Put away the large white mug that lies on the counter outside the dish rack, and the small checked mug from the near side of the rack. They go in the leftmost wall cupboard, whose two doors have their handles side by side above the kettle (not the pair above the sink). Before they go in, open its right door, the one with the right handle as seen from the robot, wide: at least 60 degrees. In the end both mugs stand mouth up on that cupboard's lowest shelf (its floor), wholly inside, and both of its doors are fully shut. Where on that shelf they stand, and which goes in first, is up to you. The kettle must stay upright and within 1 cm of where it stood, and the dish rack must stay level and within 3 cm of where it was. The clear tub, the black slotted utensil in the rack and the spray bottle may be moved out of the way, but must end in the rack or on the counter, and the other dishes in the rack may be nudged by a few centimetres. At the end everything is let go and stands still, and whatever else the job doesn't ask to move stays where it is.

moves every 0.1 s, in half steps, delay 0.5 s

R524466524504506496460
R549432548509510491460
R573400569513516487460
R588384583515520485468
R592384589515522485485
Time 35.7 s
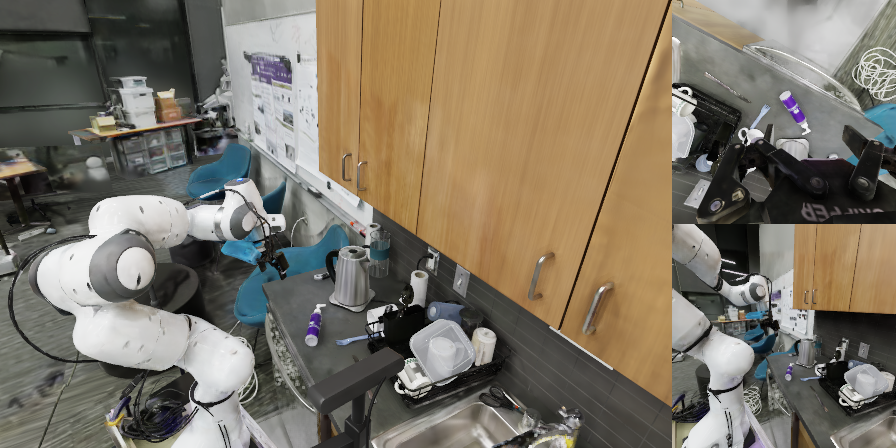C526 R450670502521597512420510559089e397586382

R592386593515522485492
R590388593515522485500
R589388595515522485500
R590386593515520485500
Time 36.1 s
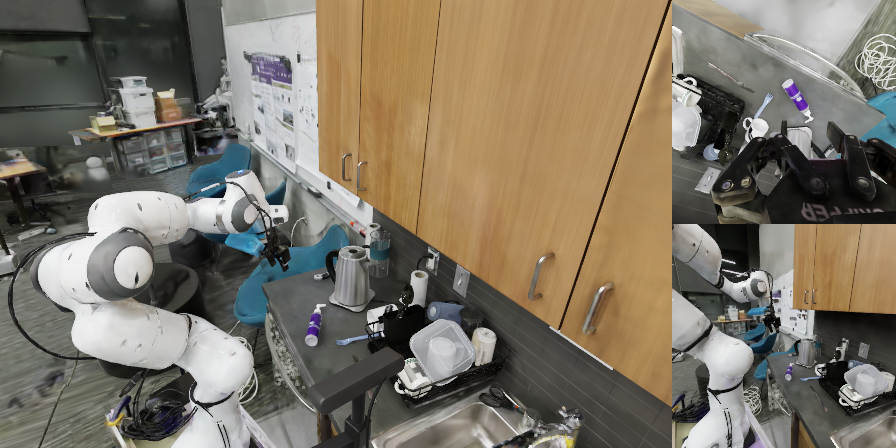C526 R456661507525595516423510563052e397586385

R590384593517520485500
R592384591517520485500
R592382591519520485500
R592382591519520483500
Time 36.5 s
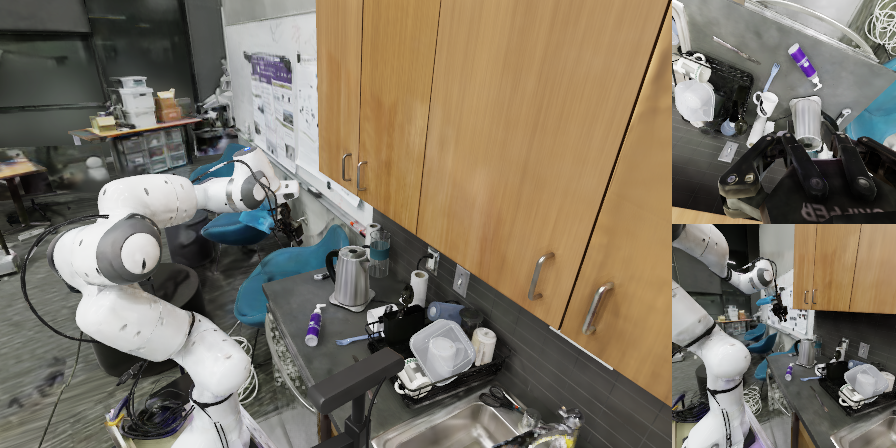C526 R469644518534591522430510571040e398583393

R592380591519520483500
R592380589521520485500
R594378589523520486500
R596378587523520486500
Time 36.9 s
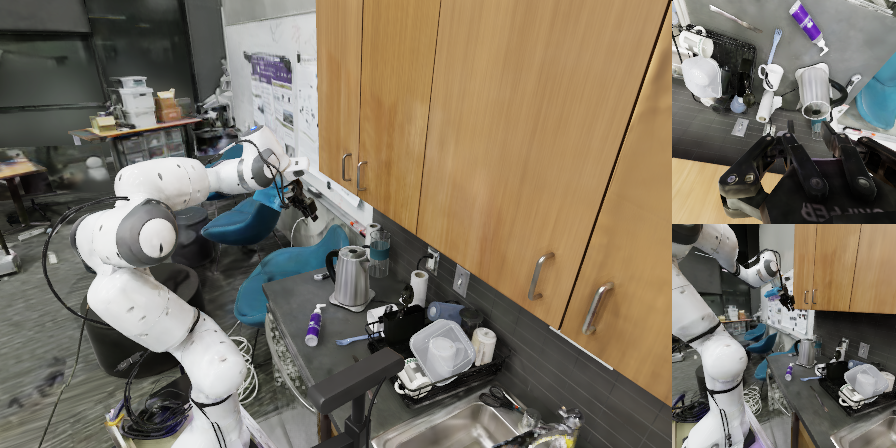C526 R482627529544586526437509577040e402580403

R596378585523518486500
R567412565517514491500
R541448543510508497500
R520474522506506500500
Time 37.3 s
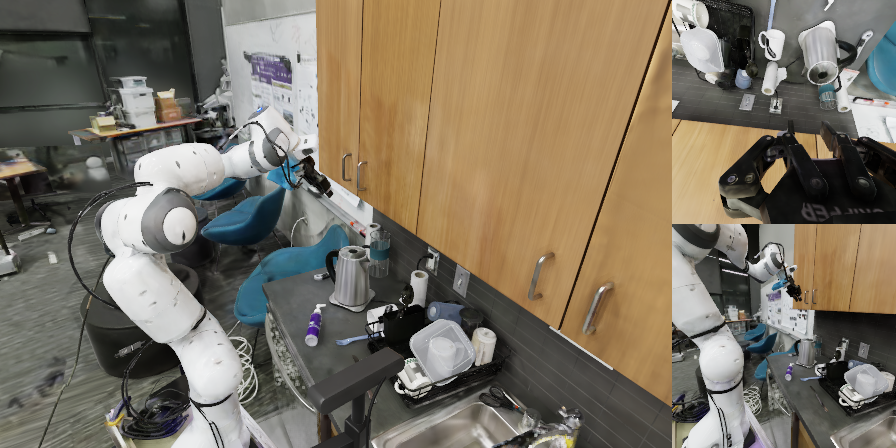C526 R494610540554579530445506583040e409578412

R507486509502506500500
R502488502
R500488500
R502490500
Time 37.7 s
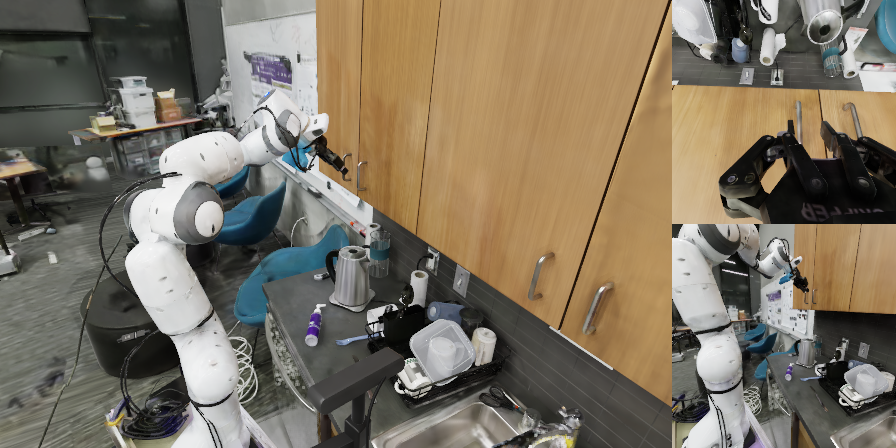C526 R506595550562571533451502587040e419577420

R506494500
R506500502
R506502502
R502504504
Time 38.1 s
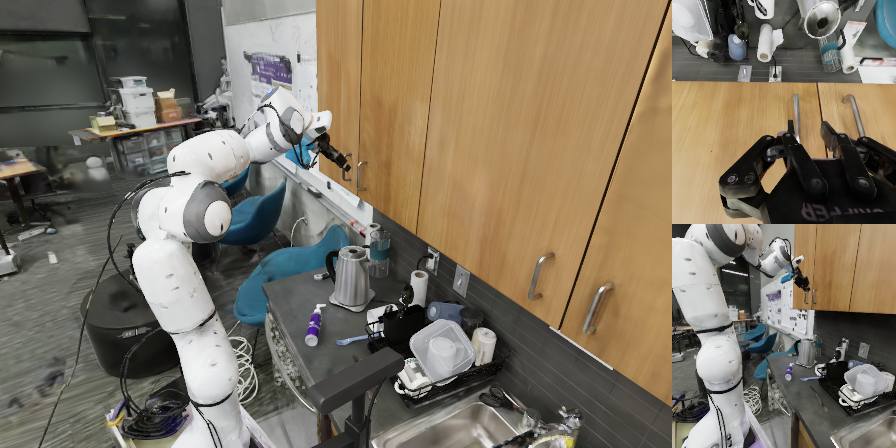C526 R507594552562571534452500588040e421577422

hold
hold
hold
hold
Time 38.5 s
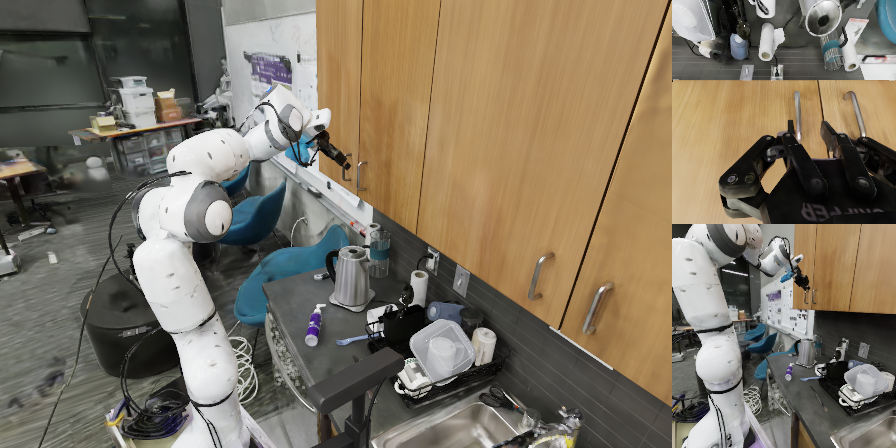C526 R508592551563571533454500589040e422577423

hold
hold
hold
hold
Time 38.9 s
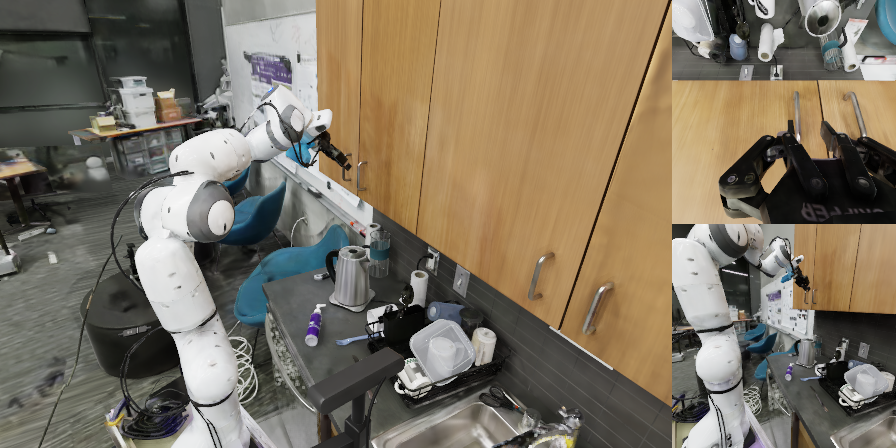C526 R508593552563571533454500589040e423577423

hold
R520520503
R539540511
R543544513
R554558524
R562564531
R560562532
R554558532
R534538525
R517520517
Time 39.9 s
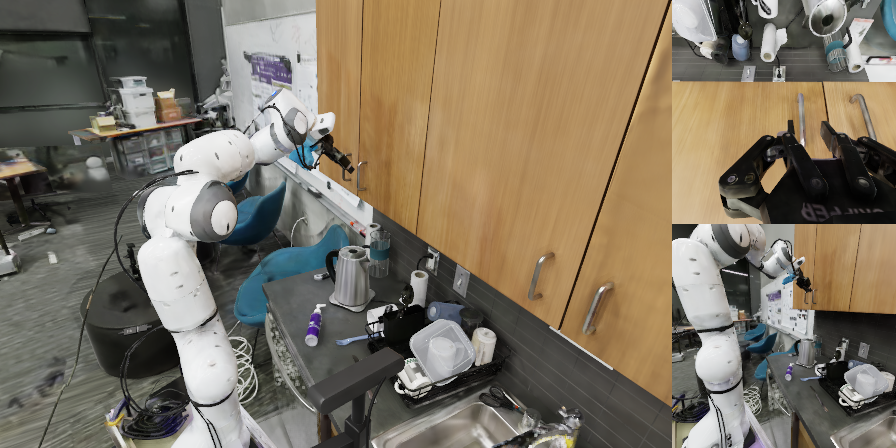C526 R512596552563571531455501589040e424578424

R505504510504498500460
R501496508504498498460
R502496506504498498461
R502500502502498498478
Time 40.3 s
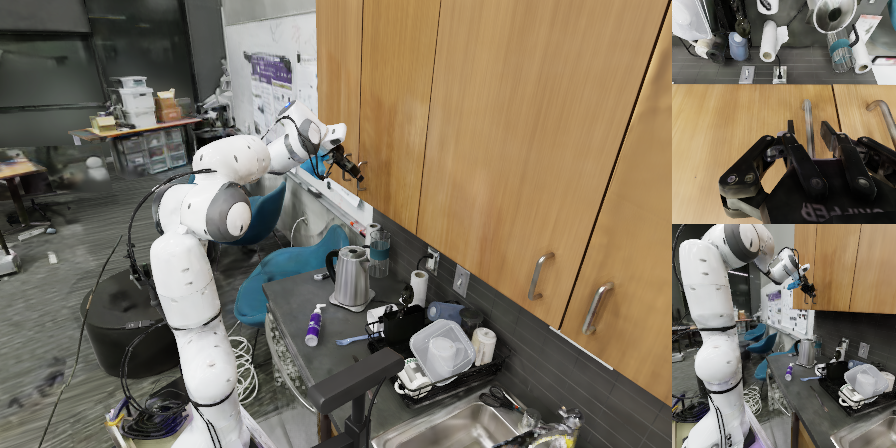C526 R519604555563571531455502589040e430578427

R502502500502500500489
R502502500502500500489
R502502500502500500489
hold
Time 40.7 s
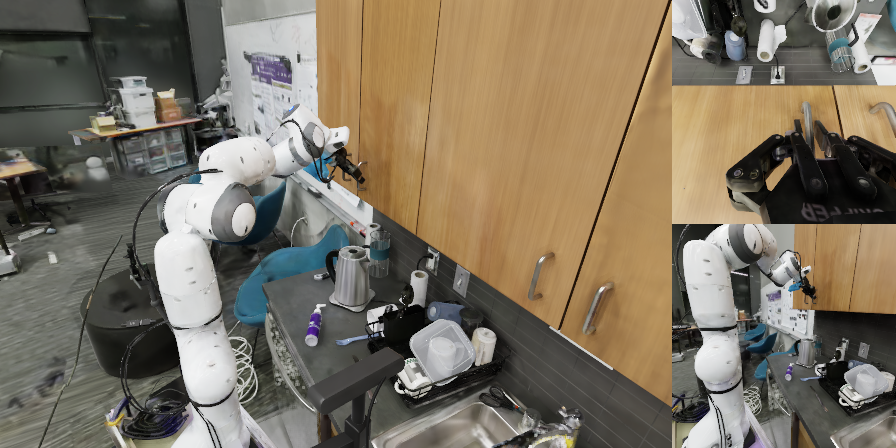C526 R521607557562571532454500589017e432579428

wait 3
R487502491500494500490
R471502480500488500490
R449502462500480502490
R426502443496472502490
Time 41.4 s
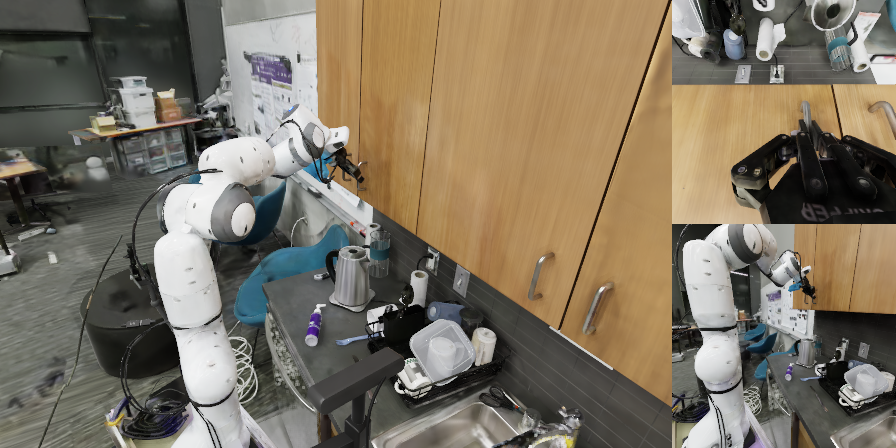C526 R521607557563571532454500589011e432578428

R419502434494474502490
R412502419492472499490
R408502411494472500490
R409502405494470502490
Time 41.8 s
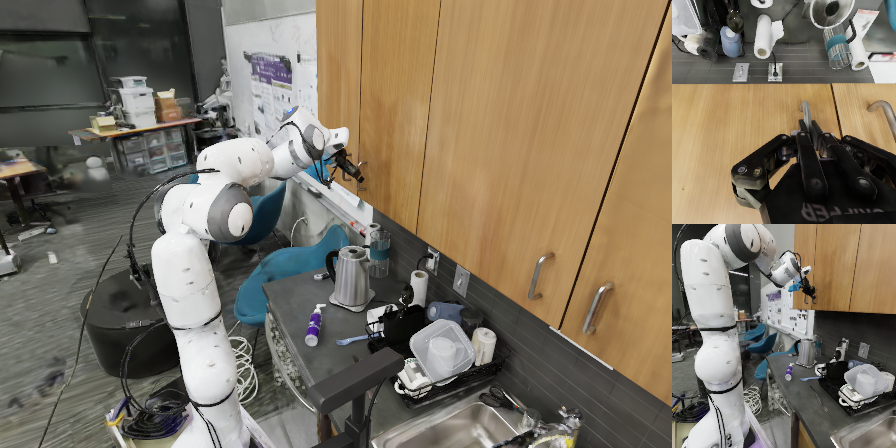C526 R521606557562570536452498588011e430578426

R411502397494470502490
R416502392494468502490
R420502390496468502490
R428502387496468500490
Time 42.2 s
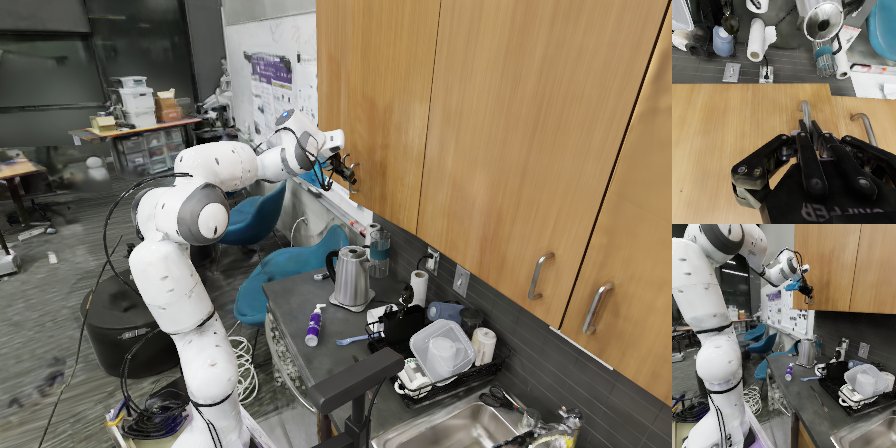C526 R513606551557569544440498580011e420577419

R434502385496466500490
R440502385496466502490
R448502382496466502490
R453502380496466502490
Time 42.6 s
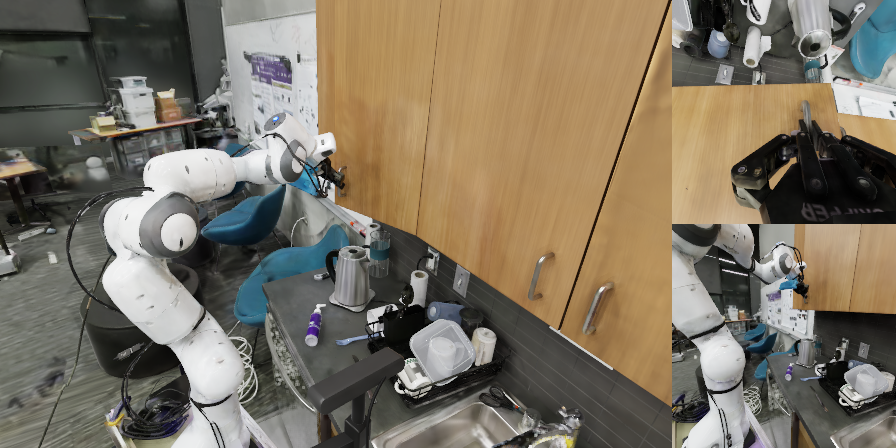C526 R503606541550570552429499570011e410578407

R457502377496466504490
R465502375496464504490
R471502376496464504490
R477502376498464502490
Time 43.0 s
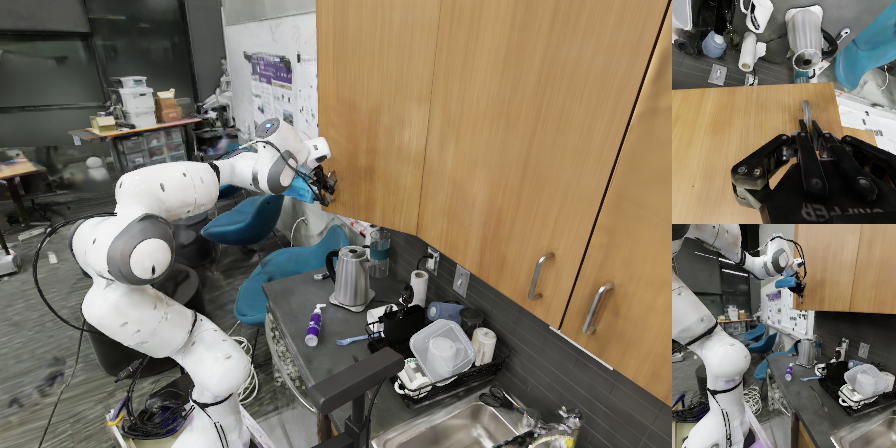C526 R495606528542569559419500558011e404582392

R485502379498464502490
R493502381500464502490
R496502383500462502490
R504502388500462502490
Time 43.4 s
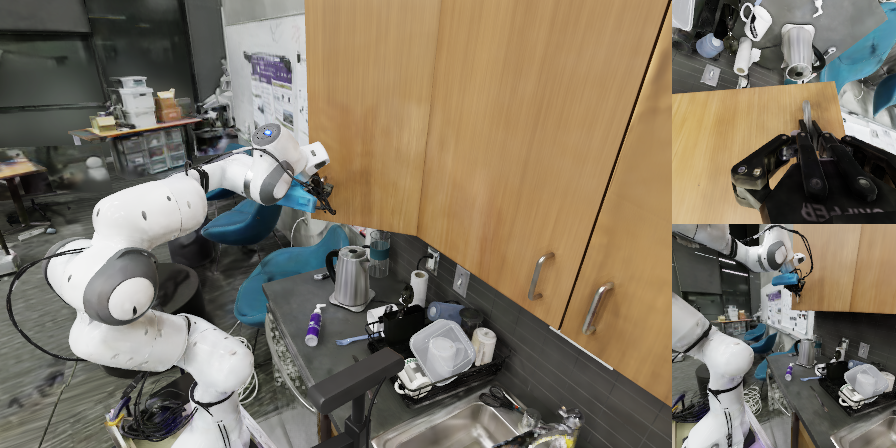C526 R489607513533570564411500545011e402588376

R510502390500462500490
R514502395498464500490
R519502397498464500490
R525502400496462500490
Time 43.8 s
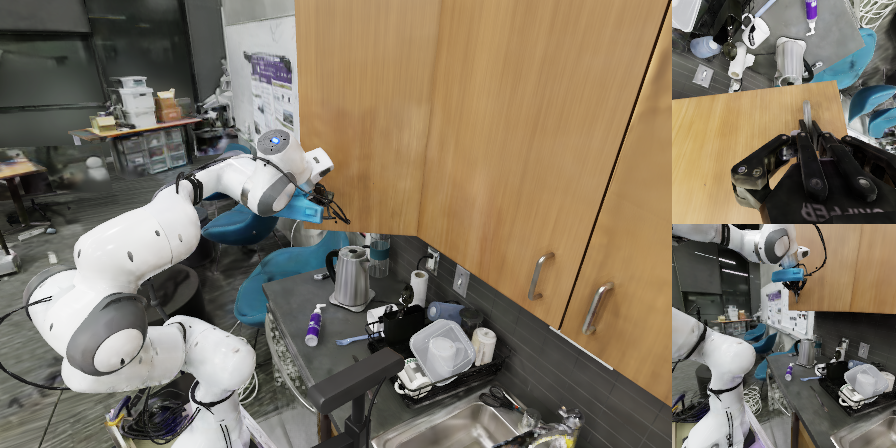C526 R488607497522570568405500530011e403596363

R527502404494462498490
R533502408494462498490
R537502410492462497490
R538502417492462497490
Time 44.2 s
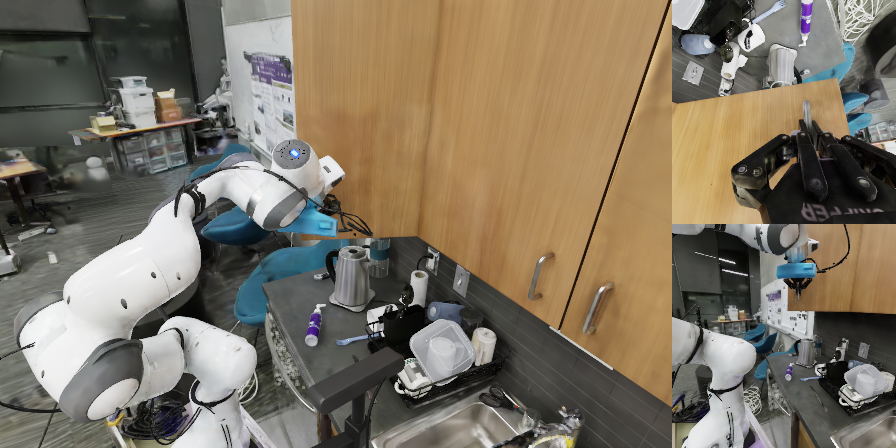C526 R489606481510569572401499515011e404603353

R529502438492470497490
R526502450492472497490
R521502459492474495490
R521502463492476495490
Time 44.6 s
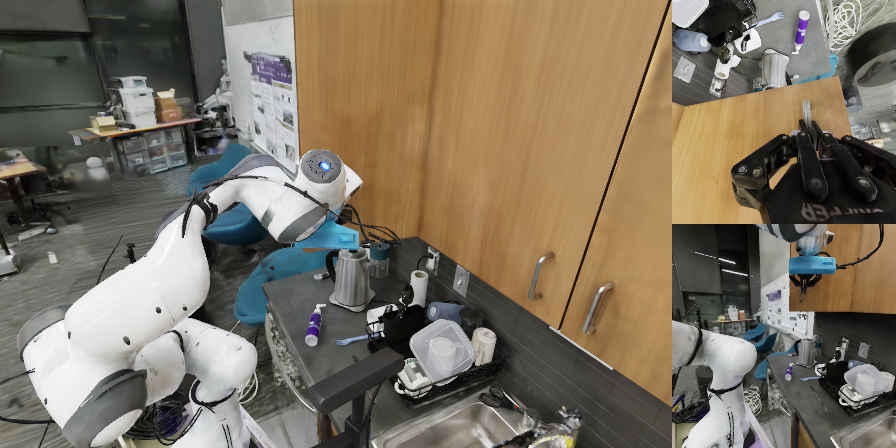C526 R494606466499568573400499499011e408607349

R518502467490478495490
R516504471490480495490
R514504477490482497490
R512504479490482497490
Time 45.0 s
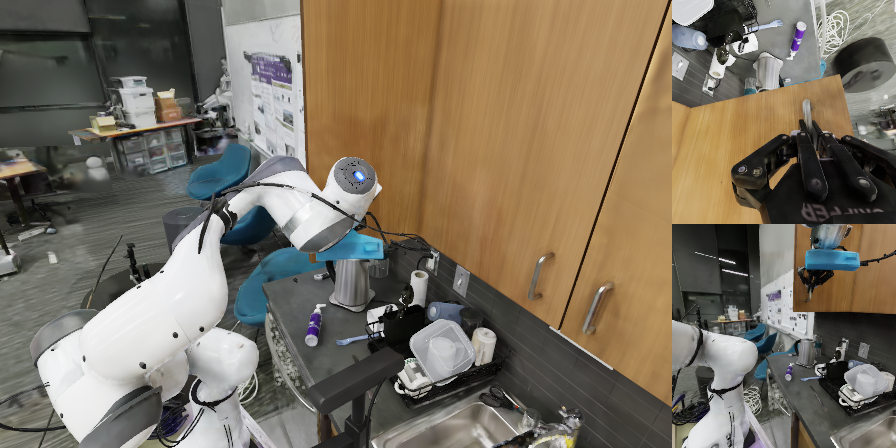C526 R499606457491568573401499489011e414609346

R512504479490482497490
R512504479490484495490
R510504479490484495490
R507504484490486495490
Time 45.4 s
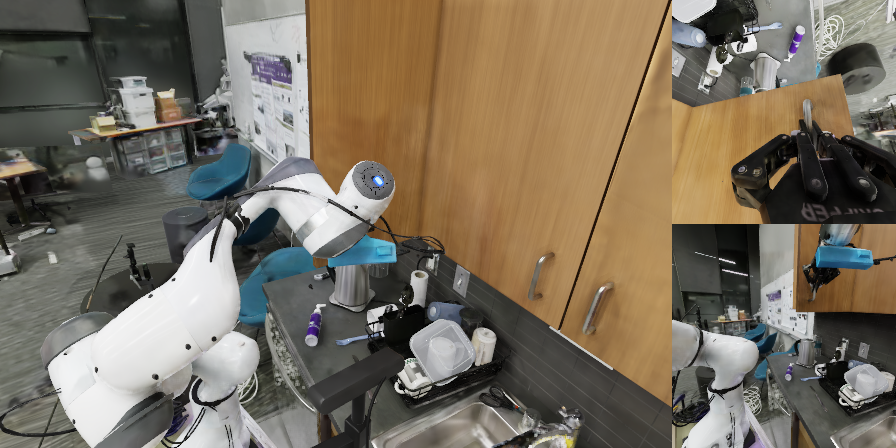C526 R502606452486567573402499482011e419610345

R503504488490488497490
R501504492490488497490
R498504494490490497490
R498504494490490497490
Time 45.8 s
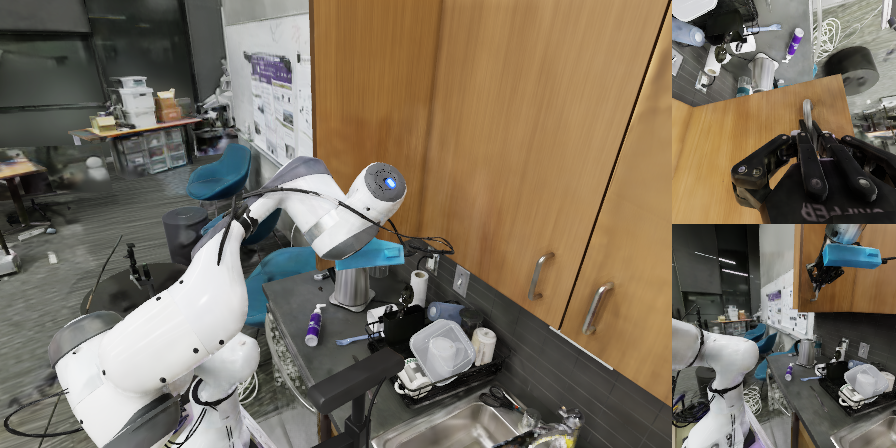C526 R504606450483567572402500478011e421609345

R496504496490490497490
R496504496490490497490
R494504498492492497490
R494502500496494498490
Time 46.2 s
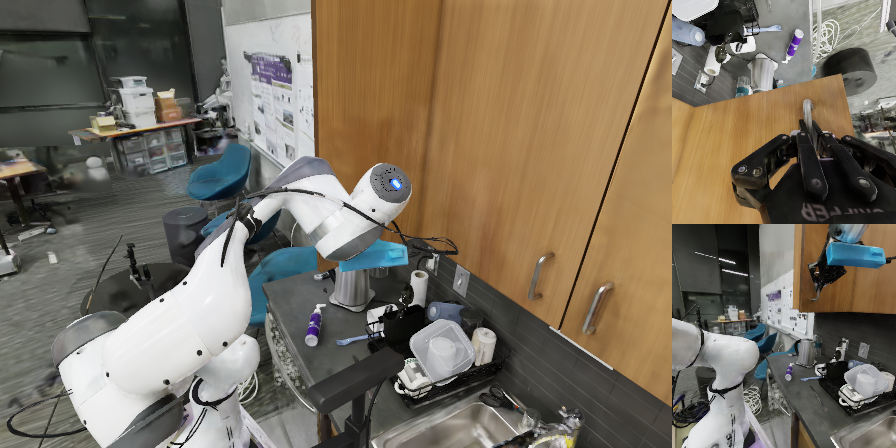C526 R505606449483567572403500477011e422609345

R494502502
R492502501
R492502501
R492502501
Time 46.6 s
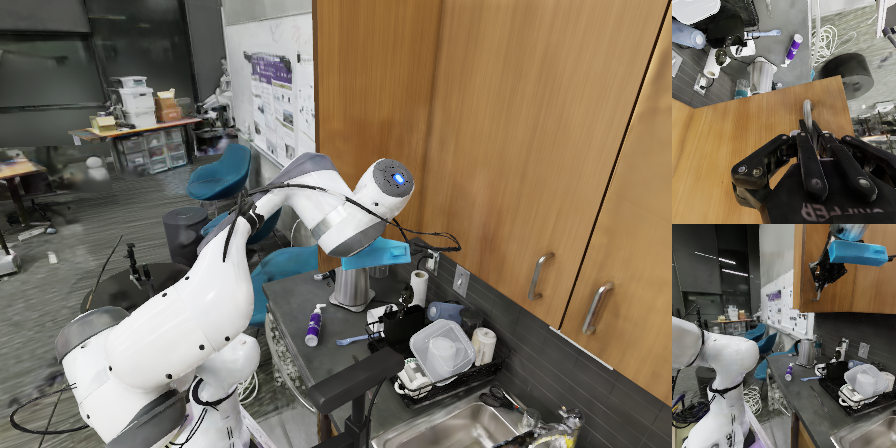C526 R506606448482570569403500475011e423608346

R492502501502498500518
R492502501502498500518
R492502501502498500518
R496498502502500502508
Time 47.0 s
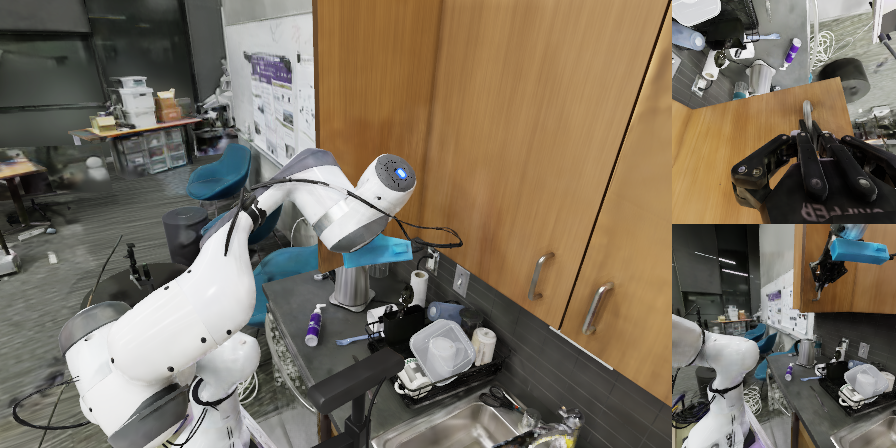C526 R506607448481571568404500473011e424606347

R498492498
R500490498
R500490498
R500490498
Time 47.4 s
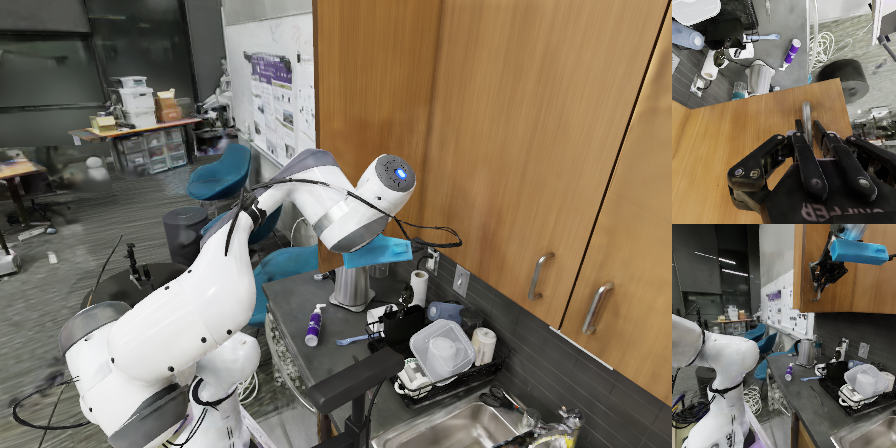C526 R505607448480571567404500472024e424606347

R500490498
R500490498
R500492500
R508496473
R516498445
R518500441
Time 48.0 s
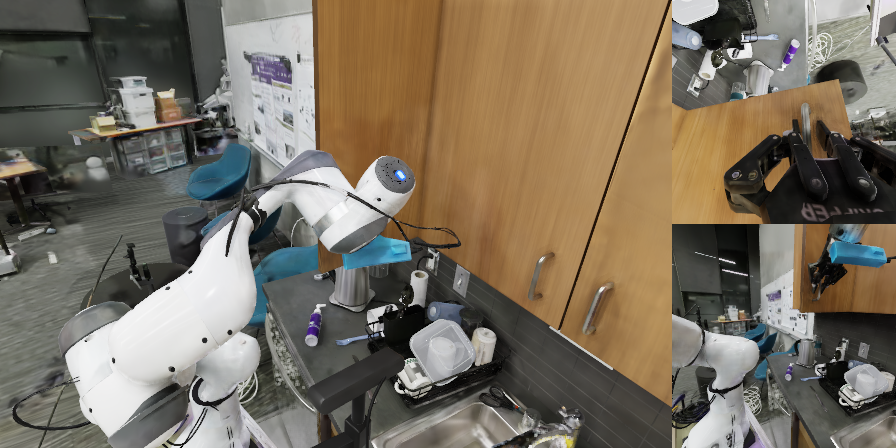C526 R505608448480571567404500471028e424607347

R510506422496498500500
R498510412494494498500
R493510427494492498500
R466514441492488497500
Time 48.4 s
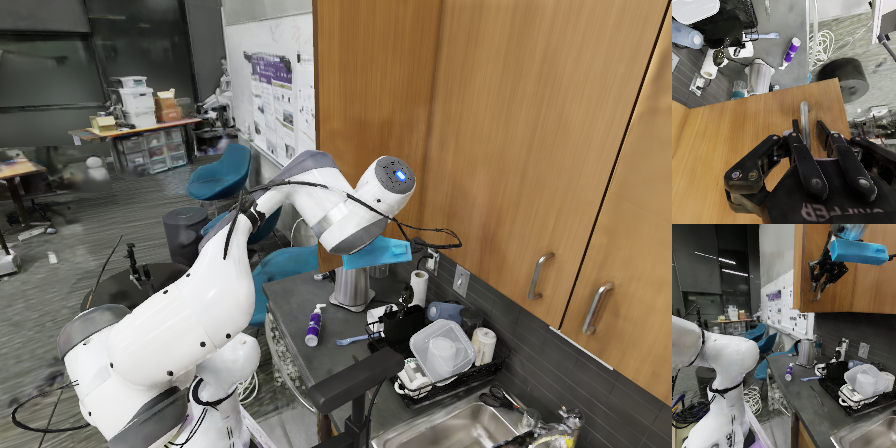C526 R505607447480570568404500472028e424608346

R441520456488484495500
R419526462484480495500
R432524473484484493500
R425528479484482493500
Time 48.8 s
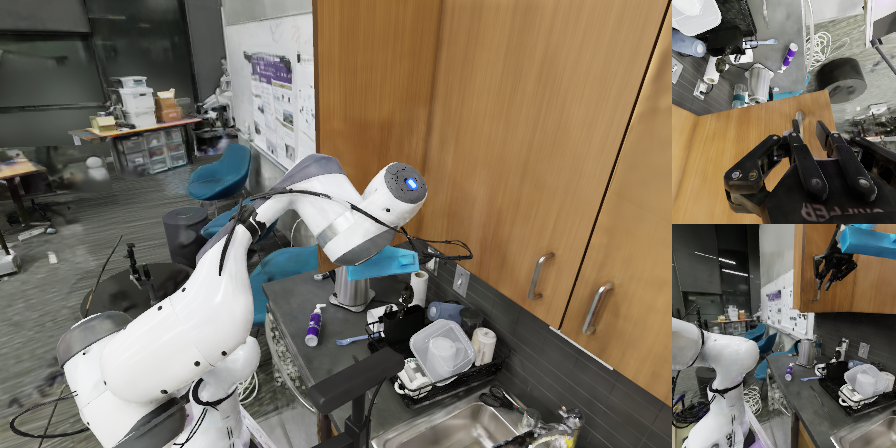C526 R507606437479570568404498473028e424610344

R419534482484480493500
R407540481484478493500
R427534487487482491500
R423536488489482491500
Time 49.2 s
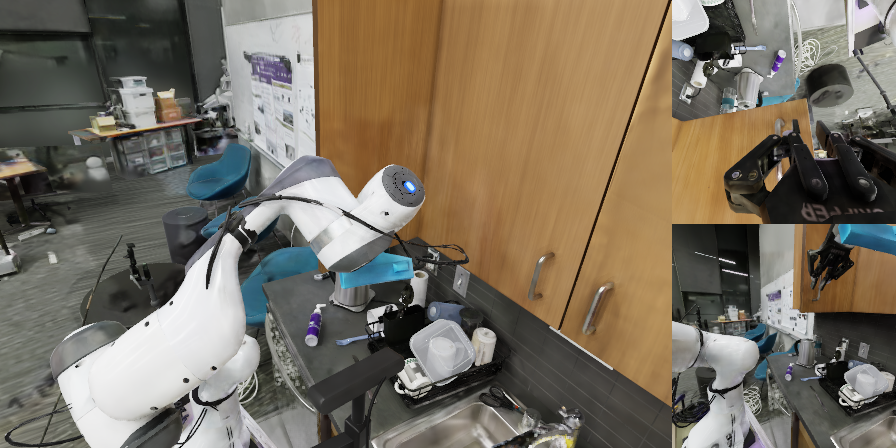C526 R499607430474572564406496466028e422613343

R416540492487480489500
R406544493485476489500
R426540495489480491500
R424542501489480491500
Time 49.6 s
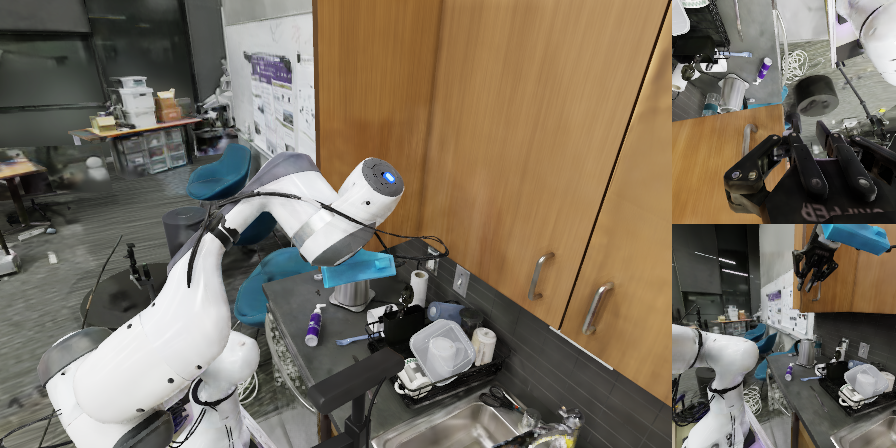C526 R490609428470576558409494460028e419614342

R422544502487476491500
R409546507485472491500
R427538507488478493500
R425540513488476493500
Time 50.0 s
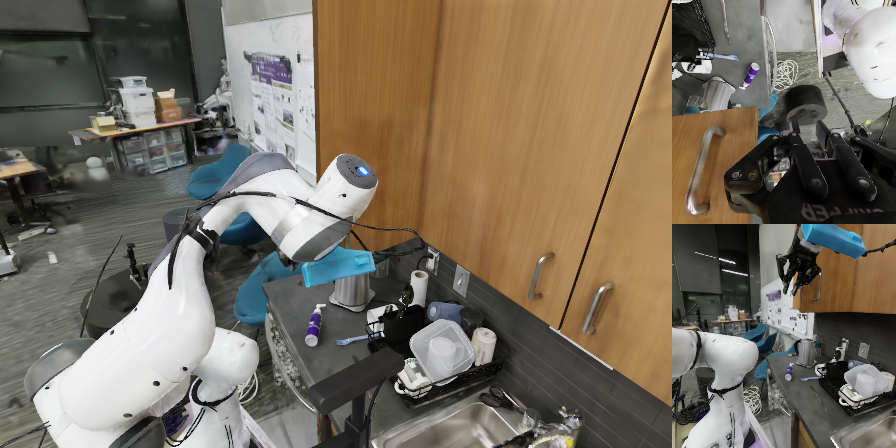C526 R477612427467580549413494451028e415618340

R419542516488474495500
R406546521486470495500
R422536520490474497500
R422540526490472497500
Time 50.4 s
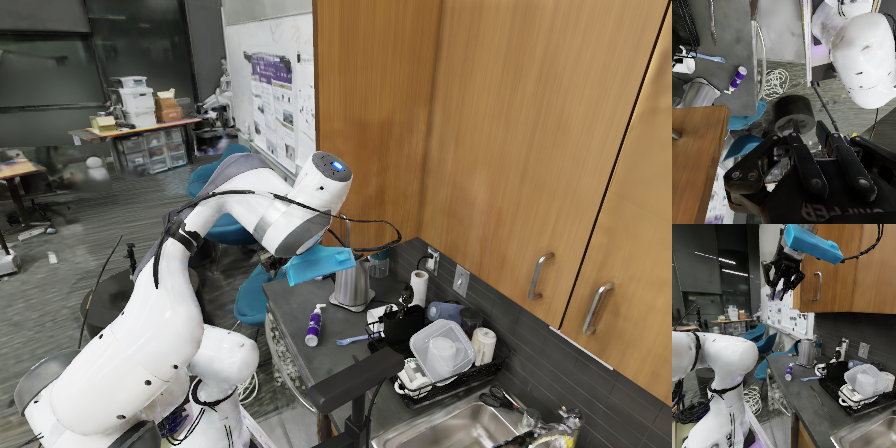C526 R466617427465585541418494443028e412621339

R419542532488468499500
R411546536486464499500
R413552544484460499500
R416558550482458501500
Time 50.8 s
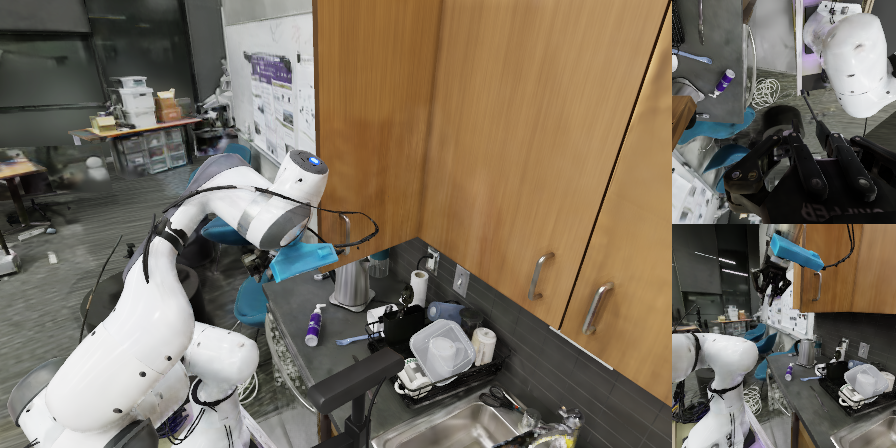C526 R456621429466589531424493436028e411622338

R428554549482462501500
R444558560480462503500
R455560569478460504500
R465552566480464505500
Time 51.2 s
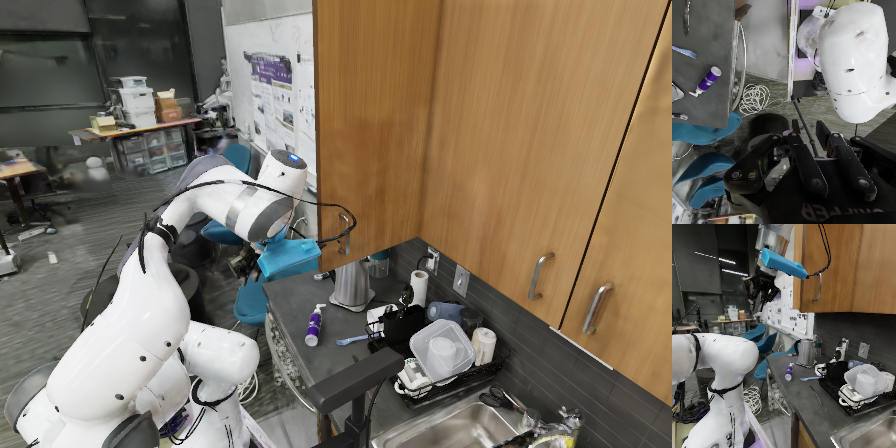C526 R446627433466592521432491427028e411622338

R479556571475464506500
R493560574473464506500
R501558568473466506500
R519562566471468506500
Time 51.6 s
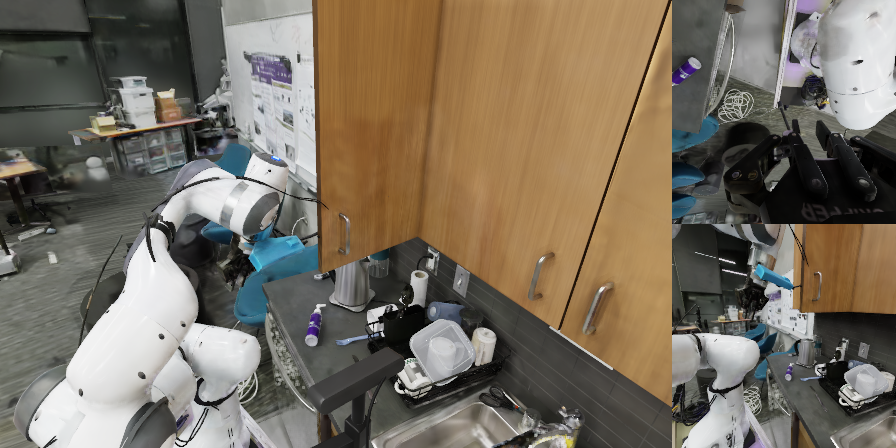C526 R437635439466594507445487418028e417620339

R540566563472470504500
R556570562472470504500
R547550547478476504500
R555546544478478504500
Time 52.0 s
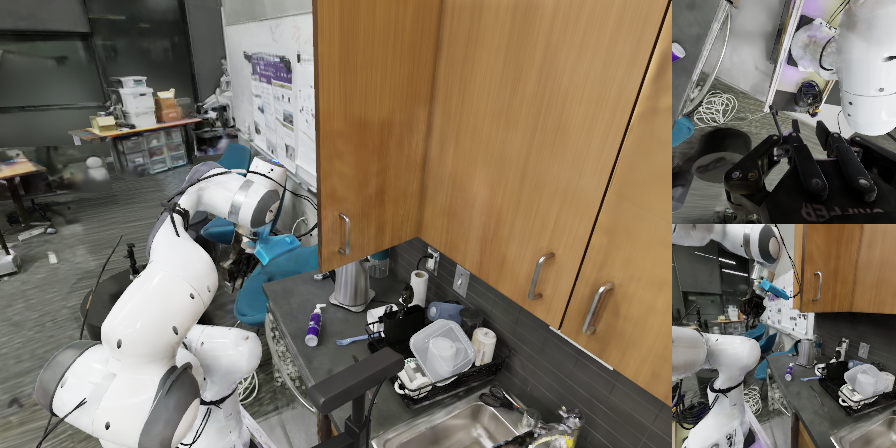C526 R434643447467594493458479412028e424611344

R565546541478480504500
R577552544478478502500
R564542535480484503500
R568546535480484503500
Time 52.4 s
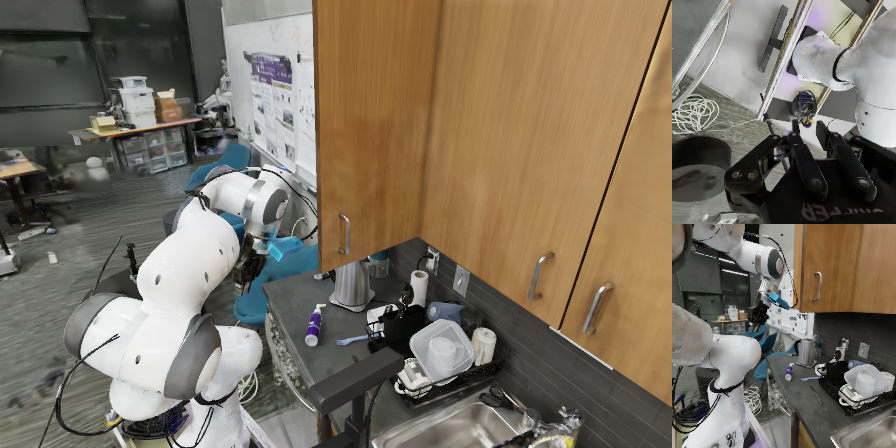C526 R437652455468592479470469410028e431598355

R574548533478484502500
R586554534478484502500
R572544527482486503500
R576546526480488501500
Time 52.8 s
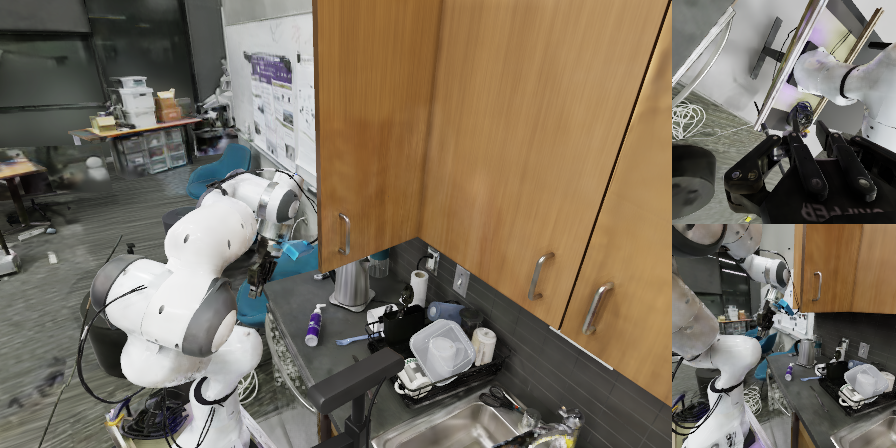C526 R444658460470590469478462410028e435589367

R583548522480488501500
R593552523478486500500
R577544518482490501500
R581546516480490501500
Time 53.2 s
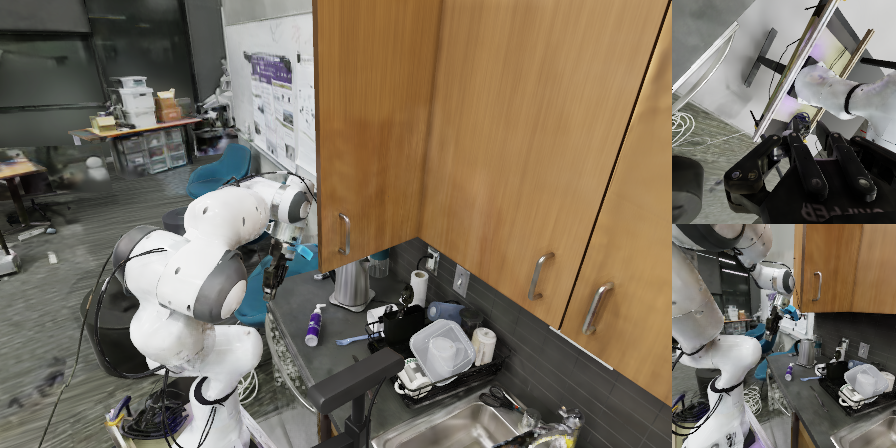C526 R453664464473588461483456412028e437583380

R587548514480490499500
R597552513480488499500
R582544508482492501500
R584544506480492499500
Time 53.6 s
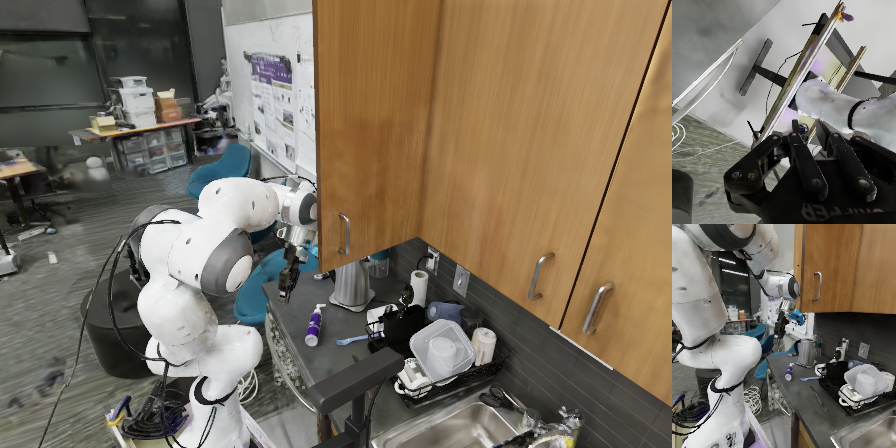C526 R463670467476586454486450414028e437579392

R592546503480492499500
R602550501478492496500
R586544498482494499500
R591546495480494499500
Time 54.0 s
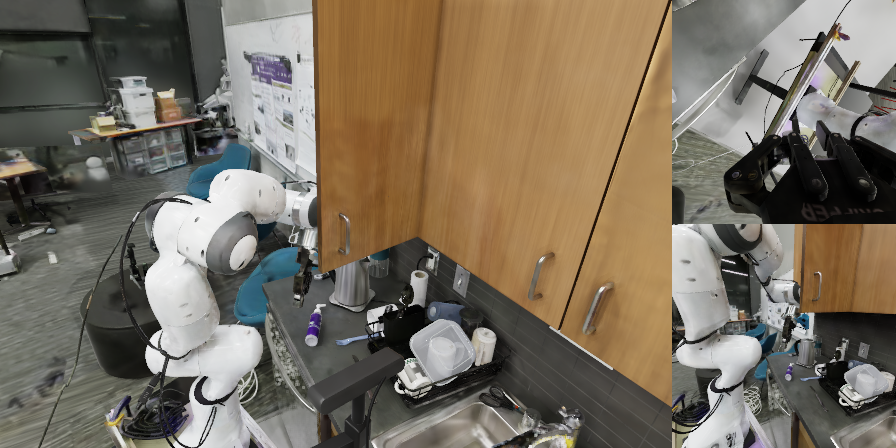C526 R472675470480583448487446417028e438578404

R597548493480494499500
R609550490478494496500
R593542487482496499500
R595544485480496497500
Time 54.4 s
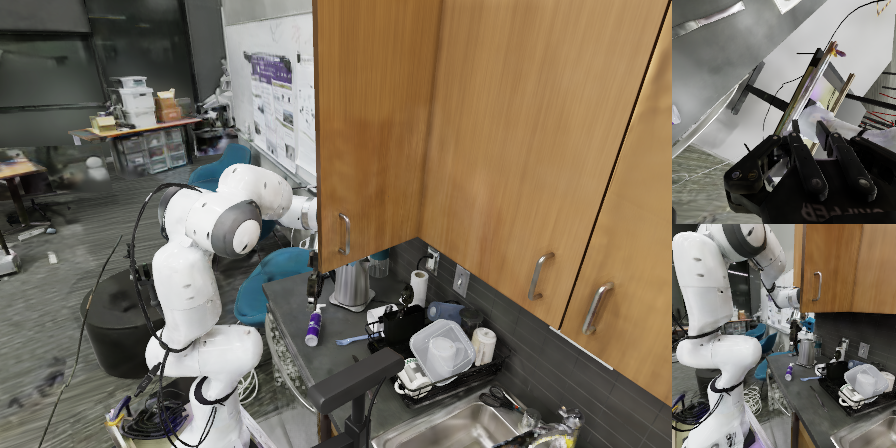C526 R482680472484581443488441420028e438578417

R599546483480496497500
R610548482478496494500
R592542481480498499500
R598544477480498497500
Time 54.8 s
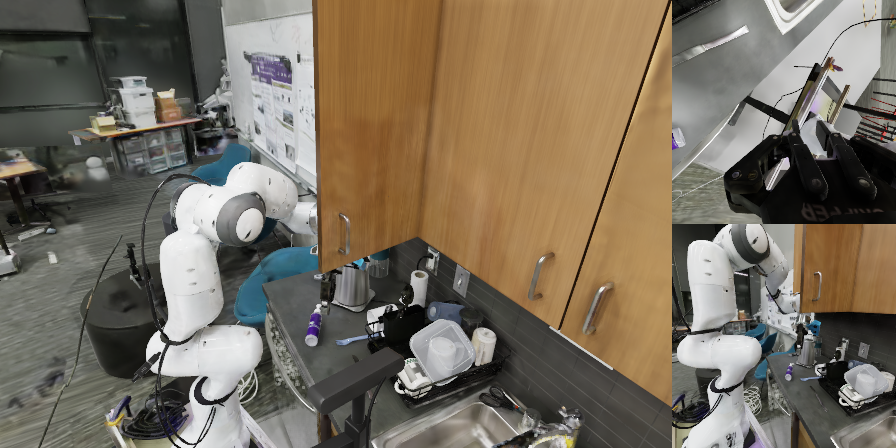C526 R493684473488578438487437423028e438579428

R602544475478498496500
R612546474478498494500
R594540473480498497500
R596542471480498497500
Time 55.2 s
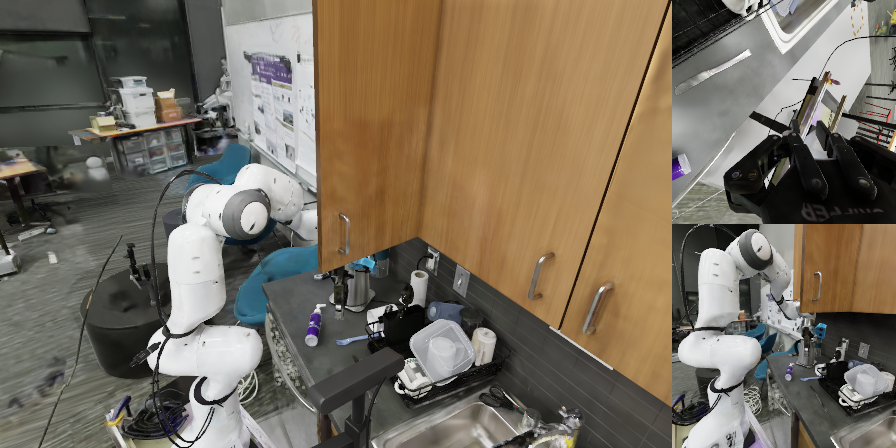C526 R502688473492575435485434426028e438582438

R601542467478498494500
R607542466478498492500
R593538467480498495500
R587538466480500497500
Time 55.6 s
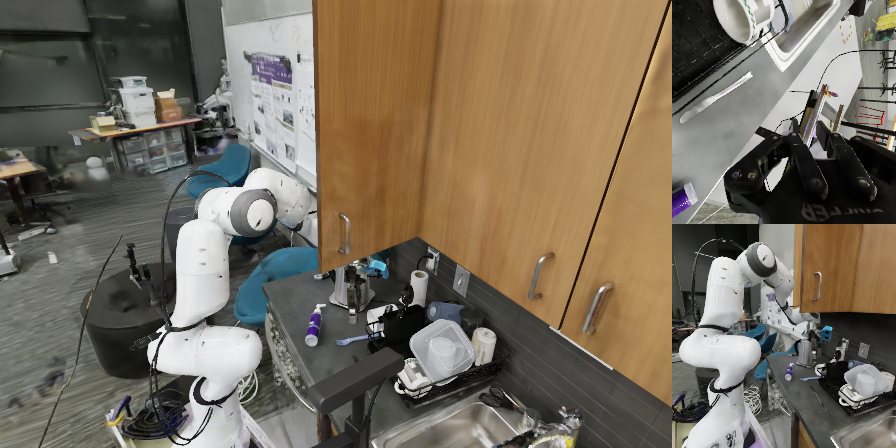C526 R515693473496571430480430431028e441588449

R577534465482500499500
R571530467482500499500
R565528467484500499500
R559528466486500501500
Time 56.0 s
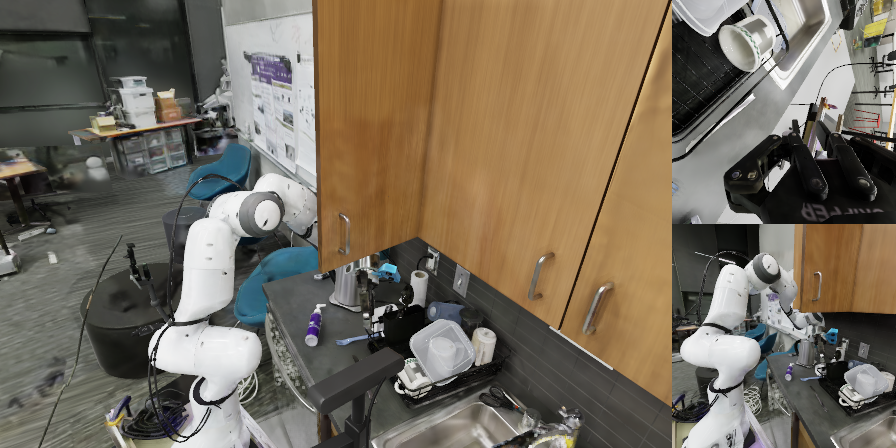C526 R526696472501567426476428435028e444593457

R553526466488500501500
R547526465488500501500
R545524465488500501500
R543524465488500501500
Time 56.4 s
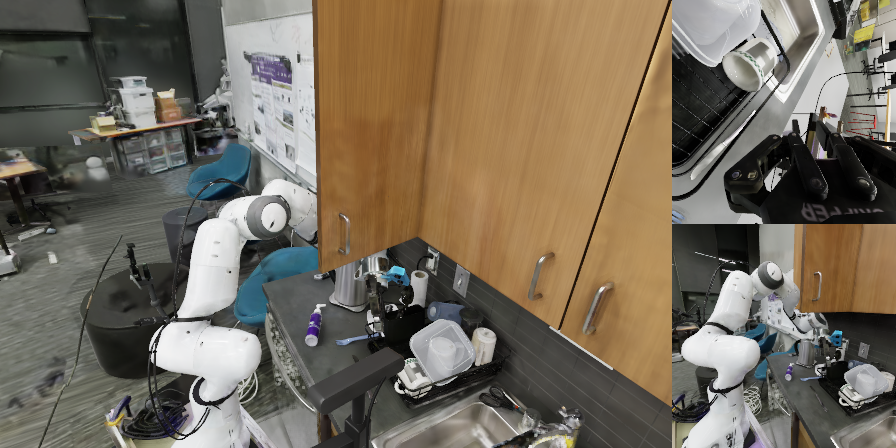C526 R534699471503563422472426439028e447599462

R543524465488500501500
R537524465490500503500
R533524466490500503500
R527522466490500505500
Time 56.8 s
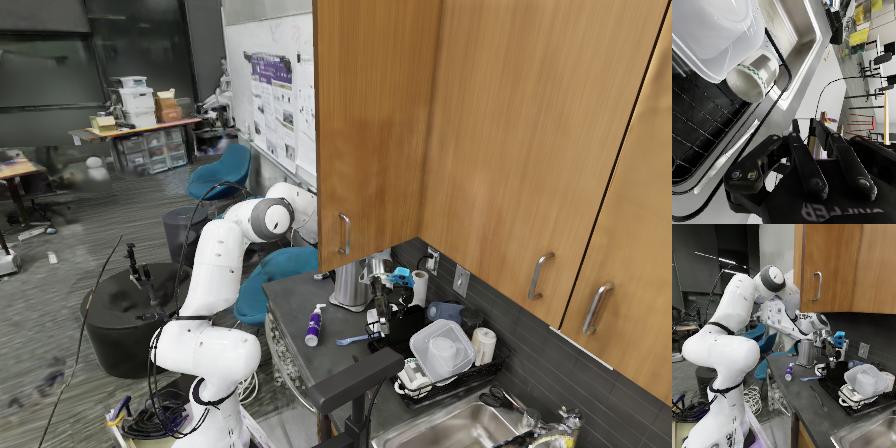C526 R538700471505561421470425441028e449602465

R525522466492502505500
R523520466492502505500
R523520466492502505500
R520518469492500505500
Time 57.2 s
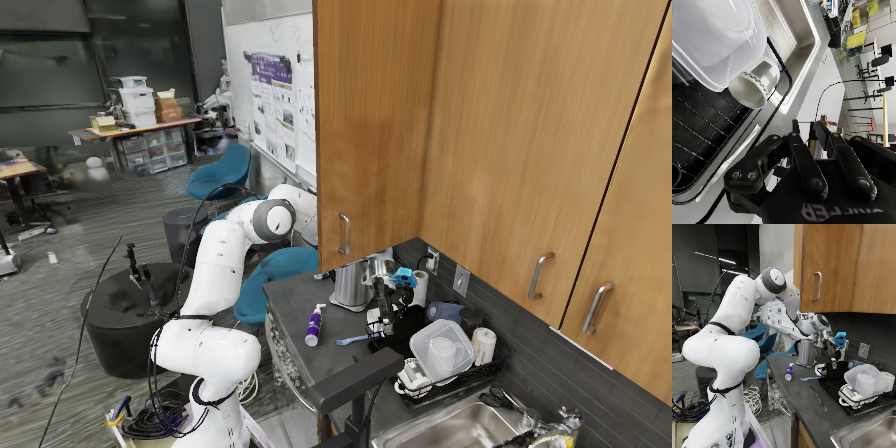C526 R541700471506560420469425441028e449603466

R515514481494500506500
R508508495
R502502504
R495496508
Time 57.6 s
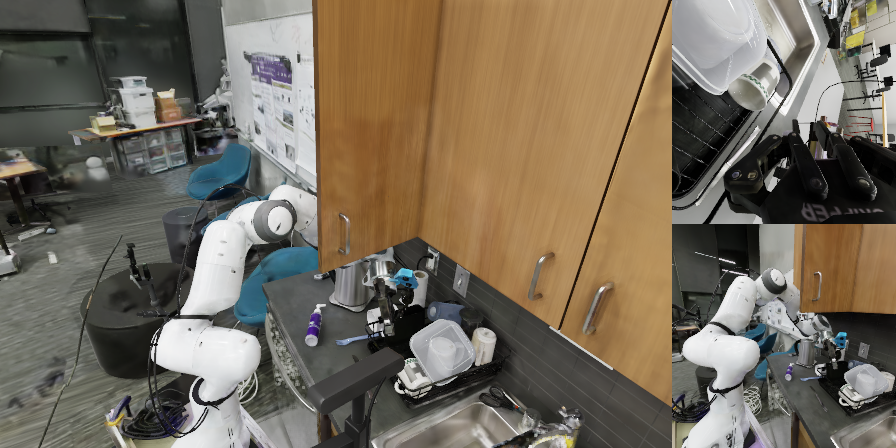C526 R541701470506559420469425442028e450604466

R492494505
R492494501
R490494497
R490494495
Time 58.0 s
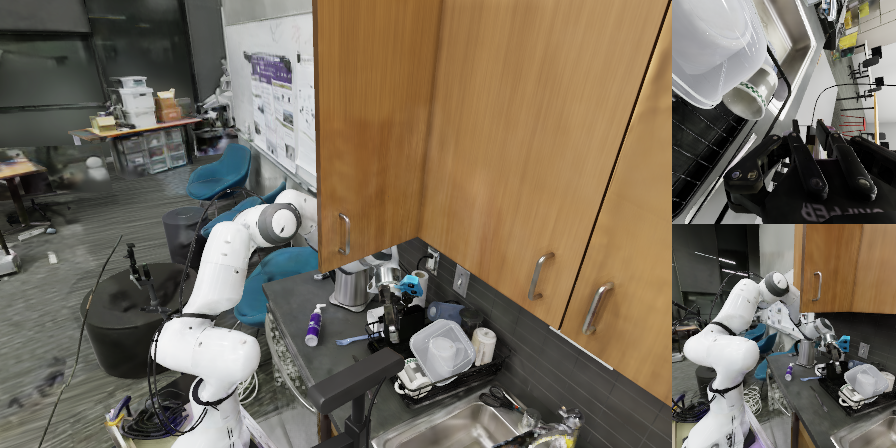C526 R545704466504556417470422445028e453607468

R490494495
R492496497
R492498497
R494500498
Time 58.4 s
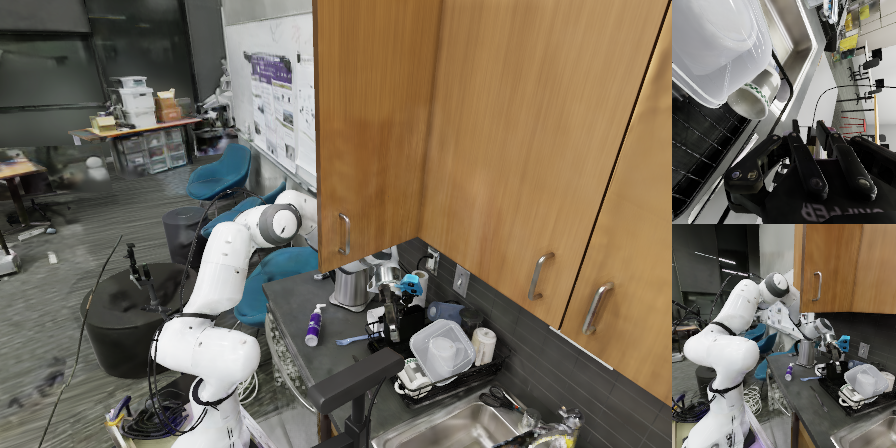C526 R545704467505556417471422445028e453607468

R494502498
R494504498
R494504498
R496504500
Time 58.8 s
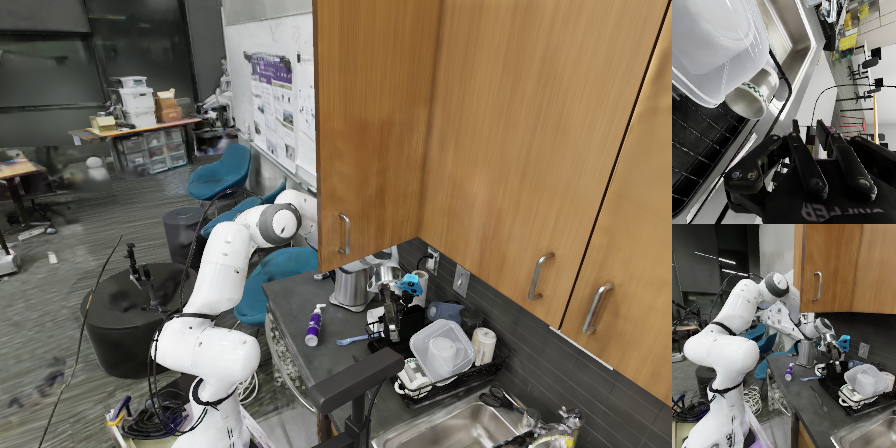C526 R545703467505556417471422445028e453607468

hold
hold
hold
hold
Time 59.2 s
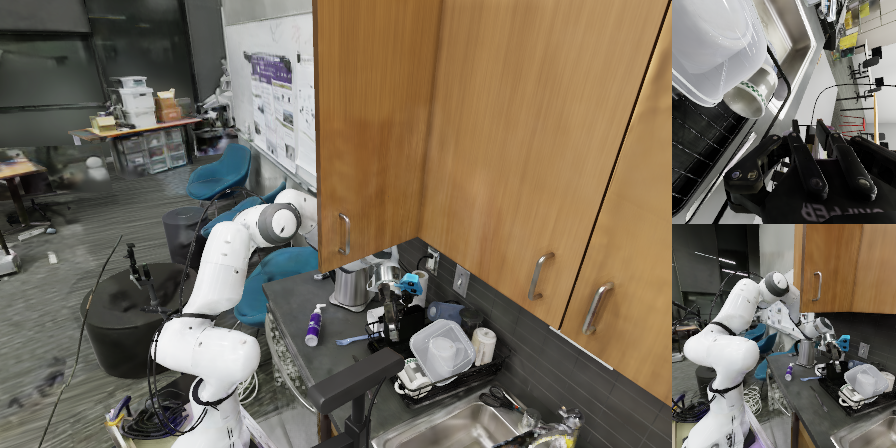C526 R544703467504556417471422445028e453607468

R508530501502500496500
R516560499504502496500
R518572499504502494500
R524590496504504494500
R530602496504506494500
R528588496502506494500
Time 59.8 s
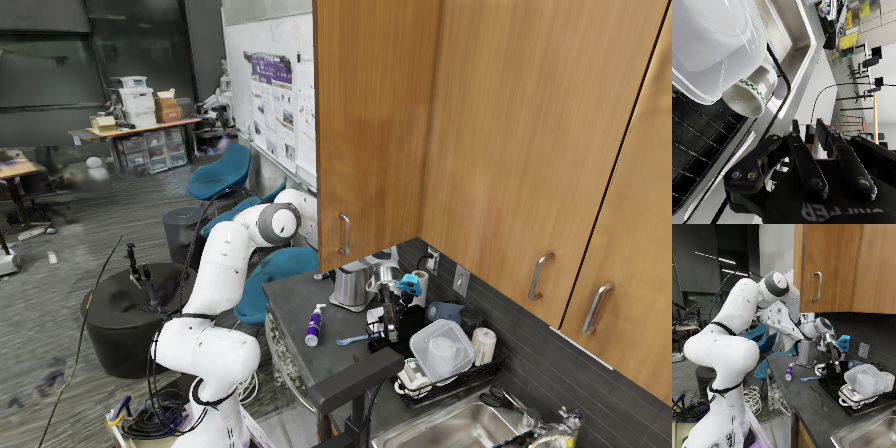C526 R544703466504556417471422445028e453606468

R528580498500506494500
R528572502500506494500
R528556504500504494500
R526544502500504494500
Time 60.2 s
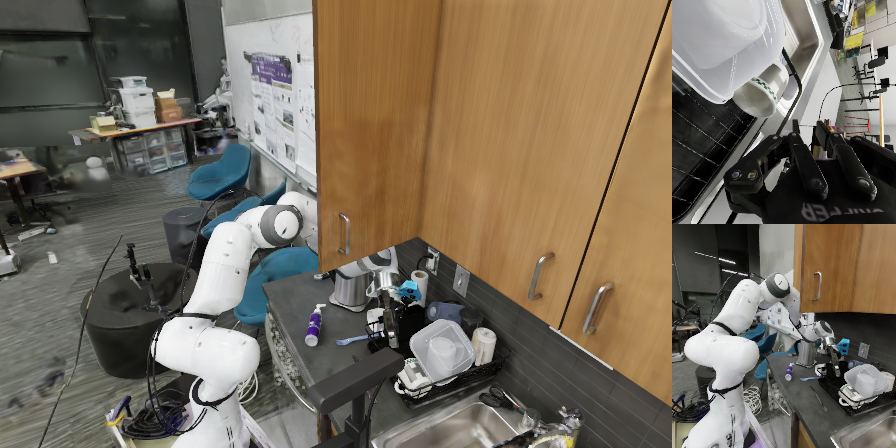C526 R545711466505559419471423443028e454608468

R531532492500504496500
R533526482500504496500
R534524472
R533524464
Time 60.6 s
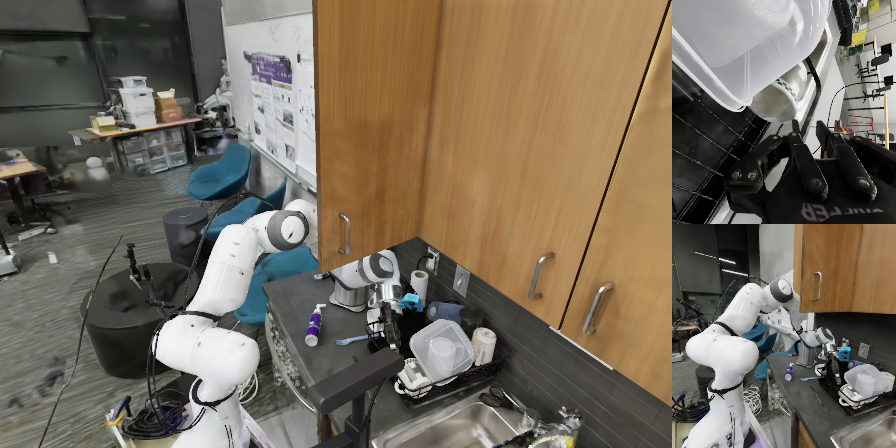C526 R546721465505559419470424442028e457613470

R526522472
R520518479
R517514489
R514512495
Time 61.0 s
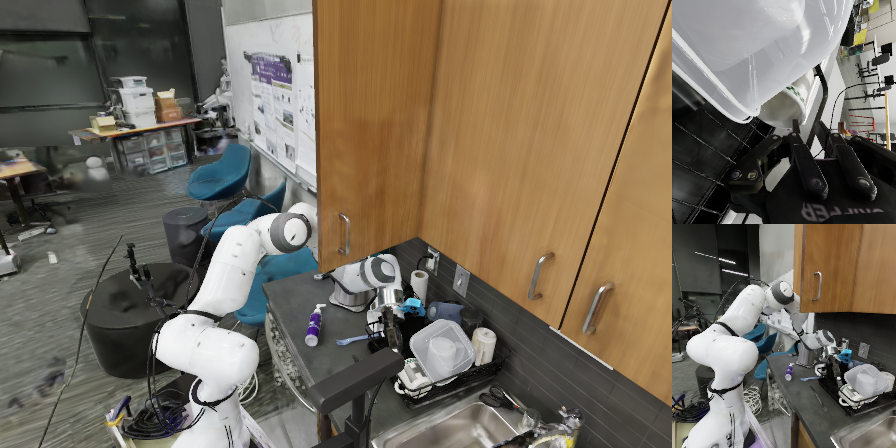C526 R548723463505559420469424443028e459615471

R514512497498498498472
R514512497498498498472
R514512495498498498473
R512508495498500498489
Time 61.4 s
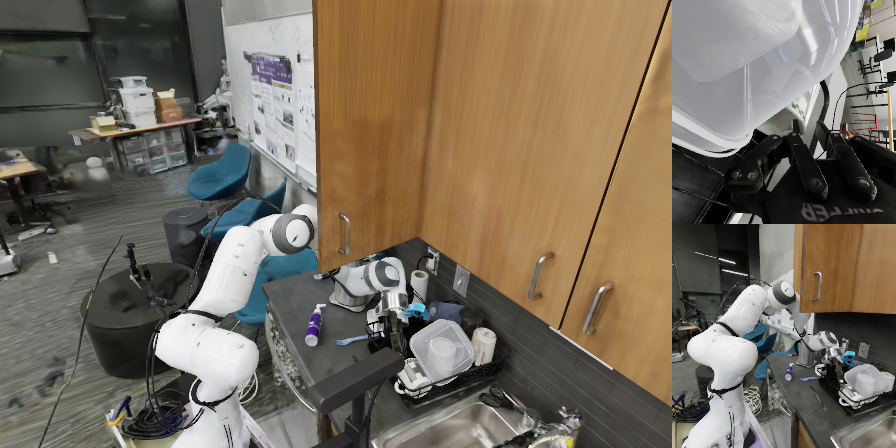C526 R550725459503560420468425442028e460615470

R512508495498500498490
R512508495498500498490
R512508495
R512508495
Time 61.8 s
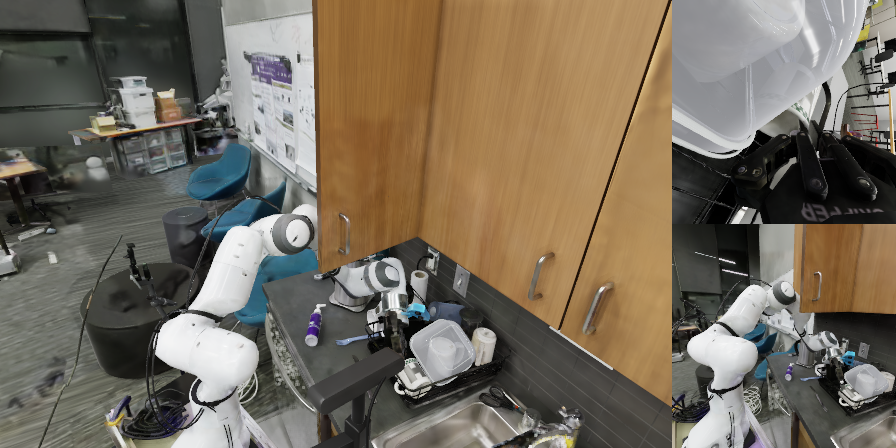C526 R550725460504560420468425442011e461615470

R512508497
R512508497
R508502495503506488490
R504494494510512477490
R503488492514518467490
R498484494521520461490
R492478497525520460491
R486474501527520460492
R480448505522514468493
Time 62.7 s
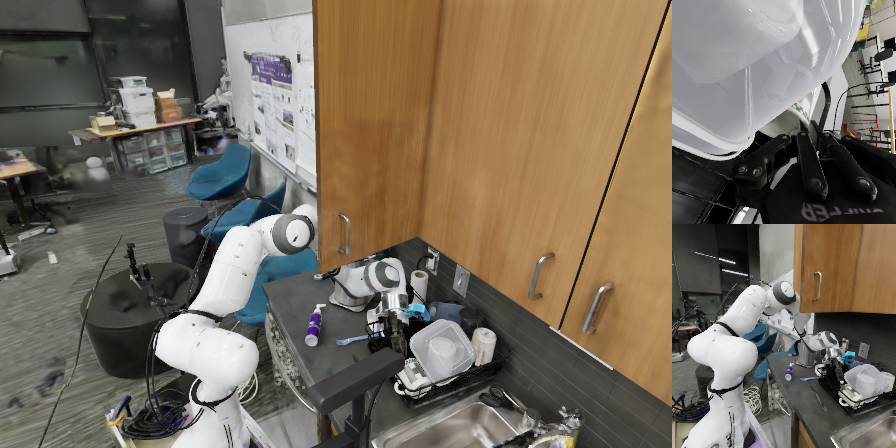C526 R551725459504560420465426443010e460615470

R479422507518510477493
R475392510513494487493
R469370510509480493493
R459364513506466496493
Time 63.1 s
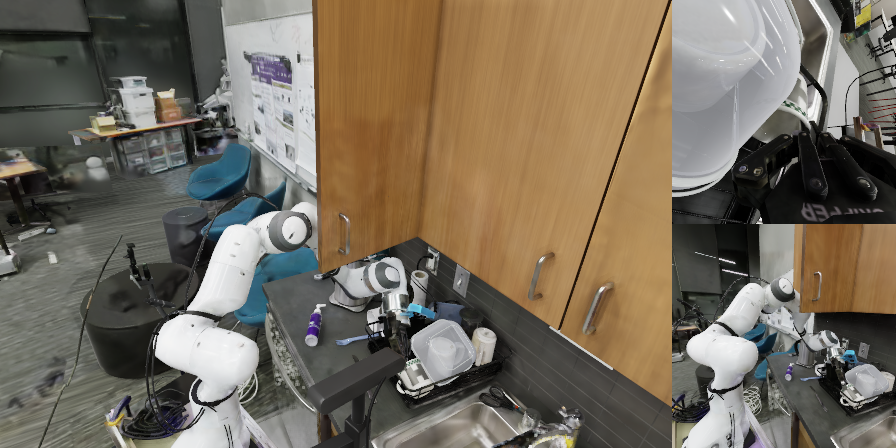C526 R552724457507563423447437443008e459611468

R447366514506456498493
R447404508506466502493
R454442501508480503493
R468472494506492504493
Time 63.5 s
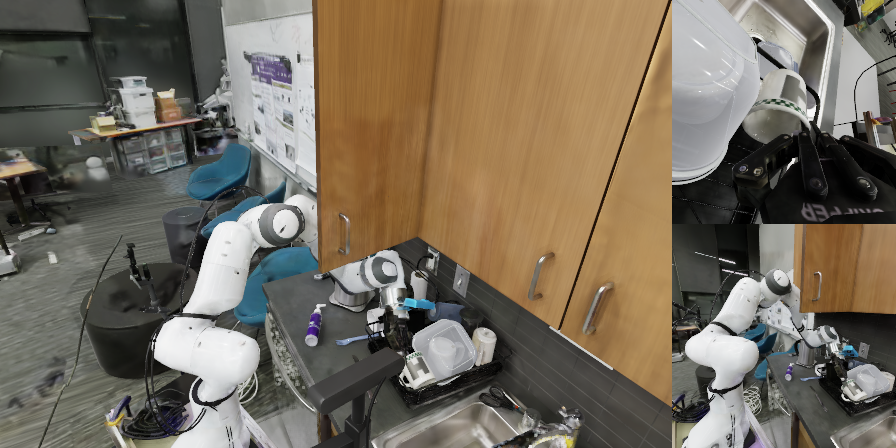C526 R552717458513568427440447440008e454604464

R485484491
R493488491
R496486496
R496486500
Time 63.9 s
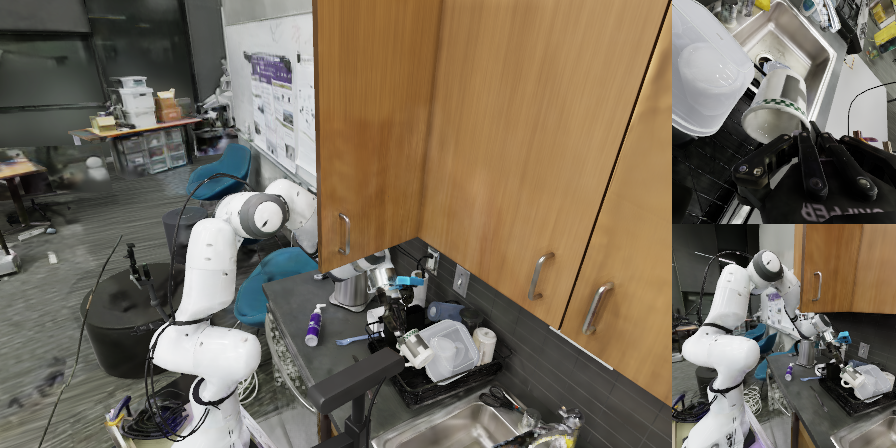C526 R549701461526568431450448430008e447592453

R496486502
R494488502
R494490500
R494494498
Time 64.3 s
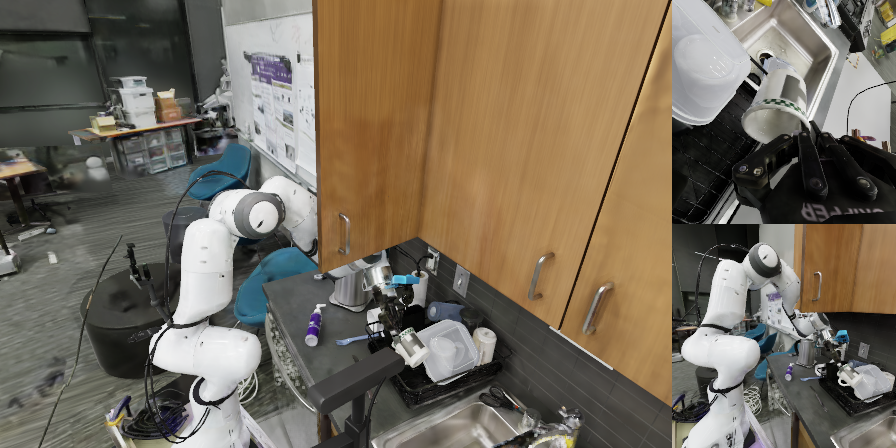C526 R546700460526569433452449429008e445589449

R496496496
R496498496
hold
hold
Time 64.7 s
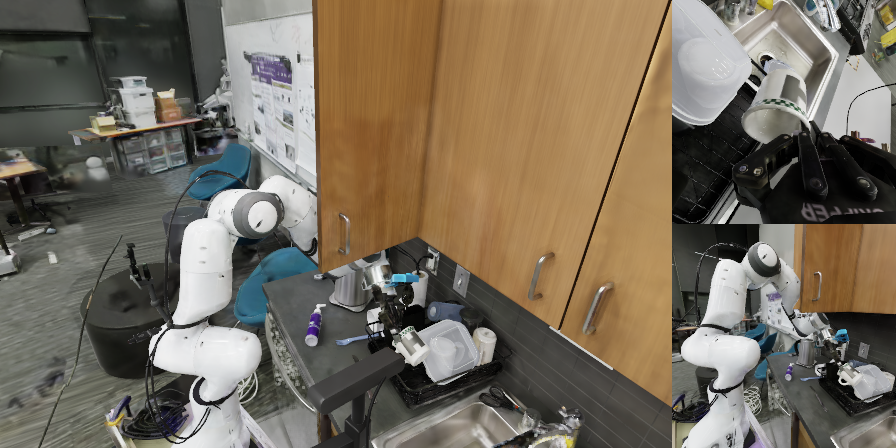C526 R547698461528569433453449428008e445588448

hold
hold
hold
hold
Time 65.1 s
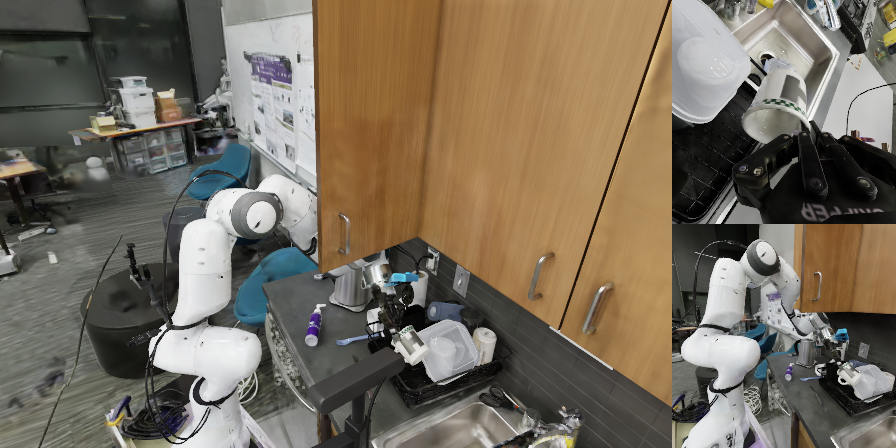C526 R546698460527570434453450427008e445587447

hold
R482494525504506494493
R465486546511514491493
R445480566517522487493
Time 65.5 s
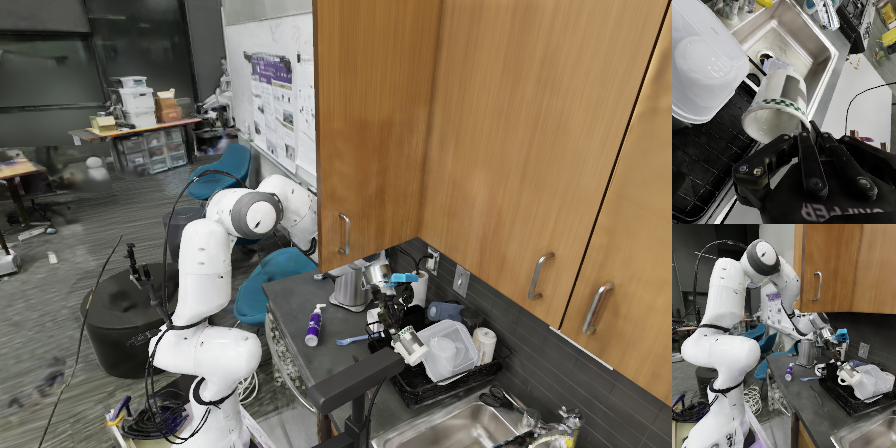C526 R546698460527569433453449428008e445587446

R448482560517520489493
R441480566521524491493
R439478566525530490493
R439478568527534490493
R437470574531536490493
R436466576533538488493
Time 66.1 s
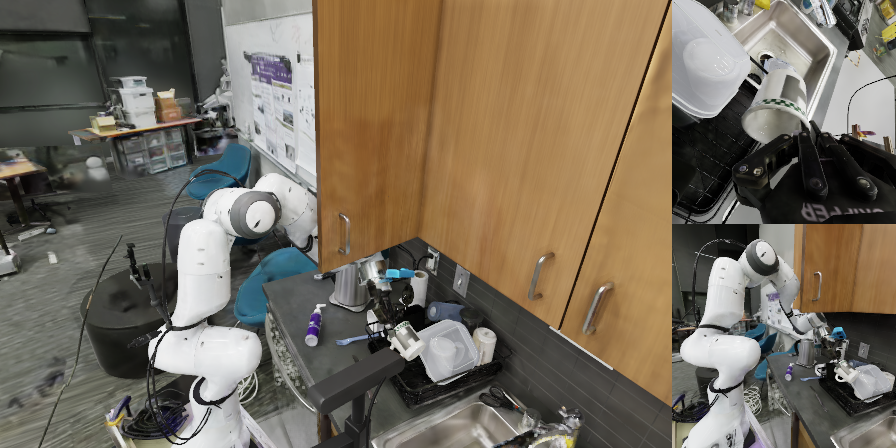C526 R542696465528570434448453429008e443587446

R445470564529534490493
R445460566533536490493
R445454570537540491493
R445442574541544489493
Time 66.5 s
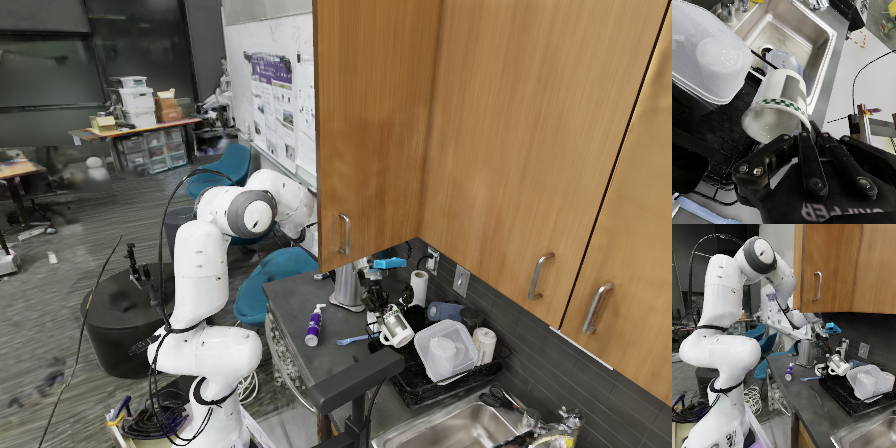C526 R534692474525574437438463431008e441585444

R446432576541546489493
R451422573543546491493
R455418571543548491493
R461412565543548491493
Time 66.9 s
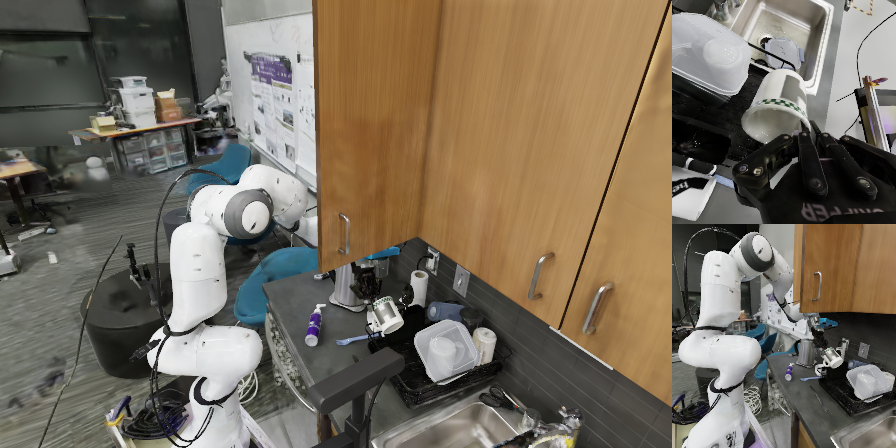C526 R528687483522580444426476437008e439583440

R465410564543548491493
R468406560543548491493
R470402558543548491493
R474398556543546493493
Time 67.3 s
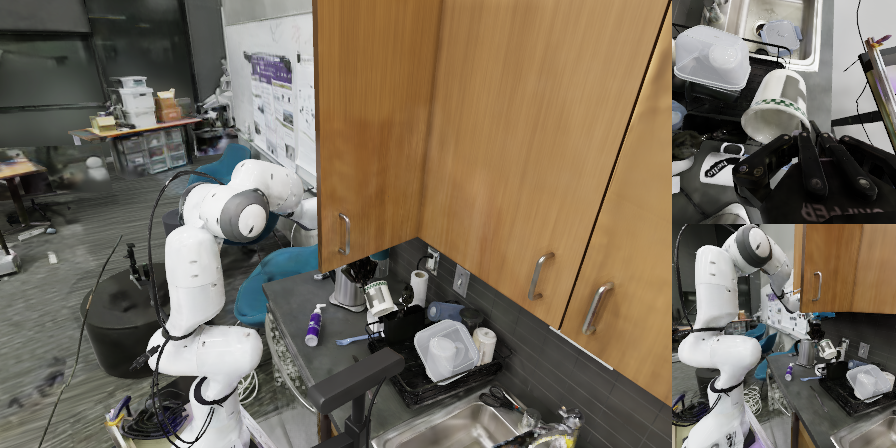C526 R522677492518588455414492450008e438581433

R476394554543546493493
R480392553541546493493
R484390551541548493493
R488388549540548495493
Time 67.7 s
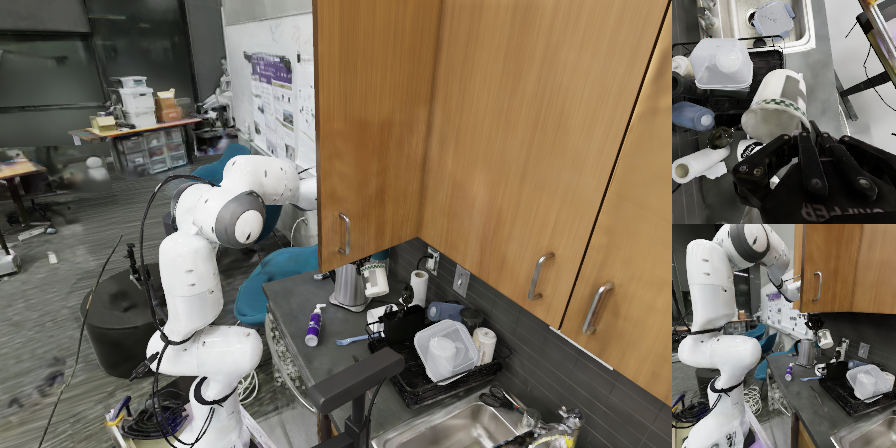C526 R519663499517594469405507469008e438579425

R493388548540548495493
R499390546540548495493
R503390544541546493493
R509392545541546493493
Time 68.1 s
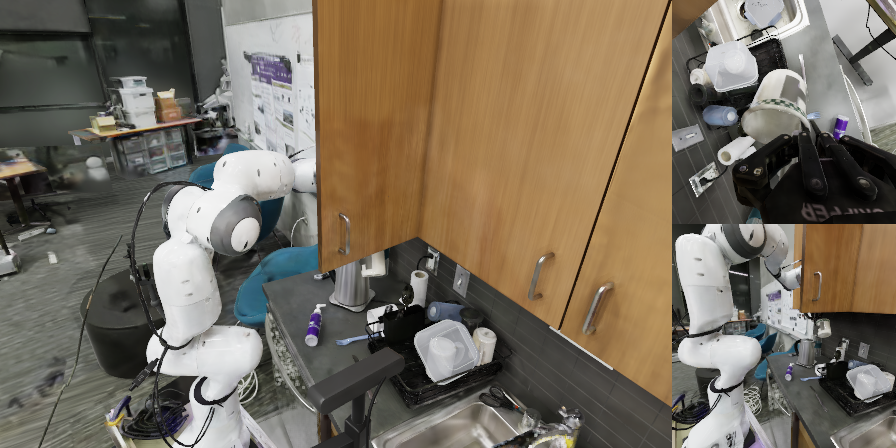C526 R518647505518597483402517492008e437578417

R513394547543546493493
R522396550543546493493
R532398554545546493493
R544402557545544491493
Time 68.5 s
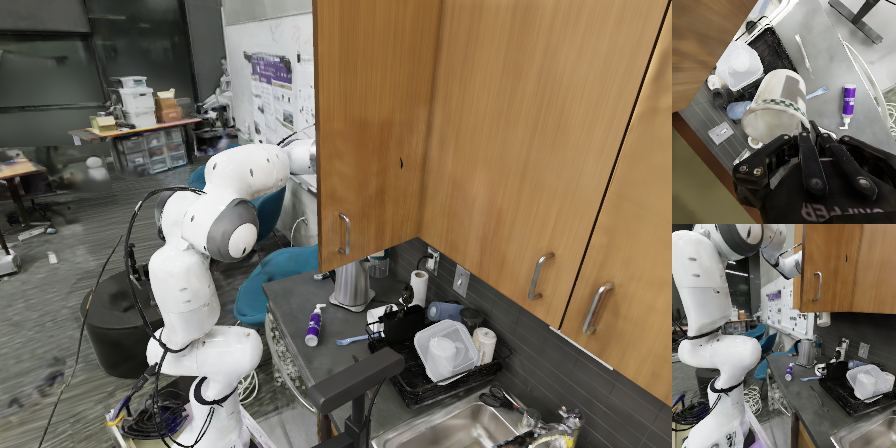C526 R518631509522597496404522517008e437577412

R552406562545544491493
R563420567541540493493
R573434573537536493493
R573450573530530494493
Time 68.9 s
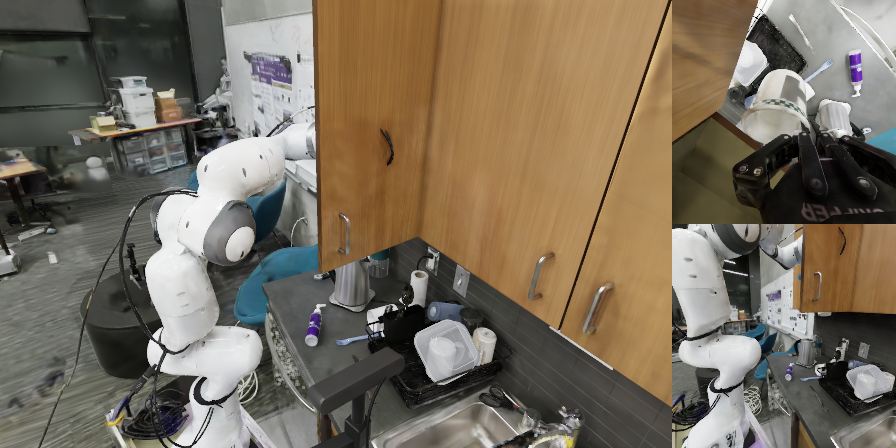C526 R521616512528596507412522541008e436577409

R584472580522520496493
R592488585516514497493
R594496583512510499493
R602500586508506497493
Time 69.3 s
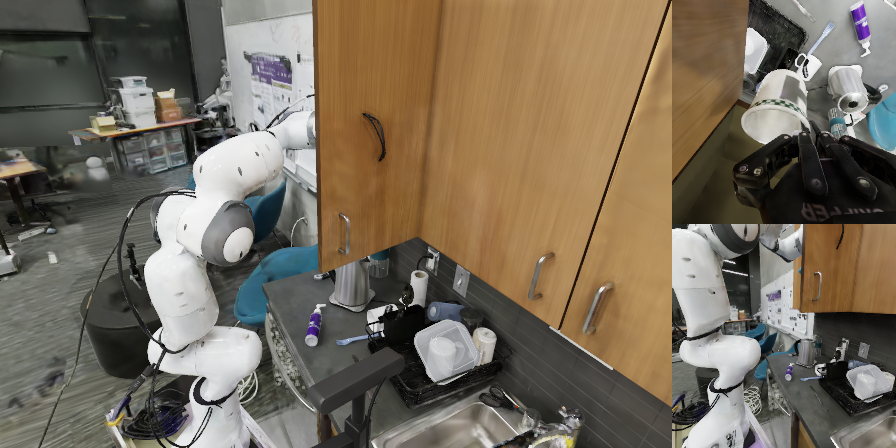C526 R528603515535592518423517562008e436577410

R602500584506502496493
R598500581506500494493
R577496568504500494493
R566500561504500496493
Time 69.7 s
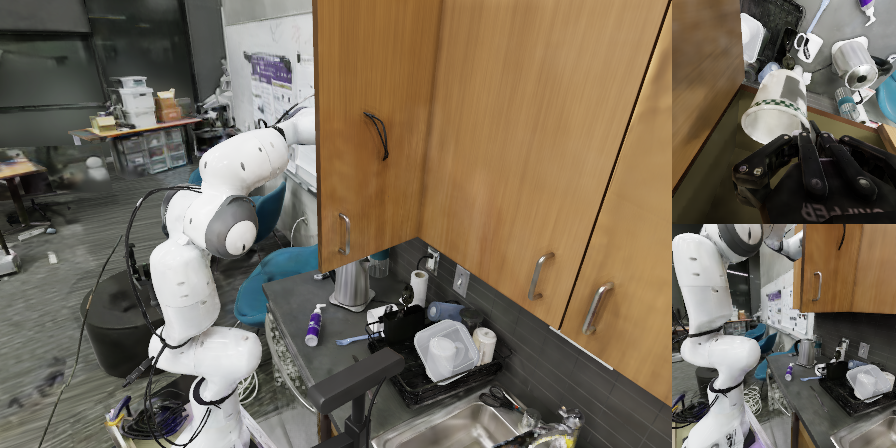C526 R537599520538590523430512570008e438578418

R556502554506498496493
R551502548506498498493
R547504542
R543504539
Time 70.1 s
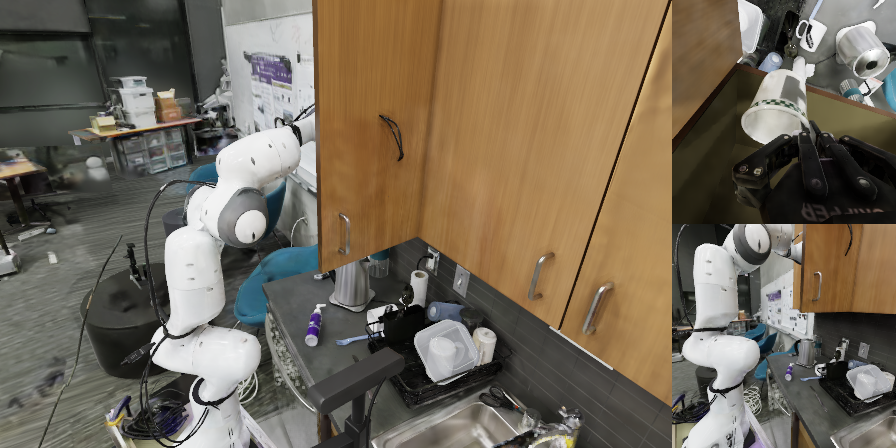C526 R547601526538590523431511572008e441580430

R535504537
R528508534
R522512532
R518516529506498500493
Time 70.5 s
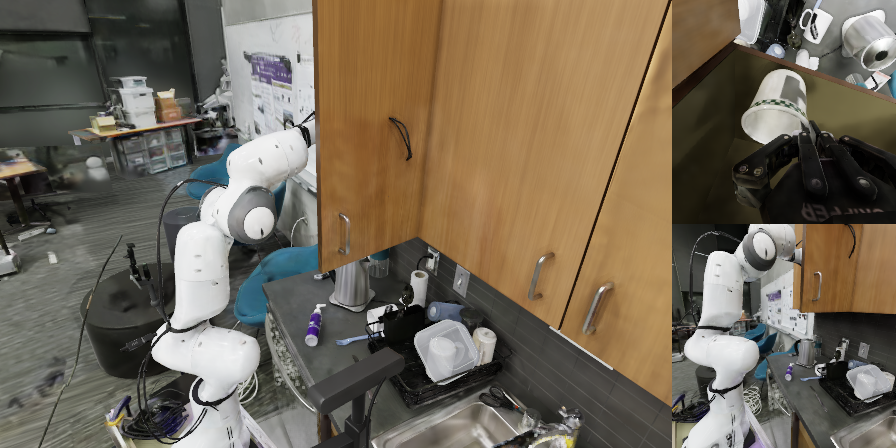C526 R554602531540589522432512572008e445584439

R518518527506498500493
R518514525508498501493
R516512525508498501493
R516510525508498501493
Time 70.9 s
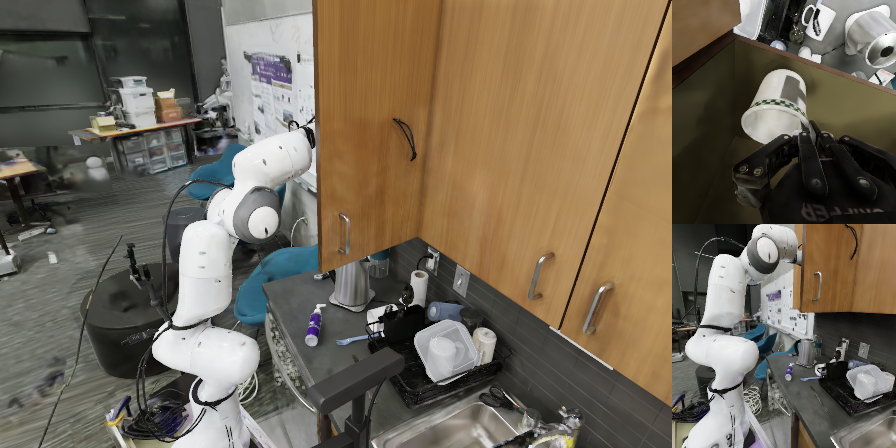C526 R557603532540589522432513572008e447586442

R516508525508498501493
R516506525508498499493
R516506525508498499493
R516506523508498499493
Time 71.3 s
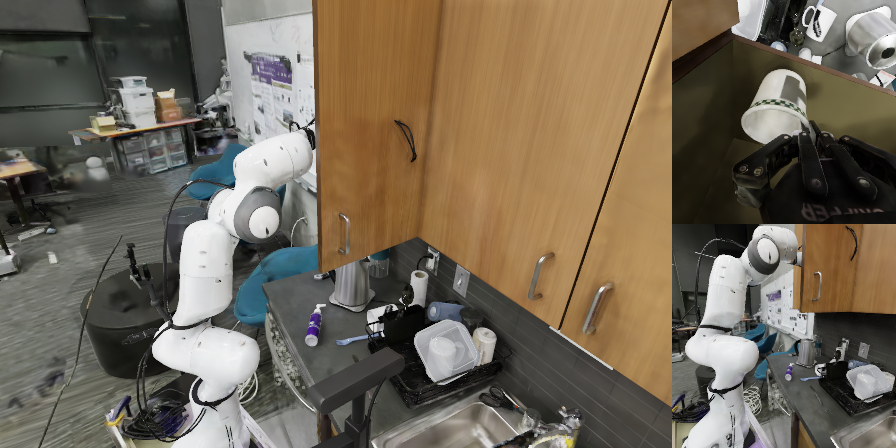C526 R557604533540589521432513572008e447586442

R515504517
R509502511
R504502504
R500502504
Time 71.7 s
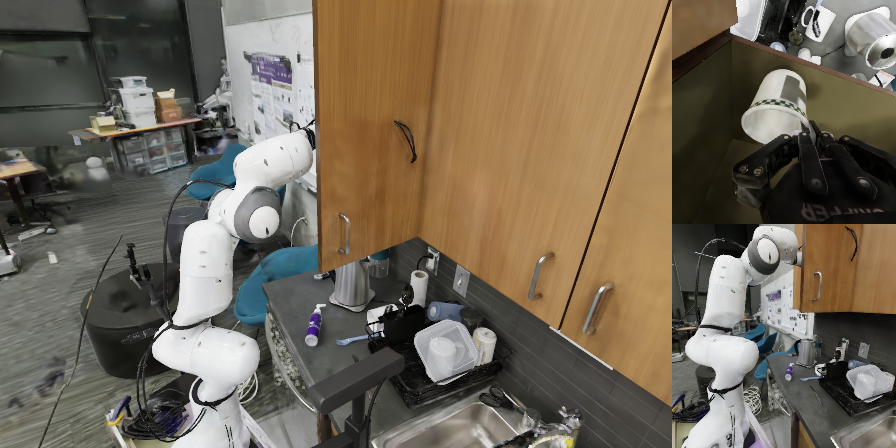C526 R557605533539589522432513572008e447586443

R498502504
hold
hold
hold
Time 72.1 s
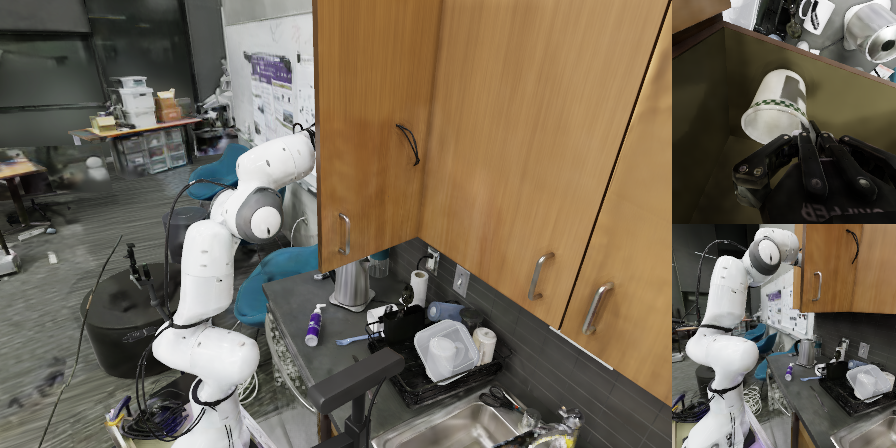C526 R560605535540588525431511572008e448587443

hold
hold
hold
R498502498500500502522
R498502498500500502522
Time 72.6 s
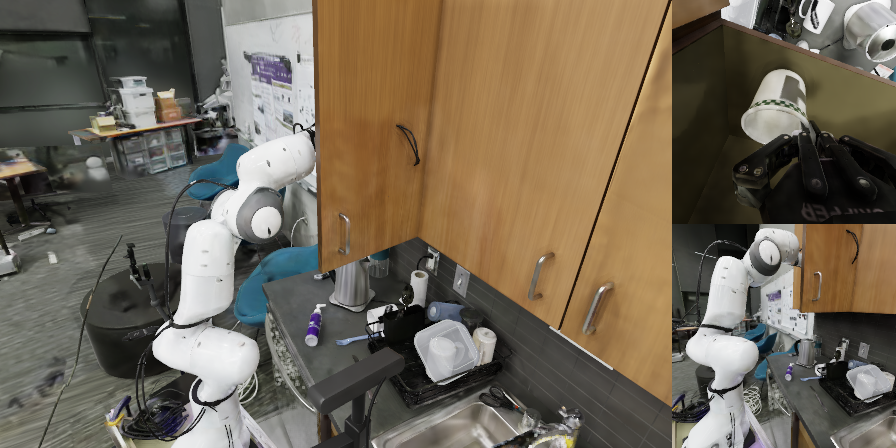C526 R560605536540588525431511572008e448587444

R498502498500500502522
R500502498498500500511
R500500496
R500500496
R500498496
R500498496
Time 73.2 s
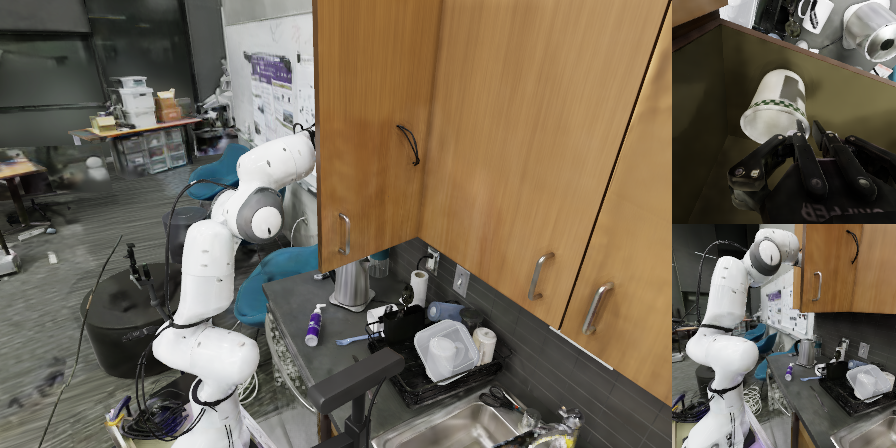C526 R559605536540588525431510572024e449587444

R500498496
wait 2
R499482492502500496500
R495466488505502492500
R489452485509502485500
R483444483514502477500
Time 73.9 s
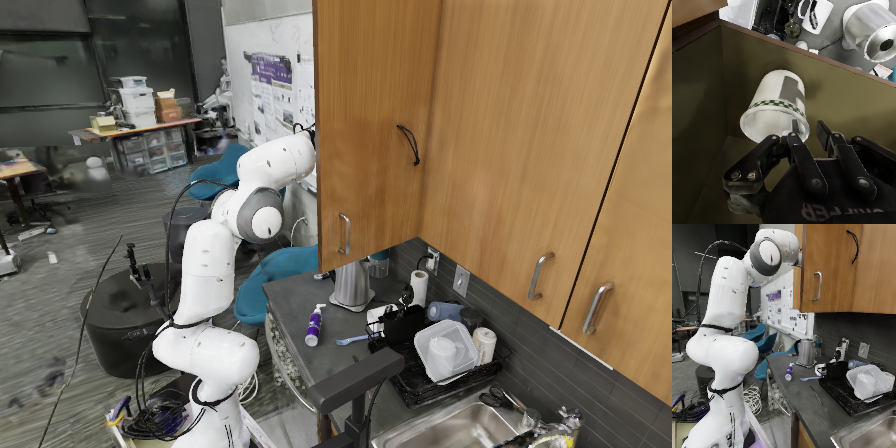C526 R559605536540588525431510572030e449587444

R460456477520502473500
R434478471522500472500
R402502463524496476500
R379518459523494482500
R374528461521490487500
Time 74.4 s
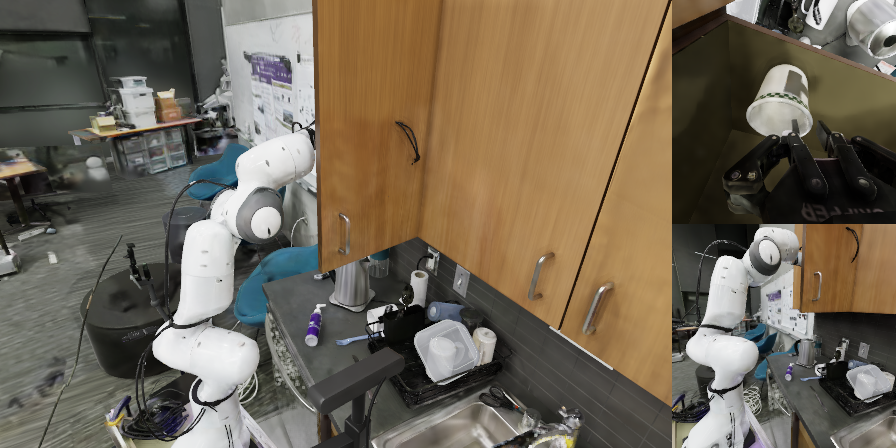C526 R561601536544586526432513572030e448586442

R374546471505478488507
R379564481489468487507
R392582494479462484506
R403590505473458482500
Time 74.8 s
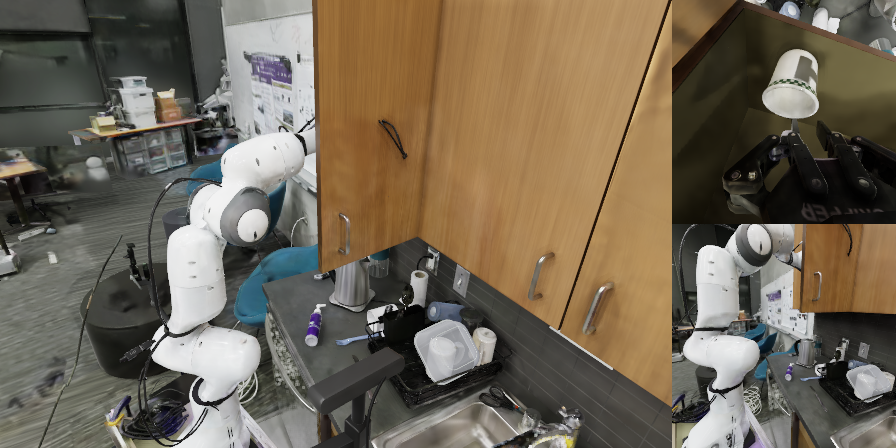C526 R558593532560575530437520575030e441580429

R417594510469456482500
R425596511469454480500
R433596513469454480500
R439596514469452480500
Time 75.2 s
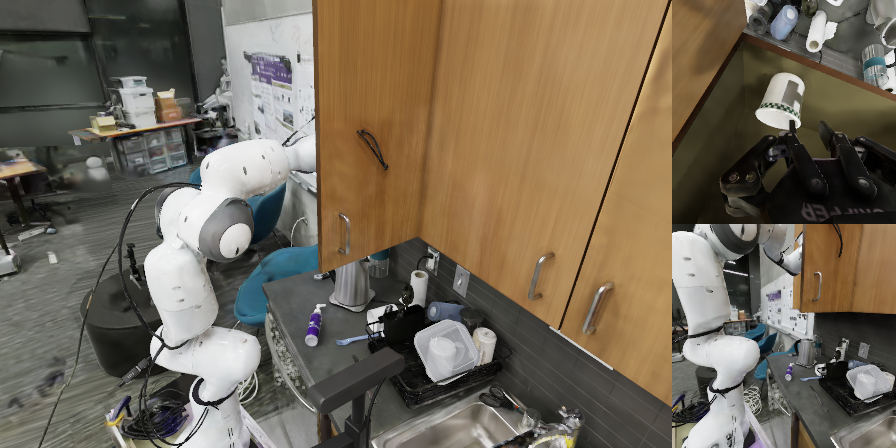C526 R545597527562571534433525570036e435577412

R443598514469452480500
R445598514469452480500
R449600516469452482500
R453602519467454482500
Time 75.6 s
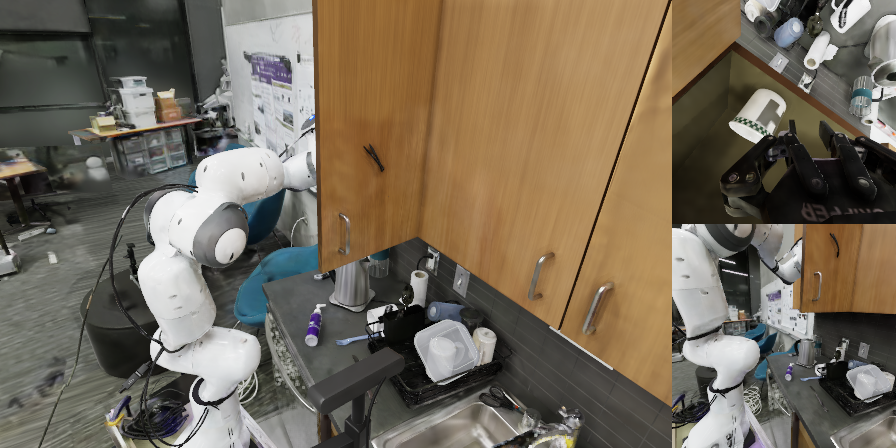C526 R537609528562571533425542551036e433577407

R458606521467454482500
R464608525467454480500
R468612528467452480500
R470614528467452482500
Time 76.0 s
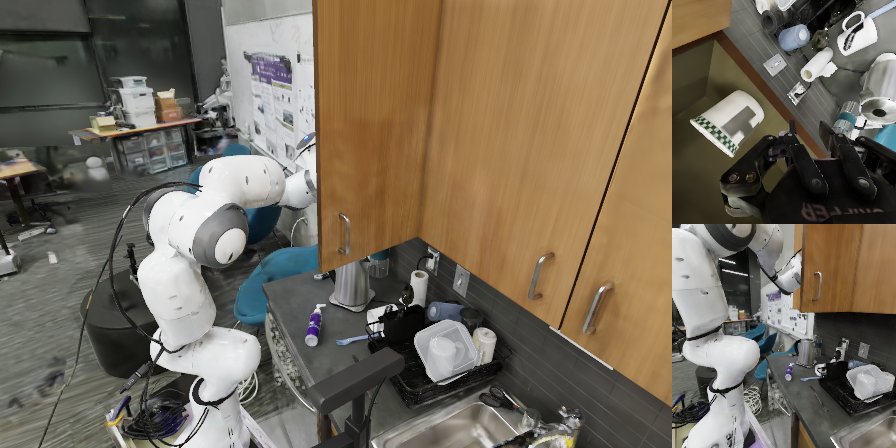C526 R533623530563571532422557527036e433577407

R472584522479464488500
R474582520479464488500
R474584520477462486500
R473566514483468489500
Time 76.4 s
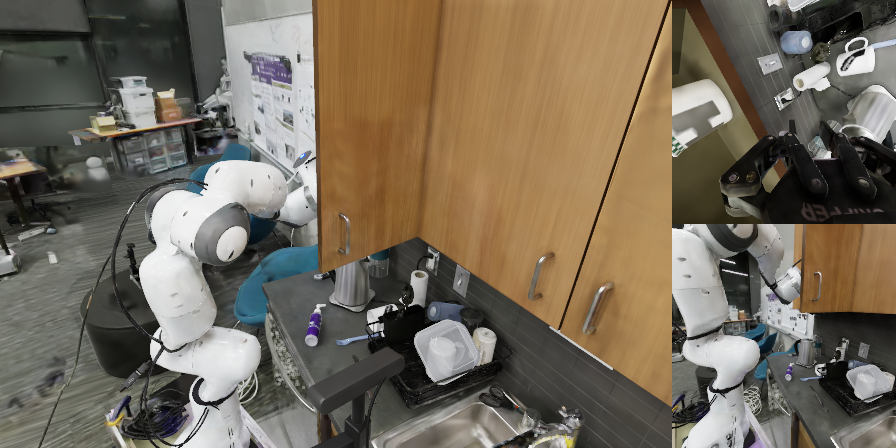C526 R531636531563571532425567500036e434577409

R471580514479466488500
R471588516475462486500
R471572514483468491500
R469582516481464491500
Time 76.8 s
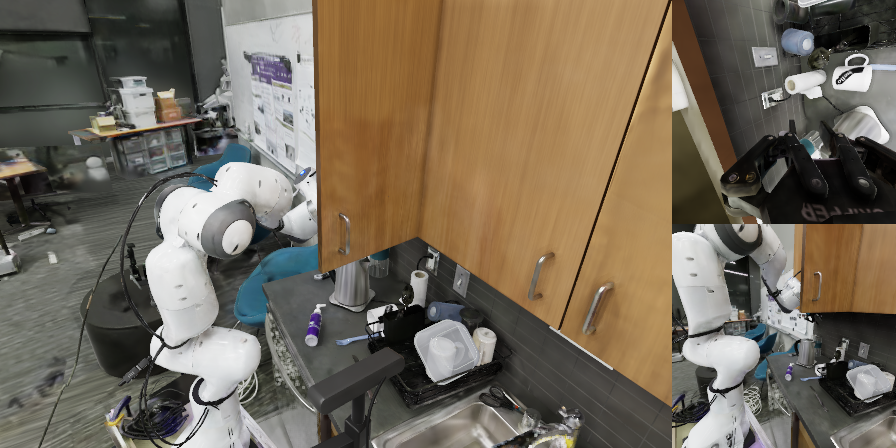C526 R530649534563571531432570478036e435577415

R469590516475460488500
R469572512480468493500
R467582512478466492500
R467588514475460490500
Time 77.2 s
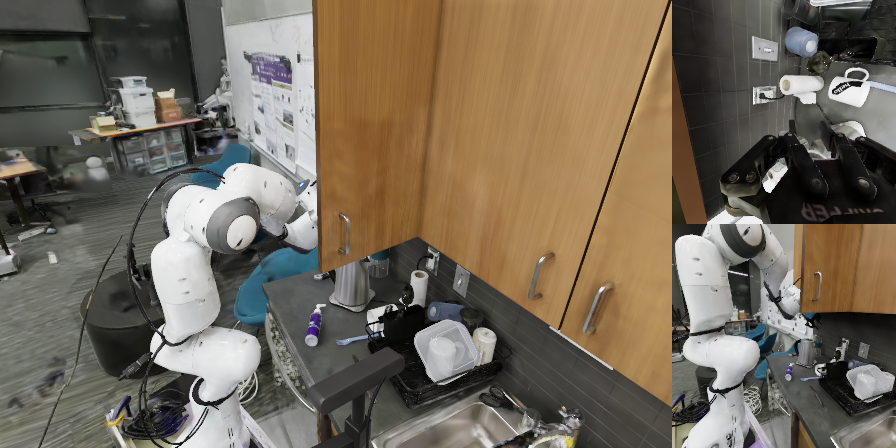C526 R530659535564570531441571460036e436578420

R465598514471456488500
R465610514469454490500
R465614516467452490500
R467614518467452490500
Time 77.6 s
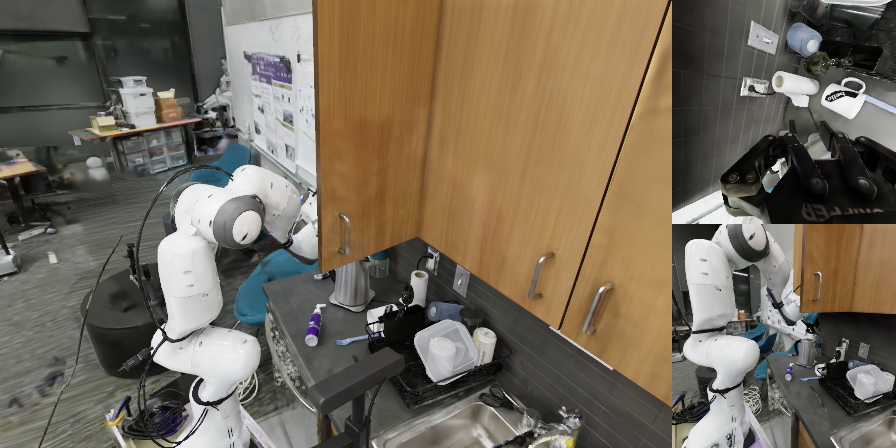C526 R530669536564570530452568445036e438579426

R468610520467452490500
R468608520467452490500
R469608518467450490500
R469608518467450490500
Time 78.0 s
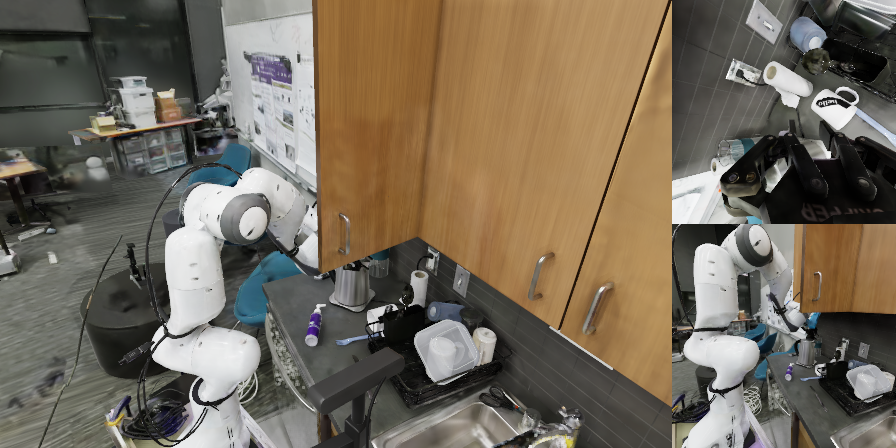C526 R529681537564570530468561427036e440581433

R469608514467450492500
R467608514467452492500
R467580512476464496500
R465576510478466498500
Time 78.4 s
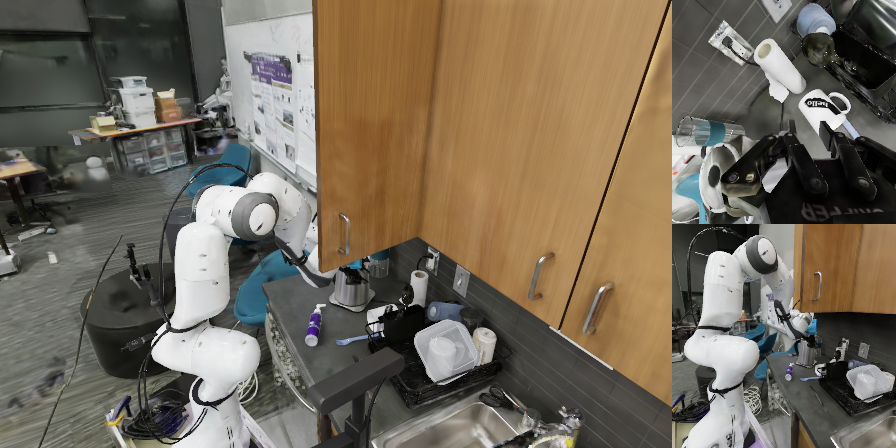C526 R528696538564571529488547412036e443585442

R463568509478468498500
R461564507478468500500
R462552503484474503500
R462548503486476503500
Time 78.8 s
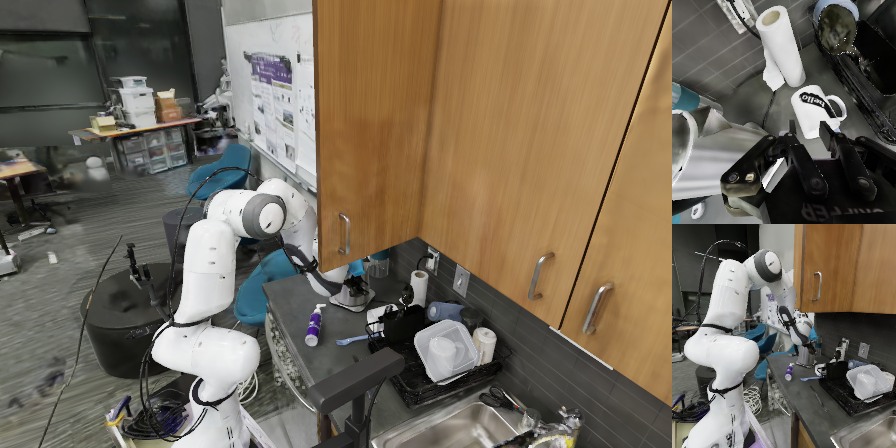C526 R529710539564571530510531405036e445591452

R462542501488478503500
R462540499488478505500
R462538497490480505500
R462536497490482505500
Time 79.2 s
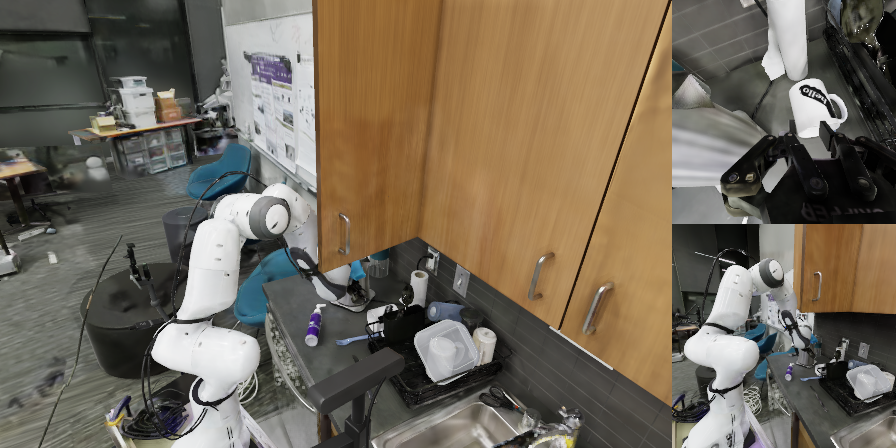C526 R529718540564571529521520404036e447595457

R462534497492482505500
R462534497492482505500
R462532497491484507500
R462526495493488508500
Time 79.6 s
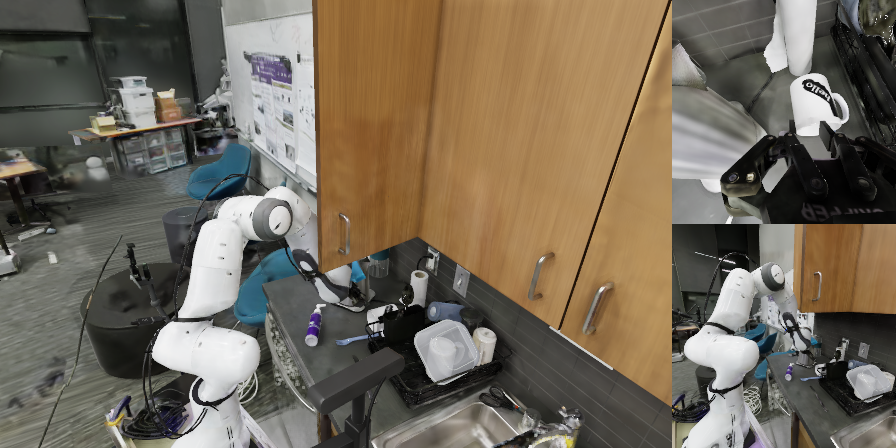C526 R529724541564571529529513405036e447598461

R462522495495490510500
R462516495497490510500
R460514495497492510500
R460514495497492510500
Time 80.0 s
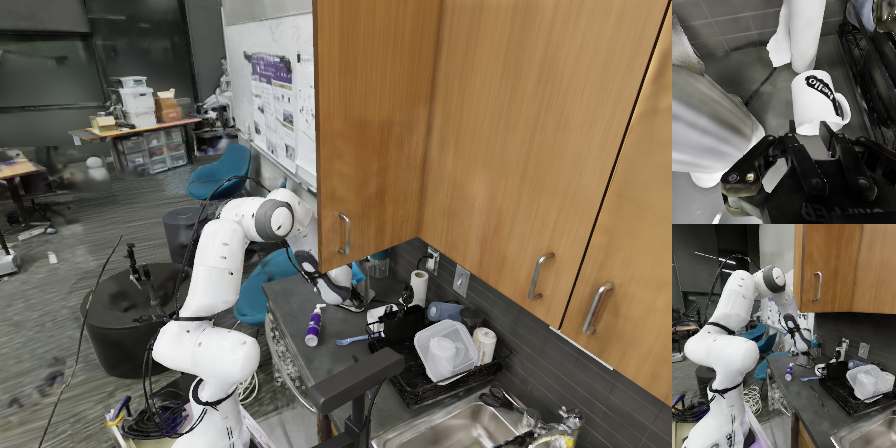C526 R528727541564571530535508407036e448599463

R460514493497492510500
R467512492497494508500
R477508490498496504500
R485504491
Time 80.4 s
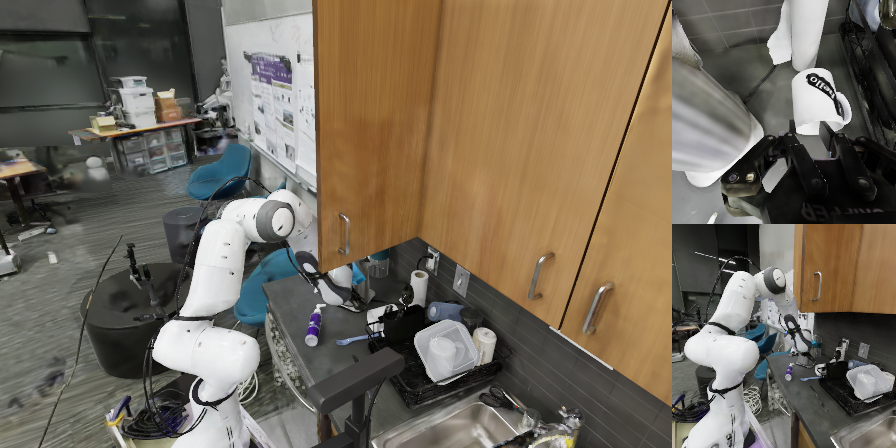C526 R529728541564571530536507407036e448600463

R490498493
R496494496
R498492498
R498490500
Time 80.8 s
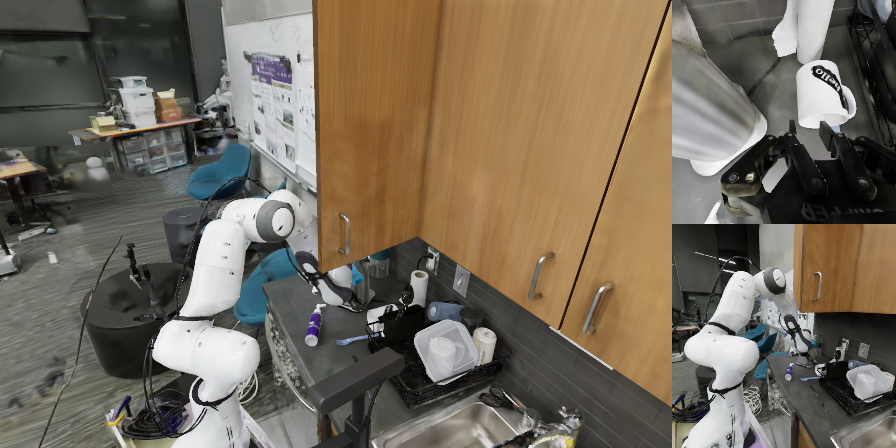C526 R525729541560573531538507408036e448600463

R498490500
R498492500
R498494498
hold
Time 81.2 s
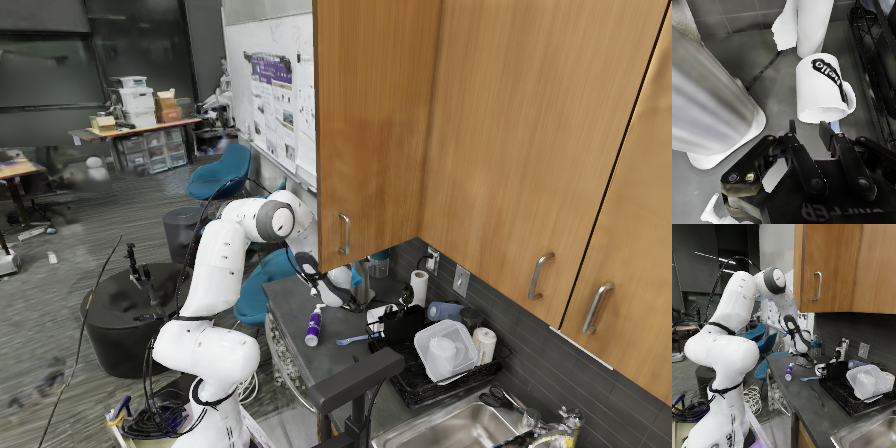C526 R524731540560574531539506408036e448600463

hold
hold
hold
R504502500
R504502500
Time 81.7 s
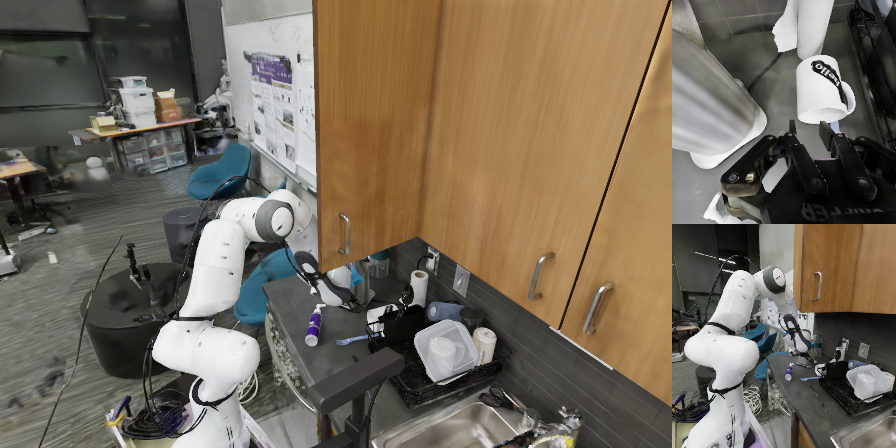C526 R524729540560574531539507408036e448600463

R506502500
R504502500
hold
hold
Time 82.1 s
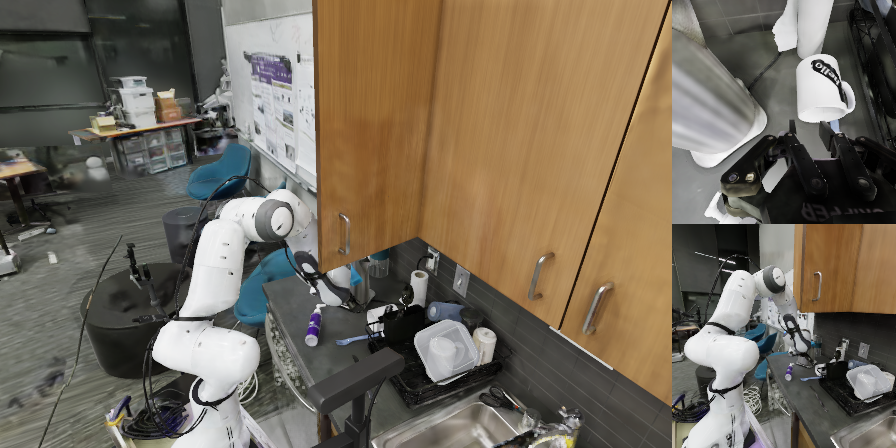C526 R523729540559574531539507408036e448599463

hold
R510530507
R517558511
R527582518
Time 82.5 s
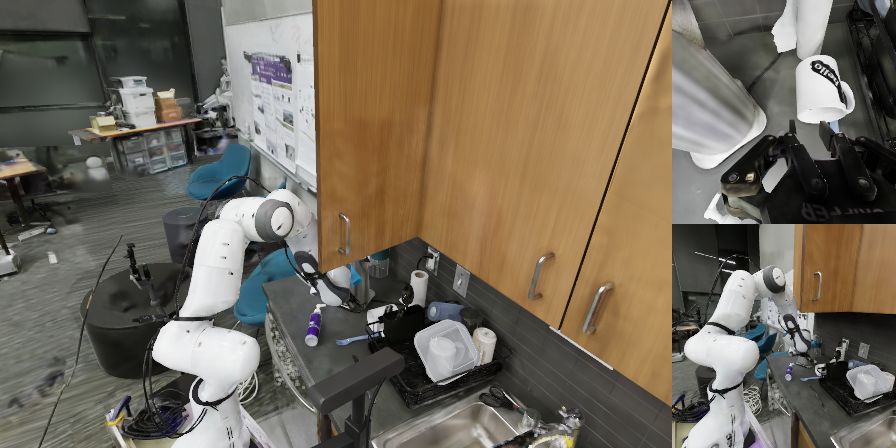C526 R523729540560574531539507408036e448599463

R534598529500498502500
R543588537
R553572540
R557552540
R557540542
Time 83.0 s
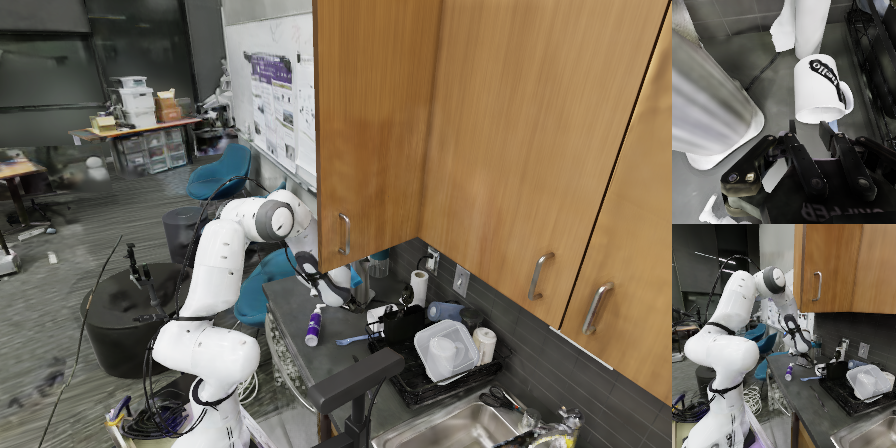C526 R524730539561573531539507408036e448600463

R538528533502498506500
R520522526501496508500
R507518517499498508500
R501516512499498508500
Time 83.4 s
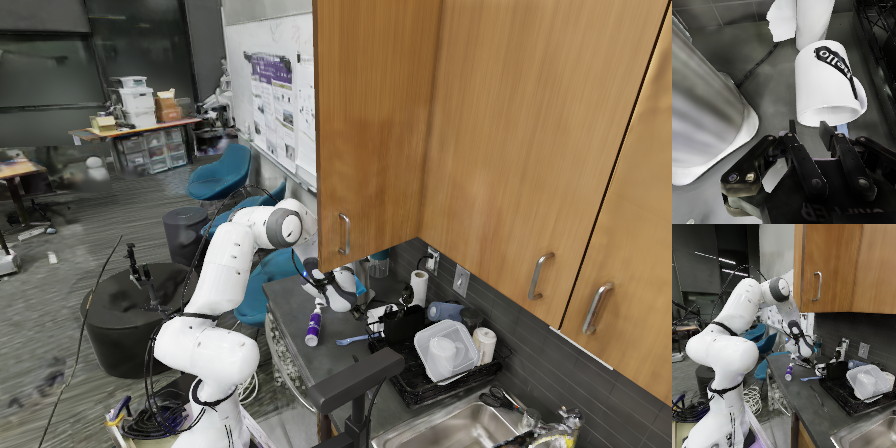C526 R529742542562573530539505408036e453609470

R499514510499498508464
R499514508499498508464
R502514506499498508465
R504512504500500506481
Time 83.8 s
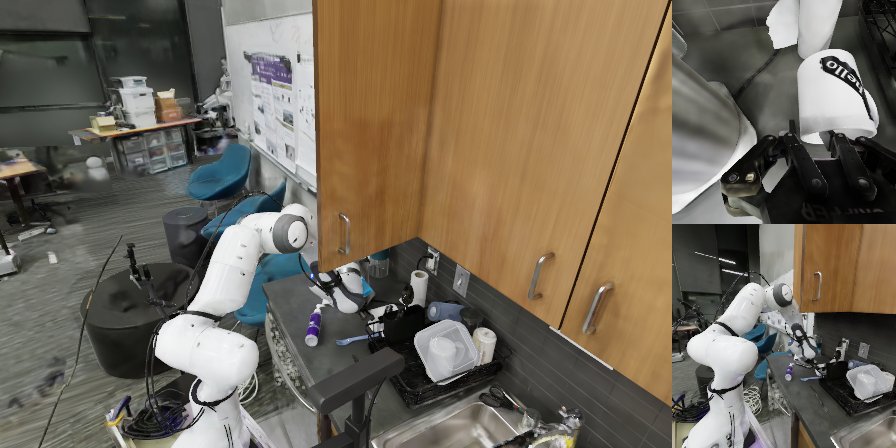C526 R535744545562572531539506408036e456614472

R506508502500500502491
R502508500498500502491
R498508498498500500491
R496508498
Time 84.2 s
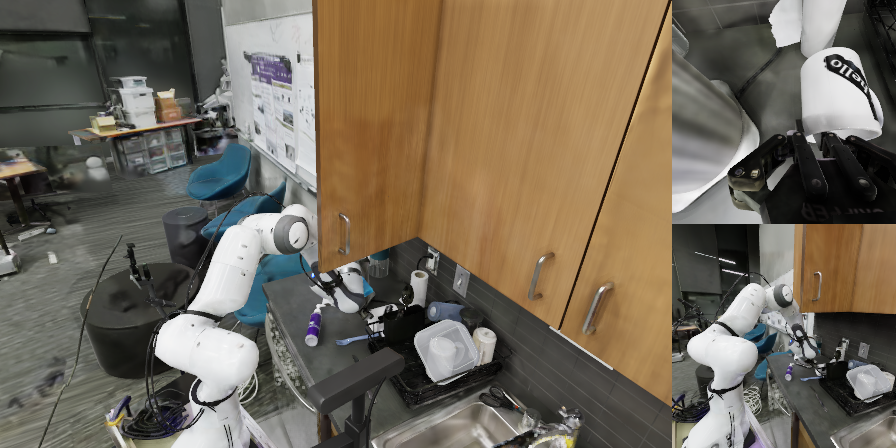C526 R535745546561573532540507408014e456615472

R496508496
R496508496
R496508496
R492482499
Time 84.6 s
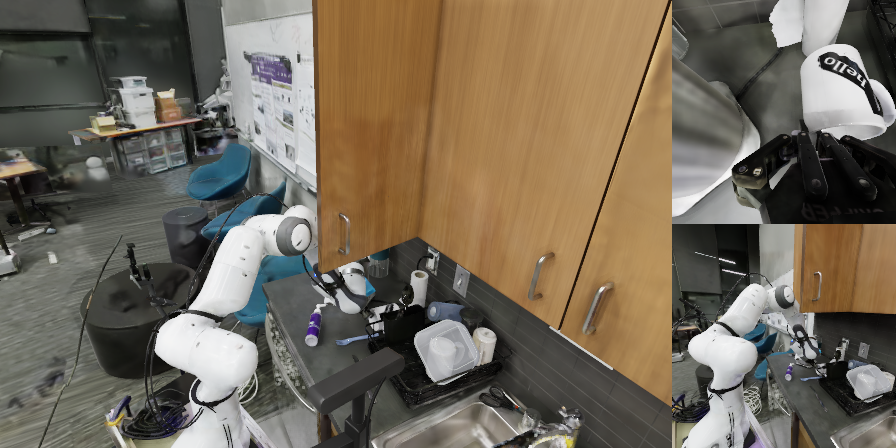C526 R536745547560574532540507408010e458615472

R490456501502502502491
R466422496510512507491
R443388488519522509491
R421358480525532510491
R437366477520526503491
R436352467524528504491
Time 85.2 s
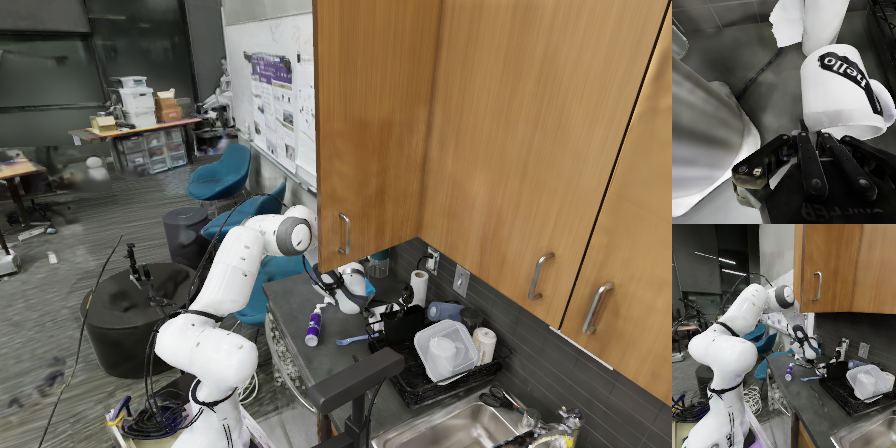C526 R536745547559574531539507408010e458615472

R460380465516522499491
R479408464510518497491
R492432469507512492491
R500446476503508492491
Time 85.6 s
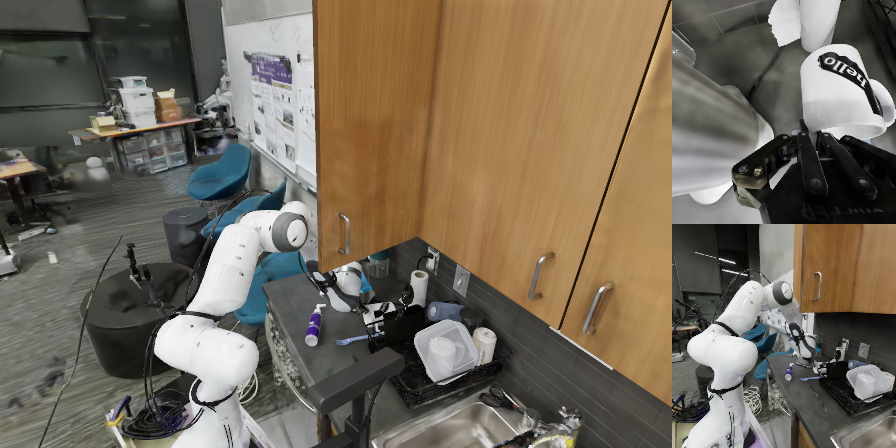C526 R529739549556577531529517406010e455610469

R503452484503506490491
R505450488505506490491
R502448494505504492491
R500452498504502494491
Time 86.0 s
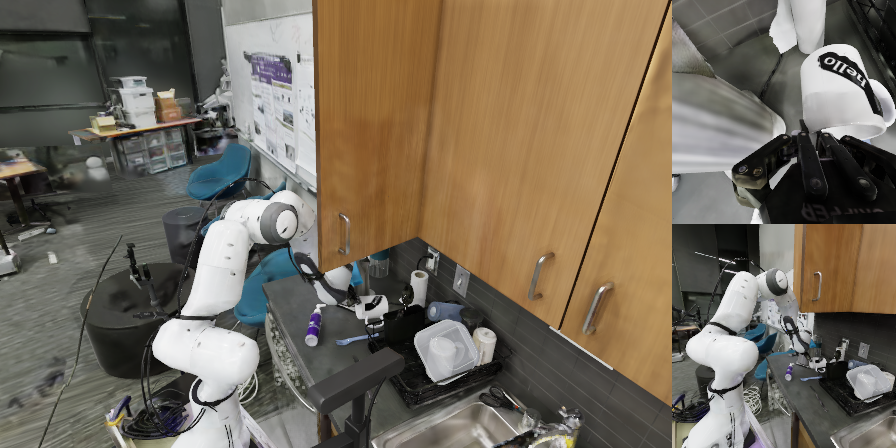C526 R522729547556577532521524405010e450601463

R500460500504500496491
R502474500
R502490500
R504504502
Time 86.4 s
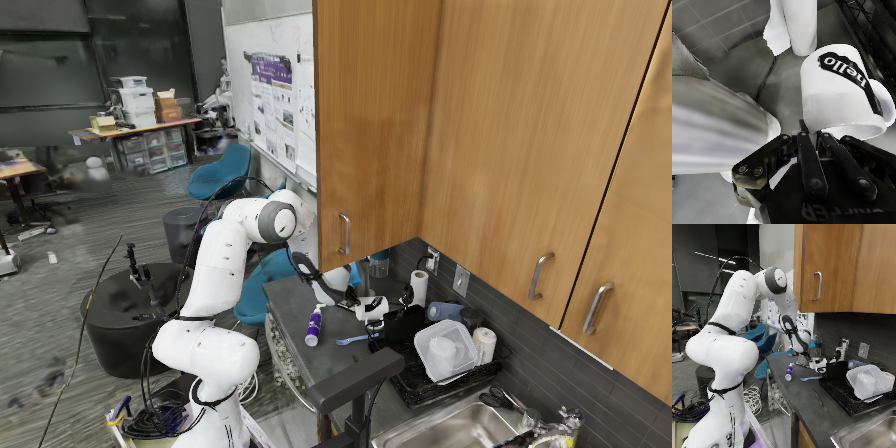C526 R523728544558576530519523405010e449599462

R504510504
R504510506
R504510506
R504508506
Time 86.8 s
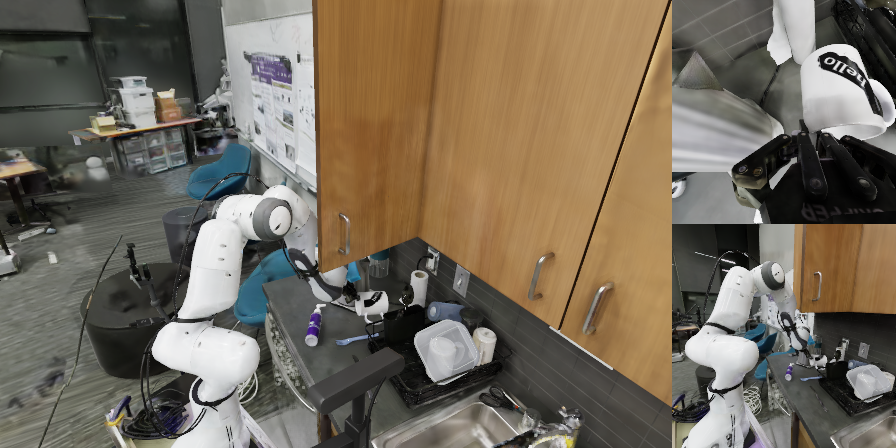C526 R522722544559574531518525405010e447596459

R503508508
R503506508
R503502510
R503500508
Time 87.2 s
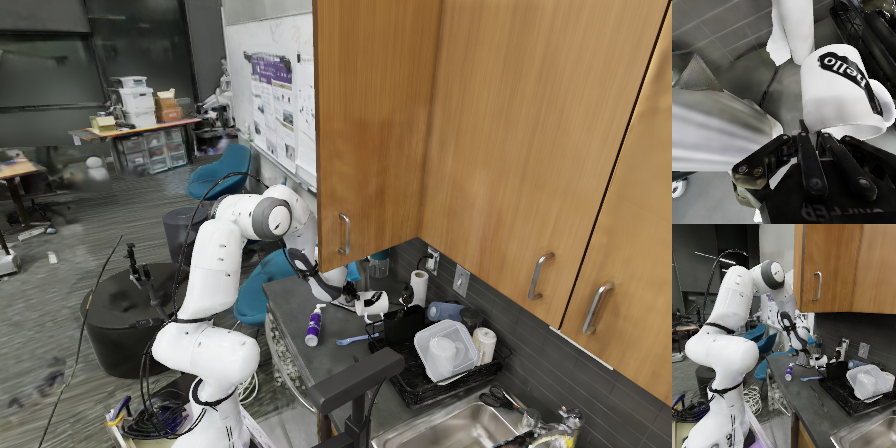C526 R522721543559574531518525405010e447596458

R502500506
hold
hold
hold
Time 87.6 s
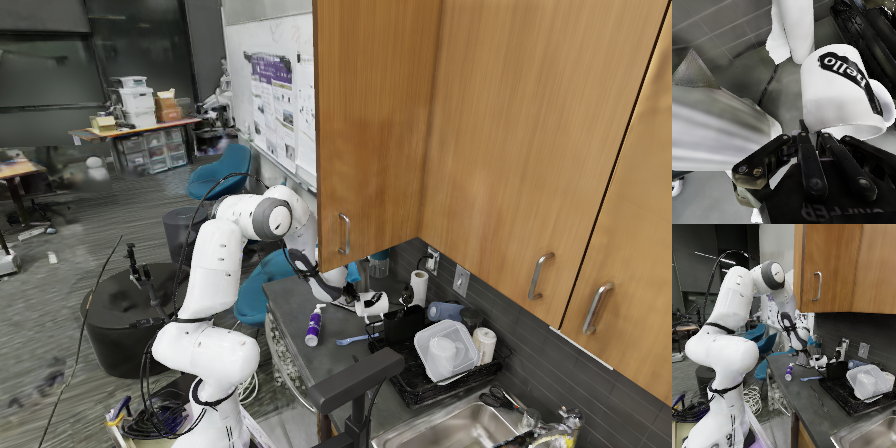C526 R522722543559574531519524405010e447596459

hold
R480464497514512505491
R462426495525522510491
R452394493535530515491
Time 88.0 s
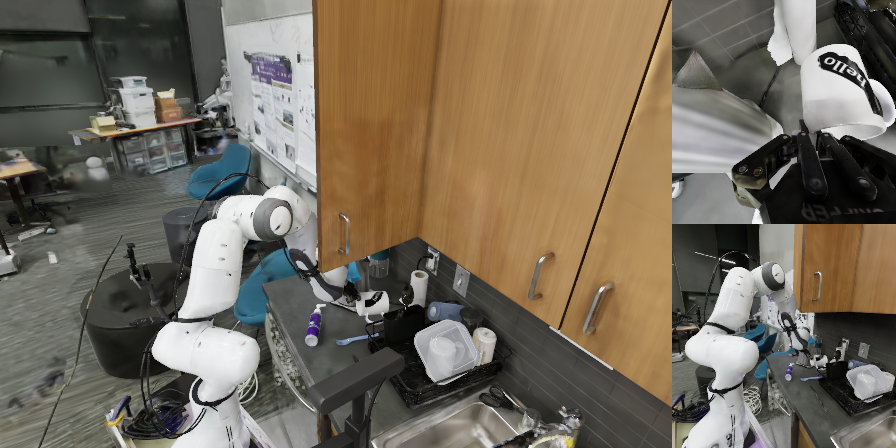C526 R523722544560574531519524405010e447597459

R447372482537534515491
R452366472537538517491
R456372465537542517491
R463386463535544517491
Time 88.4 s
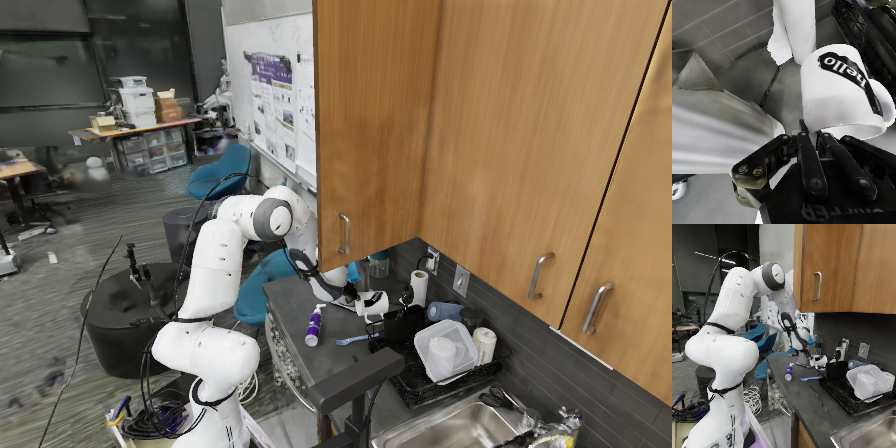C526 R523722545560574531518526405010e447597459

R468396466533546516491
R476406468533546518491
R480410472533546518491
R486412473533546518491
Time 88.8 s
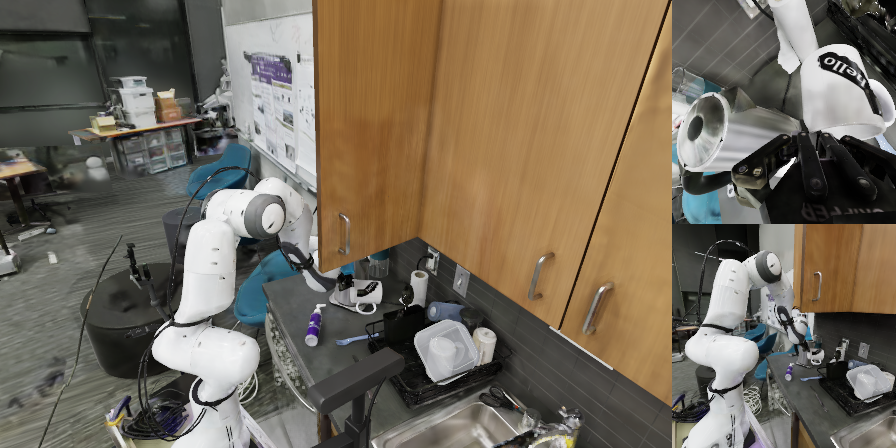C526 R518706548559571538500547412010e444589450

R490414473531546518491
R492414475531546518491
R492414475531546518491
R492414475533544518491
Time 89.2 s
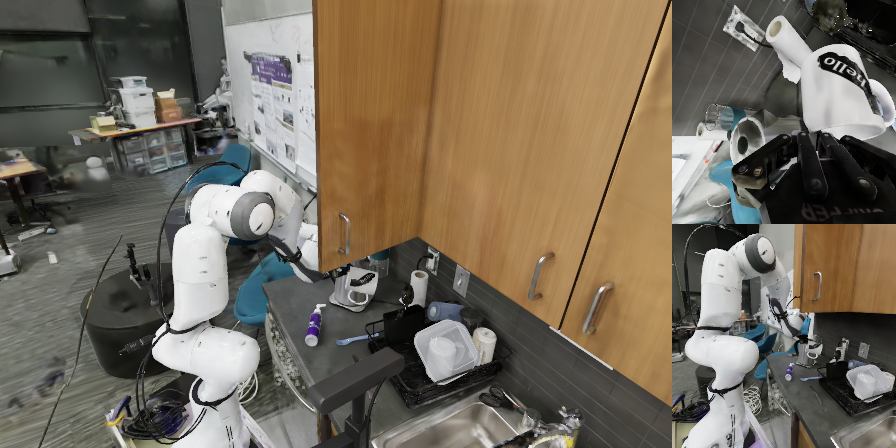C526 R516691546562569538481560422010e440583439

R492416475533544518491
R492416475533544518491
R492414475533544520491
R492412477533544520491
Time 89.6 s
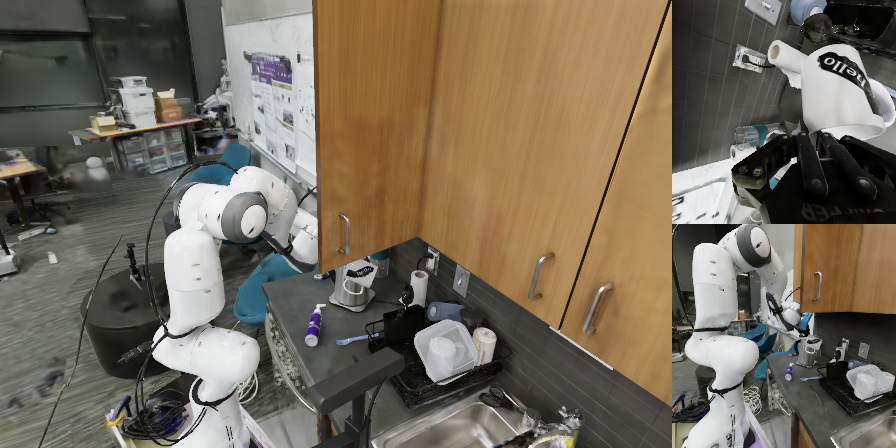C526 R517677545565567536458571443010e437580431

R493410479533544520491
R491410479533544520491
R491412479533544520491
R487412479533542520491
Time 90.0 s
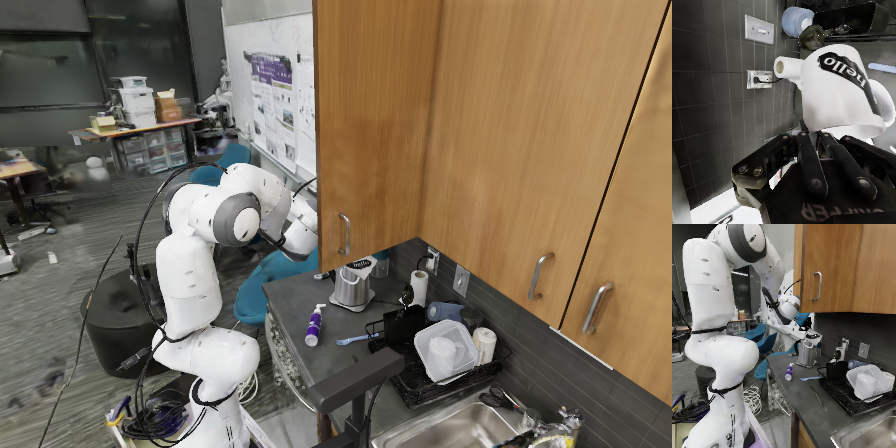C526 R518664544568566533443575467010e435578424

R487412479533542520491
R486412477533542520491
R486412477534542523491
R484412477534542523491
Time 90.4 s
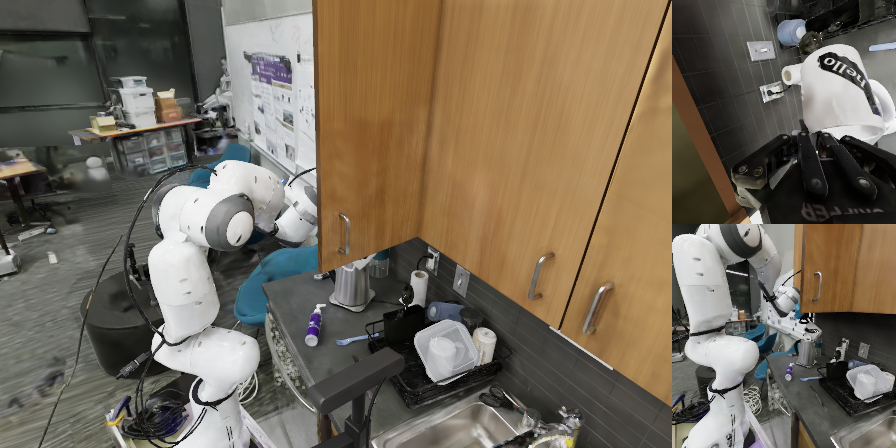C526 R520651541570565530433574495010e433577418

R483414479534540523491
R485414479534540523491
R487416481534540523491
R491418483534540525491
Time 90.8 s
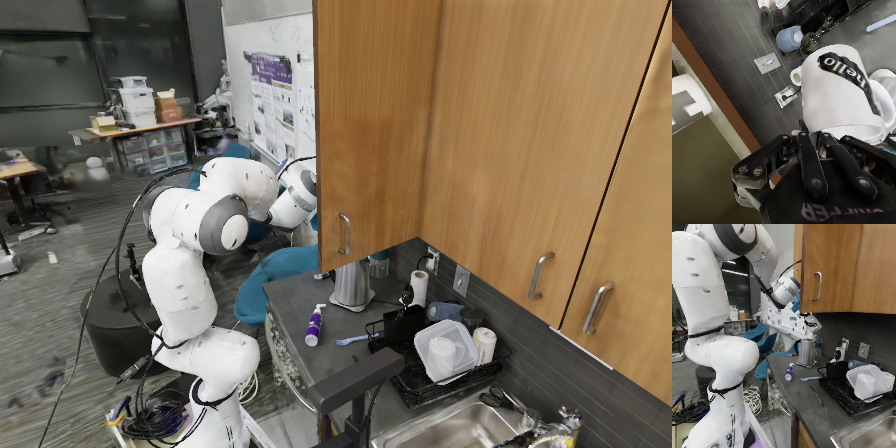C526 R521637539571565526430568522010e431577414

R493420485534540523491
R499424490534540523491
R503426492534540523491
R510430499536540523491
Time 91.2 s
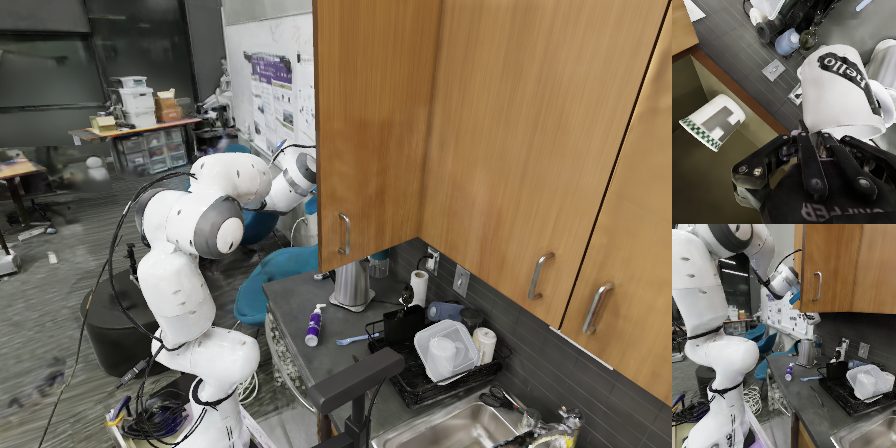C526 R521623536571566523433556549010e430576410

R518434505537538521491
R529440518537538521491
R536448529537540521491
R553458544535538519491
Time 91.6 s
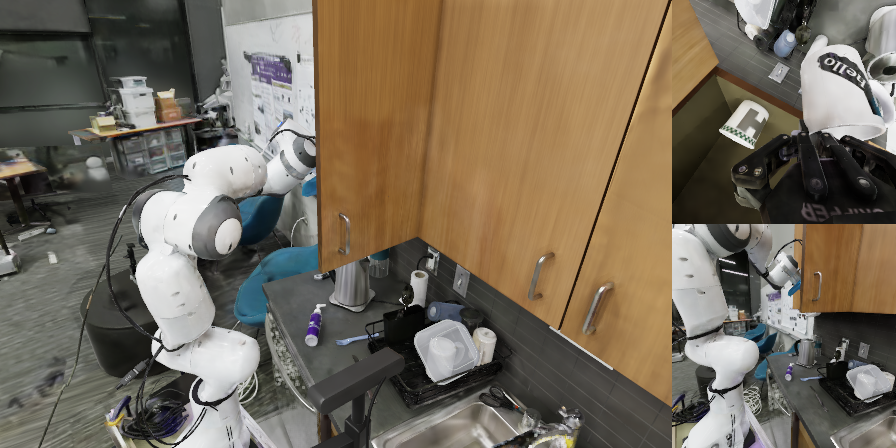C526 R522610533571567520442540571010e429576409

R566466557533536516491
R556480554523526514491
R564496559515516513491
R570506561509508511491
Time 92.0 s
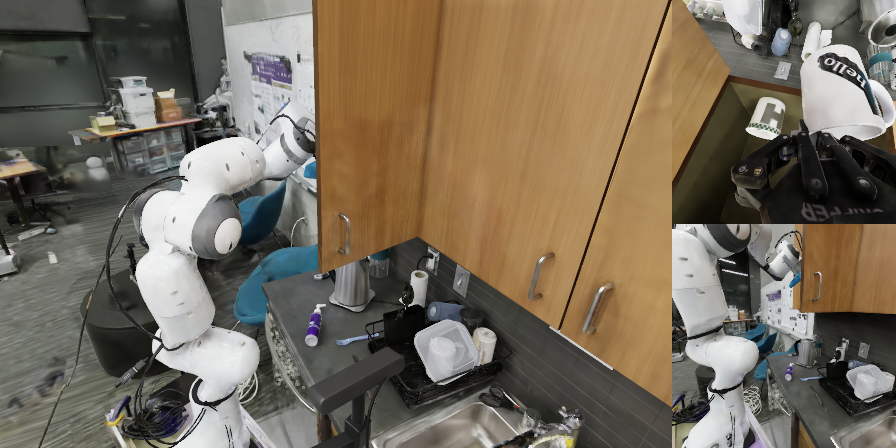C526 R526599530570568519456520588010e429576411

R572510559507504511491
R578512562505500508491
R579512566503498508491
R577510566504494506491
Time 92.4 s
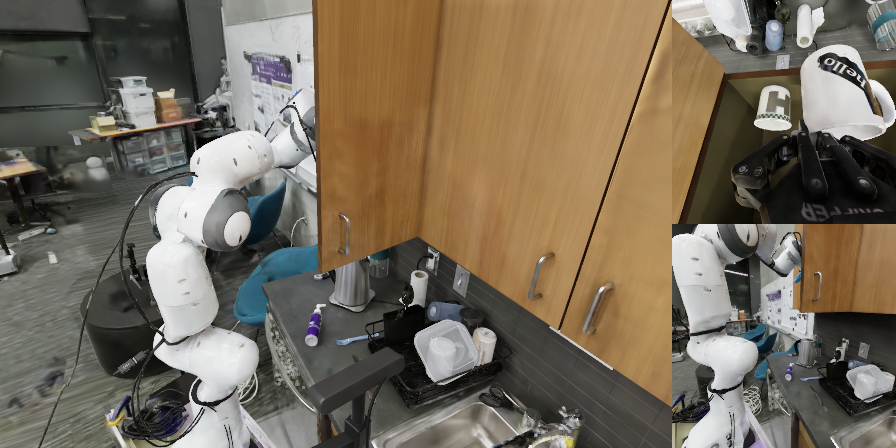C526 R534592534571568517472505596010e433577420

R556506556504492504491
R548506552504492504491
R539508547504492504491
R533506542504492504491
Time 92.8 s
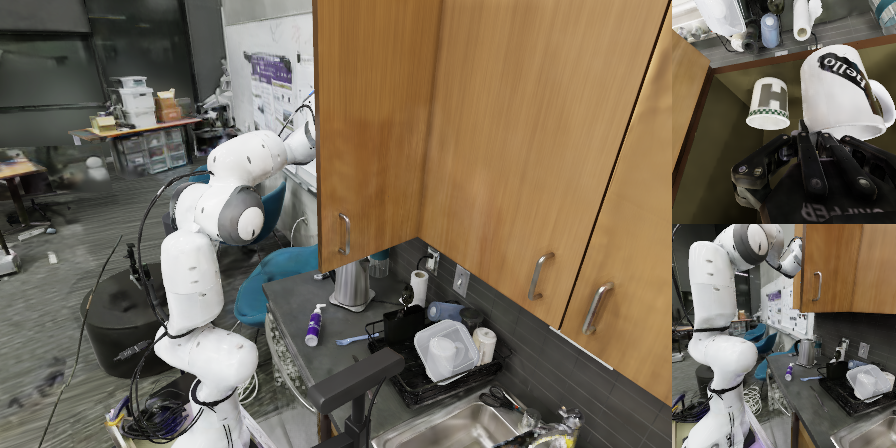C526 R544594539570570515477502597010e438580430

R531506538502490504491
R527508536502490504491
R522506532504490504491
R516510529504492504491
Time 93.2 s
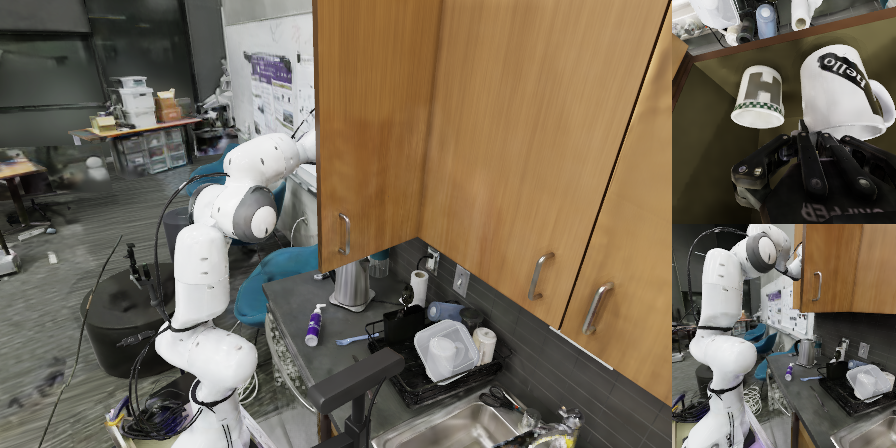C526 R553596544570570514478502598010e443583439

R510512527504492504491
R504516524504492504491
R502518522504490504491
R503514520504492504491
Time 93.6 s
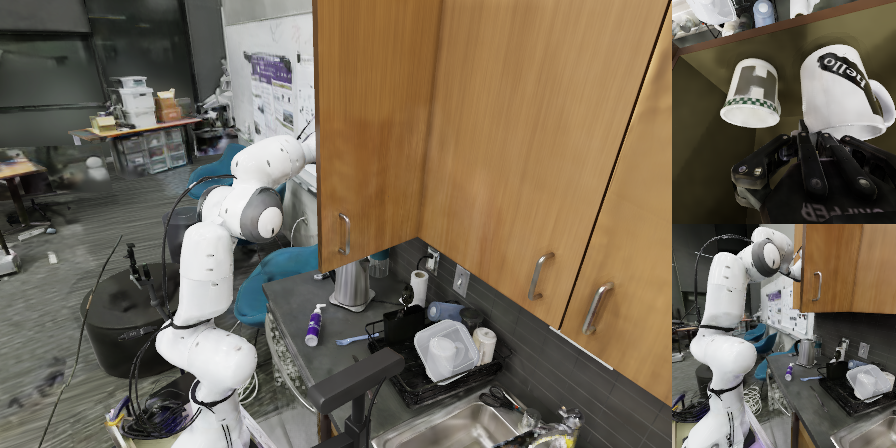C526 R558597547570570514478502598010e446586442

R503512518504492504491
R501510516504492504491
R501508516506492504491
R501506516506492504491
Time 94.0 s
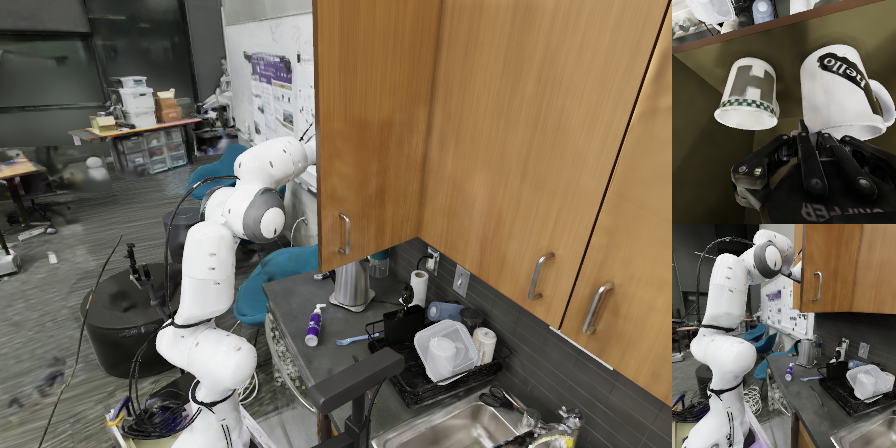C526 R559599548570570514478502598010e447587444

R501508516504492504491
R499508512502492502491
R499506508
R498504506
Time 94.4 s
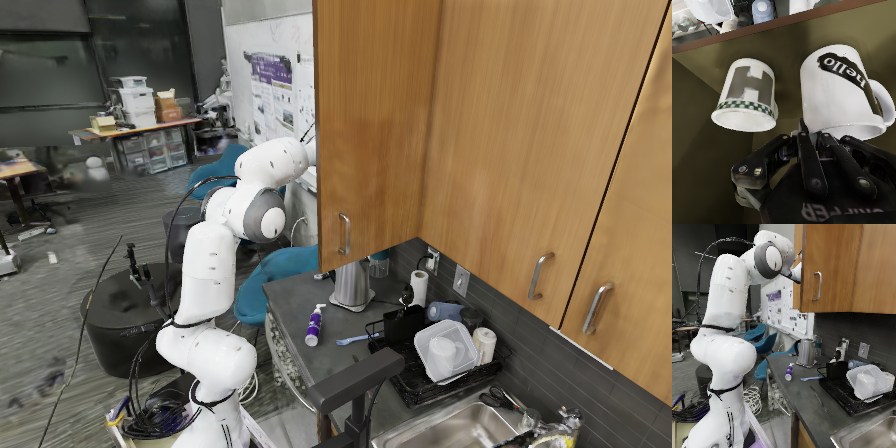C526 R559600548570570514478502597010e447587444

hold
hold
hold
hold
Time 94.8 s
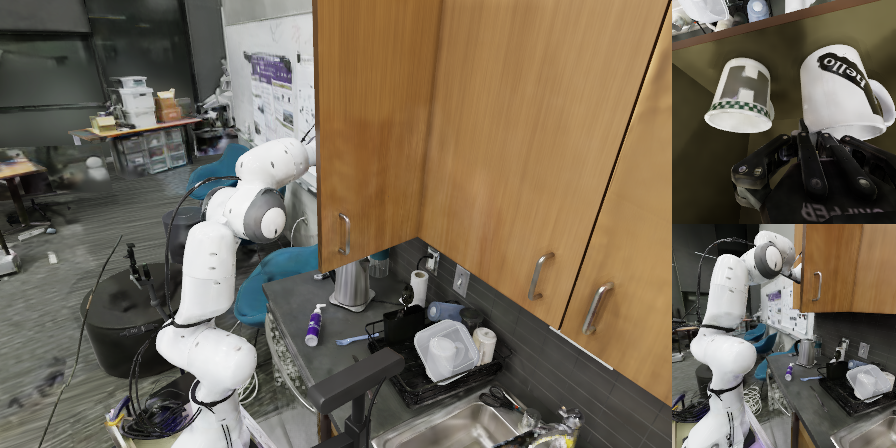C526 R559600550569571517475501597010e447587444

hold
hold
hold
hold
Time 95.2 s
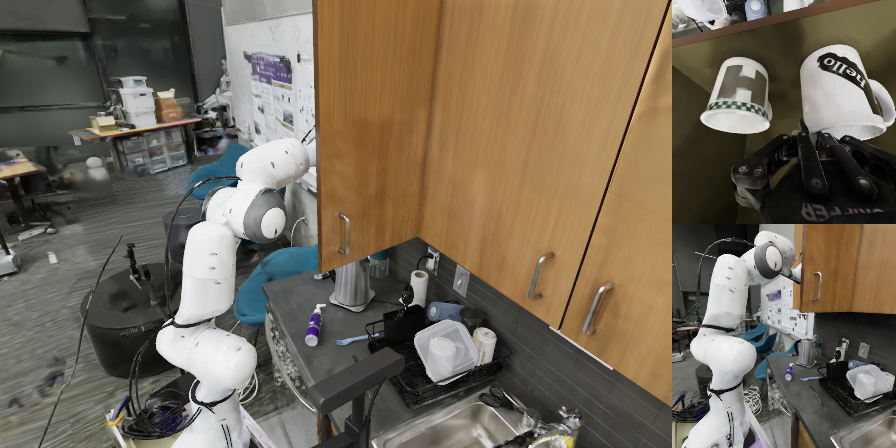C526 R559600550568571518474500597010e447587444

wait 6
R500502496500502502523
R500502496500502502523
R500502496500502502523
R500502498500502502512
R498504498
R500504498
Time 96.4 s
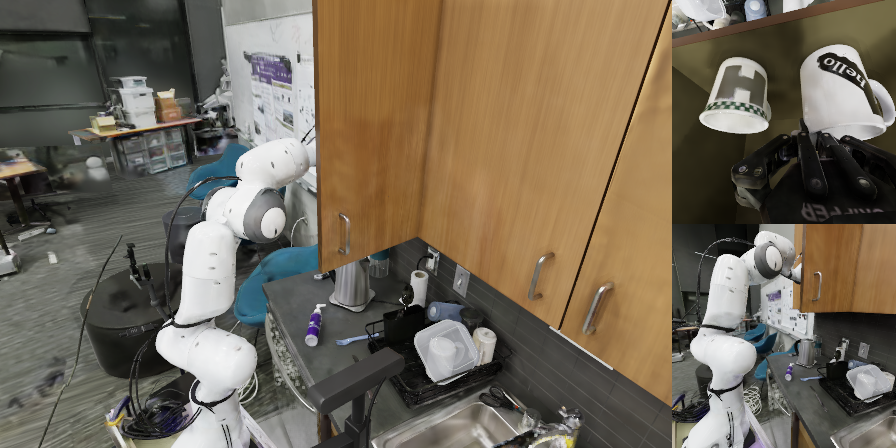C526 R559600551568571518474500597010e447587444

R500504498
hold
hold
hold
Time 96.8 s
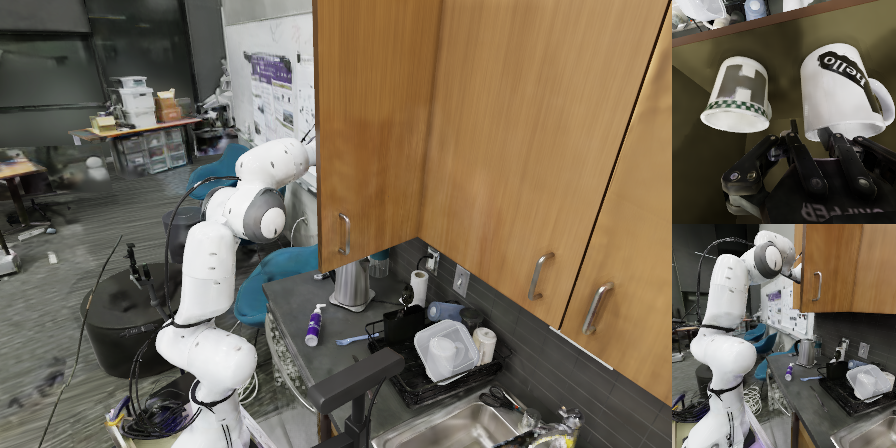C526 R559600550568571518474500597032e447587444

hold
R496482502502500496500
R490464503503500492500
R484452499505500484500
R480446493506500478500
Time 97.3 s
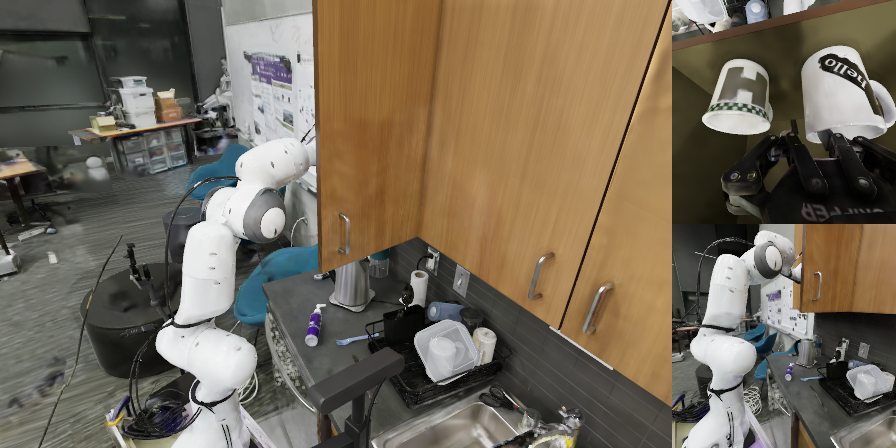C526 R559601550568571518474500597032e447587444

R469454480506502470500
R456470471507500464500
R435492457508500467500
R418506448508496473500
R414512444506494478500
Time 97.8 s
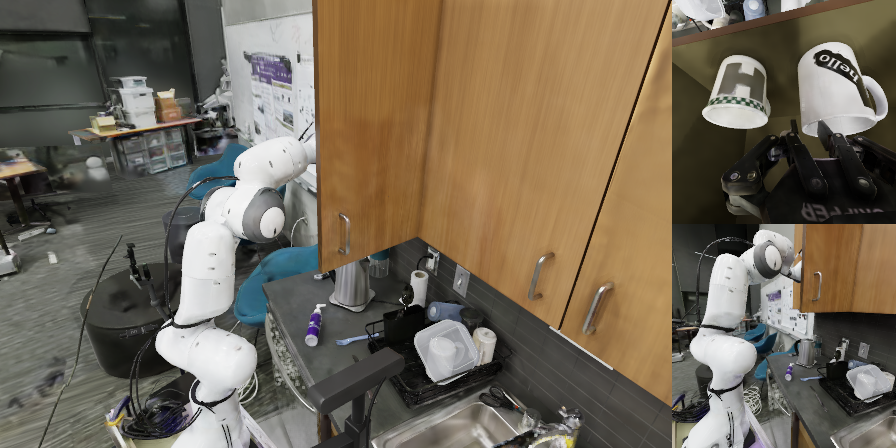C526 R558597551569569519474499597032e446586443

R418508446503494486500
R425504456503494490500
R436502469501494492500
R447500478501494492500
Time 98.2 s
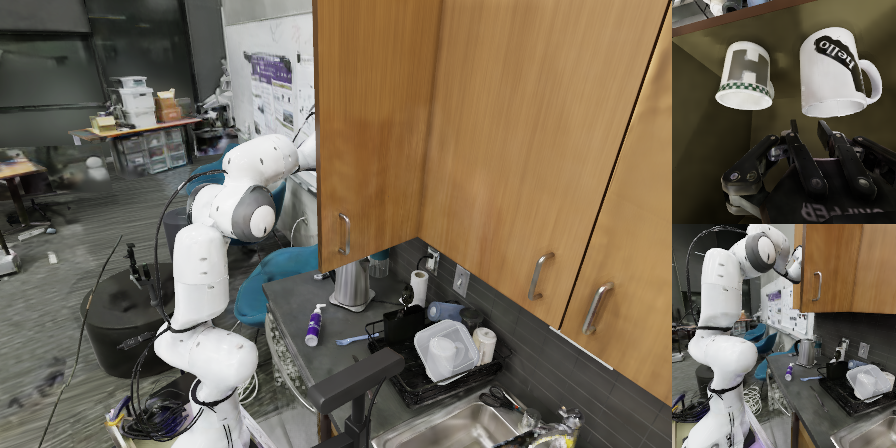C526 R553590548580557519477500597032e441582436

R457502483501496492500
R463500485501498492500
R467500488499498492500
R467498488498498494500
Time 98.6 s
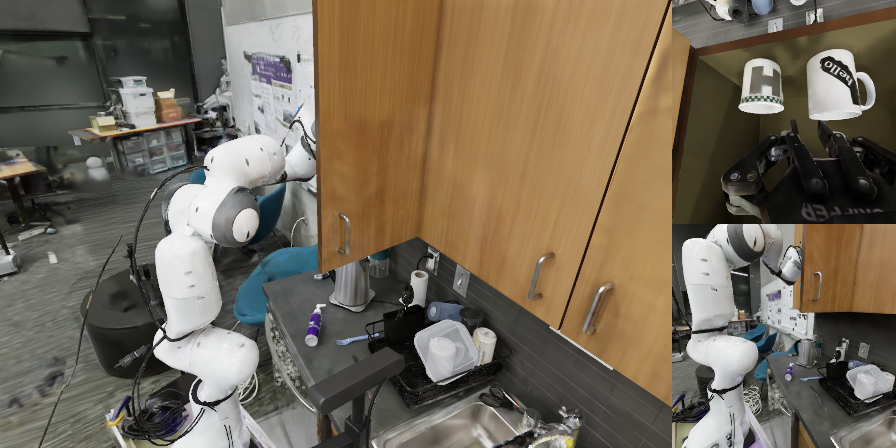C526 R543591541582553520476499597032e435578424

R469498488498498494500
R469496486499498492500
R473496488499498492500
R477498490499500492500
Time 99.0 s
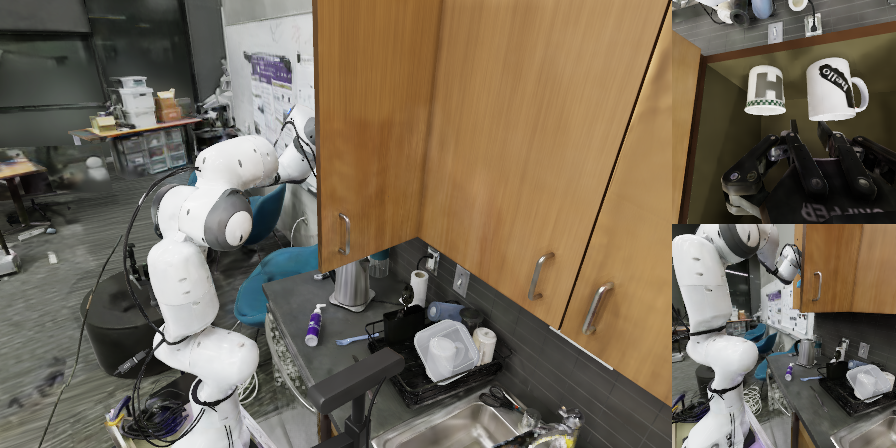C526 R539591539582553522475499597032e433577419

R482498493499500492500
R484498497499500492500
R486498497499500492500
R486498497499498492500
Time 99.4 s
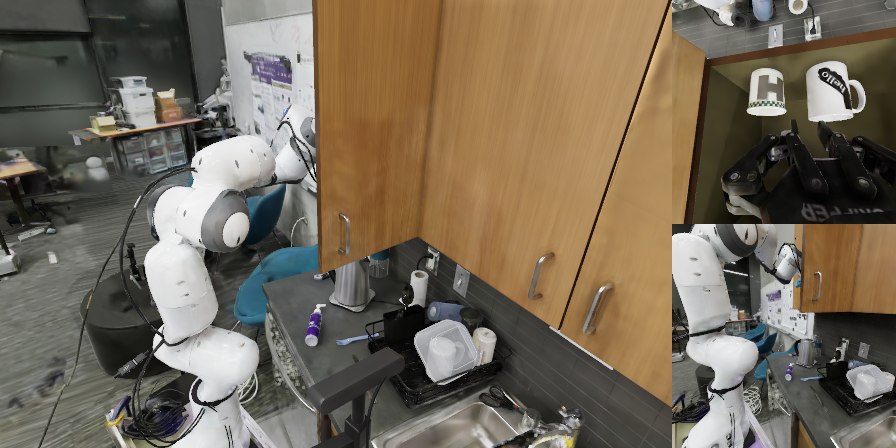C526 R536590538582553522475499597032e432577417

R488500497500498494500
R492500495
R496498496
hold
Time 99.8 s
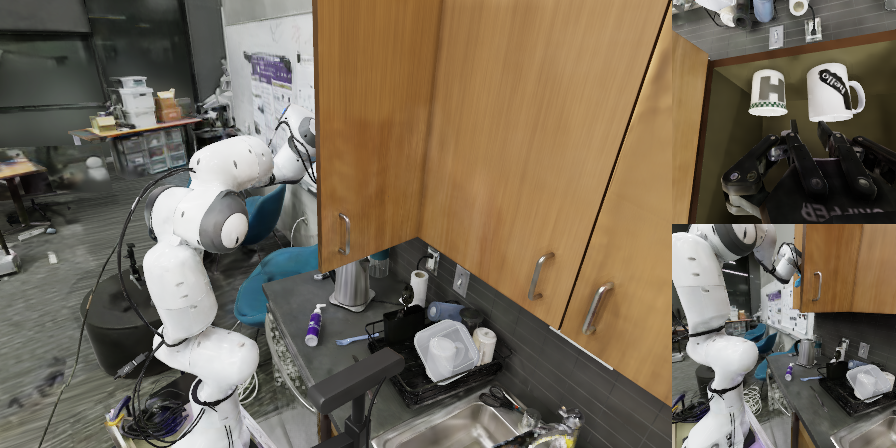C526 R535590537582553522475499597032e431577416

R502498502
R504500506
R506500506
R506500506
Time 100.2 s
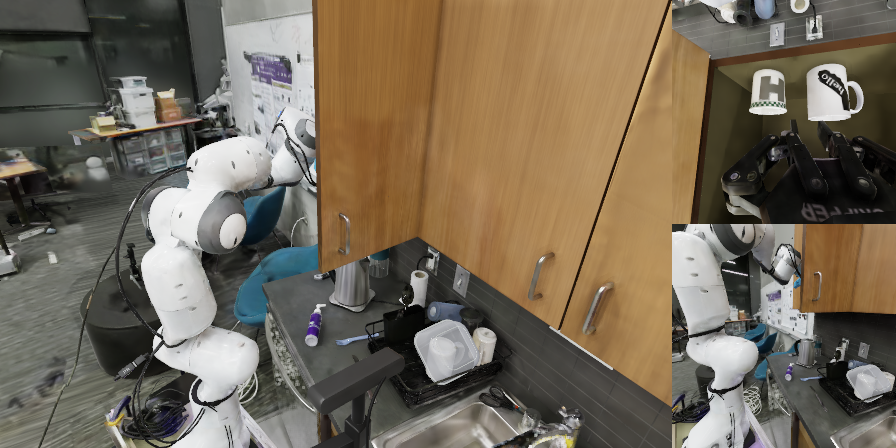C526 R533590536584551522475500597032e430577415

R506500504
R506500504
R506500502
R504500504
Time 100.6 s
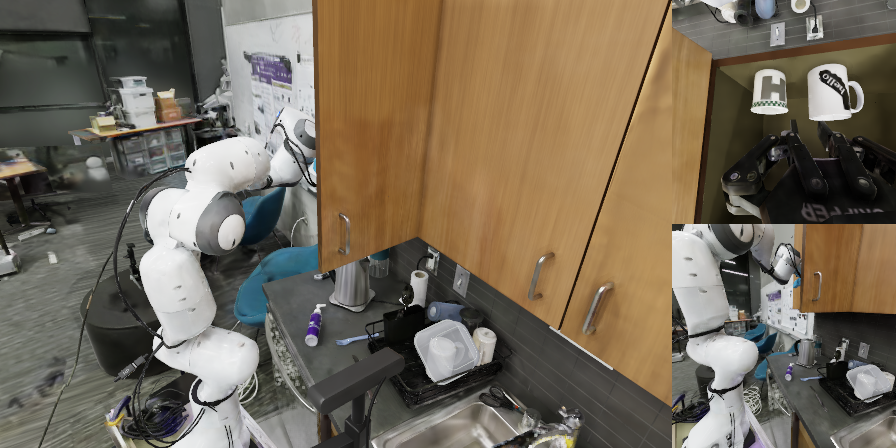C526 R533590536584550522474500597032e430577414

R504502504
R502502504
R502502504
R502500504
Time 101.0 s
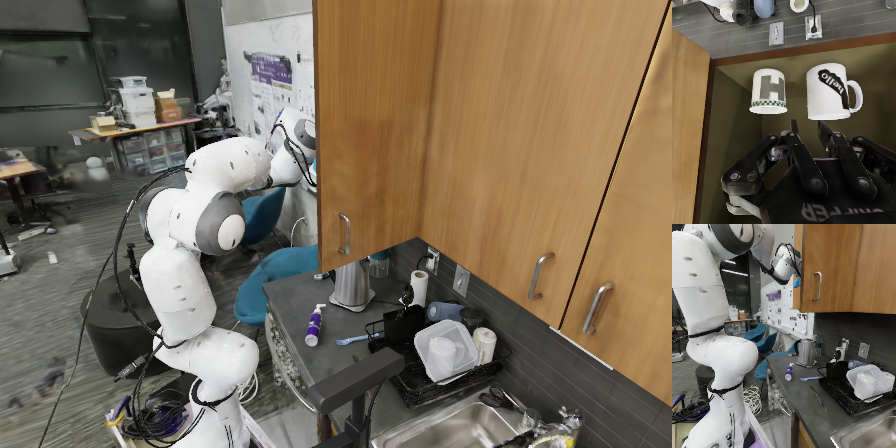C526 R533590536584550523474500597032e430577414

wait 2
R500496502
R500496502
R483486481494494502468
R465474457490488503468
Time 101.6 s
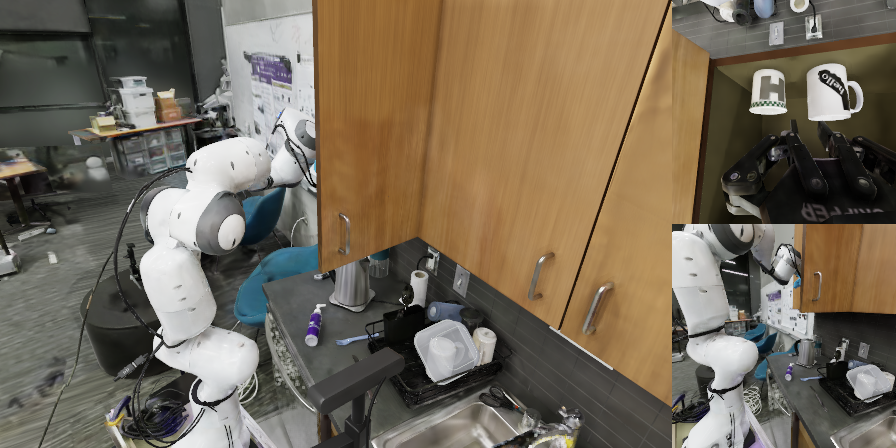C526 R533590536584550523474500597032e430577414

R448466436484482503469
R448472436488484505485
R435480425485482509500
R426488420483482511500
R416490416479480511500
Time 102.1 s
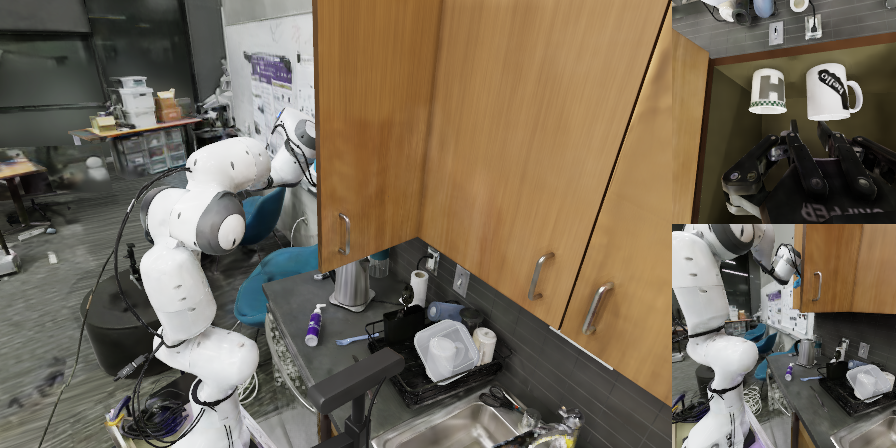C526 R533590536584550523473500596024e430577413

R427500431483484511500
R421500432483482511500
R419502432483480511500
R413500428481478511500
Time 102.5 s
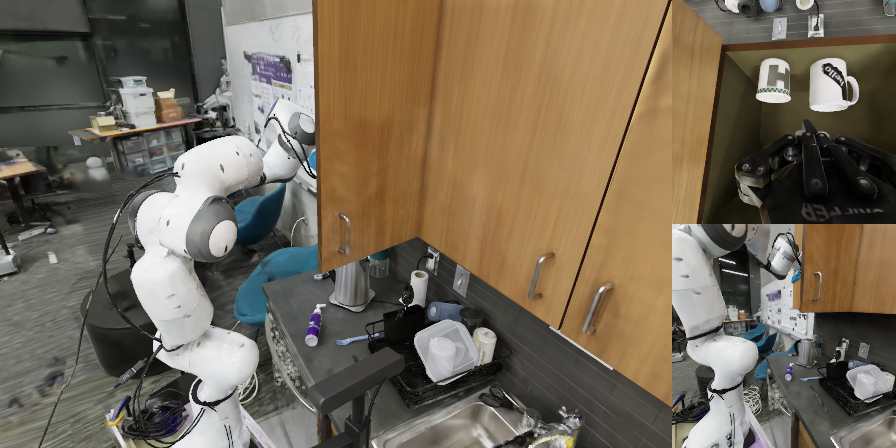C526 R529582530583550526467506594000e427576407

R426504437485482509500
R423504432485482509500
R419506430483480509500
R413504426481478511500
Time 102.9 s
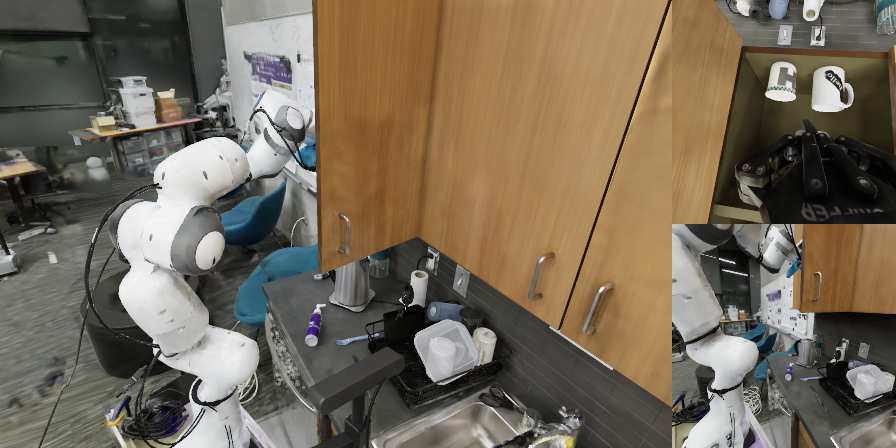C526 R521578522581552529460512591000e424577397

R426508439485482509500
R427508435485482509500
R423510430485480509500
R417508426483478511500
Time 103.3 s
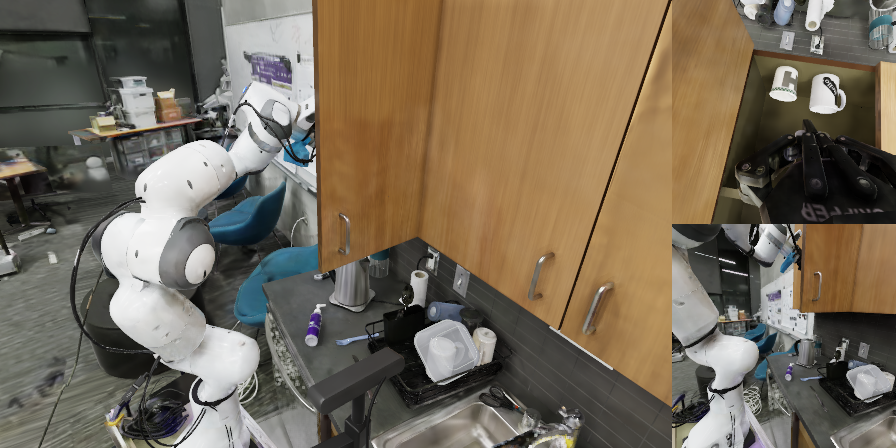C526 R512574515579553531454517587000e421579389

R430512437485480511500
R429510433485480509500
R429512429485478509500
R421510422483478509500
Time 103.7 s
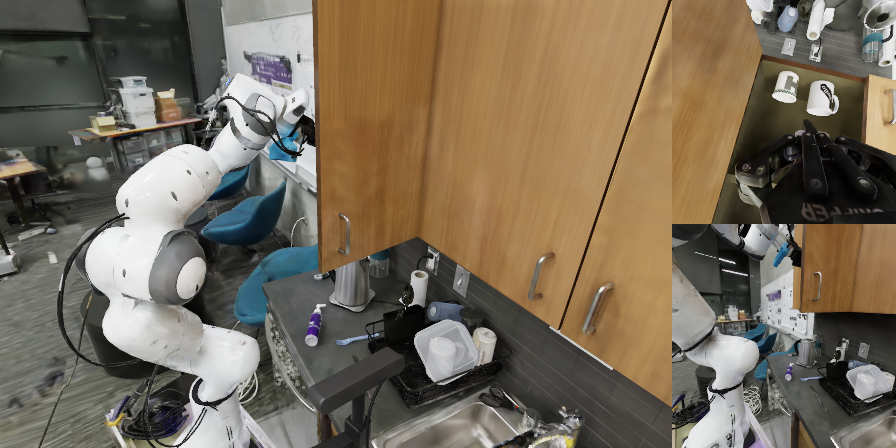C526 R504570508577555532450521584000e419582382

R435514435485480509500
R435514429485478509500
R435514425485476509500
R432514419483474511500
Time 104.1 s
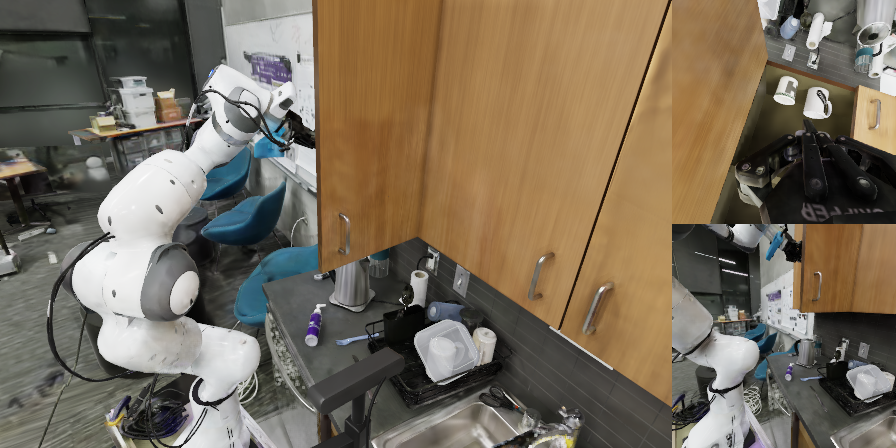C526 R495566499575557534444526578000e418585374

R443516434487478511500
R443512428487478511500
R445510422485476511500
R442508414483472511500
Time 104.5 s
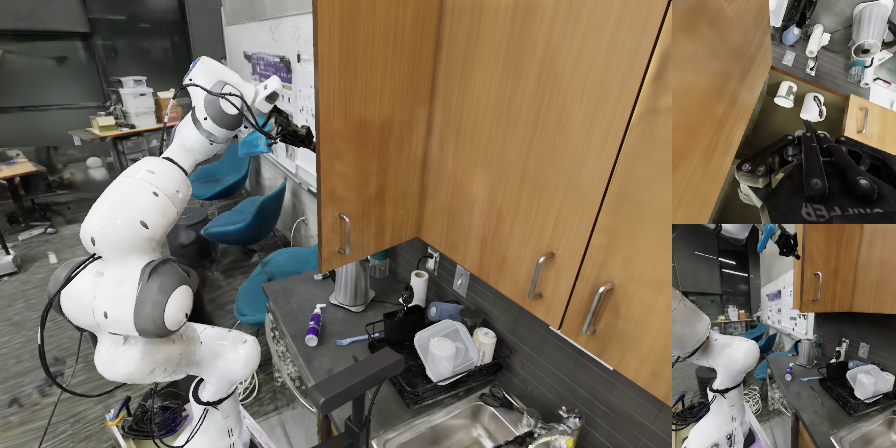C526 R487563491573559536439531573000e416589368

R451510430487476509500
R455508427487474511500
R460510421485470511500
R460506411483468513500
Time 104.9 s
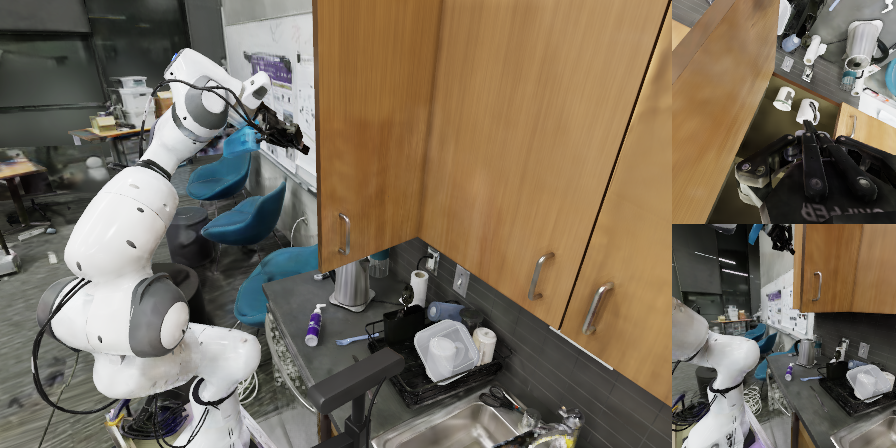C526 R481561481570561537434534567000e416593362

R467508429487472513500
R477508424489470513500
R486510421487466515500
R492510411485462517500
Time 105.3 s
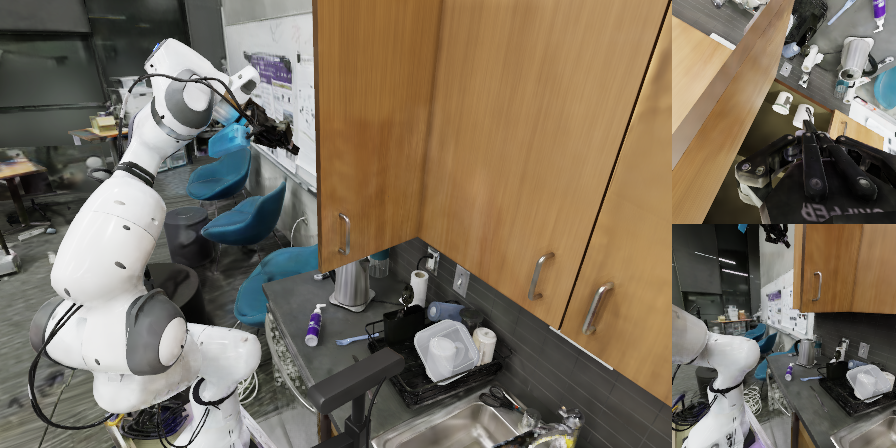C526 R476559471567564539429537561000e416597357

R493512431489466515500
R503512432489464515500
R513514431489460517500
R524514424487456519500
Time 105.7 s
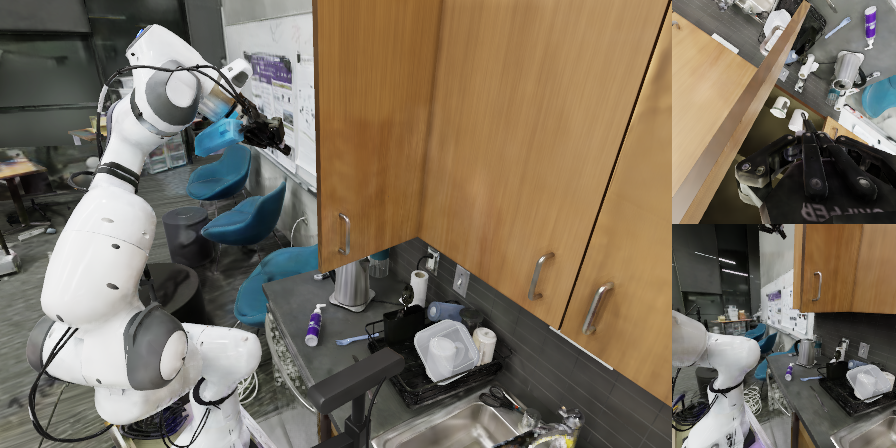C526 R472556461563566541425539554000e417600354

R540512425488450521500
R549512431488448521500
R550514445490450521500
R559518466492448522500
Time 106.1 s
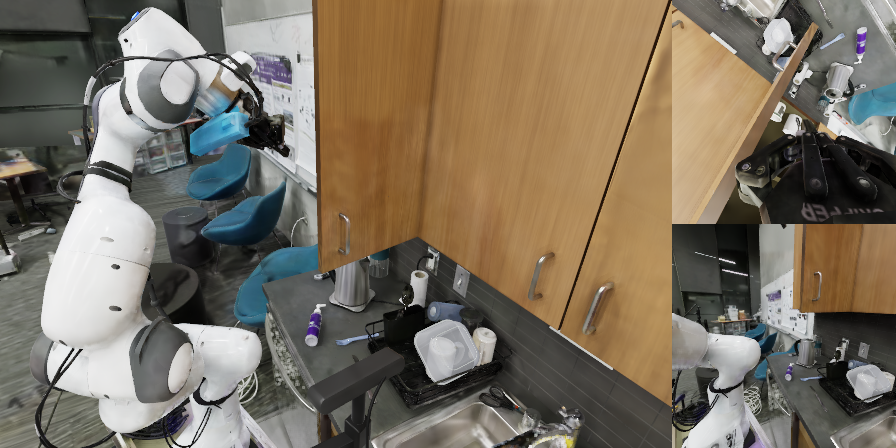C526 R473554448556570544418539542000e420603351

R566522481494446522500
R559522494495450520500
R561528514497448520500
R562534531499446518500
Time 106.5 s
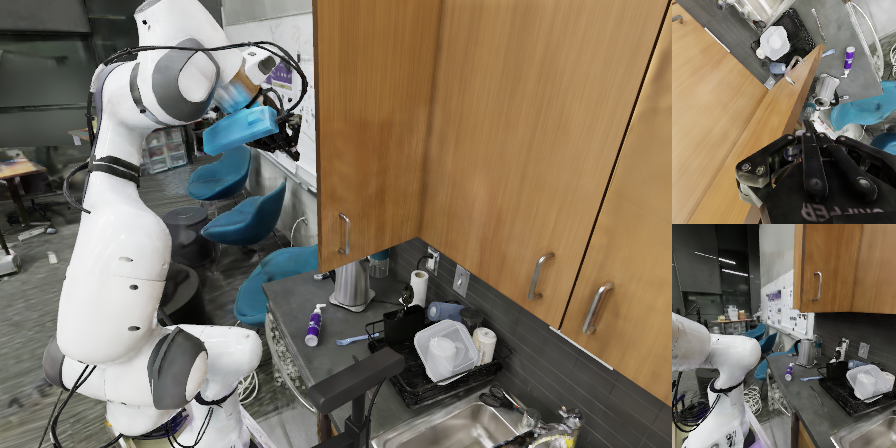C526 R481552435545576548411536527000e426603350

R552534536499452516500
R544544551501452514500
R536552563505452514500
R531560572507452513500
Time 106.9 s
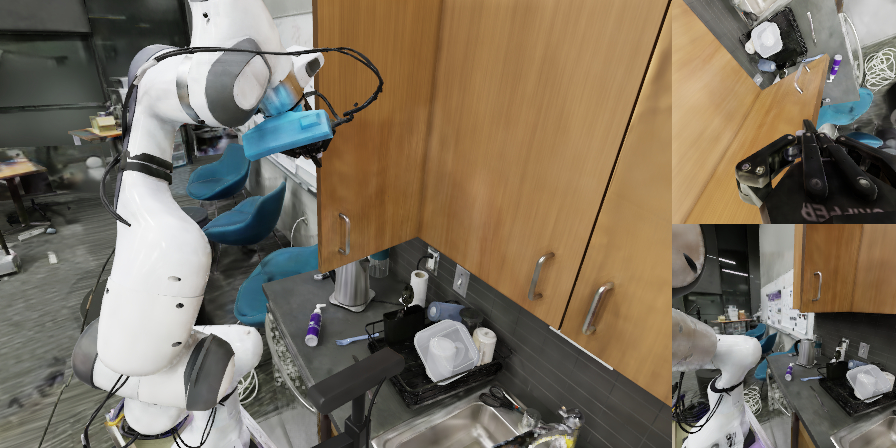C526 R492554429530579554405530510000e436604351

R498548582509462511500
R465536590507472509500
R437528590506480506500
R425528589506492504500
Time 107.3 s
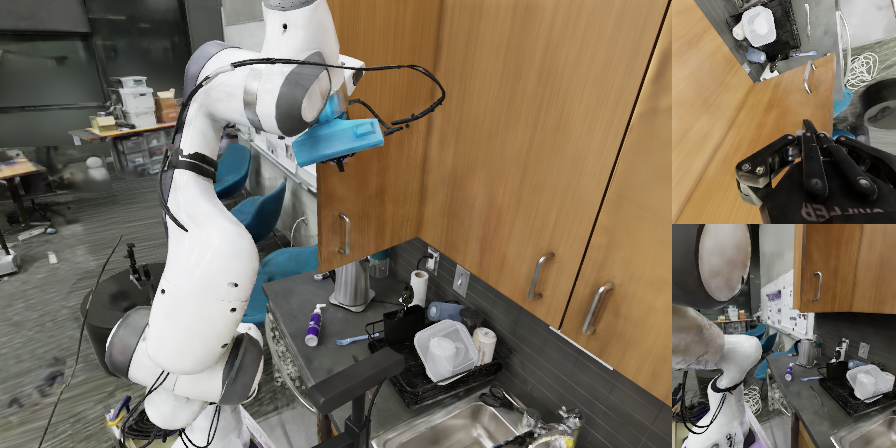C526 R503557433517579558404526493000e446604353

R421526591506500504500
R421530593508504507500
R434532575506502506500
R440534576506504506500
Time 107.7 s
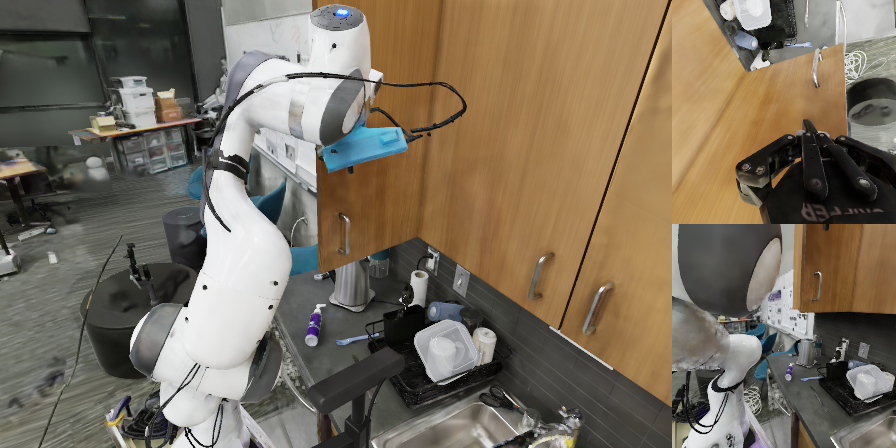C526 R506561443508578562404524483000e452604355

R444532578505506508500
R443530588505508508500
R450530577503504508500
R456530583502506506500
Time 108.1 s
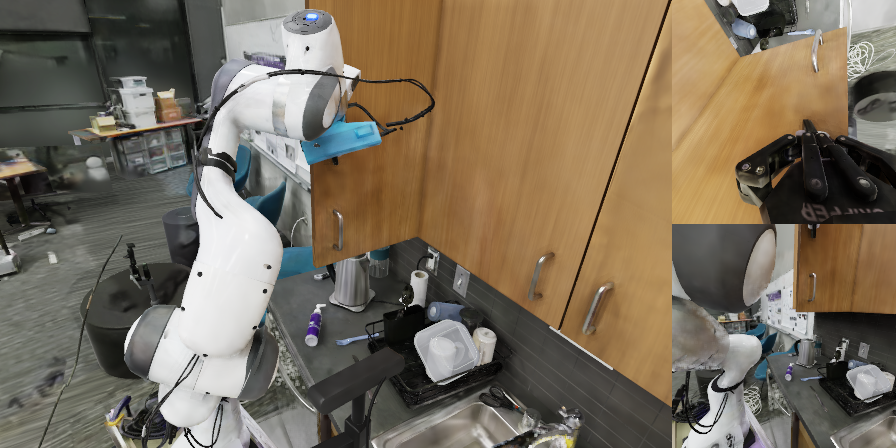C526 R498560456512576564404525487000e451604355

R461528589502508506500
R463528598504512506500
R468528584502508506500
R476528584502510504500
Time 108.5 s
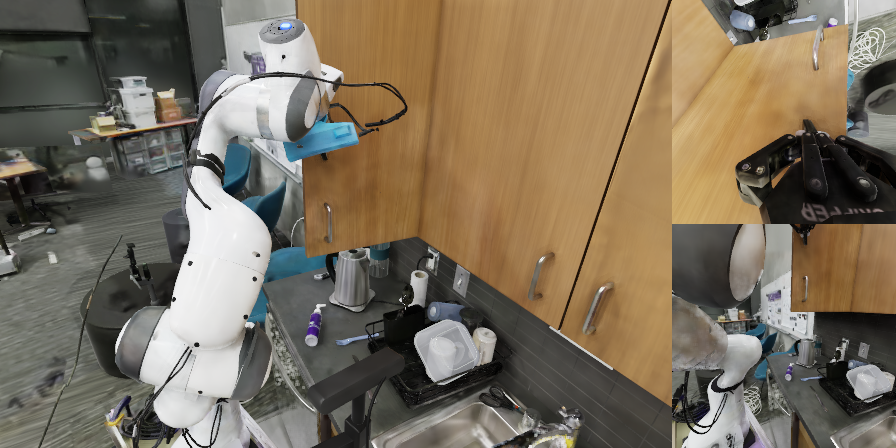C526 R492560466516574566404526495000e448603355

R482526587502512504500
R485524593502514504500
R488524579500510504500
R494522584500512502500
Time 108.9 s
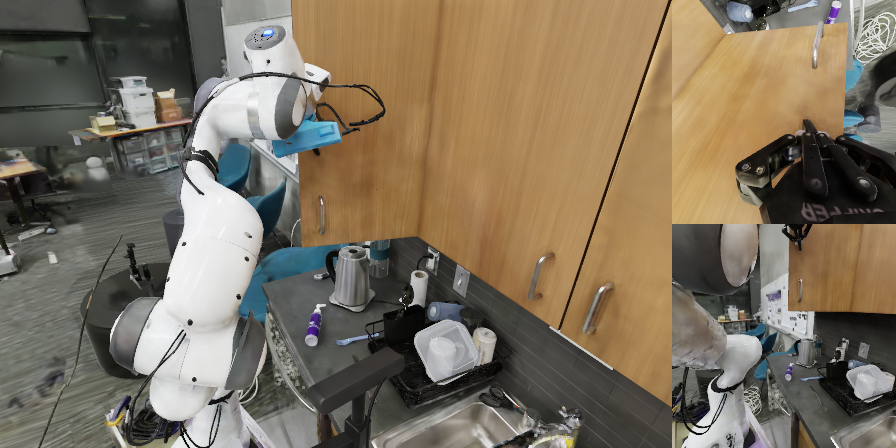C526 R487560478520572567403526502000e446600357

R502520586500514500500
R505518593502516500500
R506518577500514500500
R512518579500514500500
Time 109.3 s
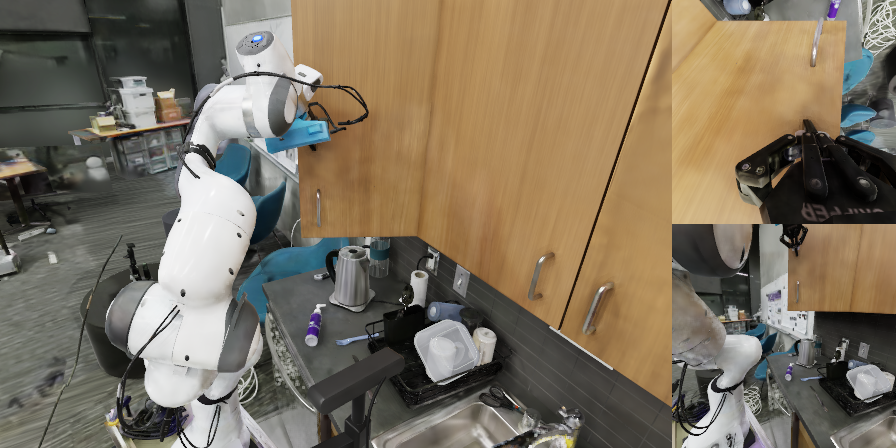C526 R485561491525570567404525510000e443595361

R520514582500516500500
R526510588502518498500
R525508572500516498500
R531508576500516498500
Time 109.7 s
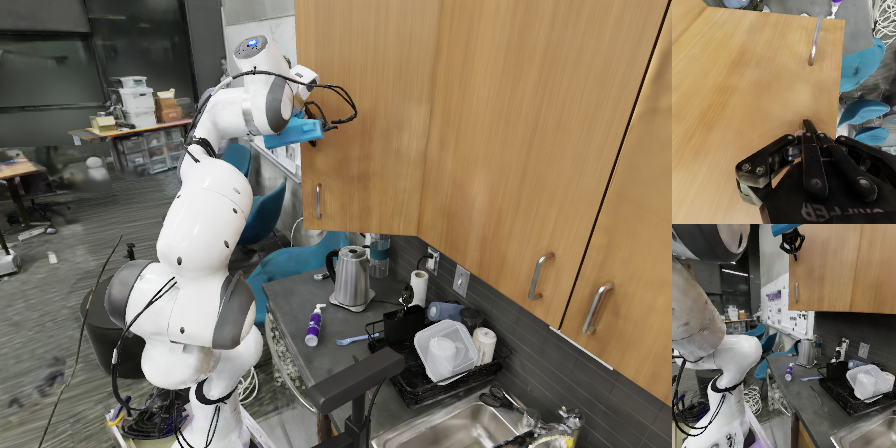C526 R484561504530568567405525517000e441590368

R536506579502516498500
R542504583502518498500
R539504569502516500500
R545504571502516500500
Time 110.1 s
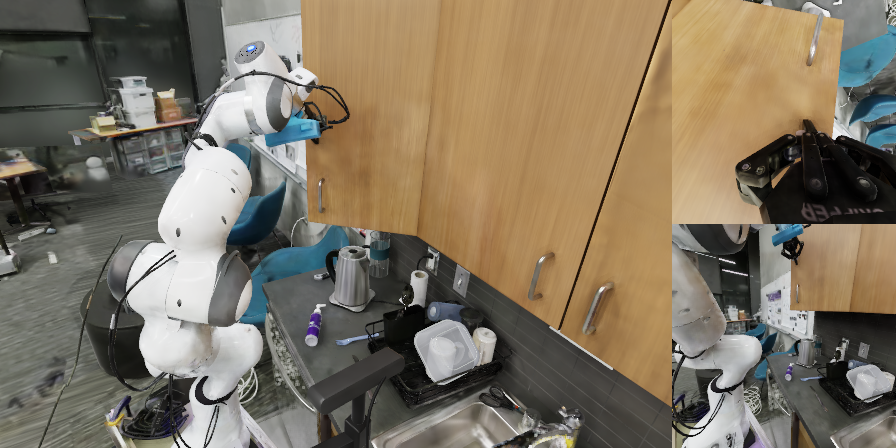C526 R486563516535567565406525525000e438585375

R553502574502518498500
R558502578502520498500
R552502564502516498500
R555502566502516498500
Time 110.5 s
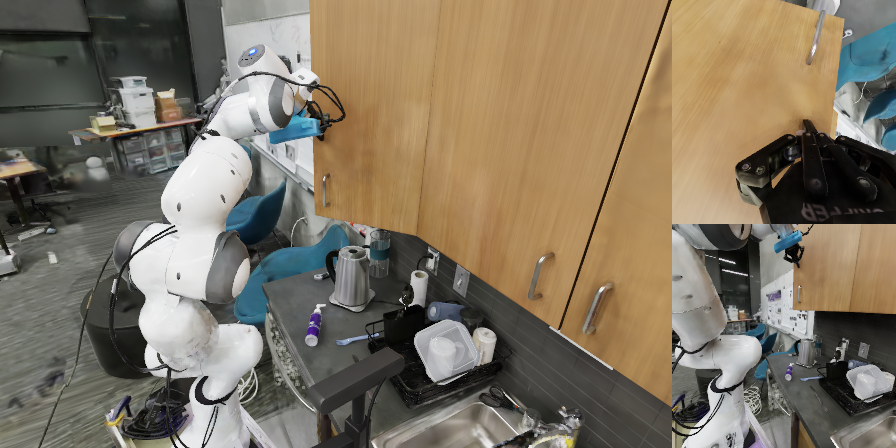C526 R490563527541565564409526532000e436581385

R563500567502518498500
R569498569502520496500
R560498558502516498500
R564498561502516498500
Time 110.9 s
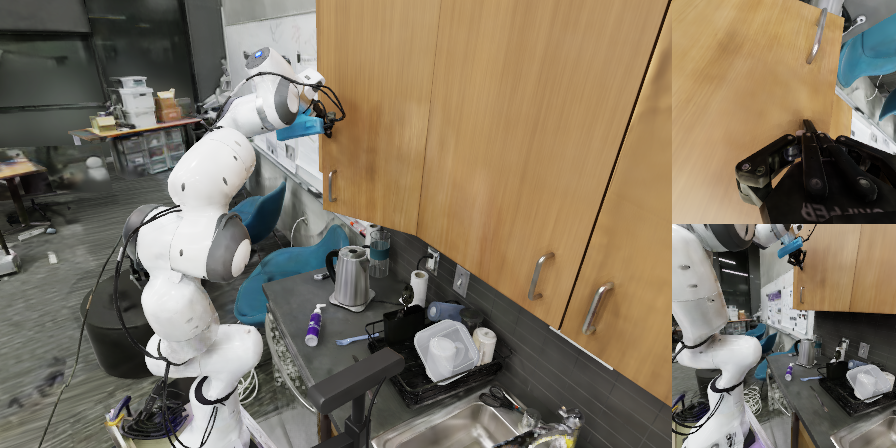C526 R496563538547564561412526540000e435578396

R568496561502516498500
R576496564504518498500
R562496555504514500500
R562496555504514500500
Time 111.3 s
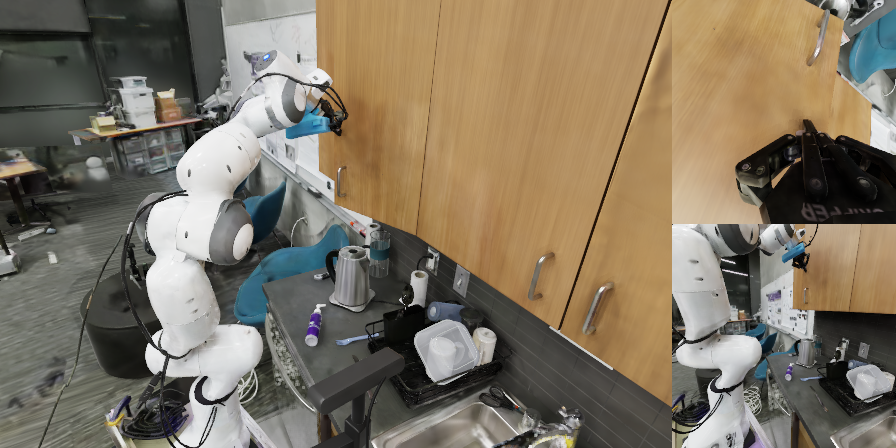C526 R503564547553562558416527547000e434577407

R564496553504514502500
R523470518504510502540
R481446485504506502540
R432424449502502504540
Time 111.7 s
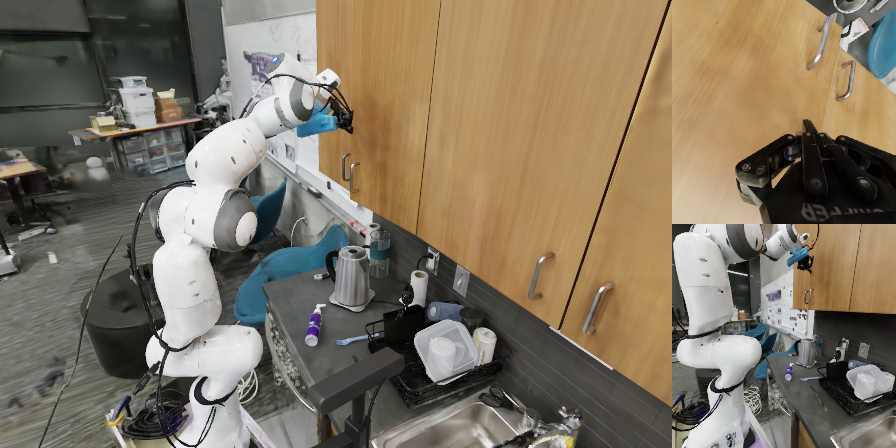C526 R513564555560560554422529555000e434577419

R404410419500500506540
R417432426500500506540
R444464444500498506540
R474494466498500506536
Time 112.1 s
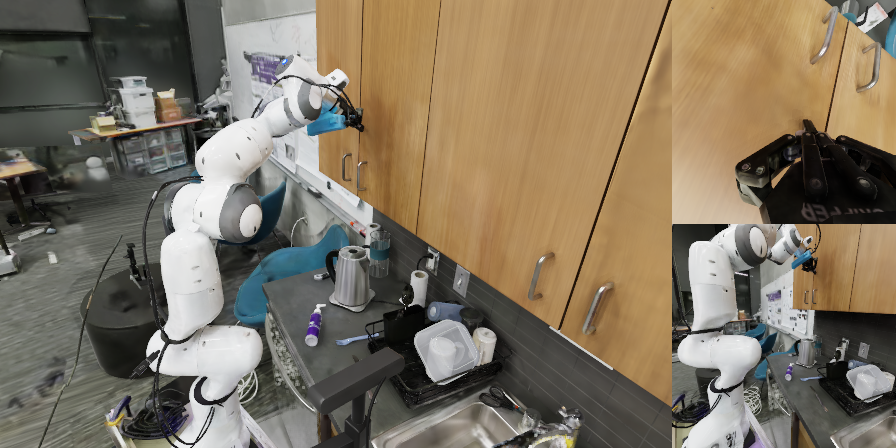C526 R521563561564558550426530560007e435579429

R493516481496500504523
R495522490494500504509
R495520490496500504500
R493514489
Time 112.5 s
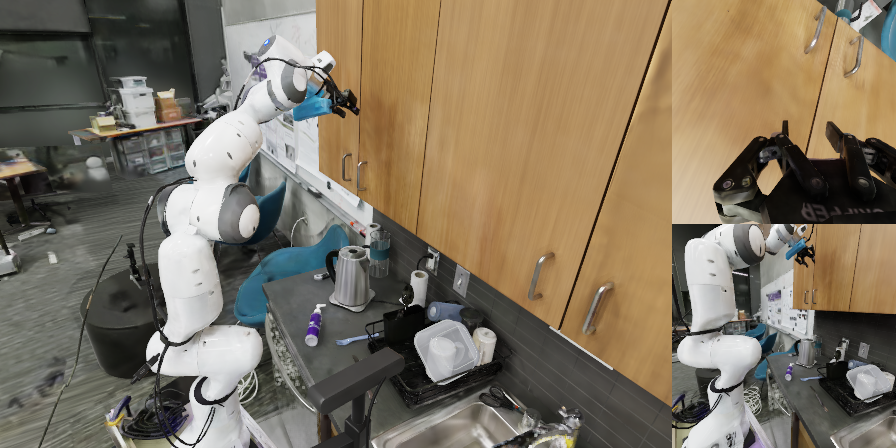C526 R511550555564557552426528561060e433578427

R493506487
R495502488
R497500490
R499498492
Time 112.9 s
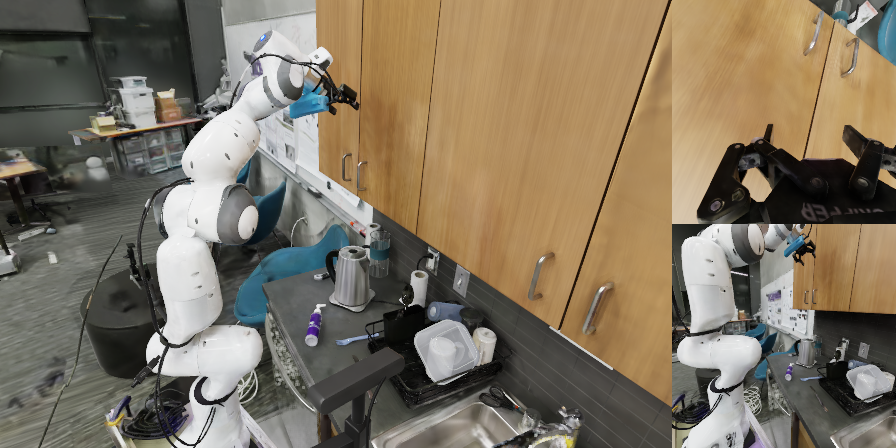C526 R509549553564557551426528561089e433578424

hold
hold
R500502504
R500500504
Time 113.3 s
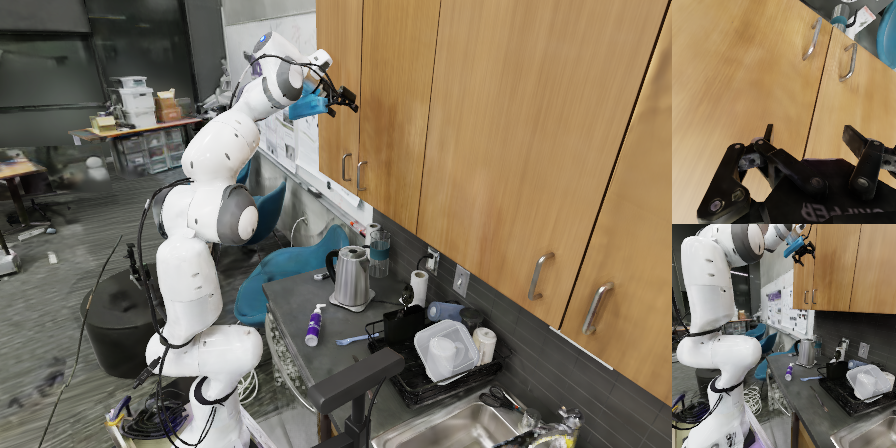C526 R509550552563559551426528561089e433578424

R502500504
R502498504
R502498504
R502498504
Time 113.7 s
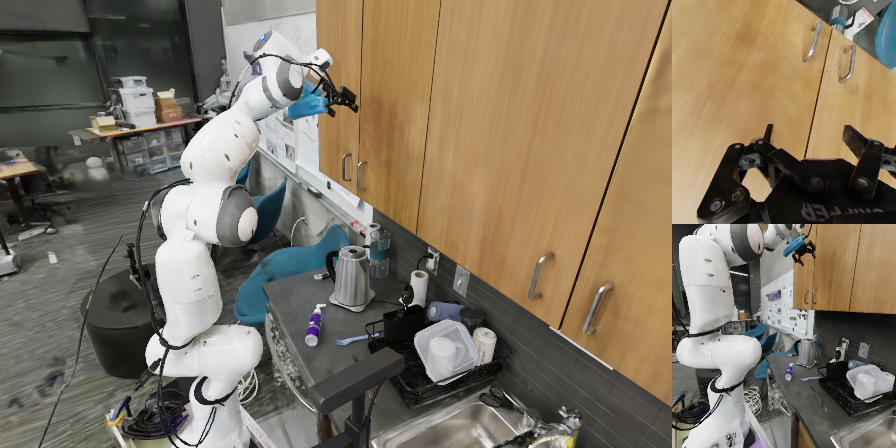C526 R509550551563559551425527561089e433578422

R502498504
R502498504
R502498504
R502498504
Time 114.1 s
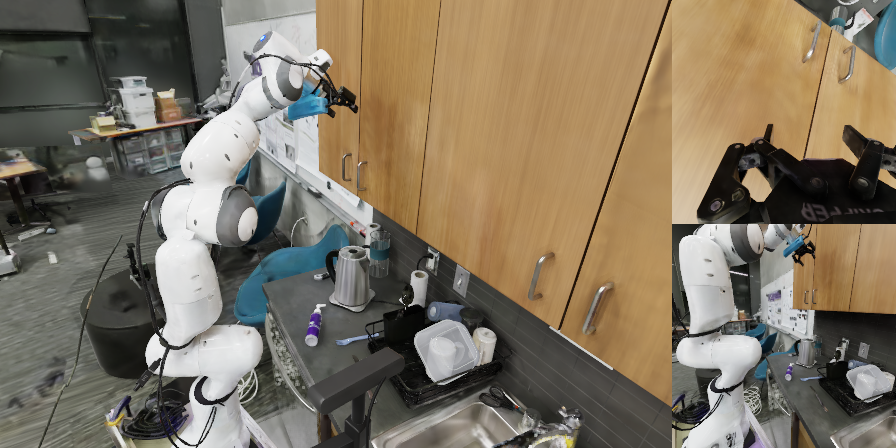C526 R508551551563559551425527560089e433578422

R502498504
R502498504
R502498504
R502498504
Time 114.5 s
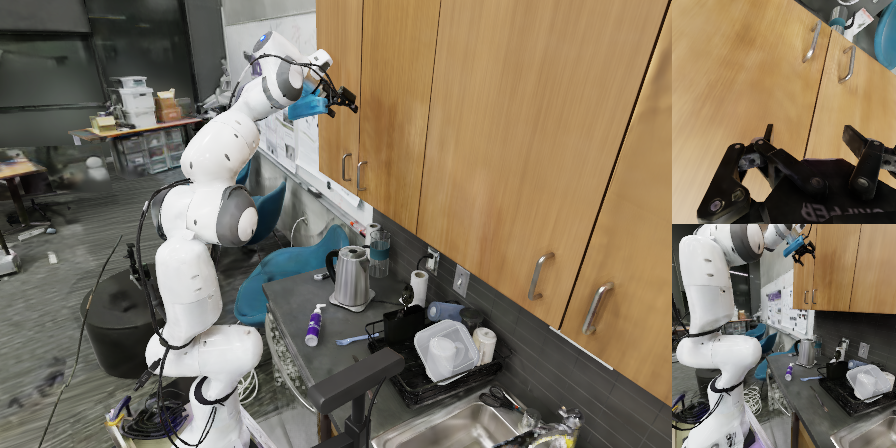C526 R508551551563559551425527560089e433578422

R502496502
R502496502
R502494502
R502496502
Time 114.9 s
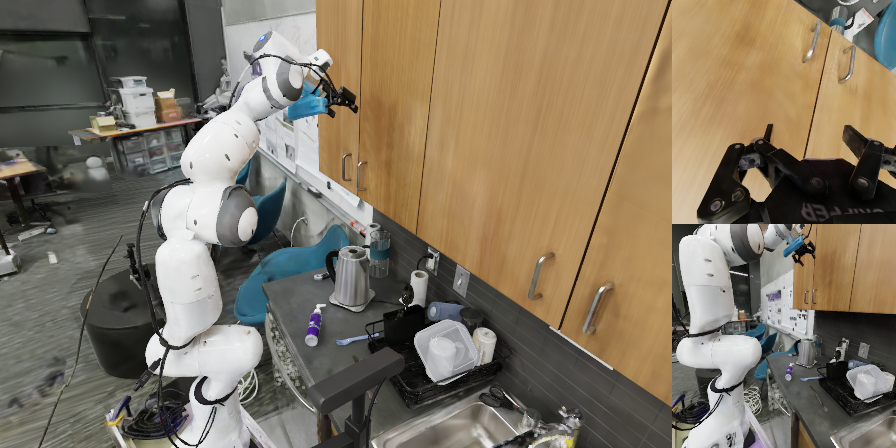C526 R508551551563559551425527560089e433578422

done
